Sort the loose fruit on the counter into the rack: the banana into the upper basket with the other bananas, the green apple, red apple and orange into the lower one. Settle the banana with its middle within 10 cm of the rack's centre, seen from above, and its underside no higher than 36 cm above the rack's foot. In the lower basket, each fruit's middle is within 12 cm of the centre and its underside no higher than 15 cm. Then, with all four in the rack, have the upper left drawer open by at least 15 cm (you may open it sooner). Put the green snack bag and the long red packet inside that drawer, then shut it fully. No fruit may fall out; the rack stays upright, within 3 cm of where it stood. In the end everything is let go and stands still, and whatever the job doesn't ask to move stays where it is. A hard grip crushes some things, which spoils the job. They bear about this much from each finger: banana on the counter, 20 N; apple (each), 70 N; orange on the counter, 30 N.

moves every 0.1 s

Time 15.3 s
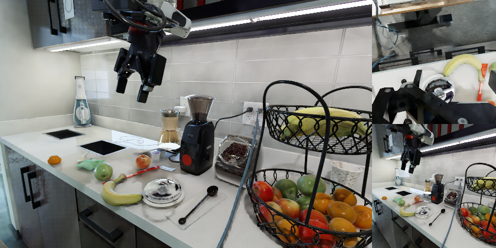C512 R466510358473596495426482565087e392430287

R495512506499507498468
R489525513498515497468
R484536519498521496470
R479541522498525495481
R478542521498526494490
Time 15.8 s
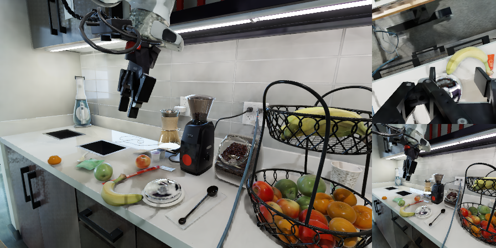C512 R462520364475597497439487578055e391430288

R479541520498527494500
R479539519499528494500
R480539518499528494500
R480539518499528494500
R480539518499528493500
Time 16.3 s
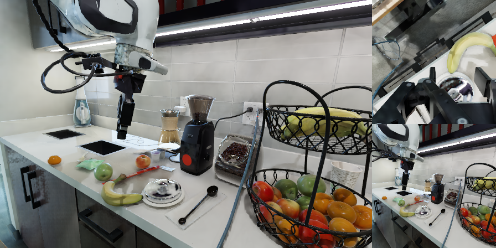C512 R455535372482598500466494594055e389430290

R481539518499528493500
R482540518498528494500
R488528511499521496500
R490529511499521496500
R490532514499522496500
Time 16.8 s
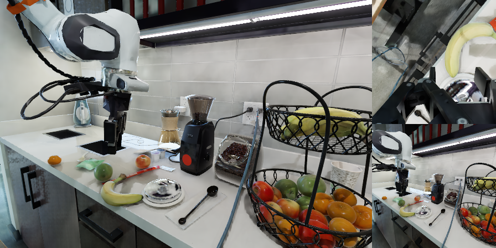C512 R448548378489599502493497600055e388429294

R488538516498525495500
R486543517497526496500
R487543516497526496500
R490540514497523497500
R493534512498520497500
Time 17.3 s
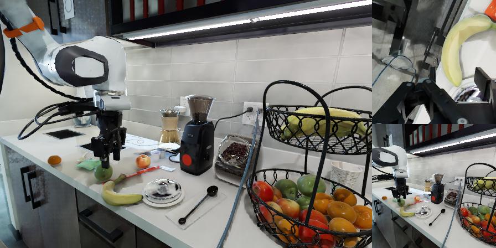C512 R443561383496600502518499598055e390427302

R497523508499514499500
R499519506499512499500
R500516505499511499500
R499515505500511499500
R499514505500510499500
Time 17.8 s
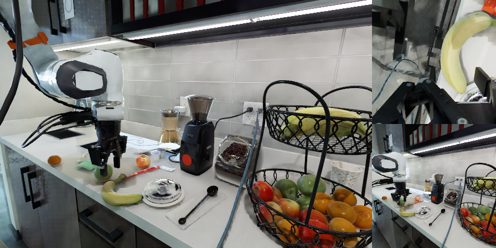C512 R441569386498600501533500594055e395426310

R499513504500508499500
R499512503499508499500
R500511503499507499500
R500511503499507499500
R502508502500506499500
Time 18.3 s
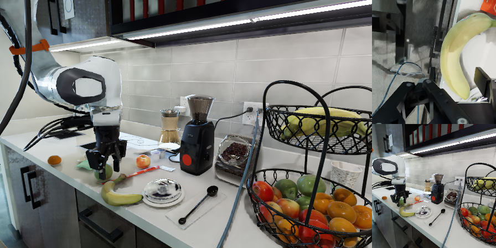C512 R440572387499600500540500592055e397426314

R503505501500504499500
R503503501
R503501500
R503501500
R504501500
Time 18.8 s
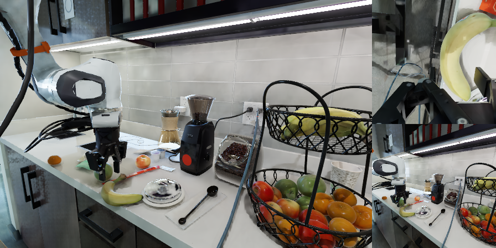C512 R440573387499600500542500591055e398426316

R503501500
R502501500
hold
hold
hold
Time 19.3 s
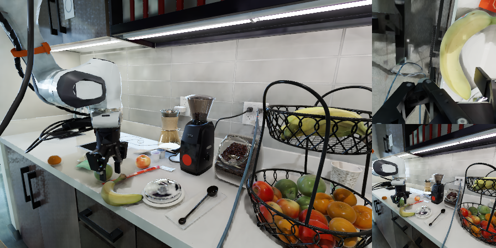C512 R440574387500600500543500590055e398426316

hold
hold
R500514501500501500500
R499529502500503500500
R498530501
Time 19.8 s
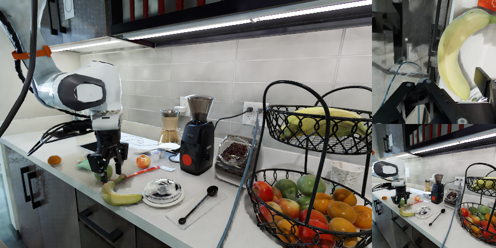C512 R441576388501600501544499590055e401426319

R496539500
R497542500
R498540500
R498537500
R498532501
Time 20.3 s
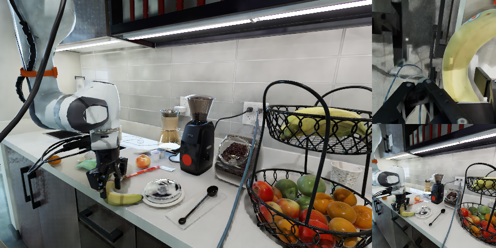C512 R440589387501600500544499590055e414429331

R500527503
R502518503
R502511503
R501505503
R501501503
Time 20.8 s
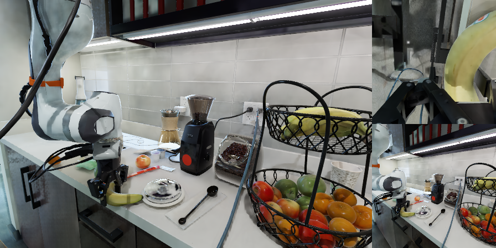C512 R440595387499600500545500589055e423432336

R502500502
R502500501
R502500501499500500483
R501500500499500500483
R500500500499500500485
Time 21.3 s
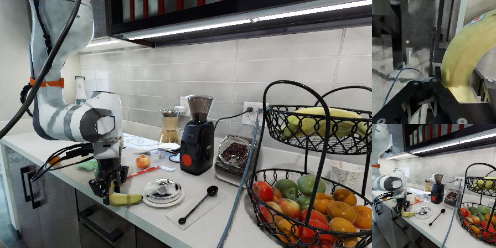C512 R440595388500600501545499589041e422432337

hold
hold
hold
hold
hold
hold
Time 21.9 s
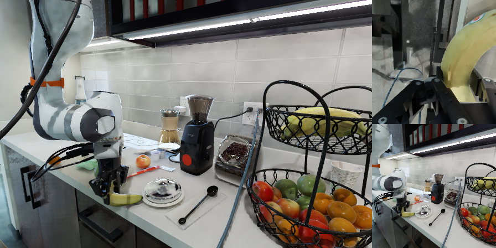C512 R440595388500600500545500589039e422432337

hold
hold
hold
hold
R500487499
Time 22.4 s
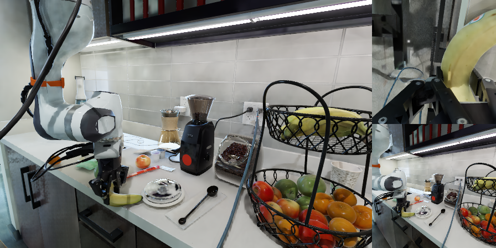C512 R440595388500600499546501589039e421431336

R500473499
R508452500502499498500
R519434500504498496500
R539426499508497491500
R553424498511497488500
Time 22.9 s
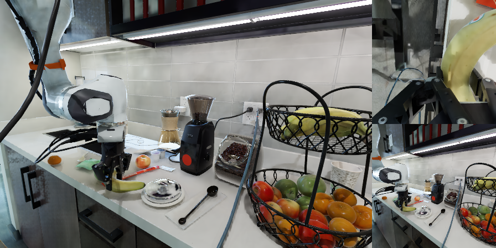C512 R444581391499600502547498588039e409427327

R543444495509498490500
R546449492509498490500
R548451492510498491500
R539462492508499493500
R526473492506499495500
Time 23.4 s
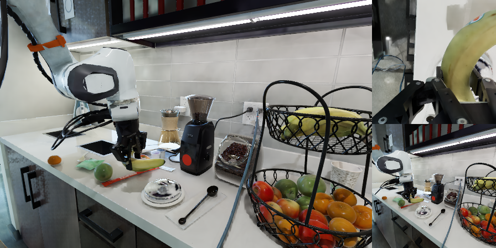C512 R459565391508599513546484588039e398426315

R513484494503499496500
R506491495502498497500
R504493495
R504494494
R504494494
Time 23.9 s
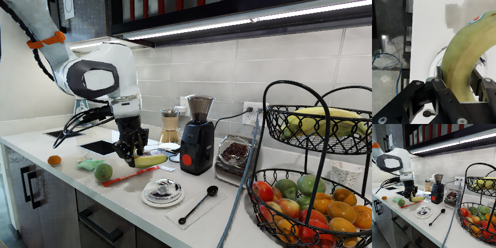C512 R461562391509598515544482588039e396426313

R504495495
R503497496
R502499498
hold
hold
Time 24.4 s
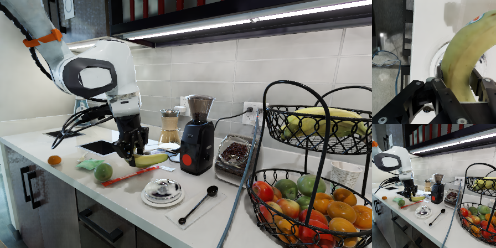C512 R461561390511598516544481588039e393426310

R500501502
R500501502
R500501502
R500501502
R500501502
R500501502
R500501502
R513482495
R527464487501499499500
R539445480
R545433474501497499500
R545427471500496498500
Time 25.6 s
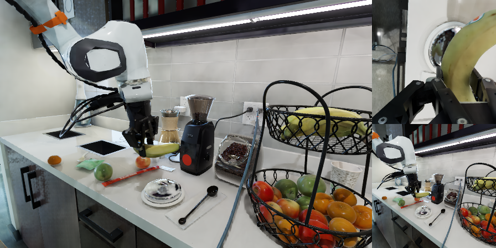C512 R472549386511598518543479588039e389427306

R544428470500496498500
R542430470499496498500
R542432470499496499500
R543433470499496499500
R544434469498496499500
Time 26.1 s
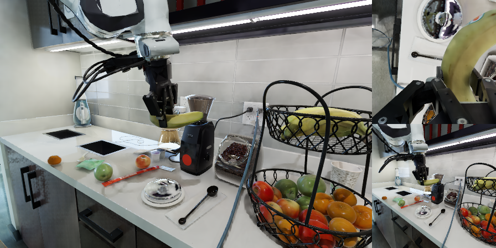C512 R488524377514597521538475589039e383429300

R547436469498497499500
R550438469498497500500
R555443469498497500500
R561449469498497500500
R561462473497497501500
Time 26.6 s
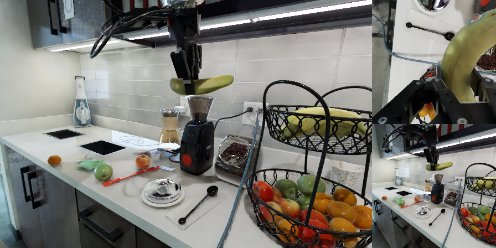C512 R506501368517596524534471590039e386428300

R558473476496497502500
R555480479496497502500
R543487484496498502500
R543489484496498502500
R545490483496499502500
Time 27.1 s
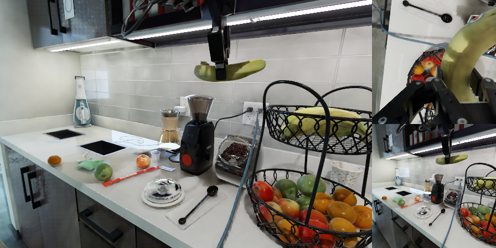C512 R522493363517595525531471591039e398426305

R549489482497499501500
R542491484497499501500
R544494484498499502500
R546496485498498502500
R551496485
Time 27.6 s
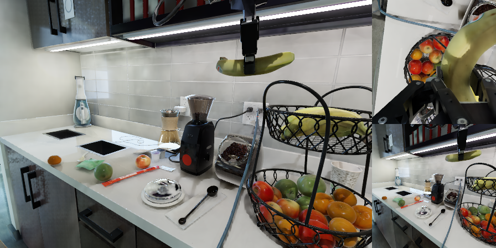C512 R534490359518595524529472591039e407426308

R543497487
R545499488499499502500
R547499488
R551498487499498502500
R544499488
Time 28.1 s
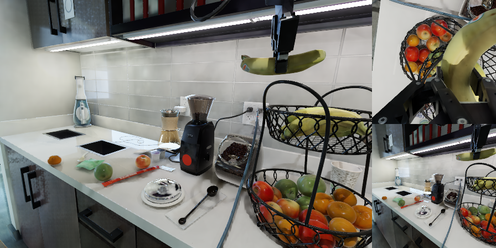C512 R551489355518595525527471592039e421427314

R546499488
R548499488498499501500
R551498487
R544499488499499501500
R541500488
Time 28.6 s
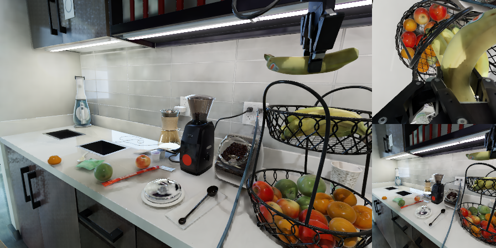C512 R565489352519595526525470592039e433431318

R536500489
R532499490498499502500
R529499492
R525499493
R521500493
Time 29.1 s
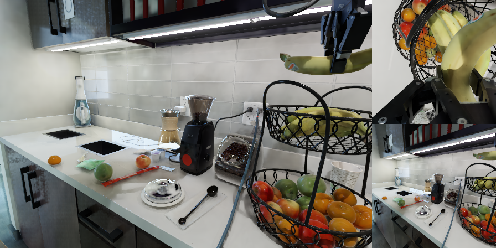C512 R574489350518595527524469592039e443436320

R518500494
R516500494498500501500
R515500493
R514500493
R512500493
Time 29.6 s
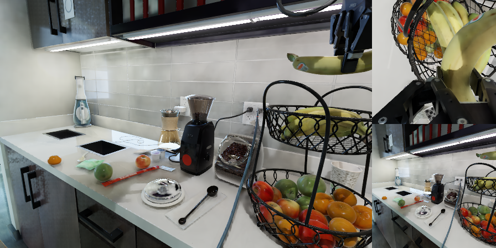C512 R579489350519594527524469592039e447439321

R509500494
R507500495
R505501496
R504501496
R503501496
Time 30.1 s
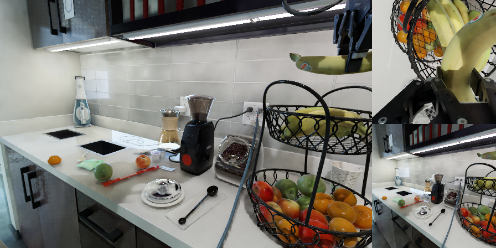C512 R580488349518595527523469592039e449440321

R503501496
R503501496
R503501498
hold
hold
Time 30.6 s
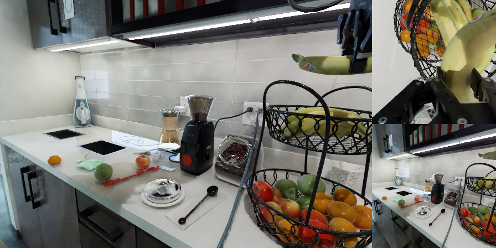C512 R581489348517595525524471593039e451441322

hold
R498499501
R498499500
R498499500
R498500499
R498500500
R498500500
R498500500
R502514500
R507528500
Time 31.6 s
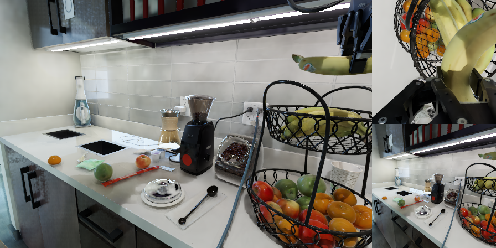C512 R581490348517595525524471593039e451441322

R508531500
R513539501
R515541502
R514534502501498497500
R512531502501498497500
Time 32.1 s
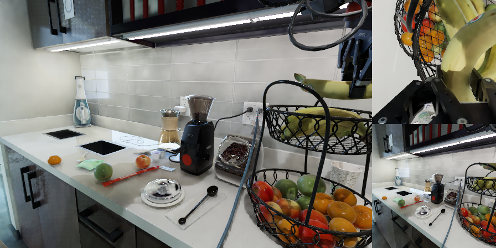C512 R584502348516596524526472592039e454443323

R510526502501498497500
R507519502500498497500
R506517502500498497500
R505516503501498497500
R505516503501498497500
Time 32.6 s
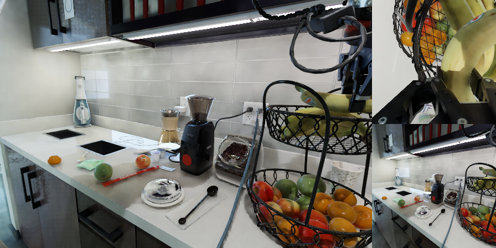C512 R585508348516596524526472592039e455444324

R504513502501498497500
R504513502500498497500
R504513503500497497500
R504514503500497498500
R505514503501498498500
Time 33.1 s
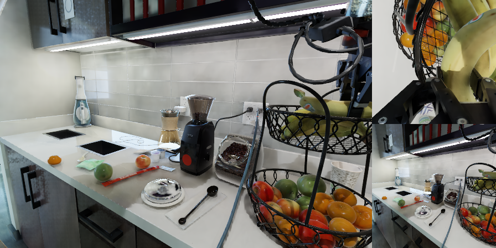C512 R585511349516596524526472592039e455445324

R505513502501498497500
R505510502501498497500
R504508502501498497500
R504506502501498497509
R504506502500498497509
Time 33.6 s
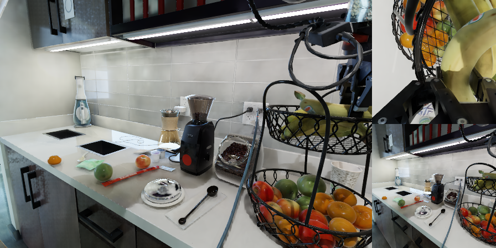C512 R586513349516596525526472592039e455445324

R503506502500498497508
R503506502500498498500
R501506502
R500504502
R500502502
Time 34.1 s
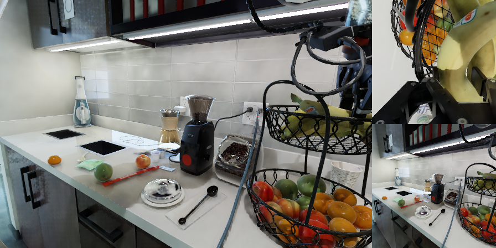C512 R587514349518595524524472593048e455445324

R499502502
R499501502
R499501502
R499500501
R498500501
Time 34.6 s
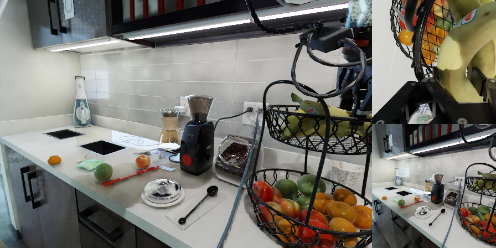C512 R587514349518595525524471593048e455445324

hold
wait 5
R496484498
R494469495
R491454490
R489443486
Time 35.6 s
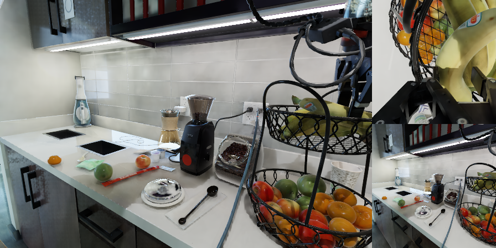C512 R585508350518595526523470593048e453443323

R481435477
R473433470
R463450471497500501500
R456467477496499501500
R450484483495497502500
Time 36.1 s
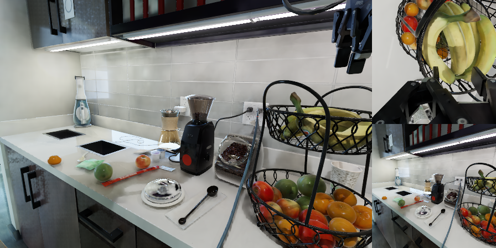C512 R575489345518594528521469593048e444437319

R458496487495498502500
R456501491495497502500
R454503492496497501500
R451503492496496500500
R460501491496497499500
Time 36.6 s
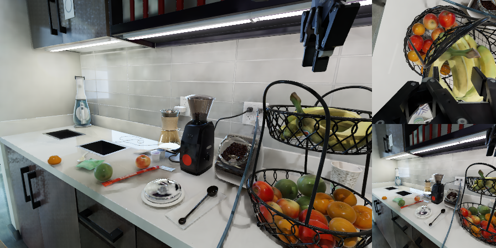C512 R561489346514596526517472594048e432431317

R459501492496497498500
R457501492496497498500
R454502493496496498500
R462501493497497498500
R462502494497498498500
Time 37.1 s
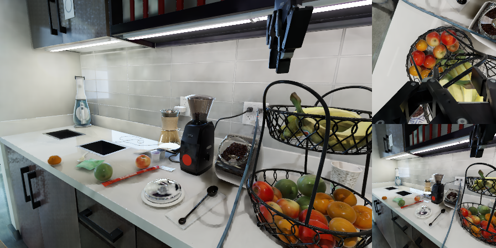C512 R543491348511596525510474596048e417427311

R461503495497498498500
R458505497496497498500
R467503496497499498500
R466503498497499497514
R465504500497499498514
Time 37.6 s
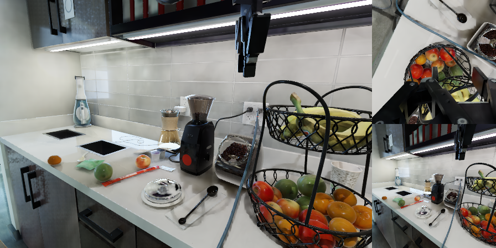C512 R528493351510597524503476597054e405426307

R462506502497499498512
R470504501497500498500
R470505502497500498500
R469506504497500498500
R466508507497499498500
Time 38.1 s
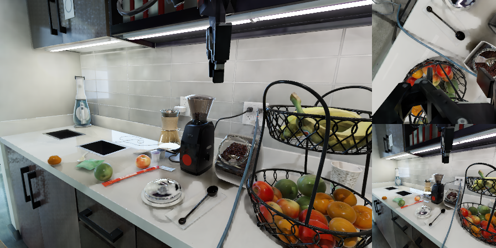C512 R514497356508597522498478598062e395426302

R474506504498500497500
R474506506498500497500
R473507507498500497500
R470508511498499498500
R477506508
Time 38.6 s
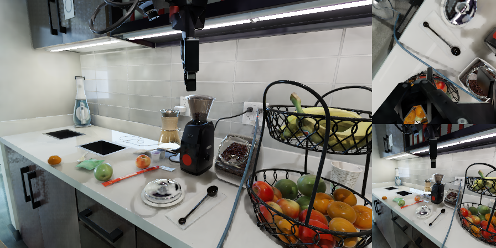C512 R501501361507598521493480598062e387428299

R476506509498500498500
R475506511498499498500
R472508514498499498500
R479505511
R477505512499500497500
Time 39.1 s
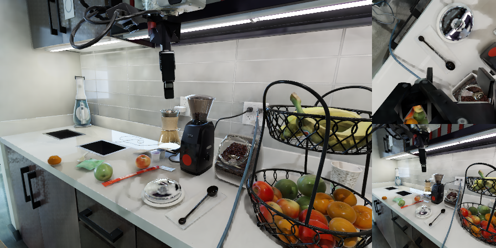C512 R489506368506598518488483598062e381430296

R476505513499499498500
R472507517499498498500
R478504514
R476504516501500498500
R475504518501500499500
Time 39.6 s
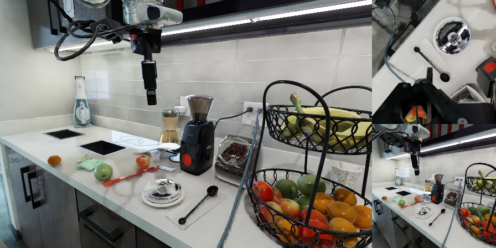C512 R476512374506599515482487597062e376432293

R470506522501499499500
R476503519
R475503520502499499500
R474503521502499500500
R470505524502498500500
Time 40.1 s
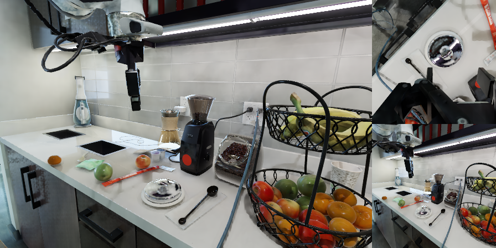C512 R465516380506599513477488597062e374434290

R476502521
R475503522501499500500
R473503523501499500500
R469505526501498500500
R475502523
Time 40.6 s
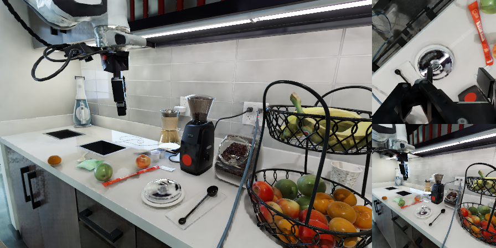C512 R451522388505599511471491595062e373435288

R474503524502499500500
R473503525502499501500
R468505528502498501500
R474502525
R473504527501499501500
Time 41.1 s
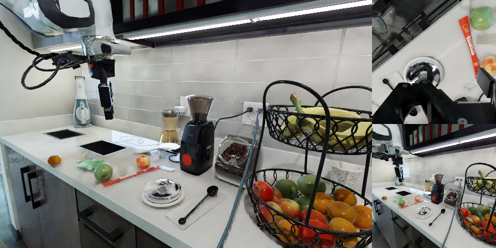C512 R439526394505599510466492594062e373435287

R472505529501498501500
R468507532501498502500
R473505529
R472505530500498502500
R470505532500498502500
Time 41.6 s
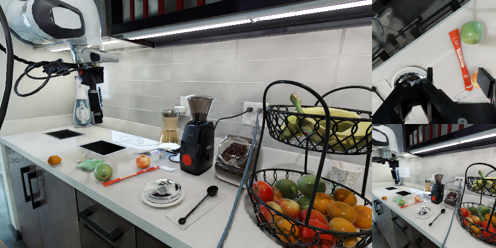C512 R428531399505599509462493592062e375434288

R465506535500497503500
R470503533501498503500
R469502535501498504500
R468502537500498504500
R463504540500498504500
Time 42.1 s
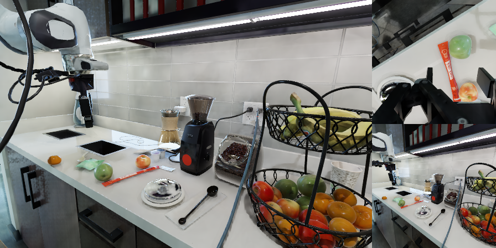C512 R416536406505600508456495590062e378432293

R468502537500499504500
R466503538500498504500
R465503539500498504500
R461504541500498504500
R467502537500499504500
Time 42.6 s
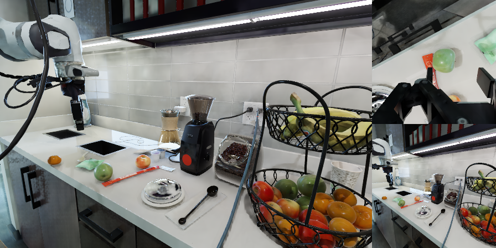C512 R403541413504600506451496587062e381429300

R466503538500498504500
R466504539499498503500
R463506541499497503500
R469503537499498502500
R469504539499498503500
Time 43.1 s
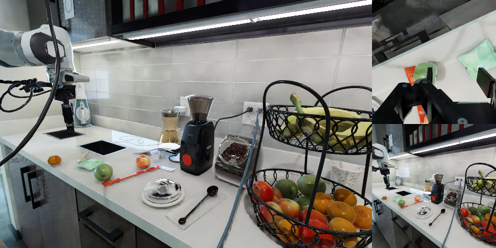C512 R390546420503600505446498584062e386428310

R468504540499498503500
R465506543499498503500
R471504539500499503500
R471505541499499503500
R470506542499498503500
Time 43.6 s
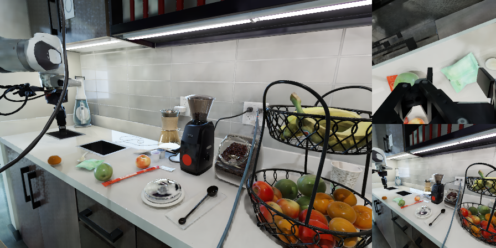C512 R378550427504600503441500581062e392427321

R466507545499498503500
R471505541499499504500
R470508541499500505500
R468510542499499505500
R464512543499499504500
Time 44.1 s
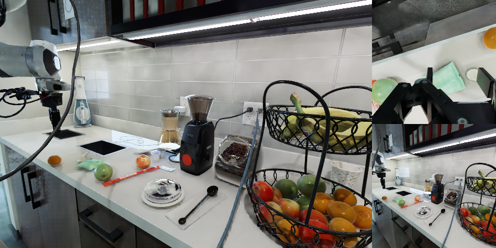C512 R366554434503600502436500577062e401430336

R470510538498500504500
R472515538498501503500
R475520538498501502500
R476524539497501501500
R480522535497501500500
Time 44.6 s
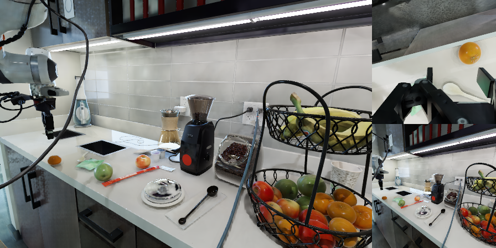C512 R352560441499600502433498574062e406436351

R485523533497503500500
R491522530498504499500
R495520529498504498500
R498518527499504498500
R500516525499504497500
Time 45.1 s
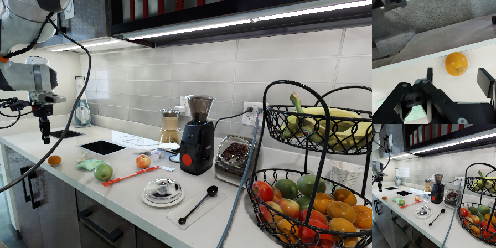C512 R344567446497600500432498574062e406442361

R503513523499504497500
R505512522499504497500
R506511522499504497500
R507511522500504497500
R507511521500504497500
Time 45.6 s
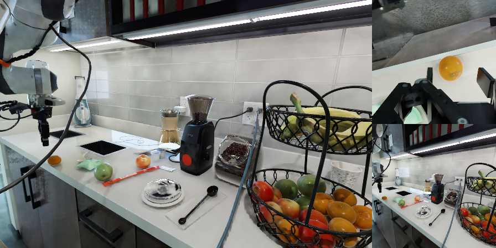C512 R341570447497600500432498574062e406445364

R508510520500504497500
R509508519500504497500
R510506519500504497500
R511505518500504496500
R512505518500504496500
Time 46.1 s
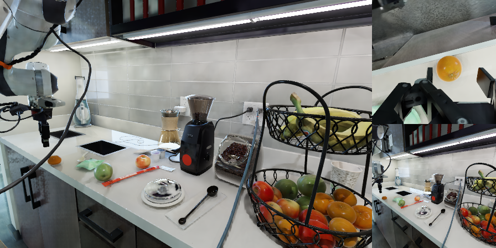C512 R342571449498600500433499574062e405447366

R510504515500503497500
R506502511
R502500507
R500499503
hold
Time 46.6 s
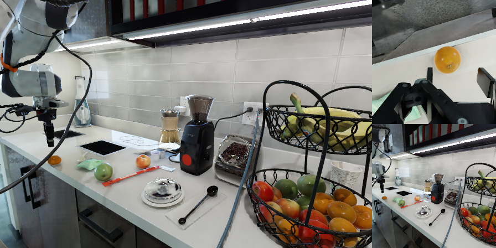C512 R343572453500600500435500576062e405449368

R500498498
R501499498
R501499498
R502499498
R502499498
R502499498
R502499498
R502499498
R504509500500508500500
R506520501500516500500
R506532502500519500500
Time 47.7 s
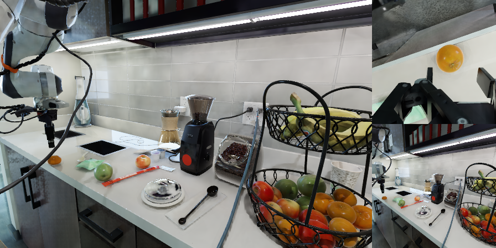C512 R345574453501600499442501581062e405450369

R502542503501517501500
R497547503501511502500
R494548503501506502500
R493544503501503503500
R492538505501502503500
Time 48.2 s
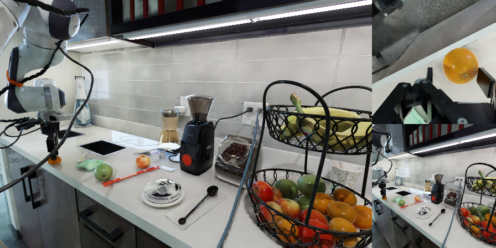C512 R347588452502600499451502587062e403455373

R492526506501501503500
R493516506
R493510507
R493506507
R493505507502500502479
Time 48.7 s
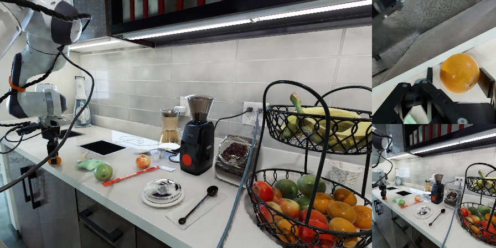C512 R347592452501600498452502588061e403457375

R492505507502500502479
R493505506501500501481
R495505504501501501492
R497505503
R498504501
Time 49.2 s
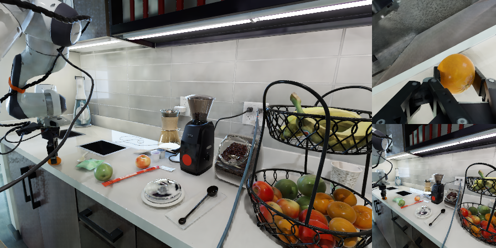C512 R345593453500600500452500588045e402458376

R499504500
R499504500
R499504500
R499504500
R500504500
R500504499
R500504499
R500490499
R500476499
R502454497
R505433494
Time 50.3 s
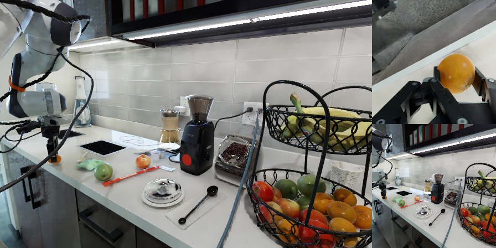C512 R344590455499600501453498588045e402456375

R518416484
R521430481498498498490
R532430471497498497490
R527453469497498497490
R521470470496498498490
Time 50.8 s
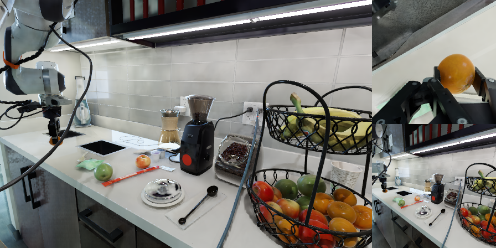C512 R348569456498600503454497589045e404446365

R514483473496498498490
R510490475496498499490
R507492478496498499490
R507490480497498499490
R508489484498498499490
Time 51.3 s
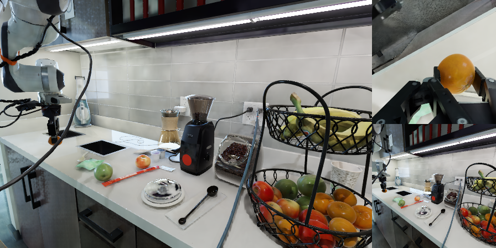C512 R350567452499600500453499588045e404443362

R506490489
R504493494
R502497498
hold
R499502502
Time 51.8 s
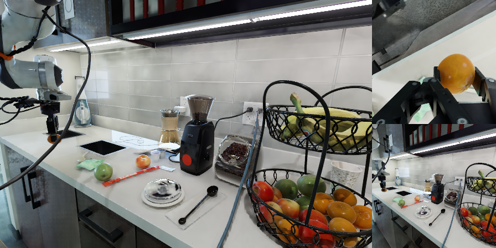C512 R352564449500600500452500588045e404441358

R498502503
R498502503
R498502503
R498502503
R498502503
R498502503
R498502503
R498502503
R498501504
R498500504
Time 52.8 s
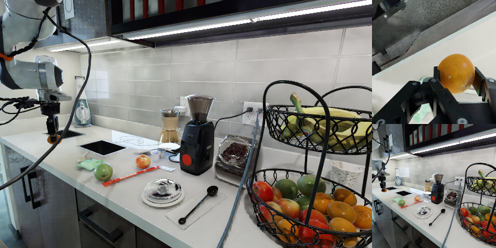C512 R352565449500600500452500588045e404441359

R499500503
R499500502
hold
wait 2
R513499494
R527498487500500499490
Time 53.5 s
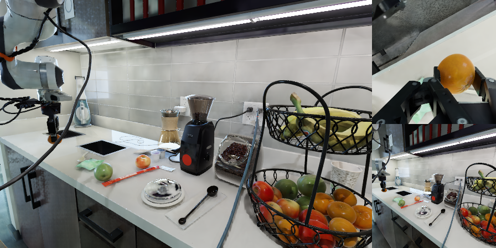C512 R352565450499600500452500588045e405441359

R540497480500500498490
R537496480
R540493475502500497490
R542492472502500496490
R546491468502500496490
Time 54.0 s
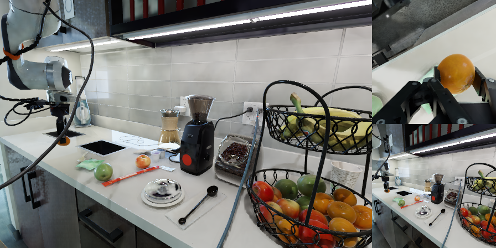C512 R365565446500600499452501587045e407438354

R539492472502500496490
R541492471502500496490
R543492470502500496490
R548492468502500496490
R541493473502501496490
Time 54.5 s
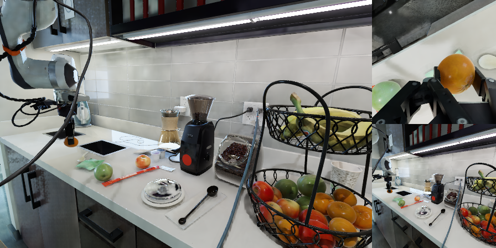C512 R378564440502600499451502587045e407433345

R543493472502501496490
R544493471502501496490
R548493469502500496490
R541493473502500496490
R542492473503500495490
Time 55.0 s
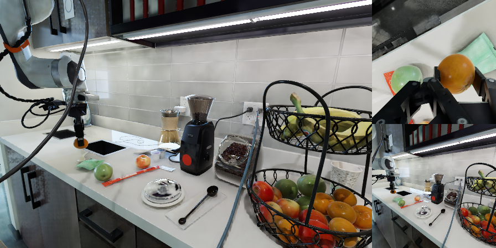C512 R392563433503600499451503587045e405430337

R542492472503500495490
R547493469502501496490
R539493473502501496490
R541493473502501496490
R542493472502500496490
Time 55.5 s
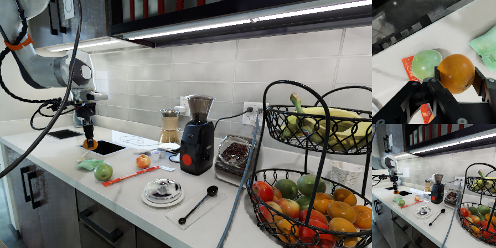C512 R404562428506600500451503587045e403428331

R547493470502500496490
R539494474502500496490
R540494473502501496490
R540494472502501496490
R545493470502501496490
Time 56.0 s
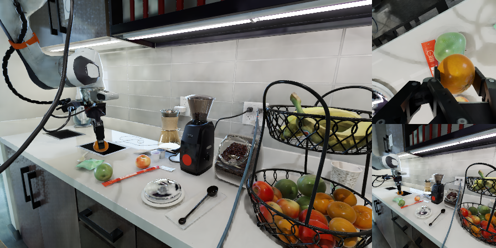C512 R419561421508600500451504587045e402427325

R537494474502500497490
R538493473502500497490
R539494473502500497490
R543494470502501496490
R535494474501501496490
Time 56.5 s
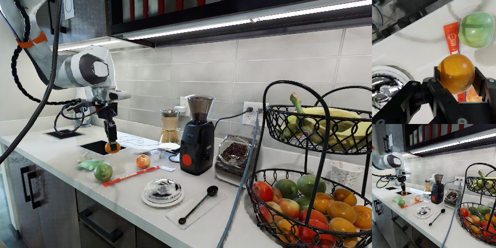C512 R433560415510600501451504587045e401426321

R537494473501500496490
R539494473501500496490
R544494471501500496490
R537495474501500496490
R538495473501499495490
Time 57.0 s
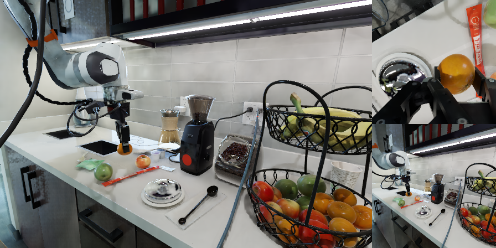C512 R445559409511599502452504588045e401426319

R539495472501499495490
R544494470501499495490
R536495474501500495490
R537495473500500495490
R538495472500499495490
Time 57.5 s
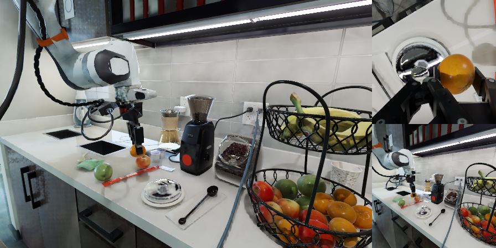C512 R460558403513599502452504588045e403426317

R542494470500499495490
R534495474500499496490
R535495473500499496490
R536495472500499495490
R540495470500499495490
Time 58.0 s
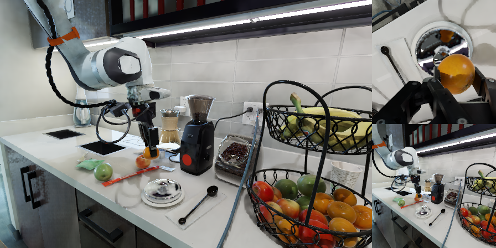C512 R472557396515599503452505588045e404426317

R533496474500499496490
R533496474500499496490
R535497473501499495490
R539497471501499494490
R532498475500499495490
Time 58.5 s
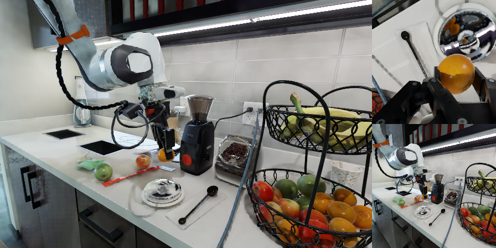C512 R487555387519598504452506588045e406426315

R532499473500499494490
R533500472500499493490
R537500469500499492490
R529501473500499494490
R529502472500499494490
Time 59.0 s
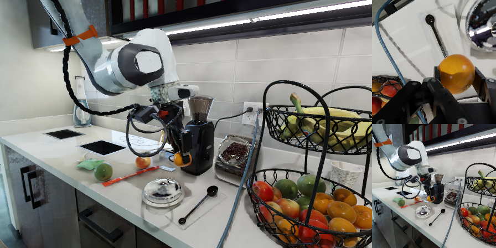C512 R499554379526596505453508588045e408426315

R530501471501499493490
R534501467501499492490
R526501472500499493490
R526502471500499493490
R527501471500498493490
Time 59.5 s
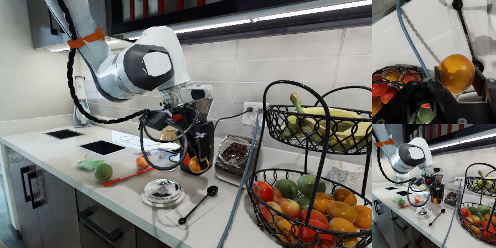C512 R511553370533594506454511588045e411426315

R531501468501498492490
R525501473501499494490
R526501472501499494490
R528501473501498494490
R534500470500498492490
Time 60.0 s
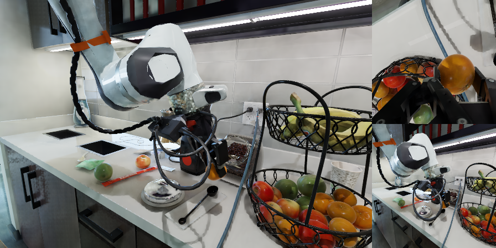C512 R522553360540591507454513588045e415426315

R528500475500498494490
R531500475500499494490
R533500476501499493490
R538500473501498492490
R530501477500498493490
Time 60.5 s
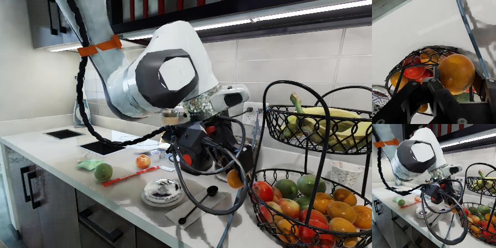C512 R534552350547588508455516588045e422428315

R534506485504499494490
R539509495508500493490
R539510501510500494490
R541516509512500494490
R543519515515501495490
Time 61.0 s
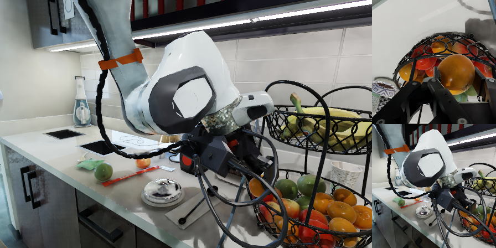C512 R546555348553583515457511589045e434431315

R543519519516501495490
R544520524515501495490
R544521527513502496490
R536517525510501497490
R536518526510502497490
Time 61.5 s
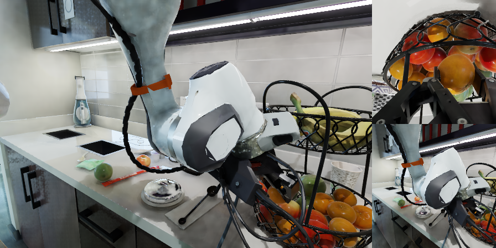C512 R560563353557578526458501591045e451440312

R535519526510502497490
R528514521509502498490
R523517518506502499490
R520517515505502499490
R514511512504501499490
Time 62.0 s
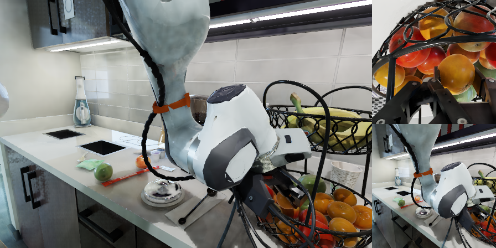C512 R568569358558576530460495591045e461449312

R511512511503501498490
R510513508
R508513507
R506510507
R506508506
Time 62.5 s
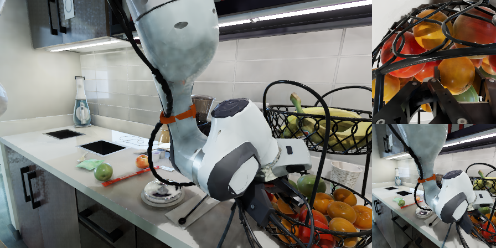C512 R570574360558575531461493592045e465453314

R506506504
R506506503
R506506503
R506507504
R505507504
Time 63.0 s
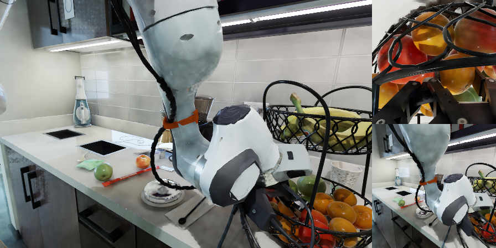C512 R572577361559575531461493592045e467456315

R504505503
R503504502
R501503502499499499514
R501502502499499499510
R500501502499499499510
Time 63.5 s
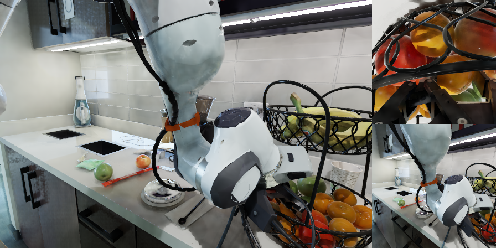C512 R572578362559575531460494591054e468457315

hold
hold
hold
hold
hold
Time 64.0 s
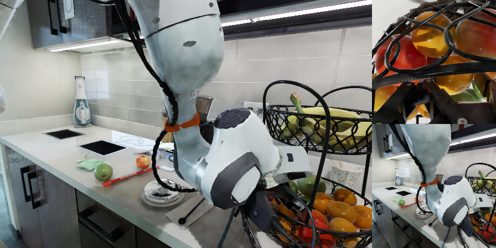C512 R573579362559575531460495591055e468457316

hold
hold
hold
hold
hold
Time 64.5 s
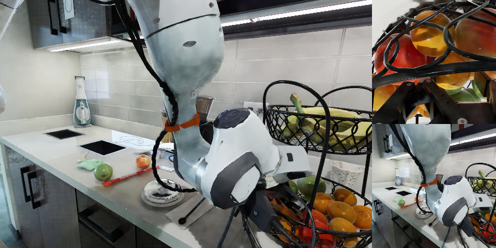C512 R573578362559574531460495591055e468457316

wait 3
R495487497
R489473495
R481461490
R471453486499500502500
R458456480496499503500
R449462474493499505500
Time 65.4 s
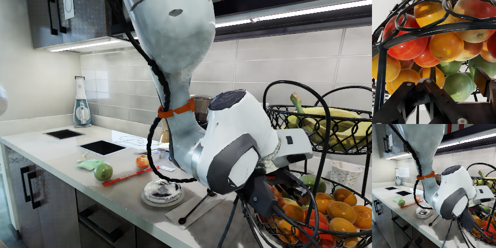C512 R570567360561573531459496591055e461449314

R444470473491499506500
R440474474488499507500
R439476473486499508500
R439476472484498508500
R451481476487499506500
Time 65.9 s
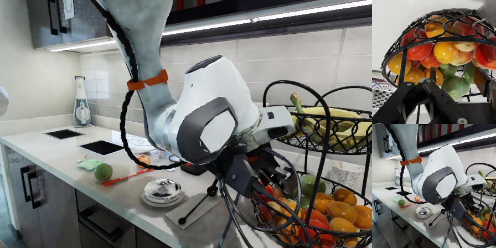C512 R556559353557579523457504590055e446437314

R454484480488499505500
R454487485488499506500
R452490491489499507500
R450489496489499508500
R447489503490499508500
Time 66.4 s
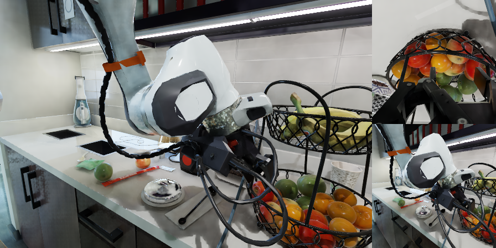C512 R544555351552584515454513588055e432431316

R444490508491500509500
R451491506493501508500
R452493510495502508500
R452495514496503509500
R450497519496502510500
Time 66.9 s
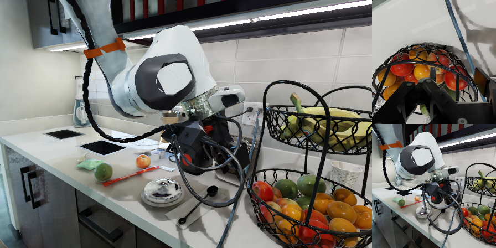C512 R530553358544589511452514586055e420427317

R460498513497502508500
R460497514497502507500
R458498514497502508500
R454499518496502509500
R462498512497502507500
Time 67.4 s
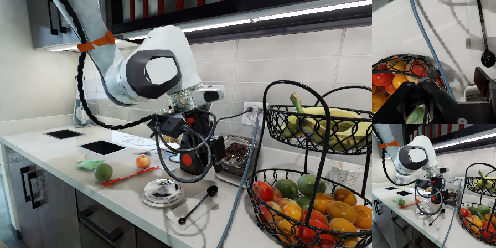C512 R517553368536593510450511586055e414426317

R461497513497502507500
R459498513497503508500
R455498517496503509500
R463498512497503507500
R462497512497503507532
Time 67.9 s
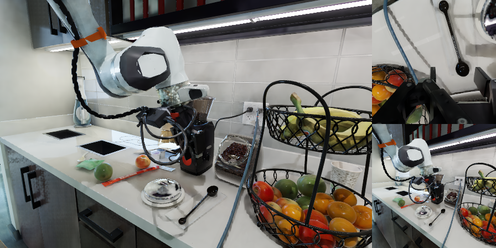C512 R506553377529595508448508585056e409426317

R461497512497503508532
R457498516496503509531
R465497511496503507521
R465496512496503506512
R464496513497503506500
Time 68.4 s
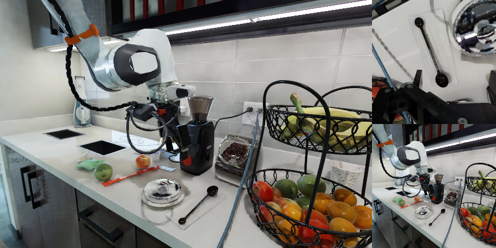C512 R493554384521598507447505585087e406426317

R459497516497503507500
R468496511497503506500
R467496511496503505500
R465496512496503505500
R459497515496503505500
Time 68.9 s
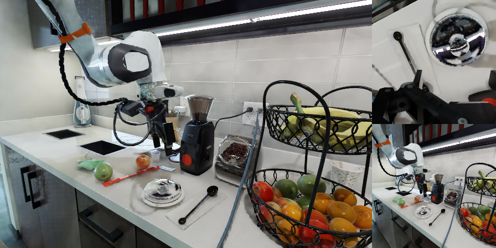C512 R481554392514599506447503585087e403426317

R468496510497503504500
R466496510497503503500
R465496510497504503500
R459497512496504504500
R467497507496503503500
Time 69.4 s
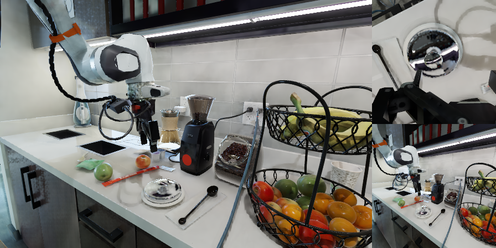C512 R468555400510599505447501585087e401426317

R466497508496503503500
R465497508496503503500
R460497511496504503500
R469497507497504503500
R467497508497503503500
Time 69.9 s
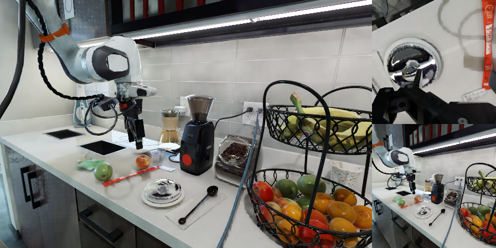C512 R455555406507600504447500585087e400426318

R466498508496503503500
R461499511496503503500
R469499508496503503500
R468501509496503503500
R467504510496504504500
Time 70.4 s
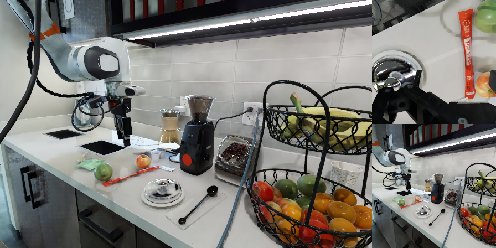C512 R443555412505600504446499584087e398426318

R461506514496504504500
R470506510496503504500
R469510510496503503500
R469515511496503503500
R467519513496503503500
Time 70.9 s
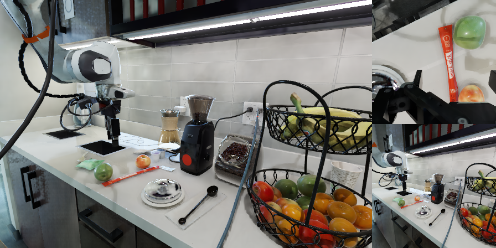C512 R430558417501600503446498584087e400426321

R474517511496503503500
R480518510497503501500
R486518508498503500500
R489518507498503499500
R491517506498502499500
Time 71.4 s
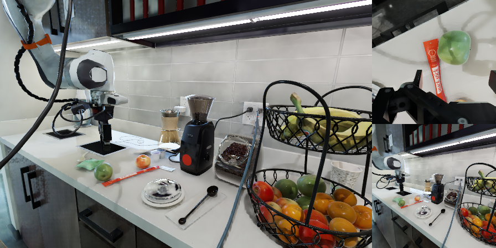C512 R421563421499600502447498585087e403427327

R493515505498502499500
R495512504498502499500
R496510503498502499500
R497509502498502498500
R497509502498502498500
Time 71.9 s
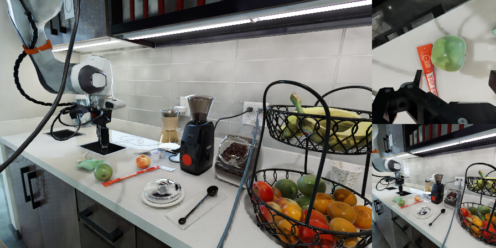C512 R418567423498600501448498585087e406428331

R496509502498502498500
R498507501
R500505500
R502503499
R503502499
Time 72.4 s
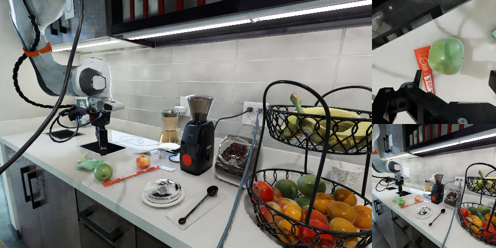C512 R417569423499600501448499585087e407428332

R502501499
R502501498
R502500498
R502500498
R502500498
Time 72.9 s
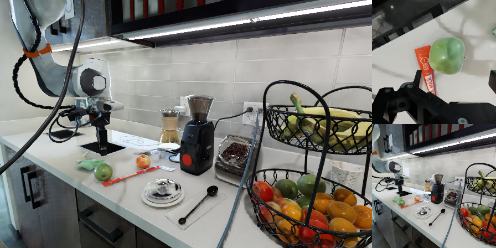C512 R417569423500600501449499586087e407429333

R501500498
hold
hold
hold
hold
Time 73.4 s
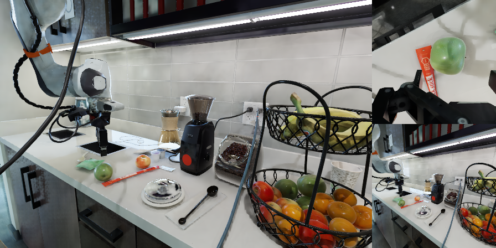C512 R418569423500600500449500586087e408429333

hold
hold
R500514500
R500529501
R500530501
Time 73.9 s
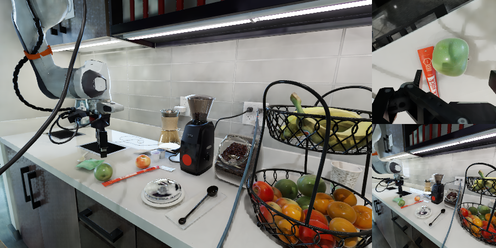C512 R418571422501600499449502586087e408429334

R499539503
R500543504
R500541505
R498538505
R496533506
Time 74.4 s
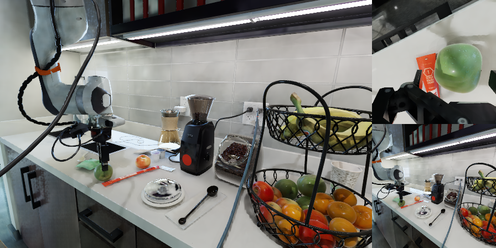C512 R419585422501600498449502586087e418434344

R496528507
R496519506
R497512506
R497506505
R498502505
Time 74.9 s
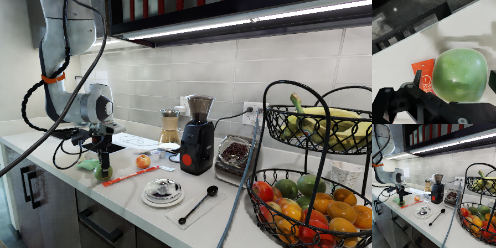C512 R418591422500600498449502586087e421437349

R498501504503500500460
R498502504503500500460
R498502502502500500460
R498502500501500500460
R498502498500500500460
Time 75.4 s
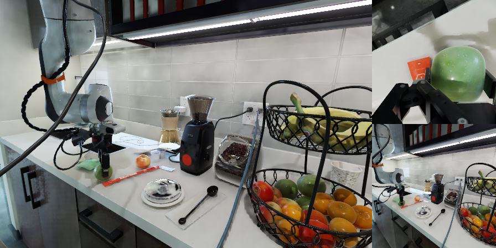C512 R418591424500600499449500586066e421437349

R498502498500500500460
R498502498500500500460
R498502498
R498502498
R498502498
R498502498
R498488498
R498474498
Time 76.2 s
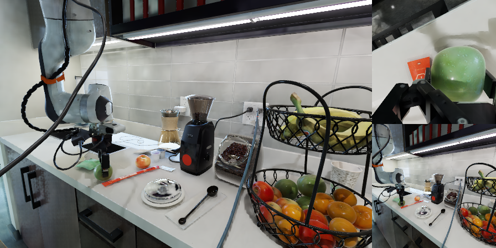C512 R418590424500600500449500586066e420436348

R501452496
R505431493
R517417482
R517433480
R522434471499498498490
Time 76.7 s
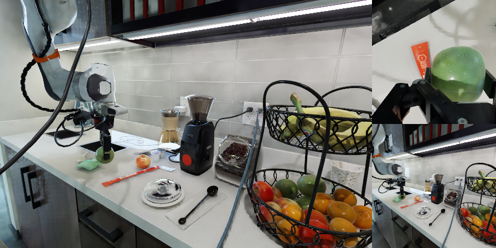C512 R420571425499600501450499587066e411430336

R515457471
R509473475
R505486481
R501494485
R500496487
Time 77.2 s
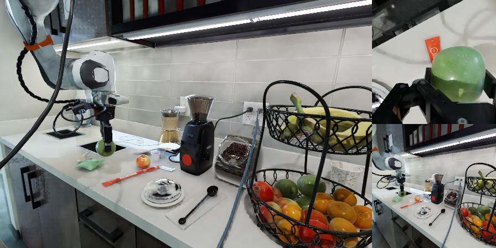C512 R423563420500600500450500586066e404427327

R500496491
R500495495
R500496498
R500497499
R500499500
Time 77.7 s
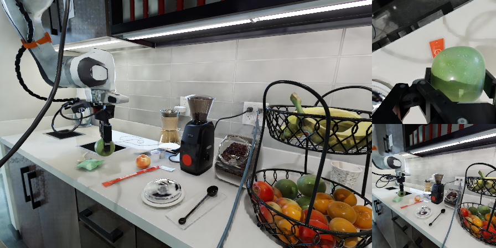C512 R423562418500600500449500586066e402427325

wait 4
R500501501
R500501501
R500501501
R500501501
R513500494501500499490
R526499487
R538498481501500497490
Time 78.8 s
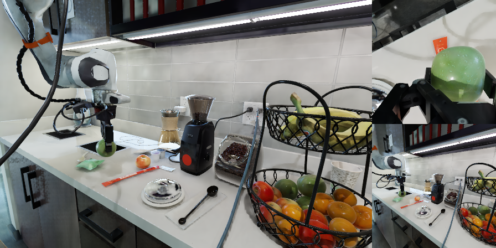C512 R427562417500600499449501586066e402427325

R535496483502501497490
R537495481502500496490
R538494481502500495490
R542493478503500495490
R536494482503499495490
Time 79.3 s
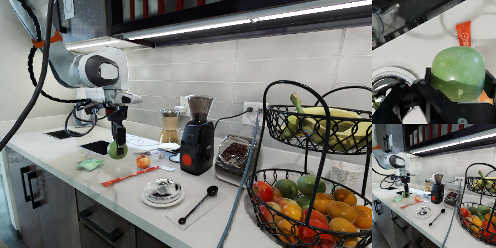C512 R440561410501600500450501587066e402426322

R538494481502499494490
R539494480502499494490
R544494478502499493490
R537495482502499494490
R539495481502499494490
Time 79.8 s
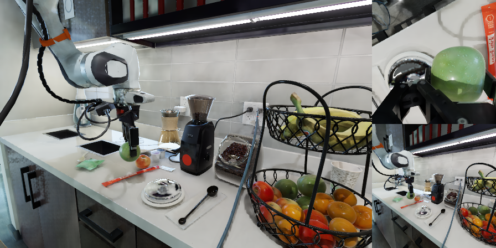C512 R453560403504600501451502587066e402426320

R540495481502499494490
R544495478502499493490
R537495482502499494490
R537495481502499494490
R538495480502498494490
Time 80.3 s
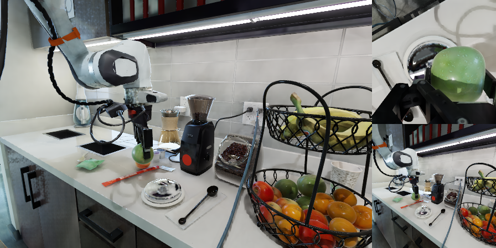C512 R467559397508600502452502587066e403426318

R543494477502498494490
R536495480501499494490
R537496479501499494490
R538496478501499494490
R542495476502498493490
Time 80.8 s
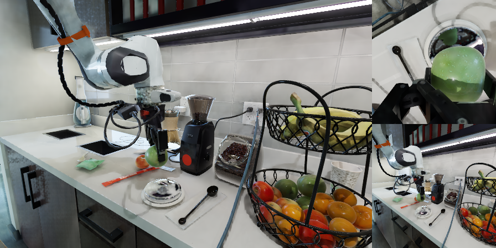C512 R478557390511599503452503588066e404426318

R535496480501498494490
R536497479501499493490
R536498478502499491490
R541498476502499490490
R533499479502499491490
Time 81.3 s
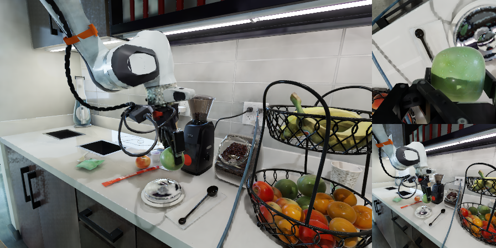C512 R493555380519598505453505588066e406426316

R534500478502499491490
R535500478502499491490
R539500475502499490490
R532501479502499492490
R533501478502499492490
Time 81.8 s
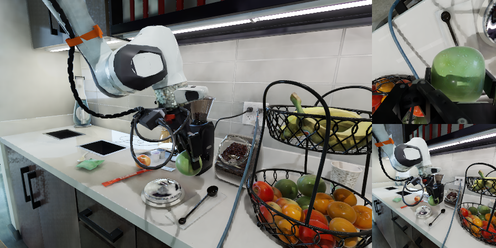C512 R504554372527596506455507589066e407426316

R534501478502498491490
R538501475502498490490
R531502479502498492490
R532502478502499492490
R534502478502499491490
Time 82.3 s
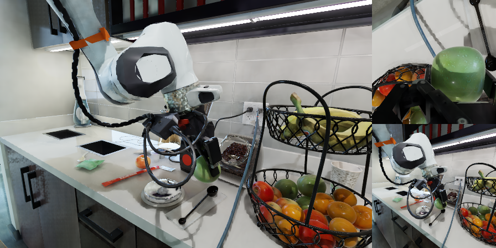C512 R517553361536593508456509590066e411426315

R539500476502499490490
R532501481502499492490
R534501481502499492490
R538500481502498491490
R543499478502498490490
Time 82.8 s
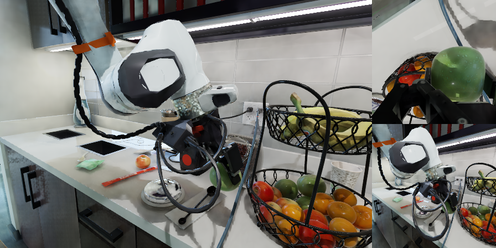C512 R527552352545589510459511590066e417427315

R537501482502498492490
R541506489504499494490
R546509498506500495490
R550511502507501496490
R543511506506500497490
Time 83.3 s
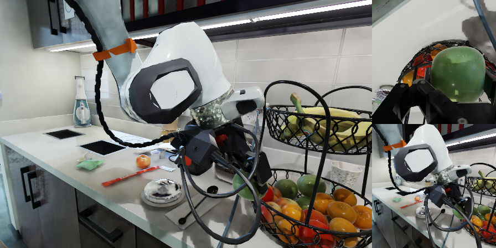C512 R540553346550586512462510592066e426429315

R544515513508501499490
R545518520509502500490
R543517524510502500490
R546521528510502500490
R546524528510502500490
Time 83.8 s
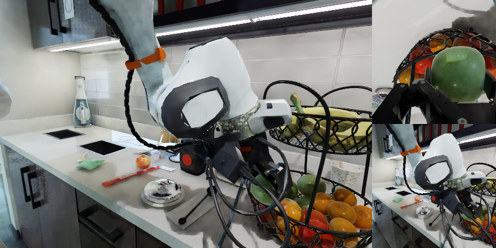C512 R551558349549586516465502593066e438433314

R540521524508502500490
R535523522507501500490
R530524521506501500490
R523519518505501499490
R517521516503500500490
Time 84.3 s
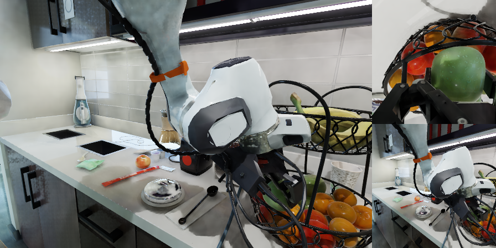C512 R561565354547586521467495594066e451440312

R514520514
R511520511
R509516510
R507516508500500500490
R507515508
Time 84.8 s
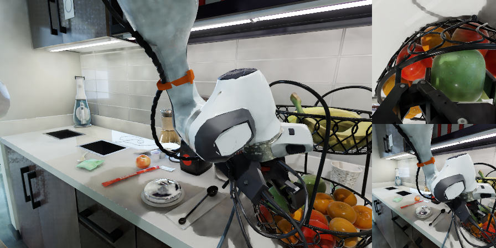C512 R563569355546586522466495594066e455443313

R506515507
R506515507
R507515507
R506513507
R506510507
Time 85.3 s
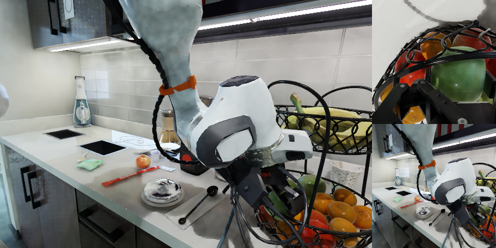C512 R563573355545587521466495594065e457445314

R507507507
R506506507501500499514
R506506508501500499510
R505506507501500499510
R503506506501500499505
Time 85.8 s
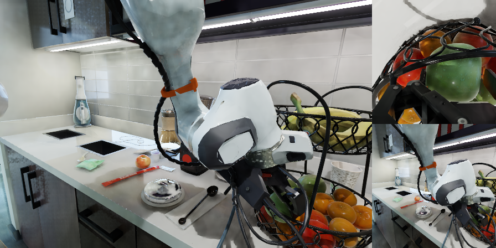C512 R564574357546586522466495594076e458446315

R502504503
R501503502
R500501502
hold
hold
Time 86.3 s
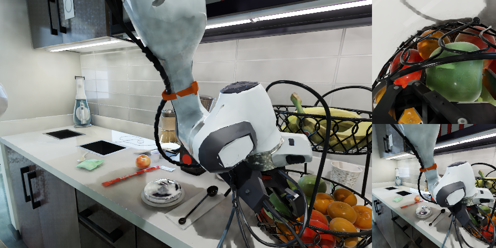C512 R565575357547586522466494594075e459447315

hold
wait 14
R493486497
R488474494
R478463489499500499500
R468457481498499499500
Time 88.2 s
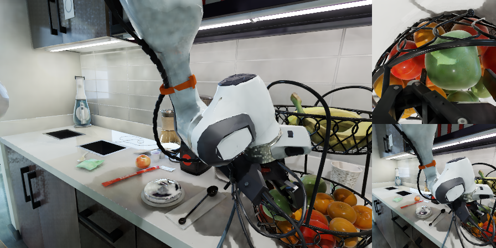C512 R564569358548584524466493594075e455444314

R454457472494498499500
R444460465490497499500
R445469464487496499500
R450477468486496499500
R459485474487496499500
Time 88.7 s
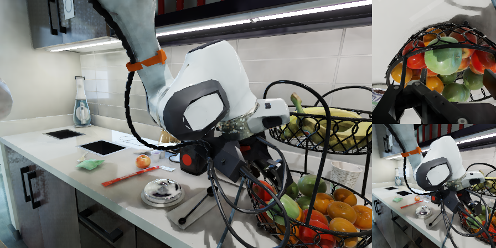C512 R550557352551584518462503592075e439433313

R468489478488497500500
R472491483490498500500
R474492486491499501500
R469492492491500502500
R463492498492500504500
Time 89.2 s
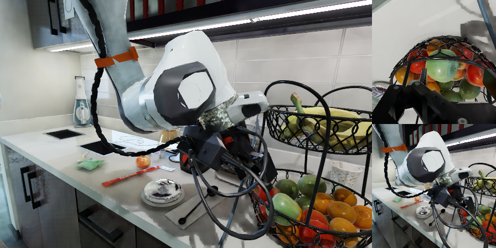C512 R541555350550586511458513590075e429430316

R459492508493500507500
R456492515494500509500
R456493518496500509500
R455495521496499510500
R456497522497499510500
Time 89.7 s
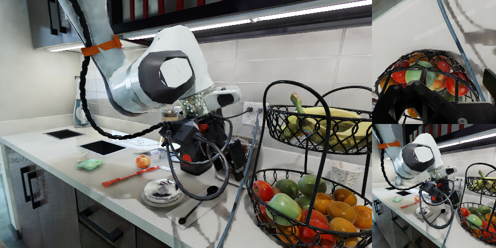C512 R527554358542591507456513589075e419427317

R456498523497498511500
R468498515498498508500
R468498515498498508500
R467499516498499509500
R462500521497499511500
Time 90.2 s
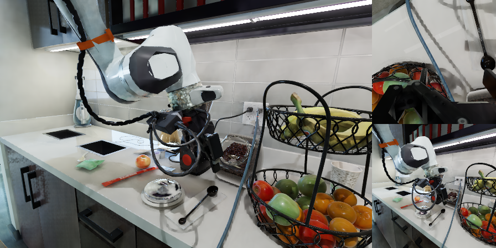C512 R515554368532594505455511588075e413426317

R470499517498498508500
R470497519498498508512
R470497521498499509512
R466498526498499511510
R475497521499499509500
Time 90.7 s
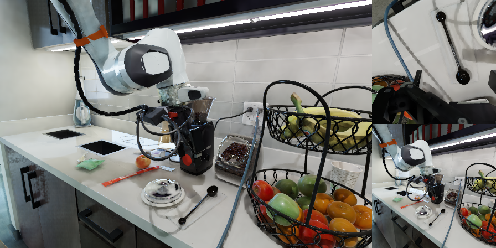C512 R503555377523597503451509587087e410426317

R475496524499500509500
R475497525499500509500
R470498531499500510500
R477498525499500508500
R477499528499500508500
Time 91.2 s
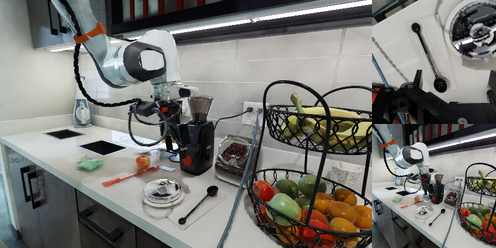C512 R493554386515599502449506586087e409426319

R476500530499501508500
R473502535500501509500
R479503529500501508500
R480503531500501507500
R480504534499501506500
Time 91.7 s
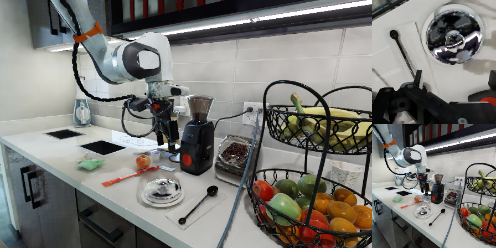C512 R484554396510599502449504586087e409426321

R476504539499501506500
R481503532499501505500
R481504534500501506500
R481504535500501506500
R478504540499501506500
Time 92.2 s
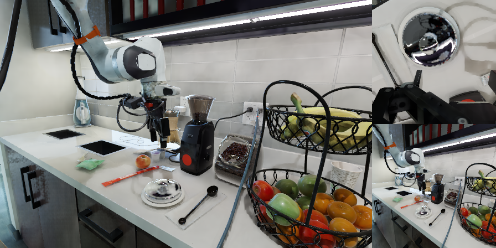C512 R475554408508600502448503586087e412427325

R483503532499501505500
R482504534499501505500
R482504536499501505500
R480505540499501505500
R485504532498501505500
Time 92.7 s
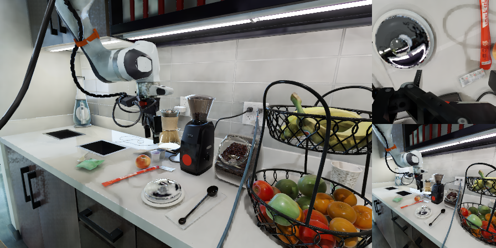C512 R467554421506600502448501586087e414428330

R484506534498501505500
R485507536498501505500
R482509541498501504500
R487508532498500504500
R487513532498500504500
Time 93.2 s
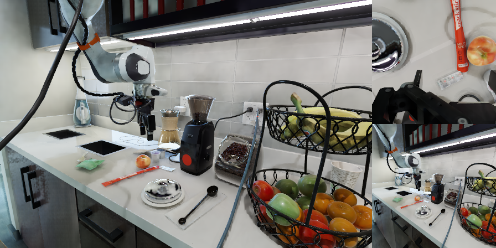C512 R459556433503600502449499586087e418431336

R487518533498500503500
R486520534497500503500
R489519530497500503500
R491520526498501503500
R495520521498501502500
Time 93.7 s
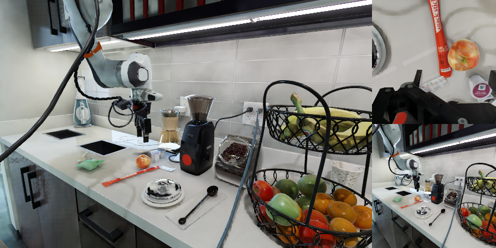C512 R453561443501600501448499586087e422435344

R497519518
R498518517
R498515515
R500513514
R501512512
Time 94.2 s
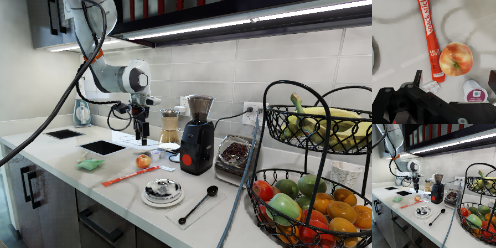C512 R450566447501600500449500586087e425438349

R502511512
R502511511
R502512512
R503510510
R504508508
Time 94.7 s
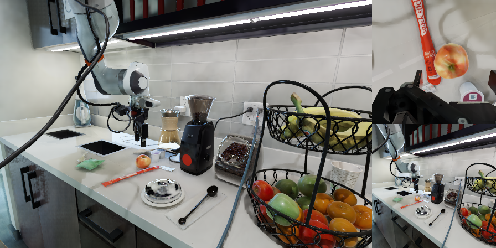C512 R449568449500600500449500586087e426439351

R506506506
R506505505
R506504504
R504503503
R501502502
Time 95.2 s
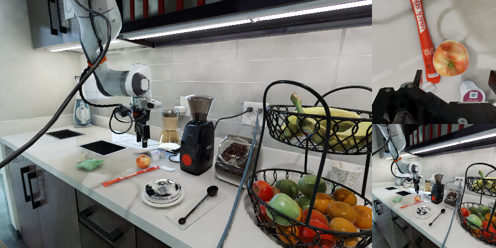C512 R450570450500600500450500586087e427440352

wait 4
R501499498
R501499498
R501499498
hold
hold
hold
R501513501
R502528504
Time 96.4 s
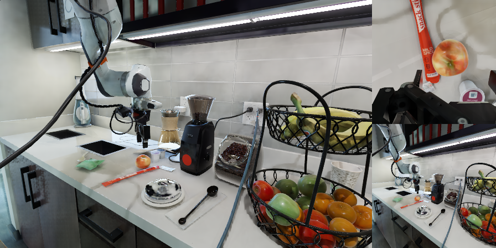C512 R450570451500600500449500586087e427441353

R502530505
R501540504
R500544505
R500541505
R499538505
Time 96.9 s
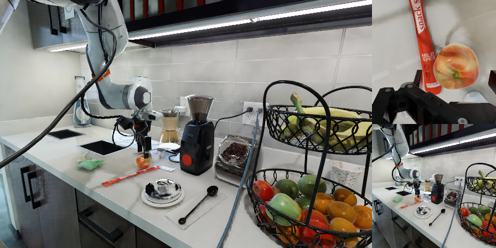C512 R451583450500600500447500585087e430446358

R499532506
R499527506
R500518506
R500511506
R500506506
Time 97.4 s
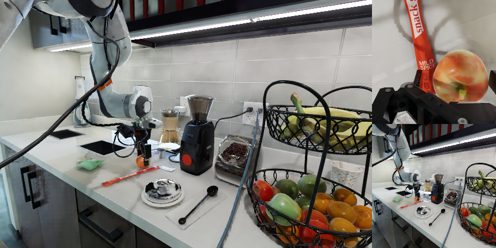C512 R451591451500600500447500585087e432450362

R500503505
R500503505500502500460
R500504503500502500460
R500504502500501500460
R500503501500501500460
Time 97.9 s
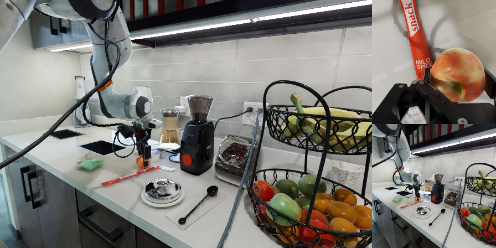C512 R451591452500600500449500586068e432451363

R500502500500500500460
R500502500500500500460
R500502500500500500460
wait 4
R500488500
R500474500
R501452497
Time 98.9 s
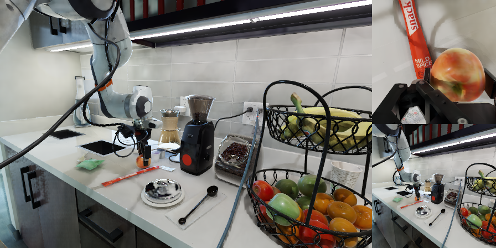C512 R451591452500600500449500586068e432451363

R501430493
R502414478
R499427476
R501426463498499502490
R497450464498498503490
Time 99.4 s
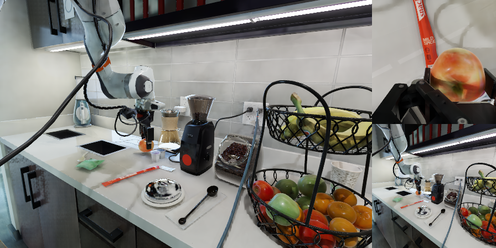C512 R455569452502600501450500587068e427442354

R494467469498498503490
R491480476499498503490
R489488481499498503490
R488490483499498503490
R490488485499498503490
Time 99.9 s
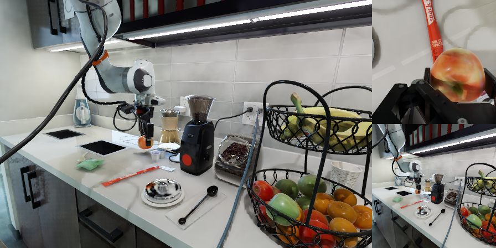C512 R455566448501600500450500586068e425439350

R493487487
R496488491
R498491494
R499496498
hold
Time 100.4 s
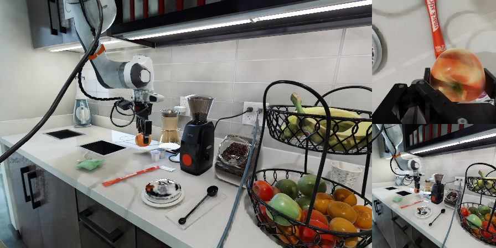C512 R453562445500600500449500586068e423436346

R501503502
R501504503
R501503503
R501503503
R501503503
R501503503
R501503503
R502502504
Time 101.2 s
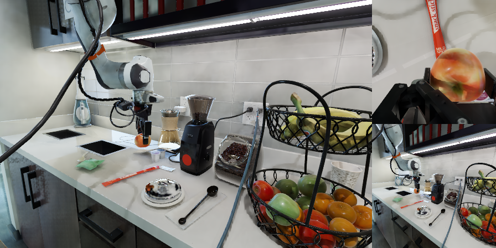C512 R453563444499600499449500586068e423436346

R502500504
R502499504
R502499504
R502499503
R501500502
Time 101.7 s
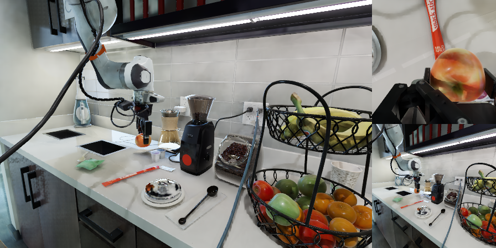C512 R453563445499600500449500586068e424436347

hold
hold
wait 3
R508498486500500498490
R515497473
R520495461501500497490
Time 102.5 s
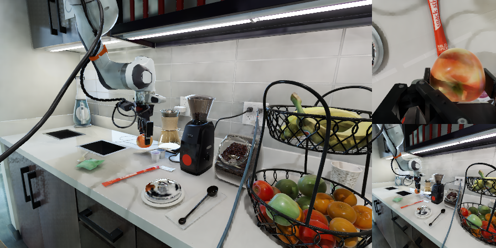C512 R456563443500600499449500586068e424436346

R516494464501500497490
R515491458501499496490
R513489455501499496490
R515489450502499496490
R510490458502499497490
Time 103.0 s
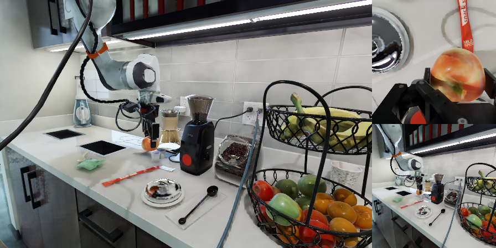C512 R463562433502600499450502586068e422433341

R511490456502499497490
R512490455501499496490
R514490451501499496490
R510492460501499497490
R511491458502499496490
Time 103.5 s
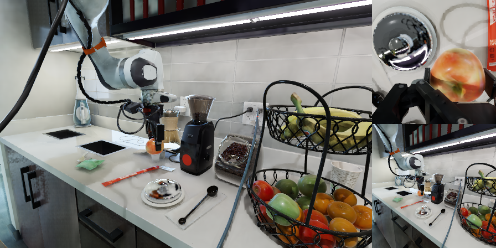C512 R471561420505600500450503587068e419430334

R512491457502499496490
R515491451502499496490
R511492460502499497490
R513492459502499496490
R514492459502499496490
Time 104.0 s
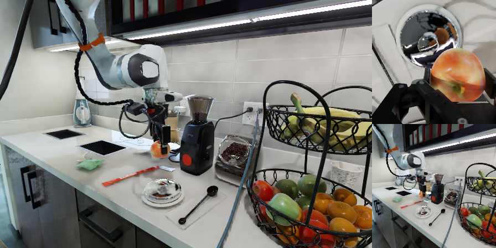C512 R478559407509600501450504587068e415428327

R517492454502499496490
R512493463501499496490
R514492462501499496490
R516492461501498495490
R521492457501498493490
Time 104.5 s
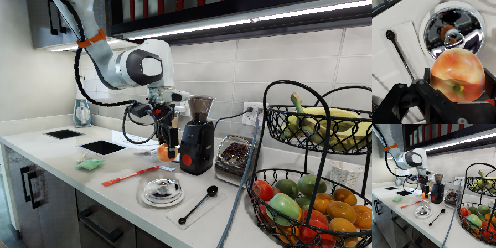C512 R486557396511599502451504587068e413427322

R516494464501498494490
R517494463501498493490
R519494463501498492490
R524493459501498491490
R517494466501498493490
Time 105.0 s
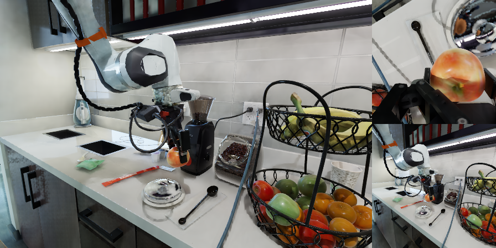C512 R496556384518598503452506587068e412426319

R519494466501498492490
R521494466501498491490
R526494463501498490490
R518496470501498492490
R519496469501498492490
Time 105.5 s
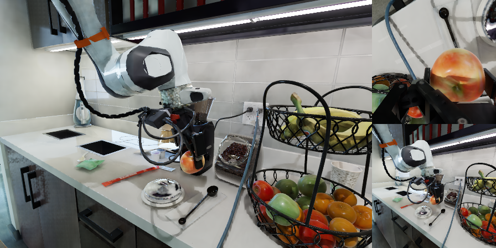C512 R507555374526596505453509588068e412426316

R521495470501498491490
R526495466501498490490
R519497473500498493490
R520498473500498493490
R523499474501497492490
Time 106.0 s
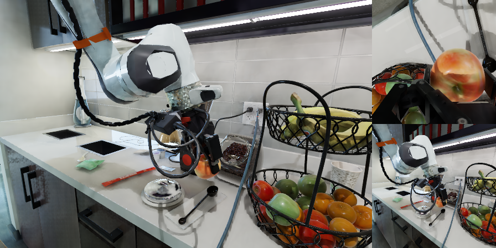C512 R517553364535594506454512588068e413426315

R529500471501497491490
R521502476501497493490
R523502476500498493490
R527501477501498493490
R532500475501498492490
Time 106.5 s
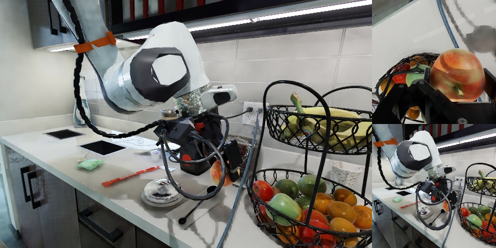C512 R527553355543590507455514588068e418427315

R539499475503499491490
R543500477504499490490
R535501484503498492490
R533503492505498493490
R532503499508499493490
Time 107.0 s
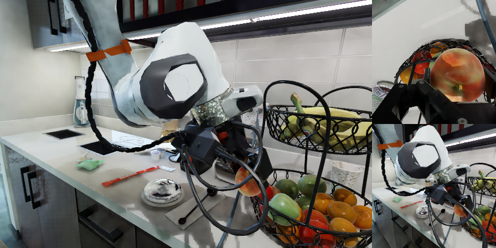C512 R540552347551585511458514590068e426429315

R530503505510500494490
R525503507509500495490
R527502510511500496490
R533502517515501495490
R539502524518502494490
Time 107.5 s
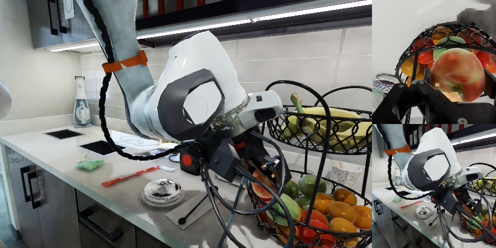C512 R550553348556580519461505592068e437432312

R532503522515502495490
R534506526514501495490
R537505529512502494490
R530502525510501495490
R532504526509501495490
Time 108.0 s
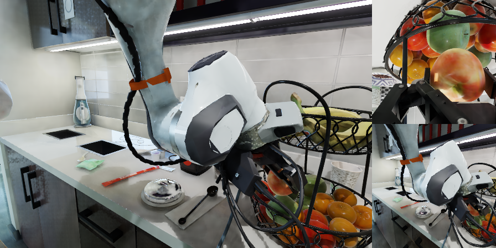C512 R562555355561574529464494593068e449439310

R535506525508501494490
R534509521508502494490
R532513520506501495490
R525516518504500496490
R521518515502499496490
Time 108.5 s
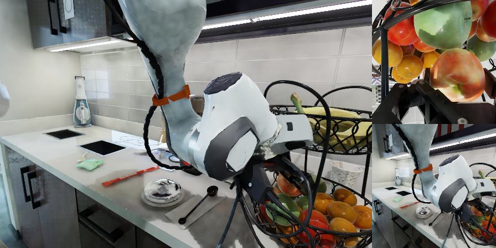C512 R572560360564570532466488593068e459447312

R518516512501499497490
R515514510500499497490
R513511508500499497490
R509506506500499497490
R508504505500499497490
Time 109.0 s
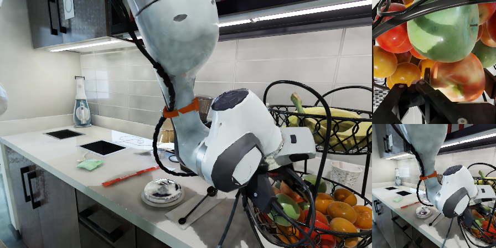C512 R575566363564569533466488593068e464452314

R507504504
R507505504
R507506504
R507507504
R505505503
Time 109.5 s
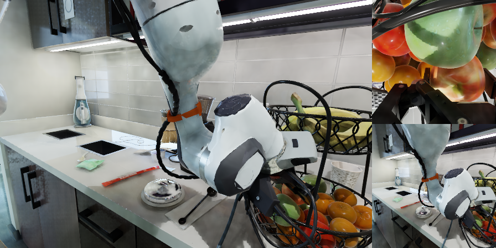C512 R577568364564569533466488593068e466454315

R503503503
R502500503500499498514
R501499503500499498510
R500498503500499498510
R500498502500499498505
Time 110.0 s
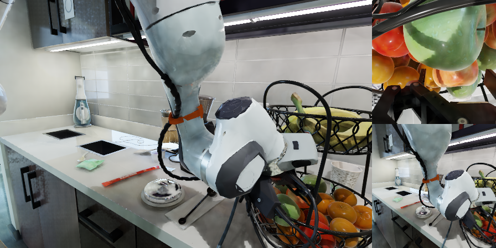C512 R578569364565568533465488593078e467455315

hold
hold
hold
R498501501
hold
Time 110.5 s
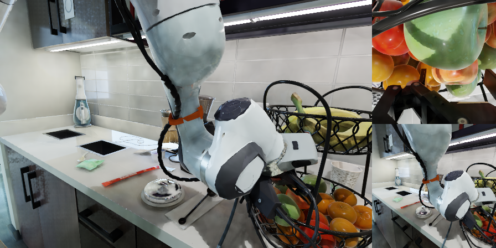C512 R578568364566568534465488593077e467455315

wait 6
R489491495
R480482490500500501500
R470474485
R463467481499500503500
R456464479497499504500
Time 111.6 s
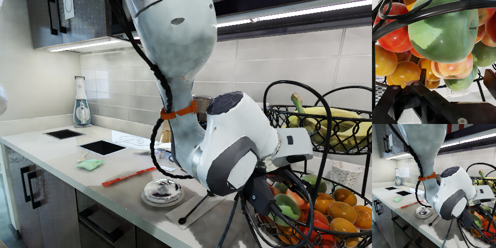C512 R573564362566567534464489593077e463451314

R452465476495499505500
R458474479495499505500
R455480478492499507500
R452484478490498508500
R451485478489497508500
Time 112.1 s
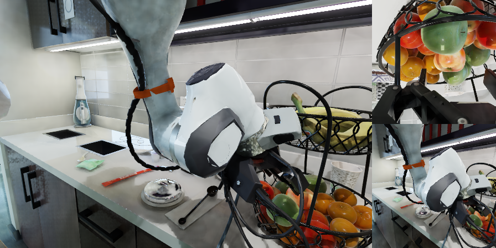C512 R561556355563571531462494592077e450440311

R447486476486497507500
R445488473483497507500
R449491476483497506500
R447493483482494506486
R445496489482491505486
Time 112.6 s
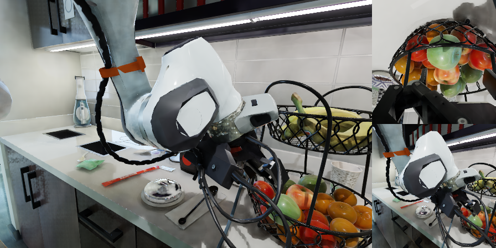C512 R546554349557579522457506590070e436432312

R452497493485492505488
R458498496487492504500
R464498498489493504500
R467500502490492504500
R469500505491492505500
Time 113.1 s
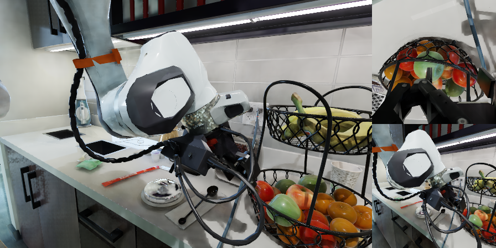C512 R534554351553583519449514585063e426429314

R466501510491490506500
R463501515492489507500
R458501522492487508500
R452502528492485509500
R453502526493485508500
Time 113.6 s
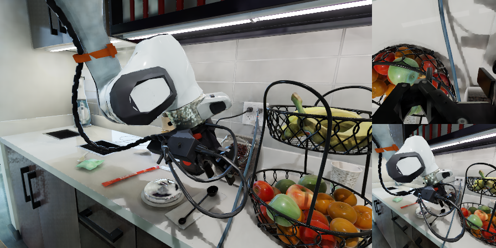C512 R522557359544588517435518574063e419427316

R455501522493486508500
R457502519493487507500
R457502520493486508500
R467500513495490506500
R467500515495490506500
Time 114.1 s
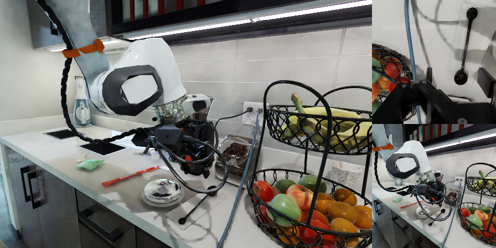C512 R508559369534592518423517561063e414426315

R465501516494489506500
R460502520493487507500
R468500515494490505500
R467500517494490505500
R465501517494489506500
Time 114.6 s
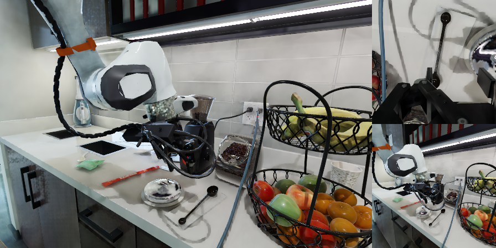C512 R497562376527595516414516549063e412426314

R460502521493487507500
R469500515494490506500
R469499517494489506500
R468499518494488506500
R464500522493487507500
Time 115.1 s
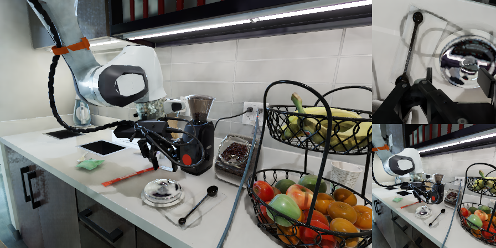C512 R484564384518598513407512535063e410426315

R460501525492486507500
R459501526492485507500
R461502525492485507500
R461504523492485506500
R461506521492485506500
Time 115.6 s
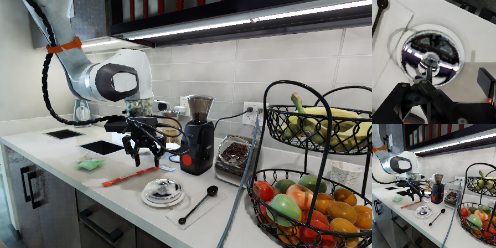C512 R468566393509599509402507516063e409426317

R463508519492485505500
R461509517492484504500
R460510516491484502500
R465509513492486501500
R464510510492484499500
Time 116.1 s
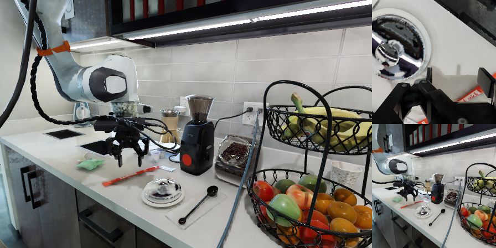C512 R452570398504600503400504496063e408426320

R464510508493482496500
R470509504493484495500
R467510502494484494500
R464511500494484493500
R468510499495486493500
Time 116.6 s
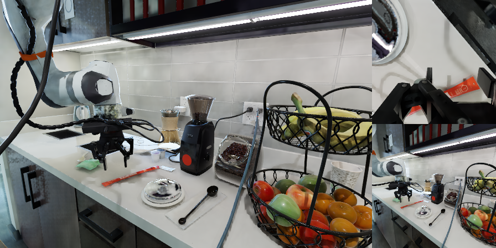C512 R438573401509600498404508473063e407426323

R465512498496486493500
R463513498496485492500
R467512498497487493500
R464513498497486493500
R463513498497484492500
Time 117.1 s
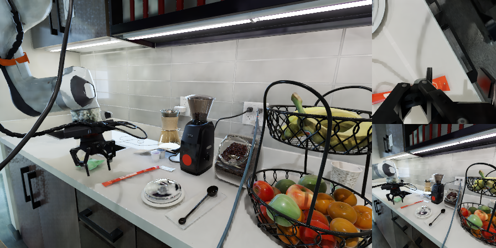C512 R424578400517598496412513454063e405427325

R467512499497486493500
R465514499497485493500
R463516498497484492500
R470514499497487493500
R470519498498486492500
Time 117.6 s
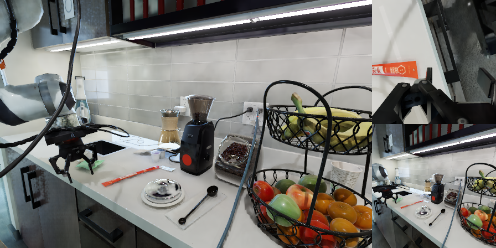C512 R409583398525597497425517436063e403428330

R471523497498484491500
R481519500499489493500
R484523500501491493500
R488527501504492492500
R490532499506492491500
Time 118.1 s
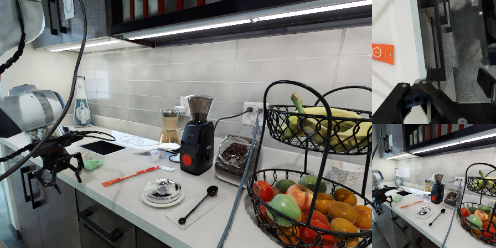C512 R401591394532595503439523425063e404430339

R491534498506493492500
R495531500506495493500
R499526504506496494500
R502521507505497494500
R503517508505498495500
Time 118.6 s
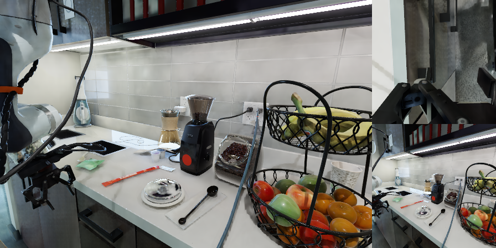C512 R398600390536593509446529421063e405435350

R504514509505498495500
R504512509505499496500
R504511509505499496500
R504511509505499496500
R504510509505498496500
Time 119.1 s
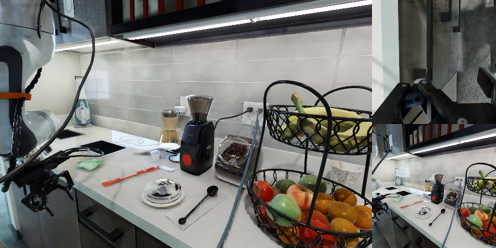C512 R397605389539591512449532420063e404439355

R504508510505499496500
R504505510505500497500
R504503511505500497500
R505501512504500498500
R505500512504500498500
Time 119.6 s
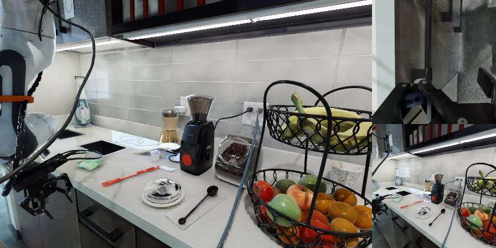C512 R397607389540591514450534420063e404440358

R505500512504500498500
R504500510503500498500
R502501506
R501501503
hold
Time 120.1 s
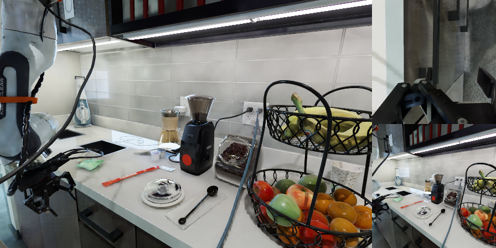C512 R398607392541590516451537421063e404441358

hold
hold
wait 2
R505512504502500498500
R511525509503501497500
R512532510503501497500
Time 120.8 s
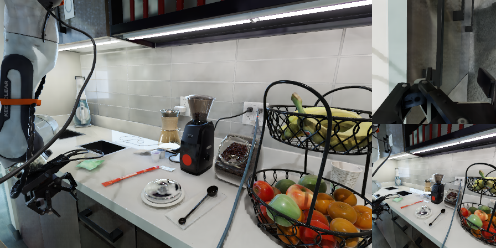C512 R400609393543588519452541422063e404443361

R513542511
R514547512500501499500
R514549513
R514550513
R512545510
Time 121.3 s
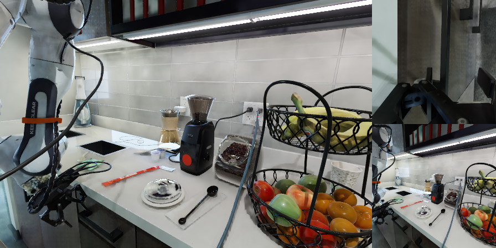C512 R406623398545587521453543423063e407455374

R511540508
R510534505
R509529503
R502520496497501502500
R496513489496501503500
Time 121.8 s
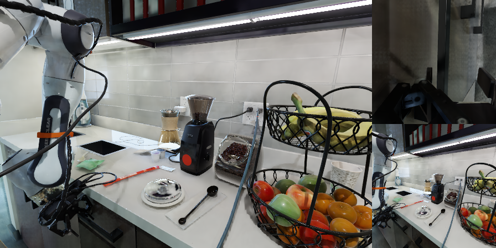C512 R409634400545587520453543423063e408465381

R488506480494501504500
R481501473493501505500
R473499463491501507500
R465498451488501509500
R459497443486501510500
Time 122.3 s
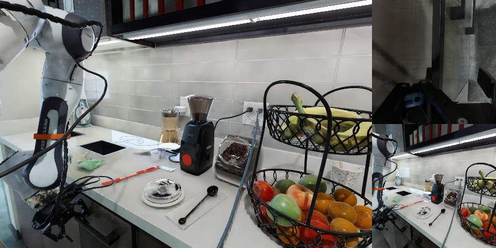C512 R405635394543589516452538421063e408466381

R457496440486501510500
R461494445487501509500
R466493451489500508500
R474483465491500507500
R479473477493500505500
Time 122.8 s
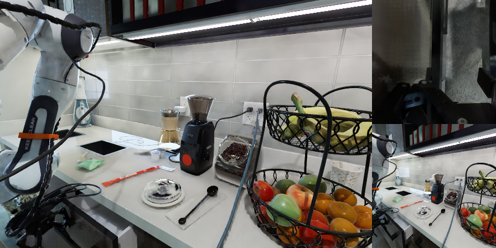C512 R395635380538592507449527418063e407465380

R485457490495500504460
R489442500497500503460
R494427507499500502460
R496416509501499501460
R500411512502499500460
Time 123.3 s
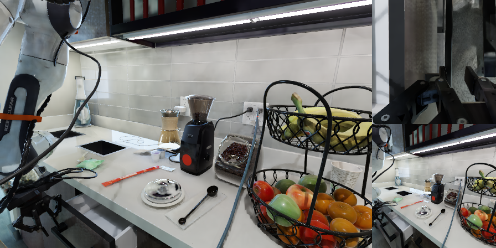C512 R391622382537593504448525418030e406453372

R504430507502499500469
R507431507502499500479
R513447512503499499489
R518458521504499499500
R523473530505499498500
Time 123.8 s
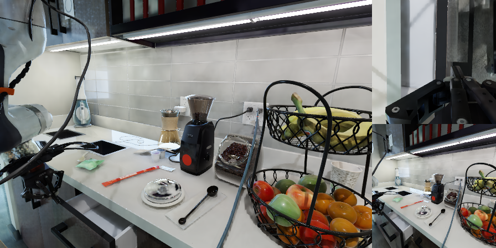C512 R393600391540591510449531420000e403436351

R526487533505499498500
R521495526503500498500
R520506525502499498500
R517517524502500498500
R513529519
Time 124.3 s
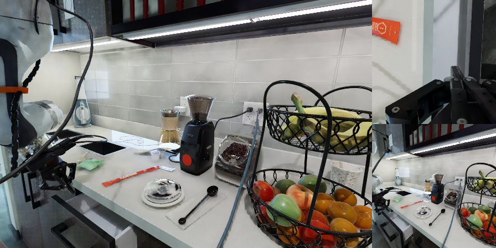C512 R399598401542589516451537421000e404436351

R509539514
R503542507
R498542502
R493533496497501503500
R489523492496500503500
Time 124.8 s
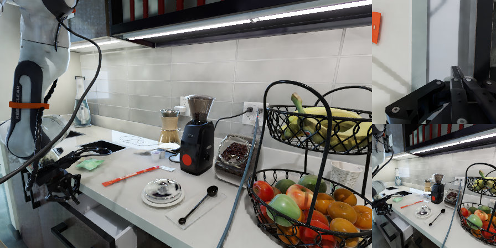C512 R401610403542589515451537421000e408445364

R486513488496500504500
R484505485495500505500
R476502474493500507500
R467502463490500509500
R459501453487499512500
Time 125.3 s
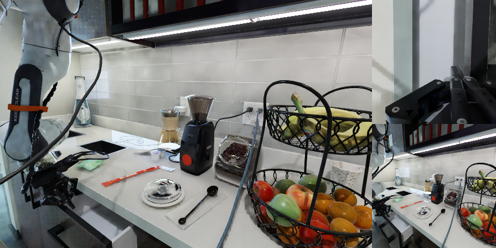C512 R397613399540591511449531420000e408447366

R454500446486499513500
R461498453488499512500
R465496456489499511500
R468495459490499510500
R471494464491499509500
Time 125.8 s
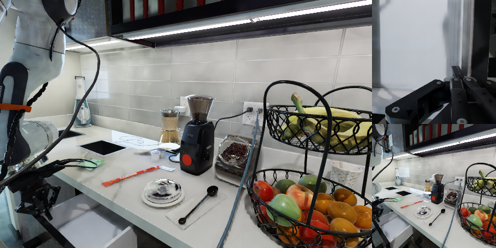C512 R386614386531595500448517416000e407447366

R473493467492500508500
R478492474493500508500
R483491481493500508500
R491484493493500509500
R498478502493500510500
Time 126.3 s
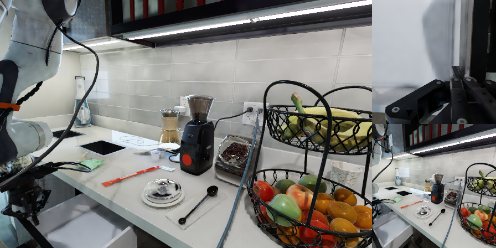C512 R380613380526596492447507416000e408446365

R503466511493500511500
R508457518494500512500
R511450521495499513500
R514447522496499512500
R514459513498498508500
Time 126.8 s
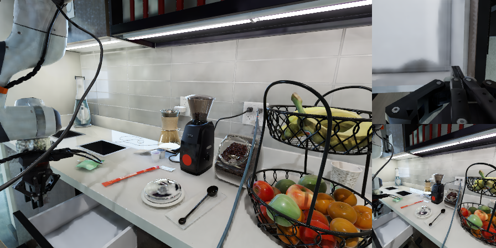C512 R379602388511598482445491417000e415440356

R514474504499498503500
R511486496
R507493492
R506494494
R507494496
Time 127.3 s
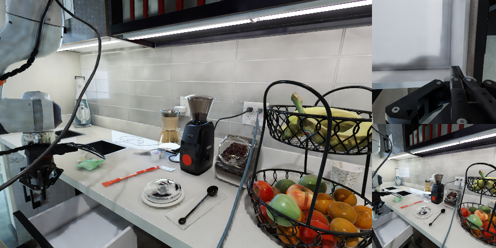C512 R381597389508598481446488416000e414436350

R507494498
R506495499
R504497500
hold
hold
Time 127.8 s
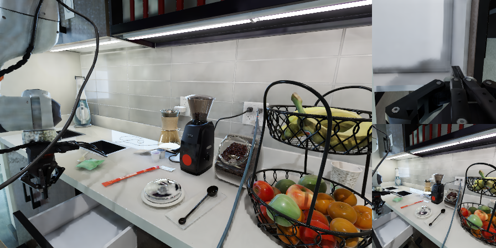C512 R383595388510598482447490416000e413434347

R498501500
R498501500
R498501500
R498501501
R498501501
R498501501
R498501501
R498501501
R499485510501499502540
R500469519503498502540
R504455528504497502540
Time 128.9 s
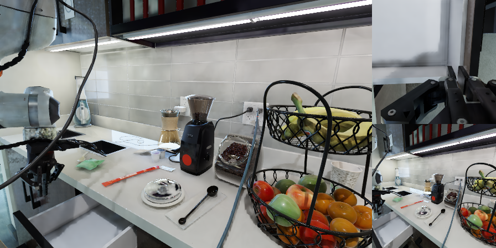C512 R380592390504598481447486416016e411433344

R512447533506495499540
R517445537507494497540
R519446540507494495540
R517453543507494495540
R514460546506495497537
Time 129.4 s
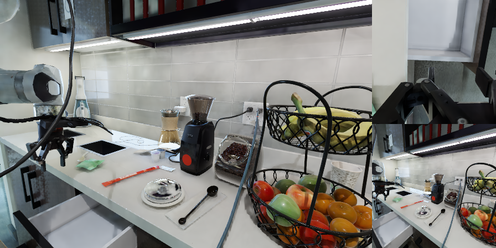C512 R383575404504599489452492412063e396428329

R508468544505496499527
R506478546504497501518
R508486550503497502509
R507492552502498502500
R504499554502499504500
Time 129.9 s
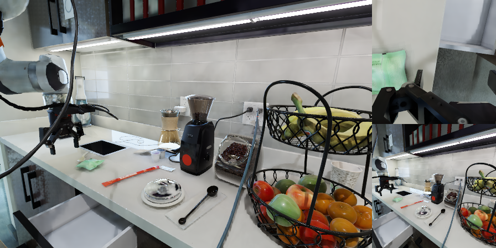C512 R385567420507600496458499409086e400429332

R502504556501500505500
R500508555501500506500
R500511555501500505500
R501513554501500504500
R502514551501500503500
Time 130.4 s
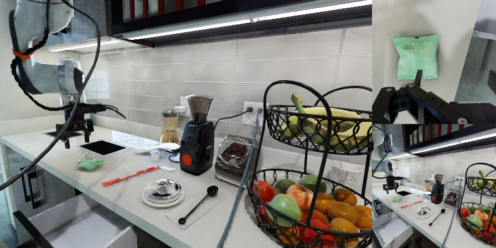C512 R385568436502600499461500408086e416434345

R502512540
R505513534
R508513529
R510513527
R510512524
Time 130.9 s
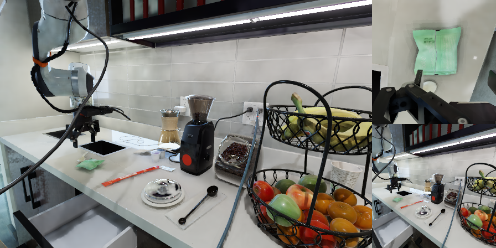C512 R387571448498600500462499408086e422440354

R509511521
R508511518
R508510517
R508510516500502497500
R508509516500502497500
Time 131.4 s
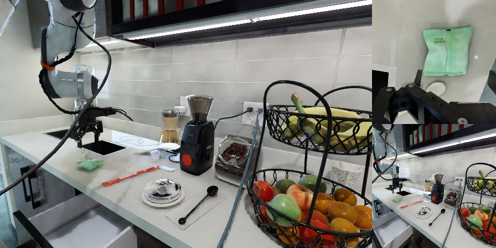C512 R388572452498600500462499408086e424443358

R508509515500502497500
R506508512500502497500
R506508509499502497500
R505507507499502497500
R505506506500501497500
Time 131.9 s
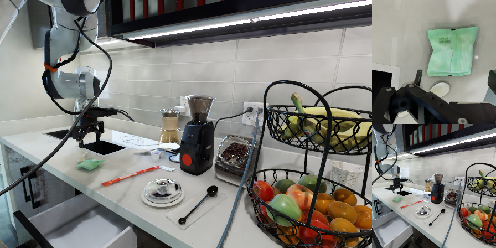C512 R389573454498600500462499408086e425445360

R505506506500501497500
R505506506500501497500
R504505505
R502504504
R501502502
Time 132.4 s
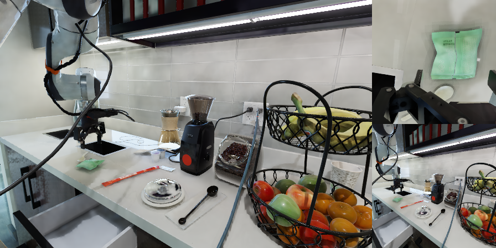C512 R390575455500600500461500408086e425446361

hold
hold
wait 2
R503512492
R505525485
R505530482
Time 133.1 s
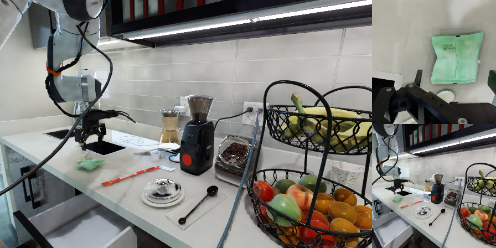C512 R391578454501600499461499408086e425447362

R502536483
R500537487
R498527492502499502500
R496524495502499502500
R496521498502499502500
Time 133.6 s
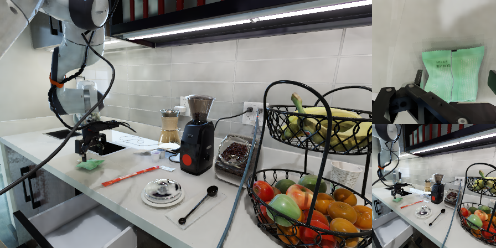C512 R393588450502600497461498408086e427450365

R496519499503500502500
R496518500503500502500
R496517500503500502500
R495515500502500502500
R495511501502500502500
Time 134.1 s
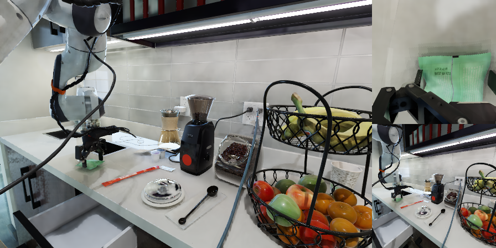C512 R393595449502600498462498408086e427454368

R496510503502500502500
R497509505503500502500
R497507506503500502500
R497508506502500502500
R497509506502500502500
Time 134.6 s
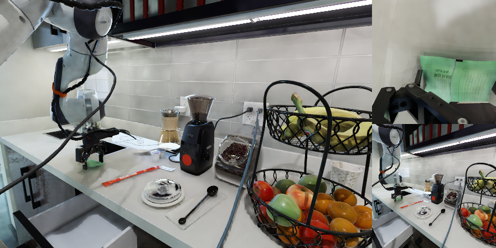C512 R393597450502600498462499408086e427455369

R496507506502500502500
R496506505502500503500
R496504504502500503500
R496502504502500502500
R496502503502500502500
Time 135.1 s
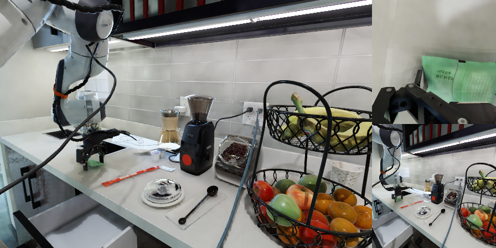C512 R393598450502600498462499408086e427456370

R496502503502500502500
R497502502
R498502501
hold
hold
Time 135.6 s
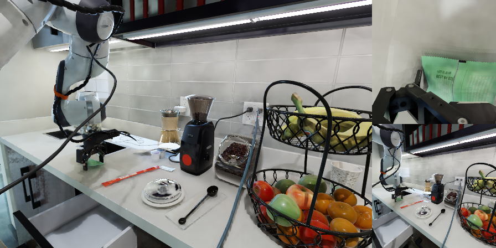C512 R392599451500600499461499408086e427457371

hold
R499500498
R500500498
R500500498
R500500498
R500500498
R500500498
R500499498500500500460
R500498498500500500460
R500499498500500500460
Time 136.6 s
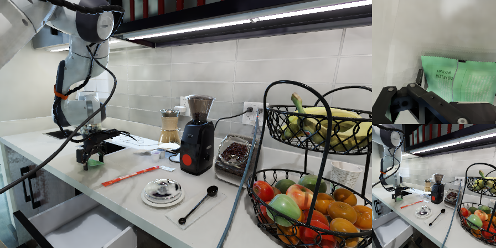C512 R392599452500600500461500408083e427456371

R500499497500500500460
R500489497500500500460
R500478497500500500460
R499461495
R500444494
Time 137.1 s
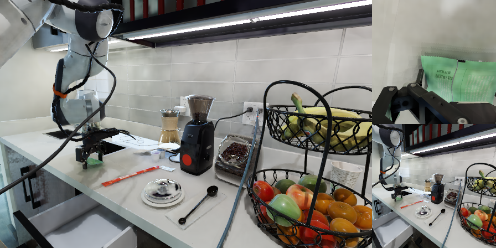C512 R391596452499600501461500408083e427454369

R500432481
R501427468
R503445467498500497490
R507464472498499497490
R508480479497499497490
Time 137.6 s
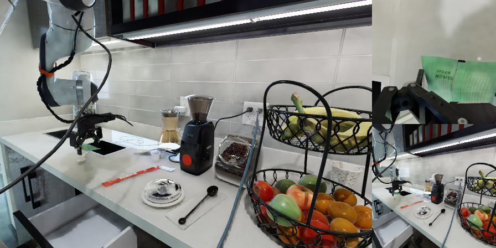C512 R389578448499600502461502408083e424443358

R506489486497500499490
R505492491
R504492493
R503491495
R502492497
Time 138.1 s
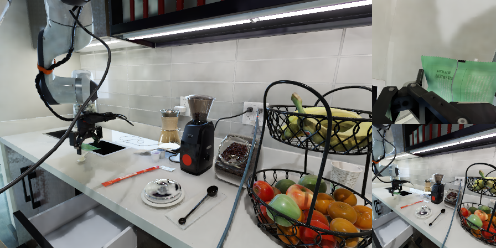C512 R391577445499600500461499408083e423442356

R501494498
R500497499
hold
hold
hold
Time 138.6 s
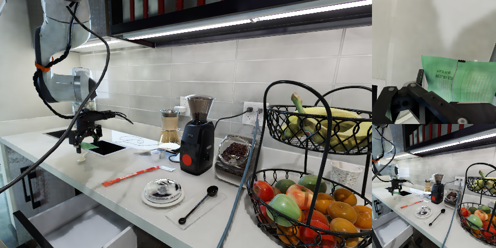C512 R391576444500600499461500408083e423440354

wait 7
R508503492499507500490
R516505483497515501490
R523507475496522501490
R528506470496525500490
R529504468496526499490
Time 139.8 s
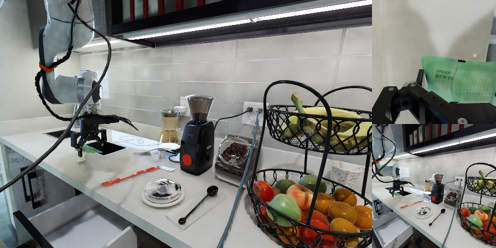C512 R397578438497600494445493417082e424440353

R528503468496526499490
R525502468497527498490
R523502468497527498490
R519502468497527498490
R515502467497527498490
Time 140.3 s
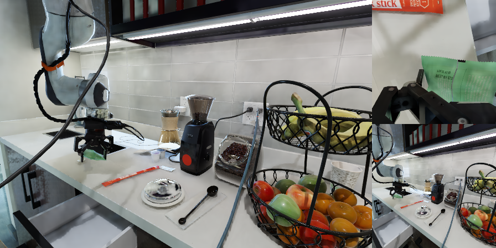C512 R405581427493599488421487440082e423437348

R510503465497527498490
R506503462497526497490
R500504459496526496490
R495504456495526495490
R489504455495526494490
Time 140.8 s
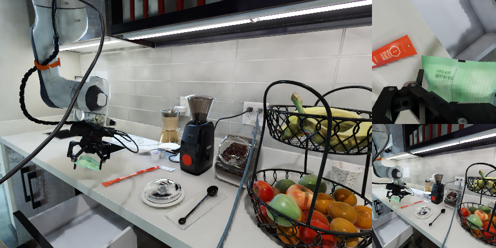C512 R406584413488598482407483469082e420434343

R484503455496526494490
R487501468498519494490
R485502468497518494490
R484503467497520494490
R482510466497522494490
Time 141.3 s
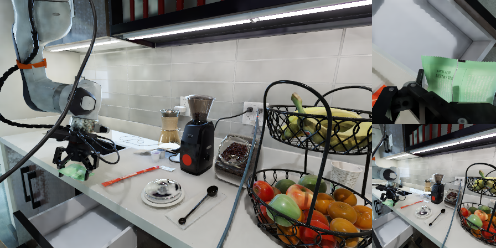C512 R400586399486597478401484495082e414431340

R482517466498522494490
R486528472501518493490
R488537478503515493490
R492530487503509495490
R492537493504507497490
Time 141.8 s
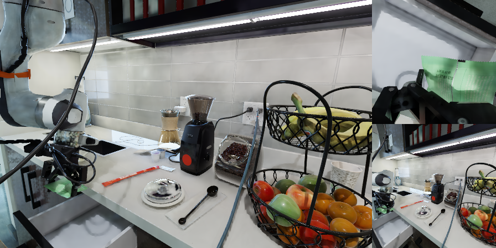C512 R396595389489598482401492514082e414433343

R493542498505505497490
R494538500504504498490
R492543499504504498490
R492547500504504498490
R494538502504503498490
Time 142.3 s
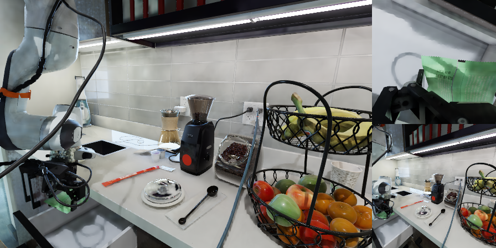C512 R396608388492599488402495518082e415440356

R493542503503503497490
R495546505504503497490
R497547507504502497490
R497547505504501497490
R497536504
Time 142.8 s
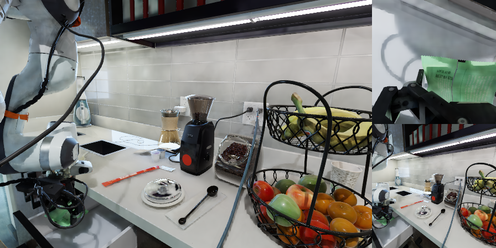C512 R396620388495600493402497521082e407450369

R499533505
R500529505
R501527506502501499490
R500521505e486523517
R499520504
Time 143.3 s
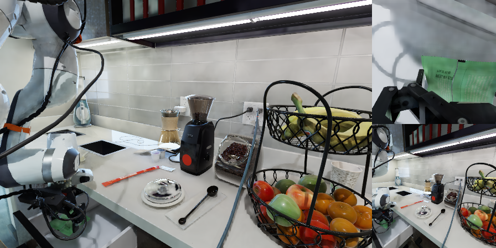C512 R396628389496600494402498521082e403459377

R497518503502500499490
R497517503
R497517502
R497517501
R498517502501500499490
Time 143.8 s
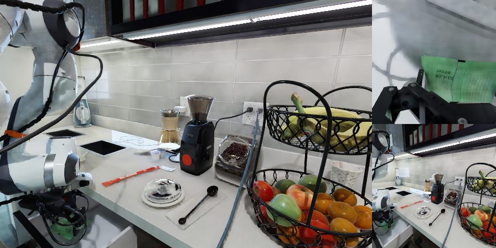C512 R396632390497600496402498521082e399463380

R498514502
R498511502
R497508501
R497506501501501500514
R498506501501501500505
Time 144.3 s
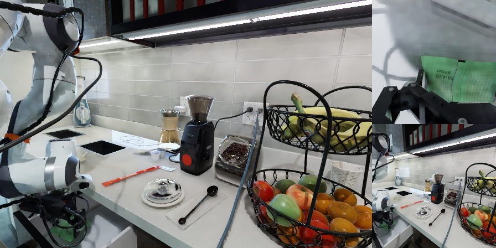C512 R396634390498600496402499520084e398466381

R498505501501501500505
R498505500
R498504500
R499503500
hold
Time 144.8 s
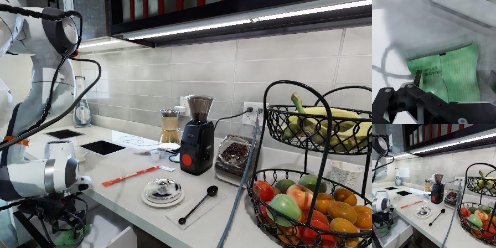C512 R396636390498600497402499521087e396468382

hold
hold
hold
hold
hold
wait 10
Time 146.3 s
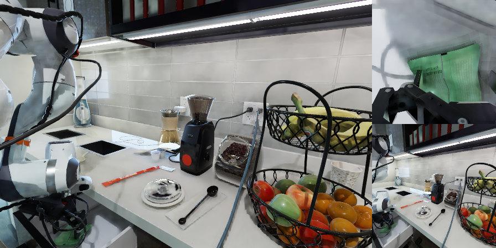C512 R396636390498600497402499521087e397467382

R498499499
R498499499
R498480499498500501500
R497462498497500502500
R498444496495501503500
R502430494493502503500
R505426492492503503500
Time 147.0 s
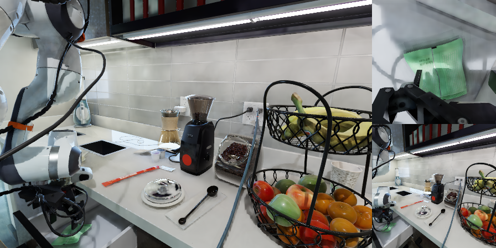C512 R393625392493600493403495522087e407456374

R508426491492503502500
R511430489492502502500
R510434487491502502500
R511437488491503502464
R511438490491504502464
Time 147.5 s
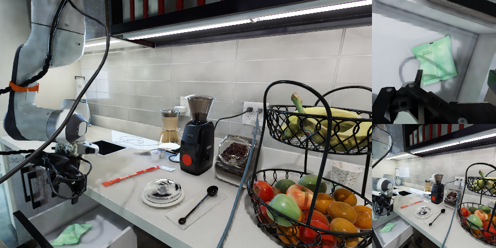C512 R396600393487598485405492529080e421438350

R522442499494507499466
R532446508496510497477
R538458516499512495487
R538467522502512495500
R534475525503512496500
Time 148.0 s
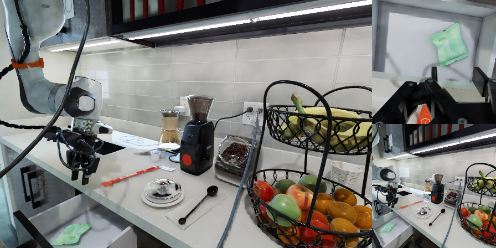C512 R409585399490599486410497543051e411429334

R531480526503512497500
R531482528503514497500
R531483529502514497500
R533483530502514497500
R532484530502514497500
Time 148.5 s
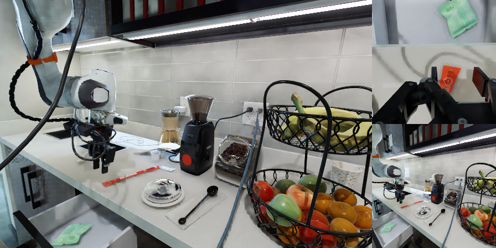C512 R423578409495600494418499557051e411429333

R530485529502513498500
R519490523501509499500
R514493520501508500500
R511496518500507501500
R510496517500507501500
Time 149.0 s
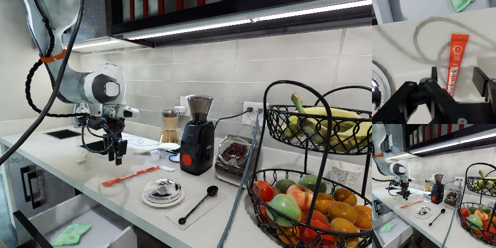C512 R433574416500600499425501566051e413429333

R508497516500506501500
R506498515500505502500
R503499513499504502500
R502500512499504502500
R501500511499503502500
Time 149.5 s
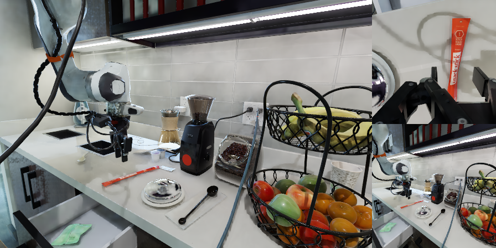C512 R438572419501600501429500571051e415429333

R501500510499503502500
R500500510499503502500
R498501509499502502500
R496502507498501502500
R494503506498501503500
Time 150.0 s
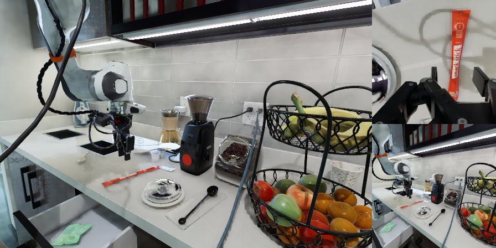C512 R440571421502600502431500572051e416430334

R493503505498501503500
R493503505498500503500
R493503505498500503500
R494502505
R495502504
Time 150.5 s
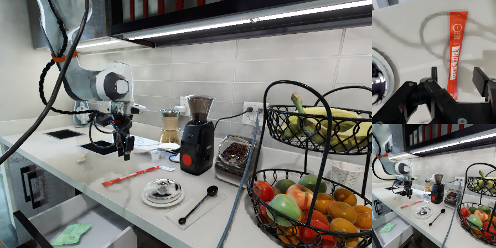C512 R439572422500600500431500572051e417430335

R496501502
R498501501
hold
hold
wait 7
R507506509
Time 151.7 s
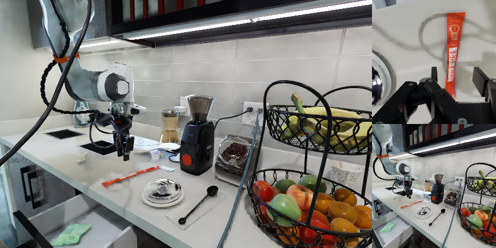C512 R438572422499600500431500573051e419431336

R515514520
R517518524
R516531527500501501500
R514542527
R510539523
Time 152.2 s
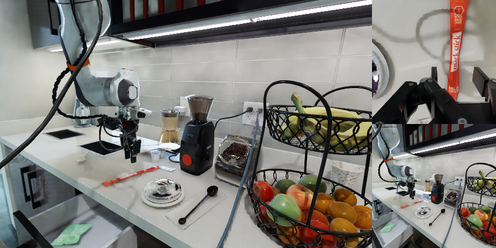C512 R444578428501600499432502573051e427435342

R505541519
R501541515
R500536512
R498531510
R498525509
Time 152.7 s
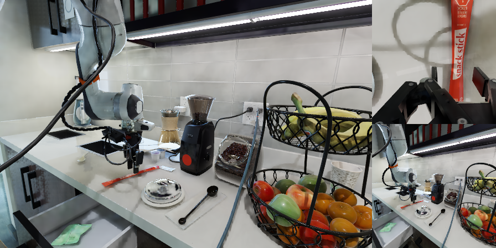C512 R445590430500600497433502574051e435442350

R499522509503499500500
R499516508503499500500
R499511508
R499508507
R499505507
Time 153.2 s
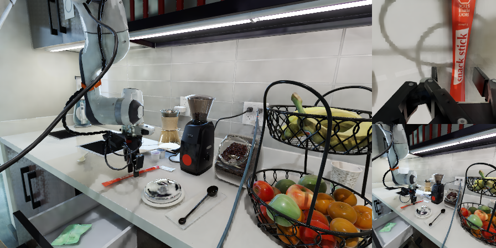C512 R445594430500600498433502574051e436444352

R499505507
R499505507
R499505505502499500460
R499504503501500500460
R499502502501500500460
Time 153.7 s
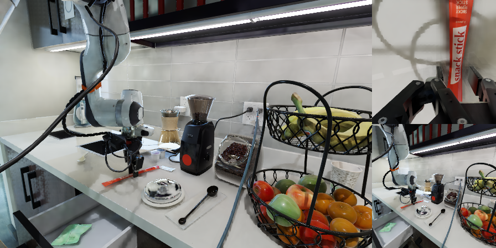C512 R445595432500600500432500573039e437445353

R500500501500500500460
R500499500500500500470
R500499500500500500470
R500499499500500500470
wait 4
R500489499
R500478499
R499461498
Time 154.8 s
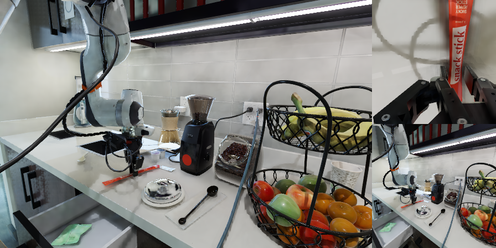C512 R445594433500600501433499574029e436444352

R497446496
R492436484
R486432472
R487449469497498499490
R490468470497498499490
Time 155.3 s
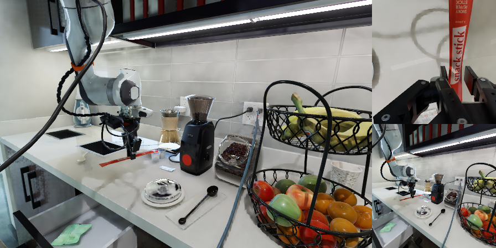C512 R442575434499600503433498574029e427436343

R495485474497498499490
R497495480497499500490
R498499483497499501490
R498498487498499502490
R499497489
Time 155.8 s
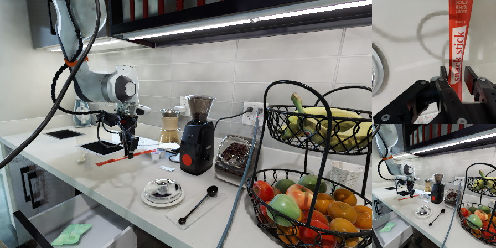C512 R442573429499600501433499574029e424433340

R499496493
R499496496
R499497499
hold
hold
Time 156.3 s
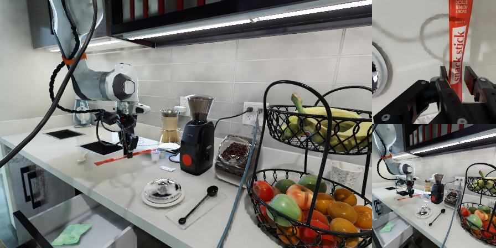C512 R441572428500600500432500573029e422432338

hold
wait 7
R492504496498508500490
R485506491496515501490
R477507487494521501490
R472507486494524501490
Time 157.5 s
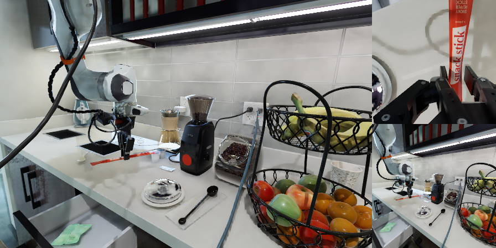C512 R438573425498600497442501581029e421432338

R471507485494526501490
R472506483493527500490
R475505481493527500490
R477504480493527499490
R478503479493527499490
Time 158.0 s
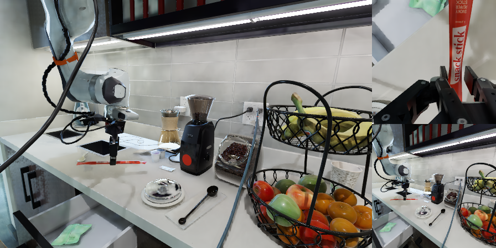C512 R428577419492599489470508595029e420432339

R479503478493527499490
R477503473493527498490
R476503469493526497490
R475504463492526496490
R474504458492525495490
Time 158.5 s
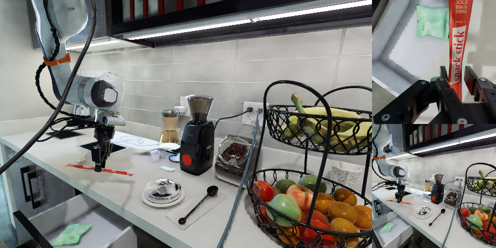C512 R419580410487598483501517599029e416431338

R482501467494519495490
R483501465494518494490
R483502464494520494490
R486501469496517495490
R485503466495518495490
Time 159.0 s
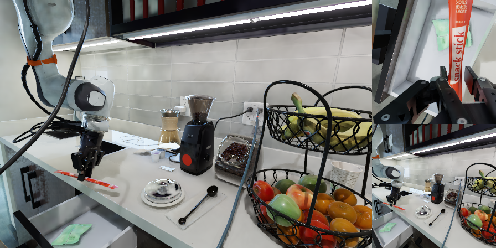C512 R411583397485596477523526594029e411429335

R484504464495520494490
R487503471496516494490
R487509471497516494490
R487515471498517493490
R489527475501516493490
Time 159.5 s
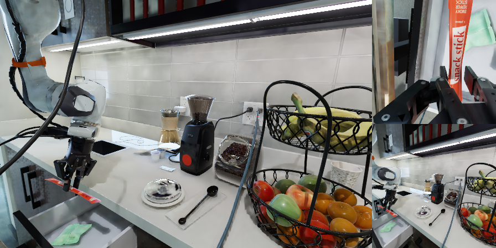C512 R406586386483595474542530586029e408429333

R491537478503513492490
R493531487504508494490
R494537493505505495490
R497542499506503495490
R498538502506502496490
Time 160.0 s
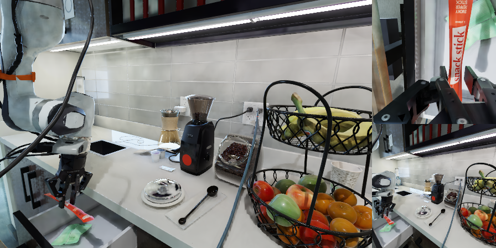C512 R406596381489597480551523583029e412431339

R495544501506502498490
R495548502507502498490
R495538503505501498490
R494541502505501497490
R496544505506501496490
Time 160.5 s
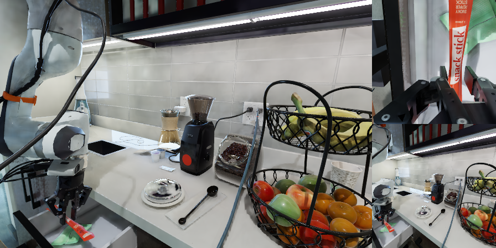C512 R407611380493599488552514584029e417441356

R497537507506500496490
R497538506505500497490
R498537506505500498490
R500529507504501498490
R501528506504501498490
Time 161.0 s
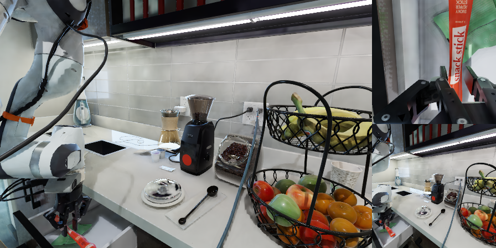C512 R407621380496600493552508585029e411452370

R500526507504501498490
R500524507504501498490
R499519506503501498490
R499517505503501499490
R499515506503501499490
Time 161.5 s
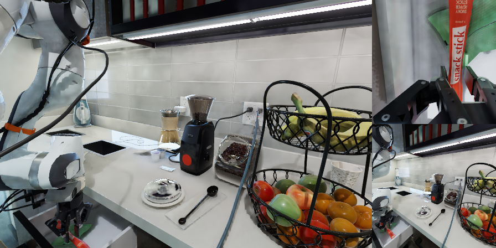C512 R407628381498600495552505585029e409459377

R499514506503501499490
R499514505503501499490
R499515505503501499490
R498514504503500499490
R498512504503500499490
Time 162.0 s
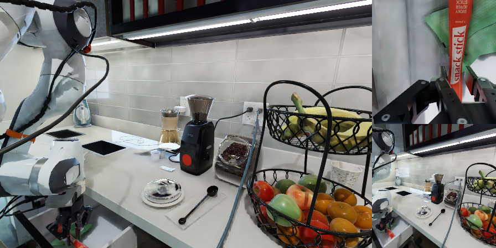C512 R408631382498600497553504585029e408463380

R498509504
R498506504502500499514
R499506503501501499512
R499506503501501499512
R498505503501501499507
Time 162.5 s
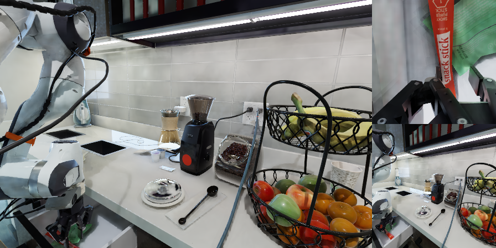C512 R408632382499600498553502585041e406465381

R498503502
R498501501
hold
hold
R501498500
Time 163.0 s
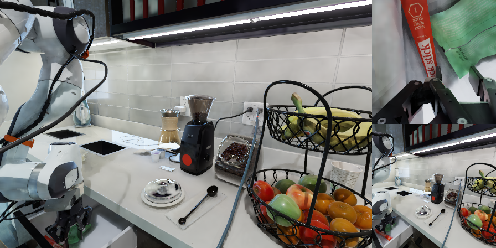C512 R407633383500600498553502585042e405467382

R501498500
R500498500
R500498500
R500498500
R500498500
R500498500
R500498500
R500498500
R500498500
R500498500
R500498500
R500498499
R500499499
R500499498
R499499498
R499499497
R499499498
R499499498
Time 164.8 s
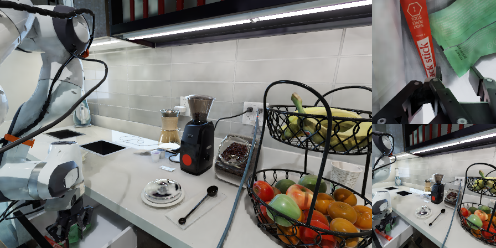C512 R407633383500600499554501584042e405466381

hold
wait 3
R498482499498499502500
R496464498495499504500
R490446500492498506500
R487432505491497508500
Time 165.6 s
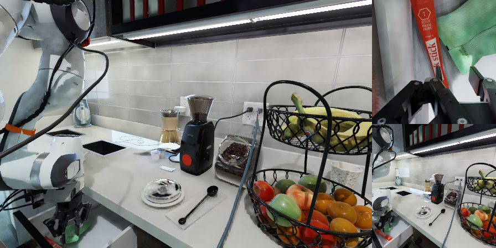C512 R404626382495600492553509585042e410457374

R485428508491496508500
R486430509491495507500
R487438508491494506460
R484447507491494506460
R479459508493491506460
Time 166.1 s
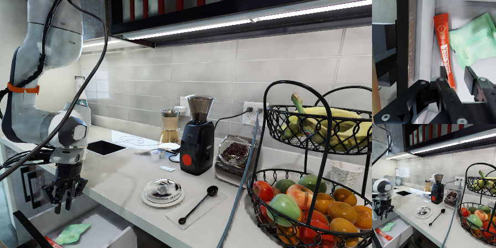C512 R399603385487597480546524586024e420437350

R474467511496488506470
R471476515500483505480
R469482516503480505490
R468487517505478505500
R467489517506477505500
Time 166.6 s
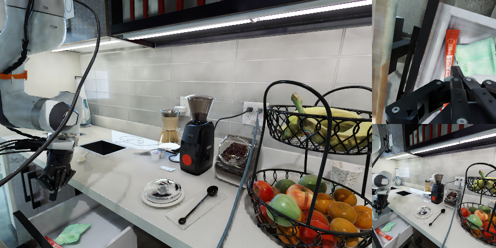C512 R390595387488597477523525594000e415433344

R467491517506476505500
R467492517507476505500
R468493515507475504500
R468495513507475504500
R469497510505475502500
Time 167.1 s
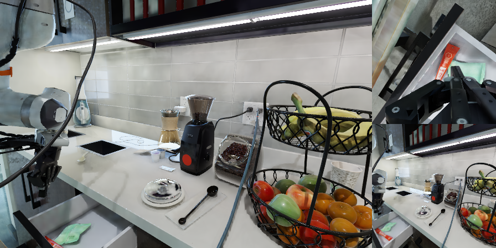C512 R381593388490597479493521598000e412432343

R470499508504475500500
R472500505502474498500
R473502502500474497500
R476504499498475496500
R477506498497475495500
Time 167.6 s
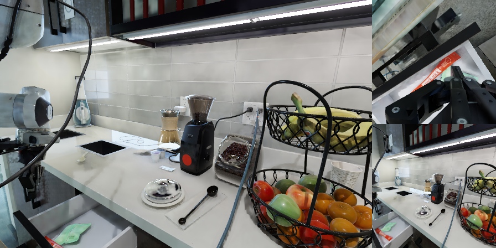C512 R375593385503598478462521590000e408433344

R477508495496476495500
R475510493496477496500
R474511492496477496500
R473512491495477496500
R474512491496479496500
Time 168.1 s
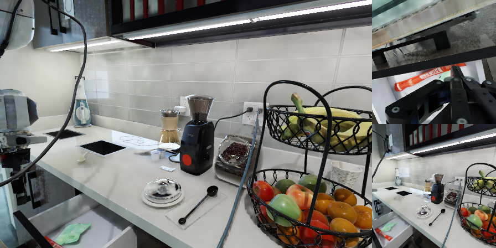C512 R371595379519596478437529572000e404434347

R475512493496482496500
R477512495497485497500
R480510499497490499500
R481510500498492499500
R482510500498493499500
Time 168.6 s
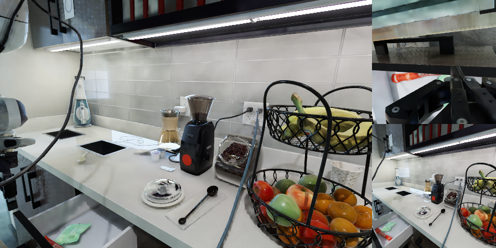C512 R369596375527594479427534559000e401435350

R481510499498492499500
R480510498498491499500
R480510498498492499500
R481509500498494500500
R483509502499497501500
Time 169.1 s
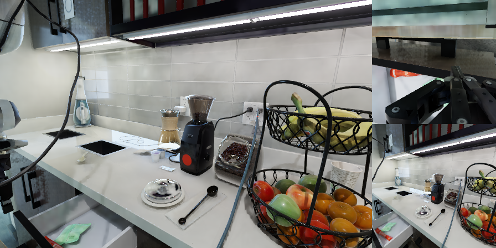C512 R367597373532593481422538550000e399437352

R485508504
R486508504
R486508504
R485508504
R486507503
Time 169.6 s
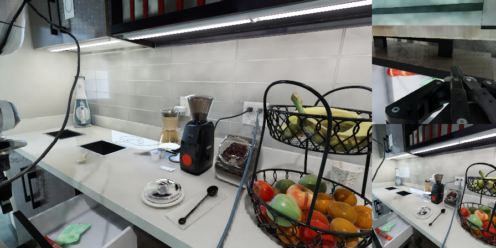C512 R365598374532593481421537549000e399437353

R490506501
R494504500
R498502500
hold
R502498501
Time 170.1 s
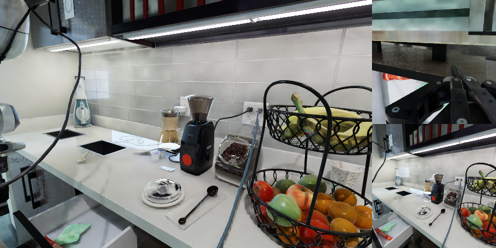C512 R363600374531593480421537549000e399440357

R502497500
R502497500
R502497500
R502497500
R502497500
R502497500
R502497500
R502498499
R502499498
R501499497
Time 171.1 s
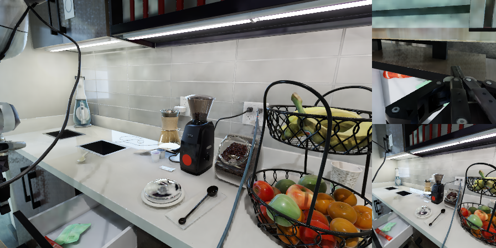C512 R363599375531593481421537549000e399439356

R500500497
hold
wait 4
R499514500
R499528500
R499541500
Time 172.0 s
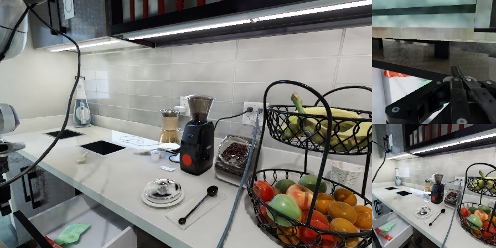C512 R365601374533593482421538549000e398440357

R496551499
R495548503498502502500
R497542508498502502500
R499531513
R502523517500502501500
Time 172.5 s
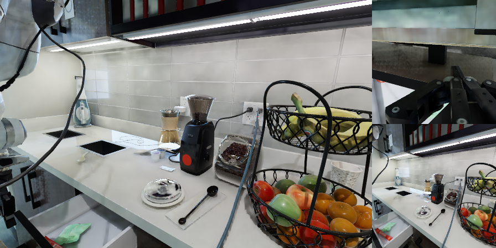C512 R366612375533592481422538549000e397448367

R507518524504501499500
R513516530507501497500
R520515540511500494500
R525515548513500493500
R523514545512500493500
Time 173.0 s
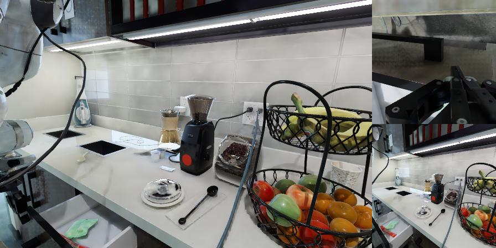C512 R371614384538592490424537553000e395449368

R525515547513500492500
R527517547514500491500
R523517541512500491500
R525519542514500489500
R527521545516501488500
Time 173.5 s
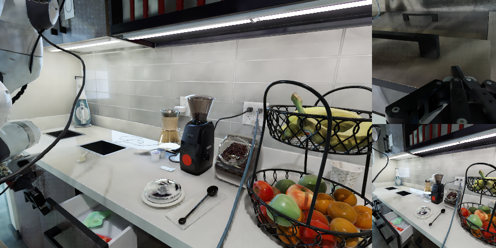C512 R378616397546589505427534559000e391451369

R523520538514500490500
R526522540515500489500
R527523541516500488500
R525521536513500489500
R524521535512500490500
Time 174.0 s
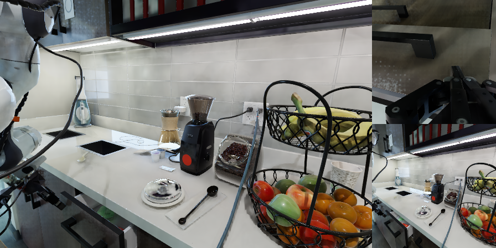C512 R384619408556580521431531566000e385456372

R523520532510500491500
R520518526508500493500
R518517524505499495500
R517515522503499496500
R515514517501499497500
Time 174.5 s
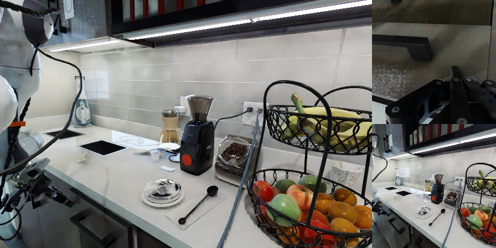C512 R388621415560576526433529569000e383460374

R516513517501499497500
R515513516
R515513516
R516513517
R516513517
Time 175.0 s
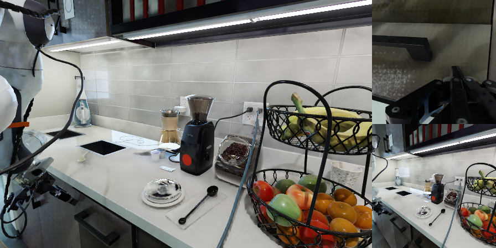C512 R390621418560575527434528570000e383461375

R516513517
R515513516499498498500
R513513513498498499500
R512512511498497499500e507512510
R511512509498497499500
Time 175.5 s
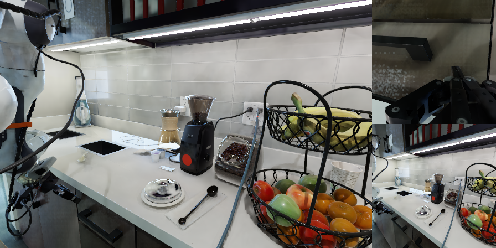C512 R391621420561574528434528570000e383462376

R510513508498498499500
R509513507498498499500
R509513506498498499500
R509512506
R508509506
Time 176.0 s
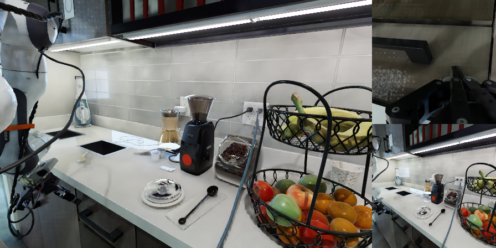C512 R392622420561575528433529569000e384463377

R507506507
R507504507
R507503507
R506502507
R506500508
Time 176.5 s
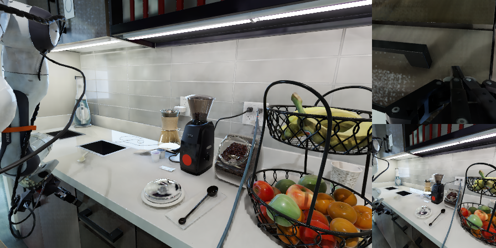C512 R392624420560575527433530568000e384464378

R506499508
R506498508
R506498508
R506498508
R506498508
R506498508
R498494496500500500500
R490491483499500500500
R490491483
R482482472497500501540
R476474460495500503540
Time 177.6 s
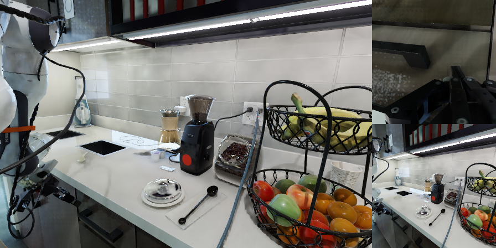C512 R390624419560575527432530567006e385463377

R473455451490501506540
R473437445486501508540
R481444454489501507540
R484436454488501509540
R484434450486501510540
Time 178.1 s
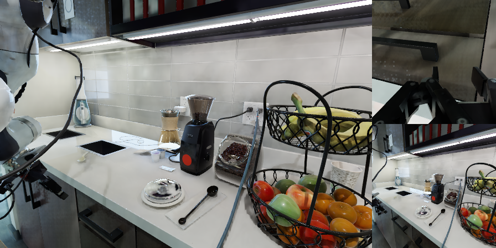C512 R383610412556581519431533564049e388451368

R487449454488501509539
R491464463493500506529
R496481469497500504520
R496493471497501503510
R495498473497501503500
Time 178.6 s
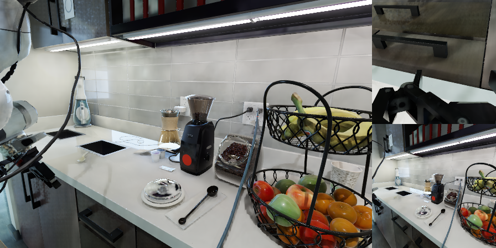C512 R381598406552585511429535561087e392441357

R494499475498502503500
R495497480
R497496487
R499495494
R500497498
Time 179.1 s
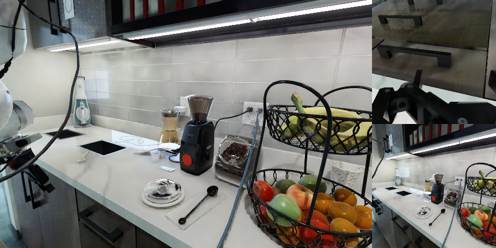C512 R380598400550586509429535561087e392439354

R499499501
hold
R498502501
R498502501
R499502501
R499502501
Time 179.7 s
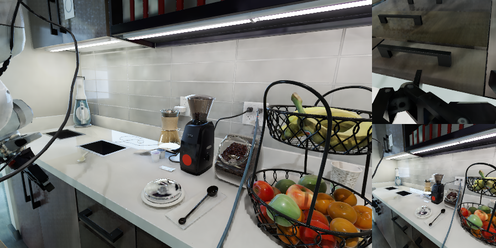C512 R380597400550586510429534561087e392438354

R500502501
R500502502
R500502502
R501502502
R501502502
R500502502
R500502502
R500502501
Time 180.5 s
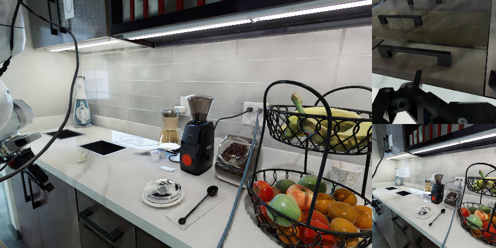C512 R380597400550586509429534562087e392439354

hold
hold
hold
hold
hold
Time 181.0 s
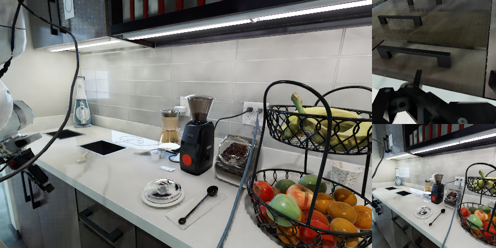C512 R380598400550586509429534562087e392439354

hold
hold
hold
hold
hold
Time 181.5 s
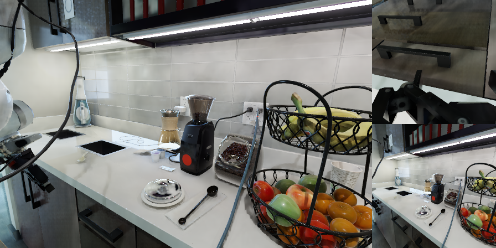C512 R380598400550586509429534562087e392439354

done
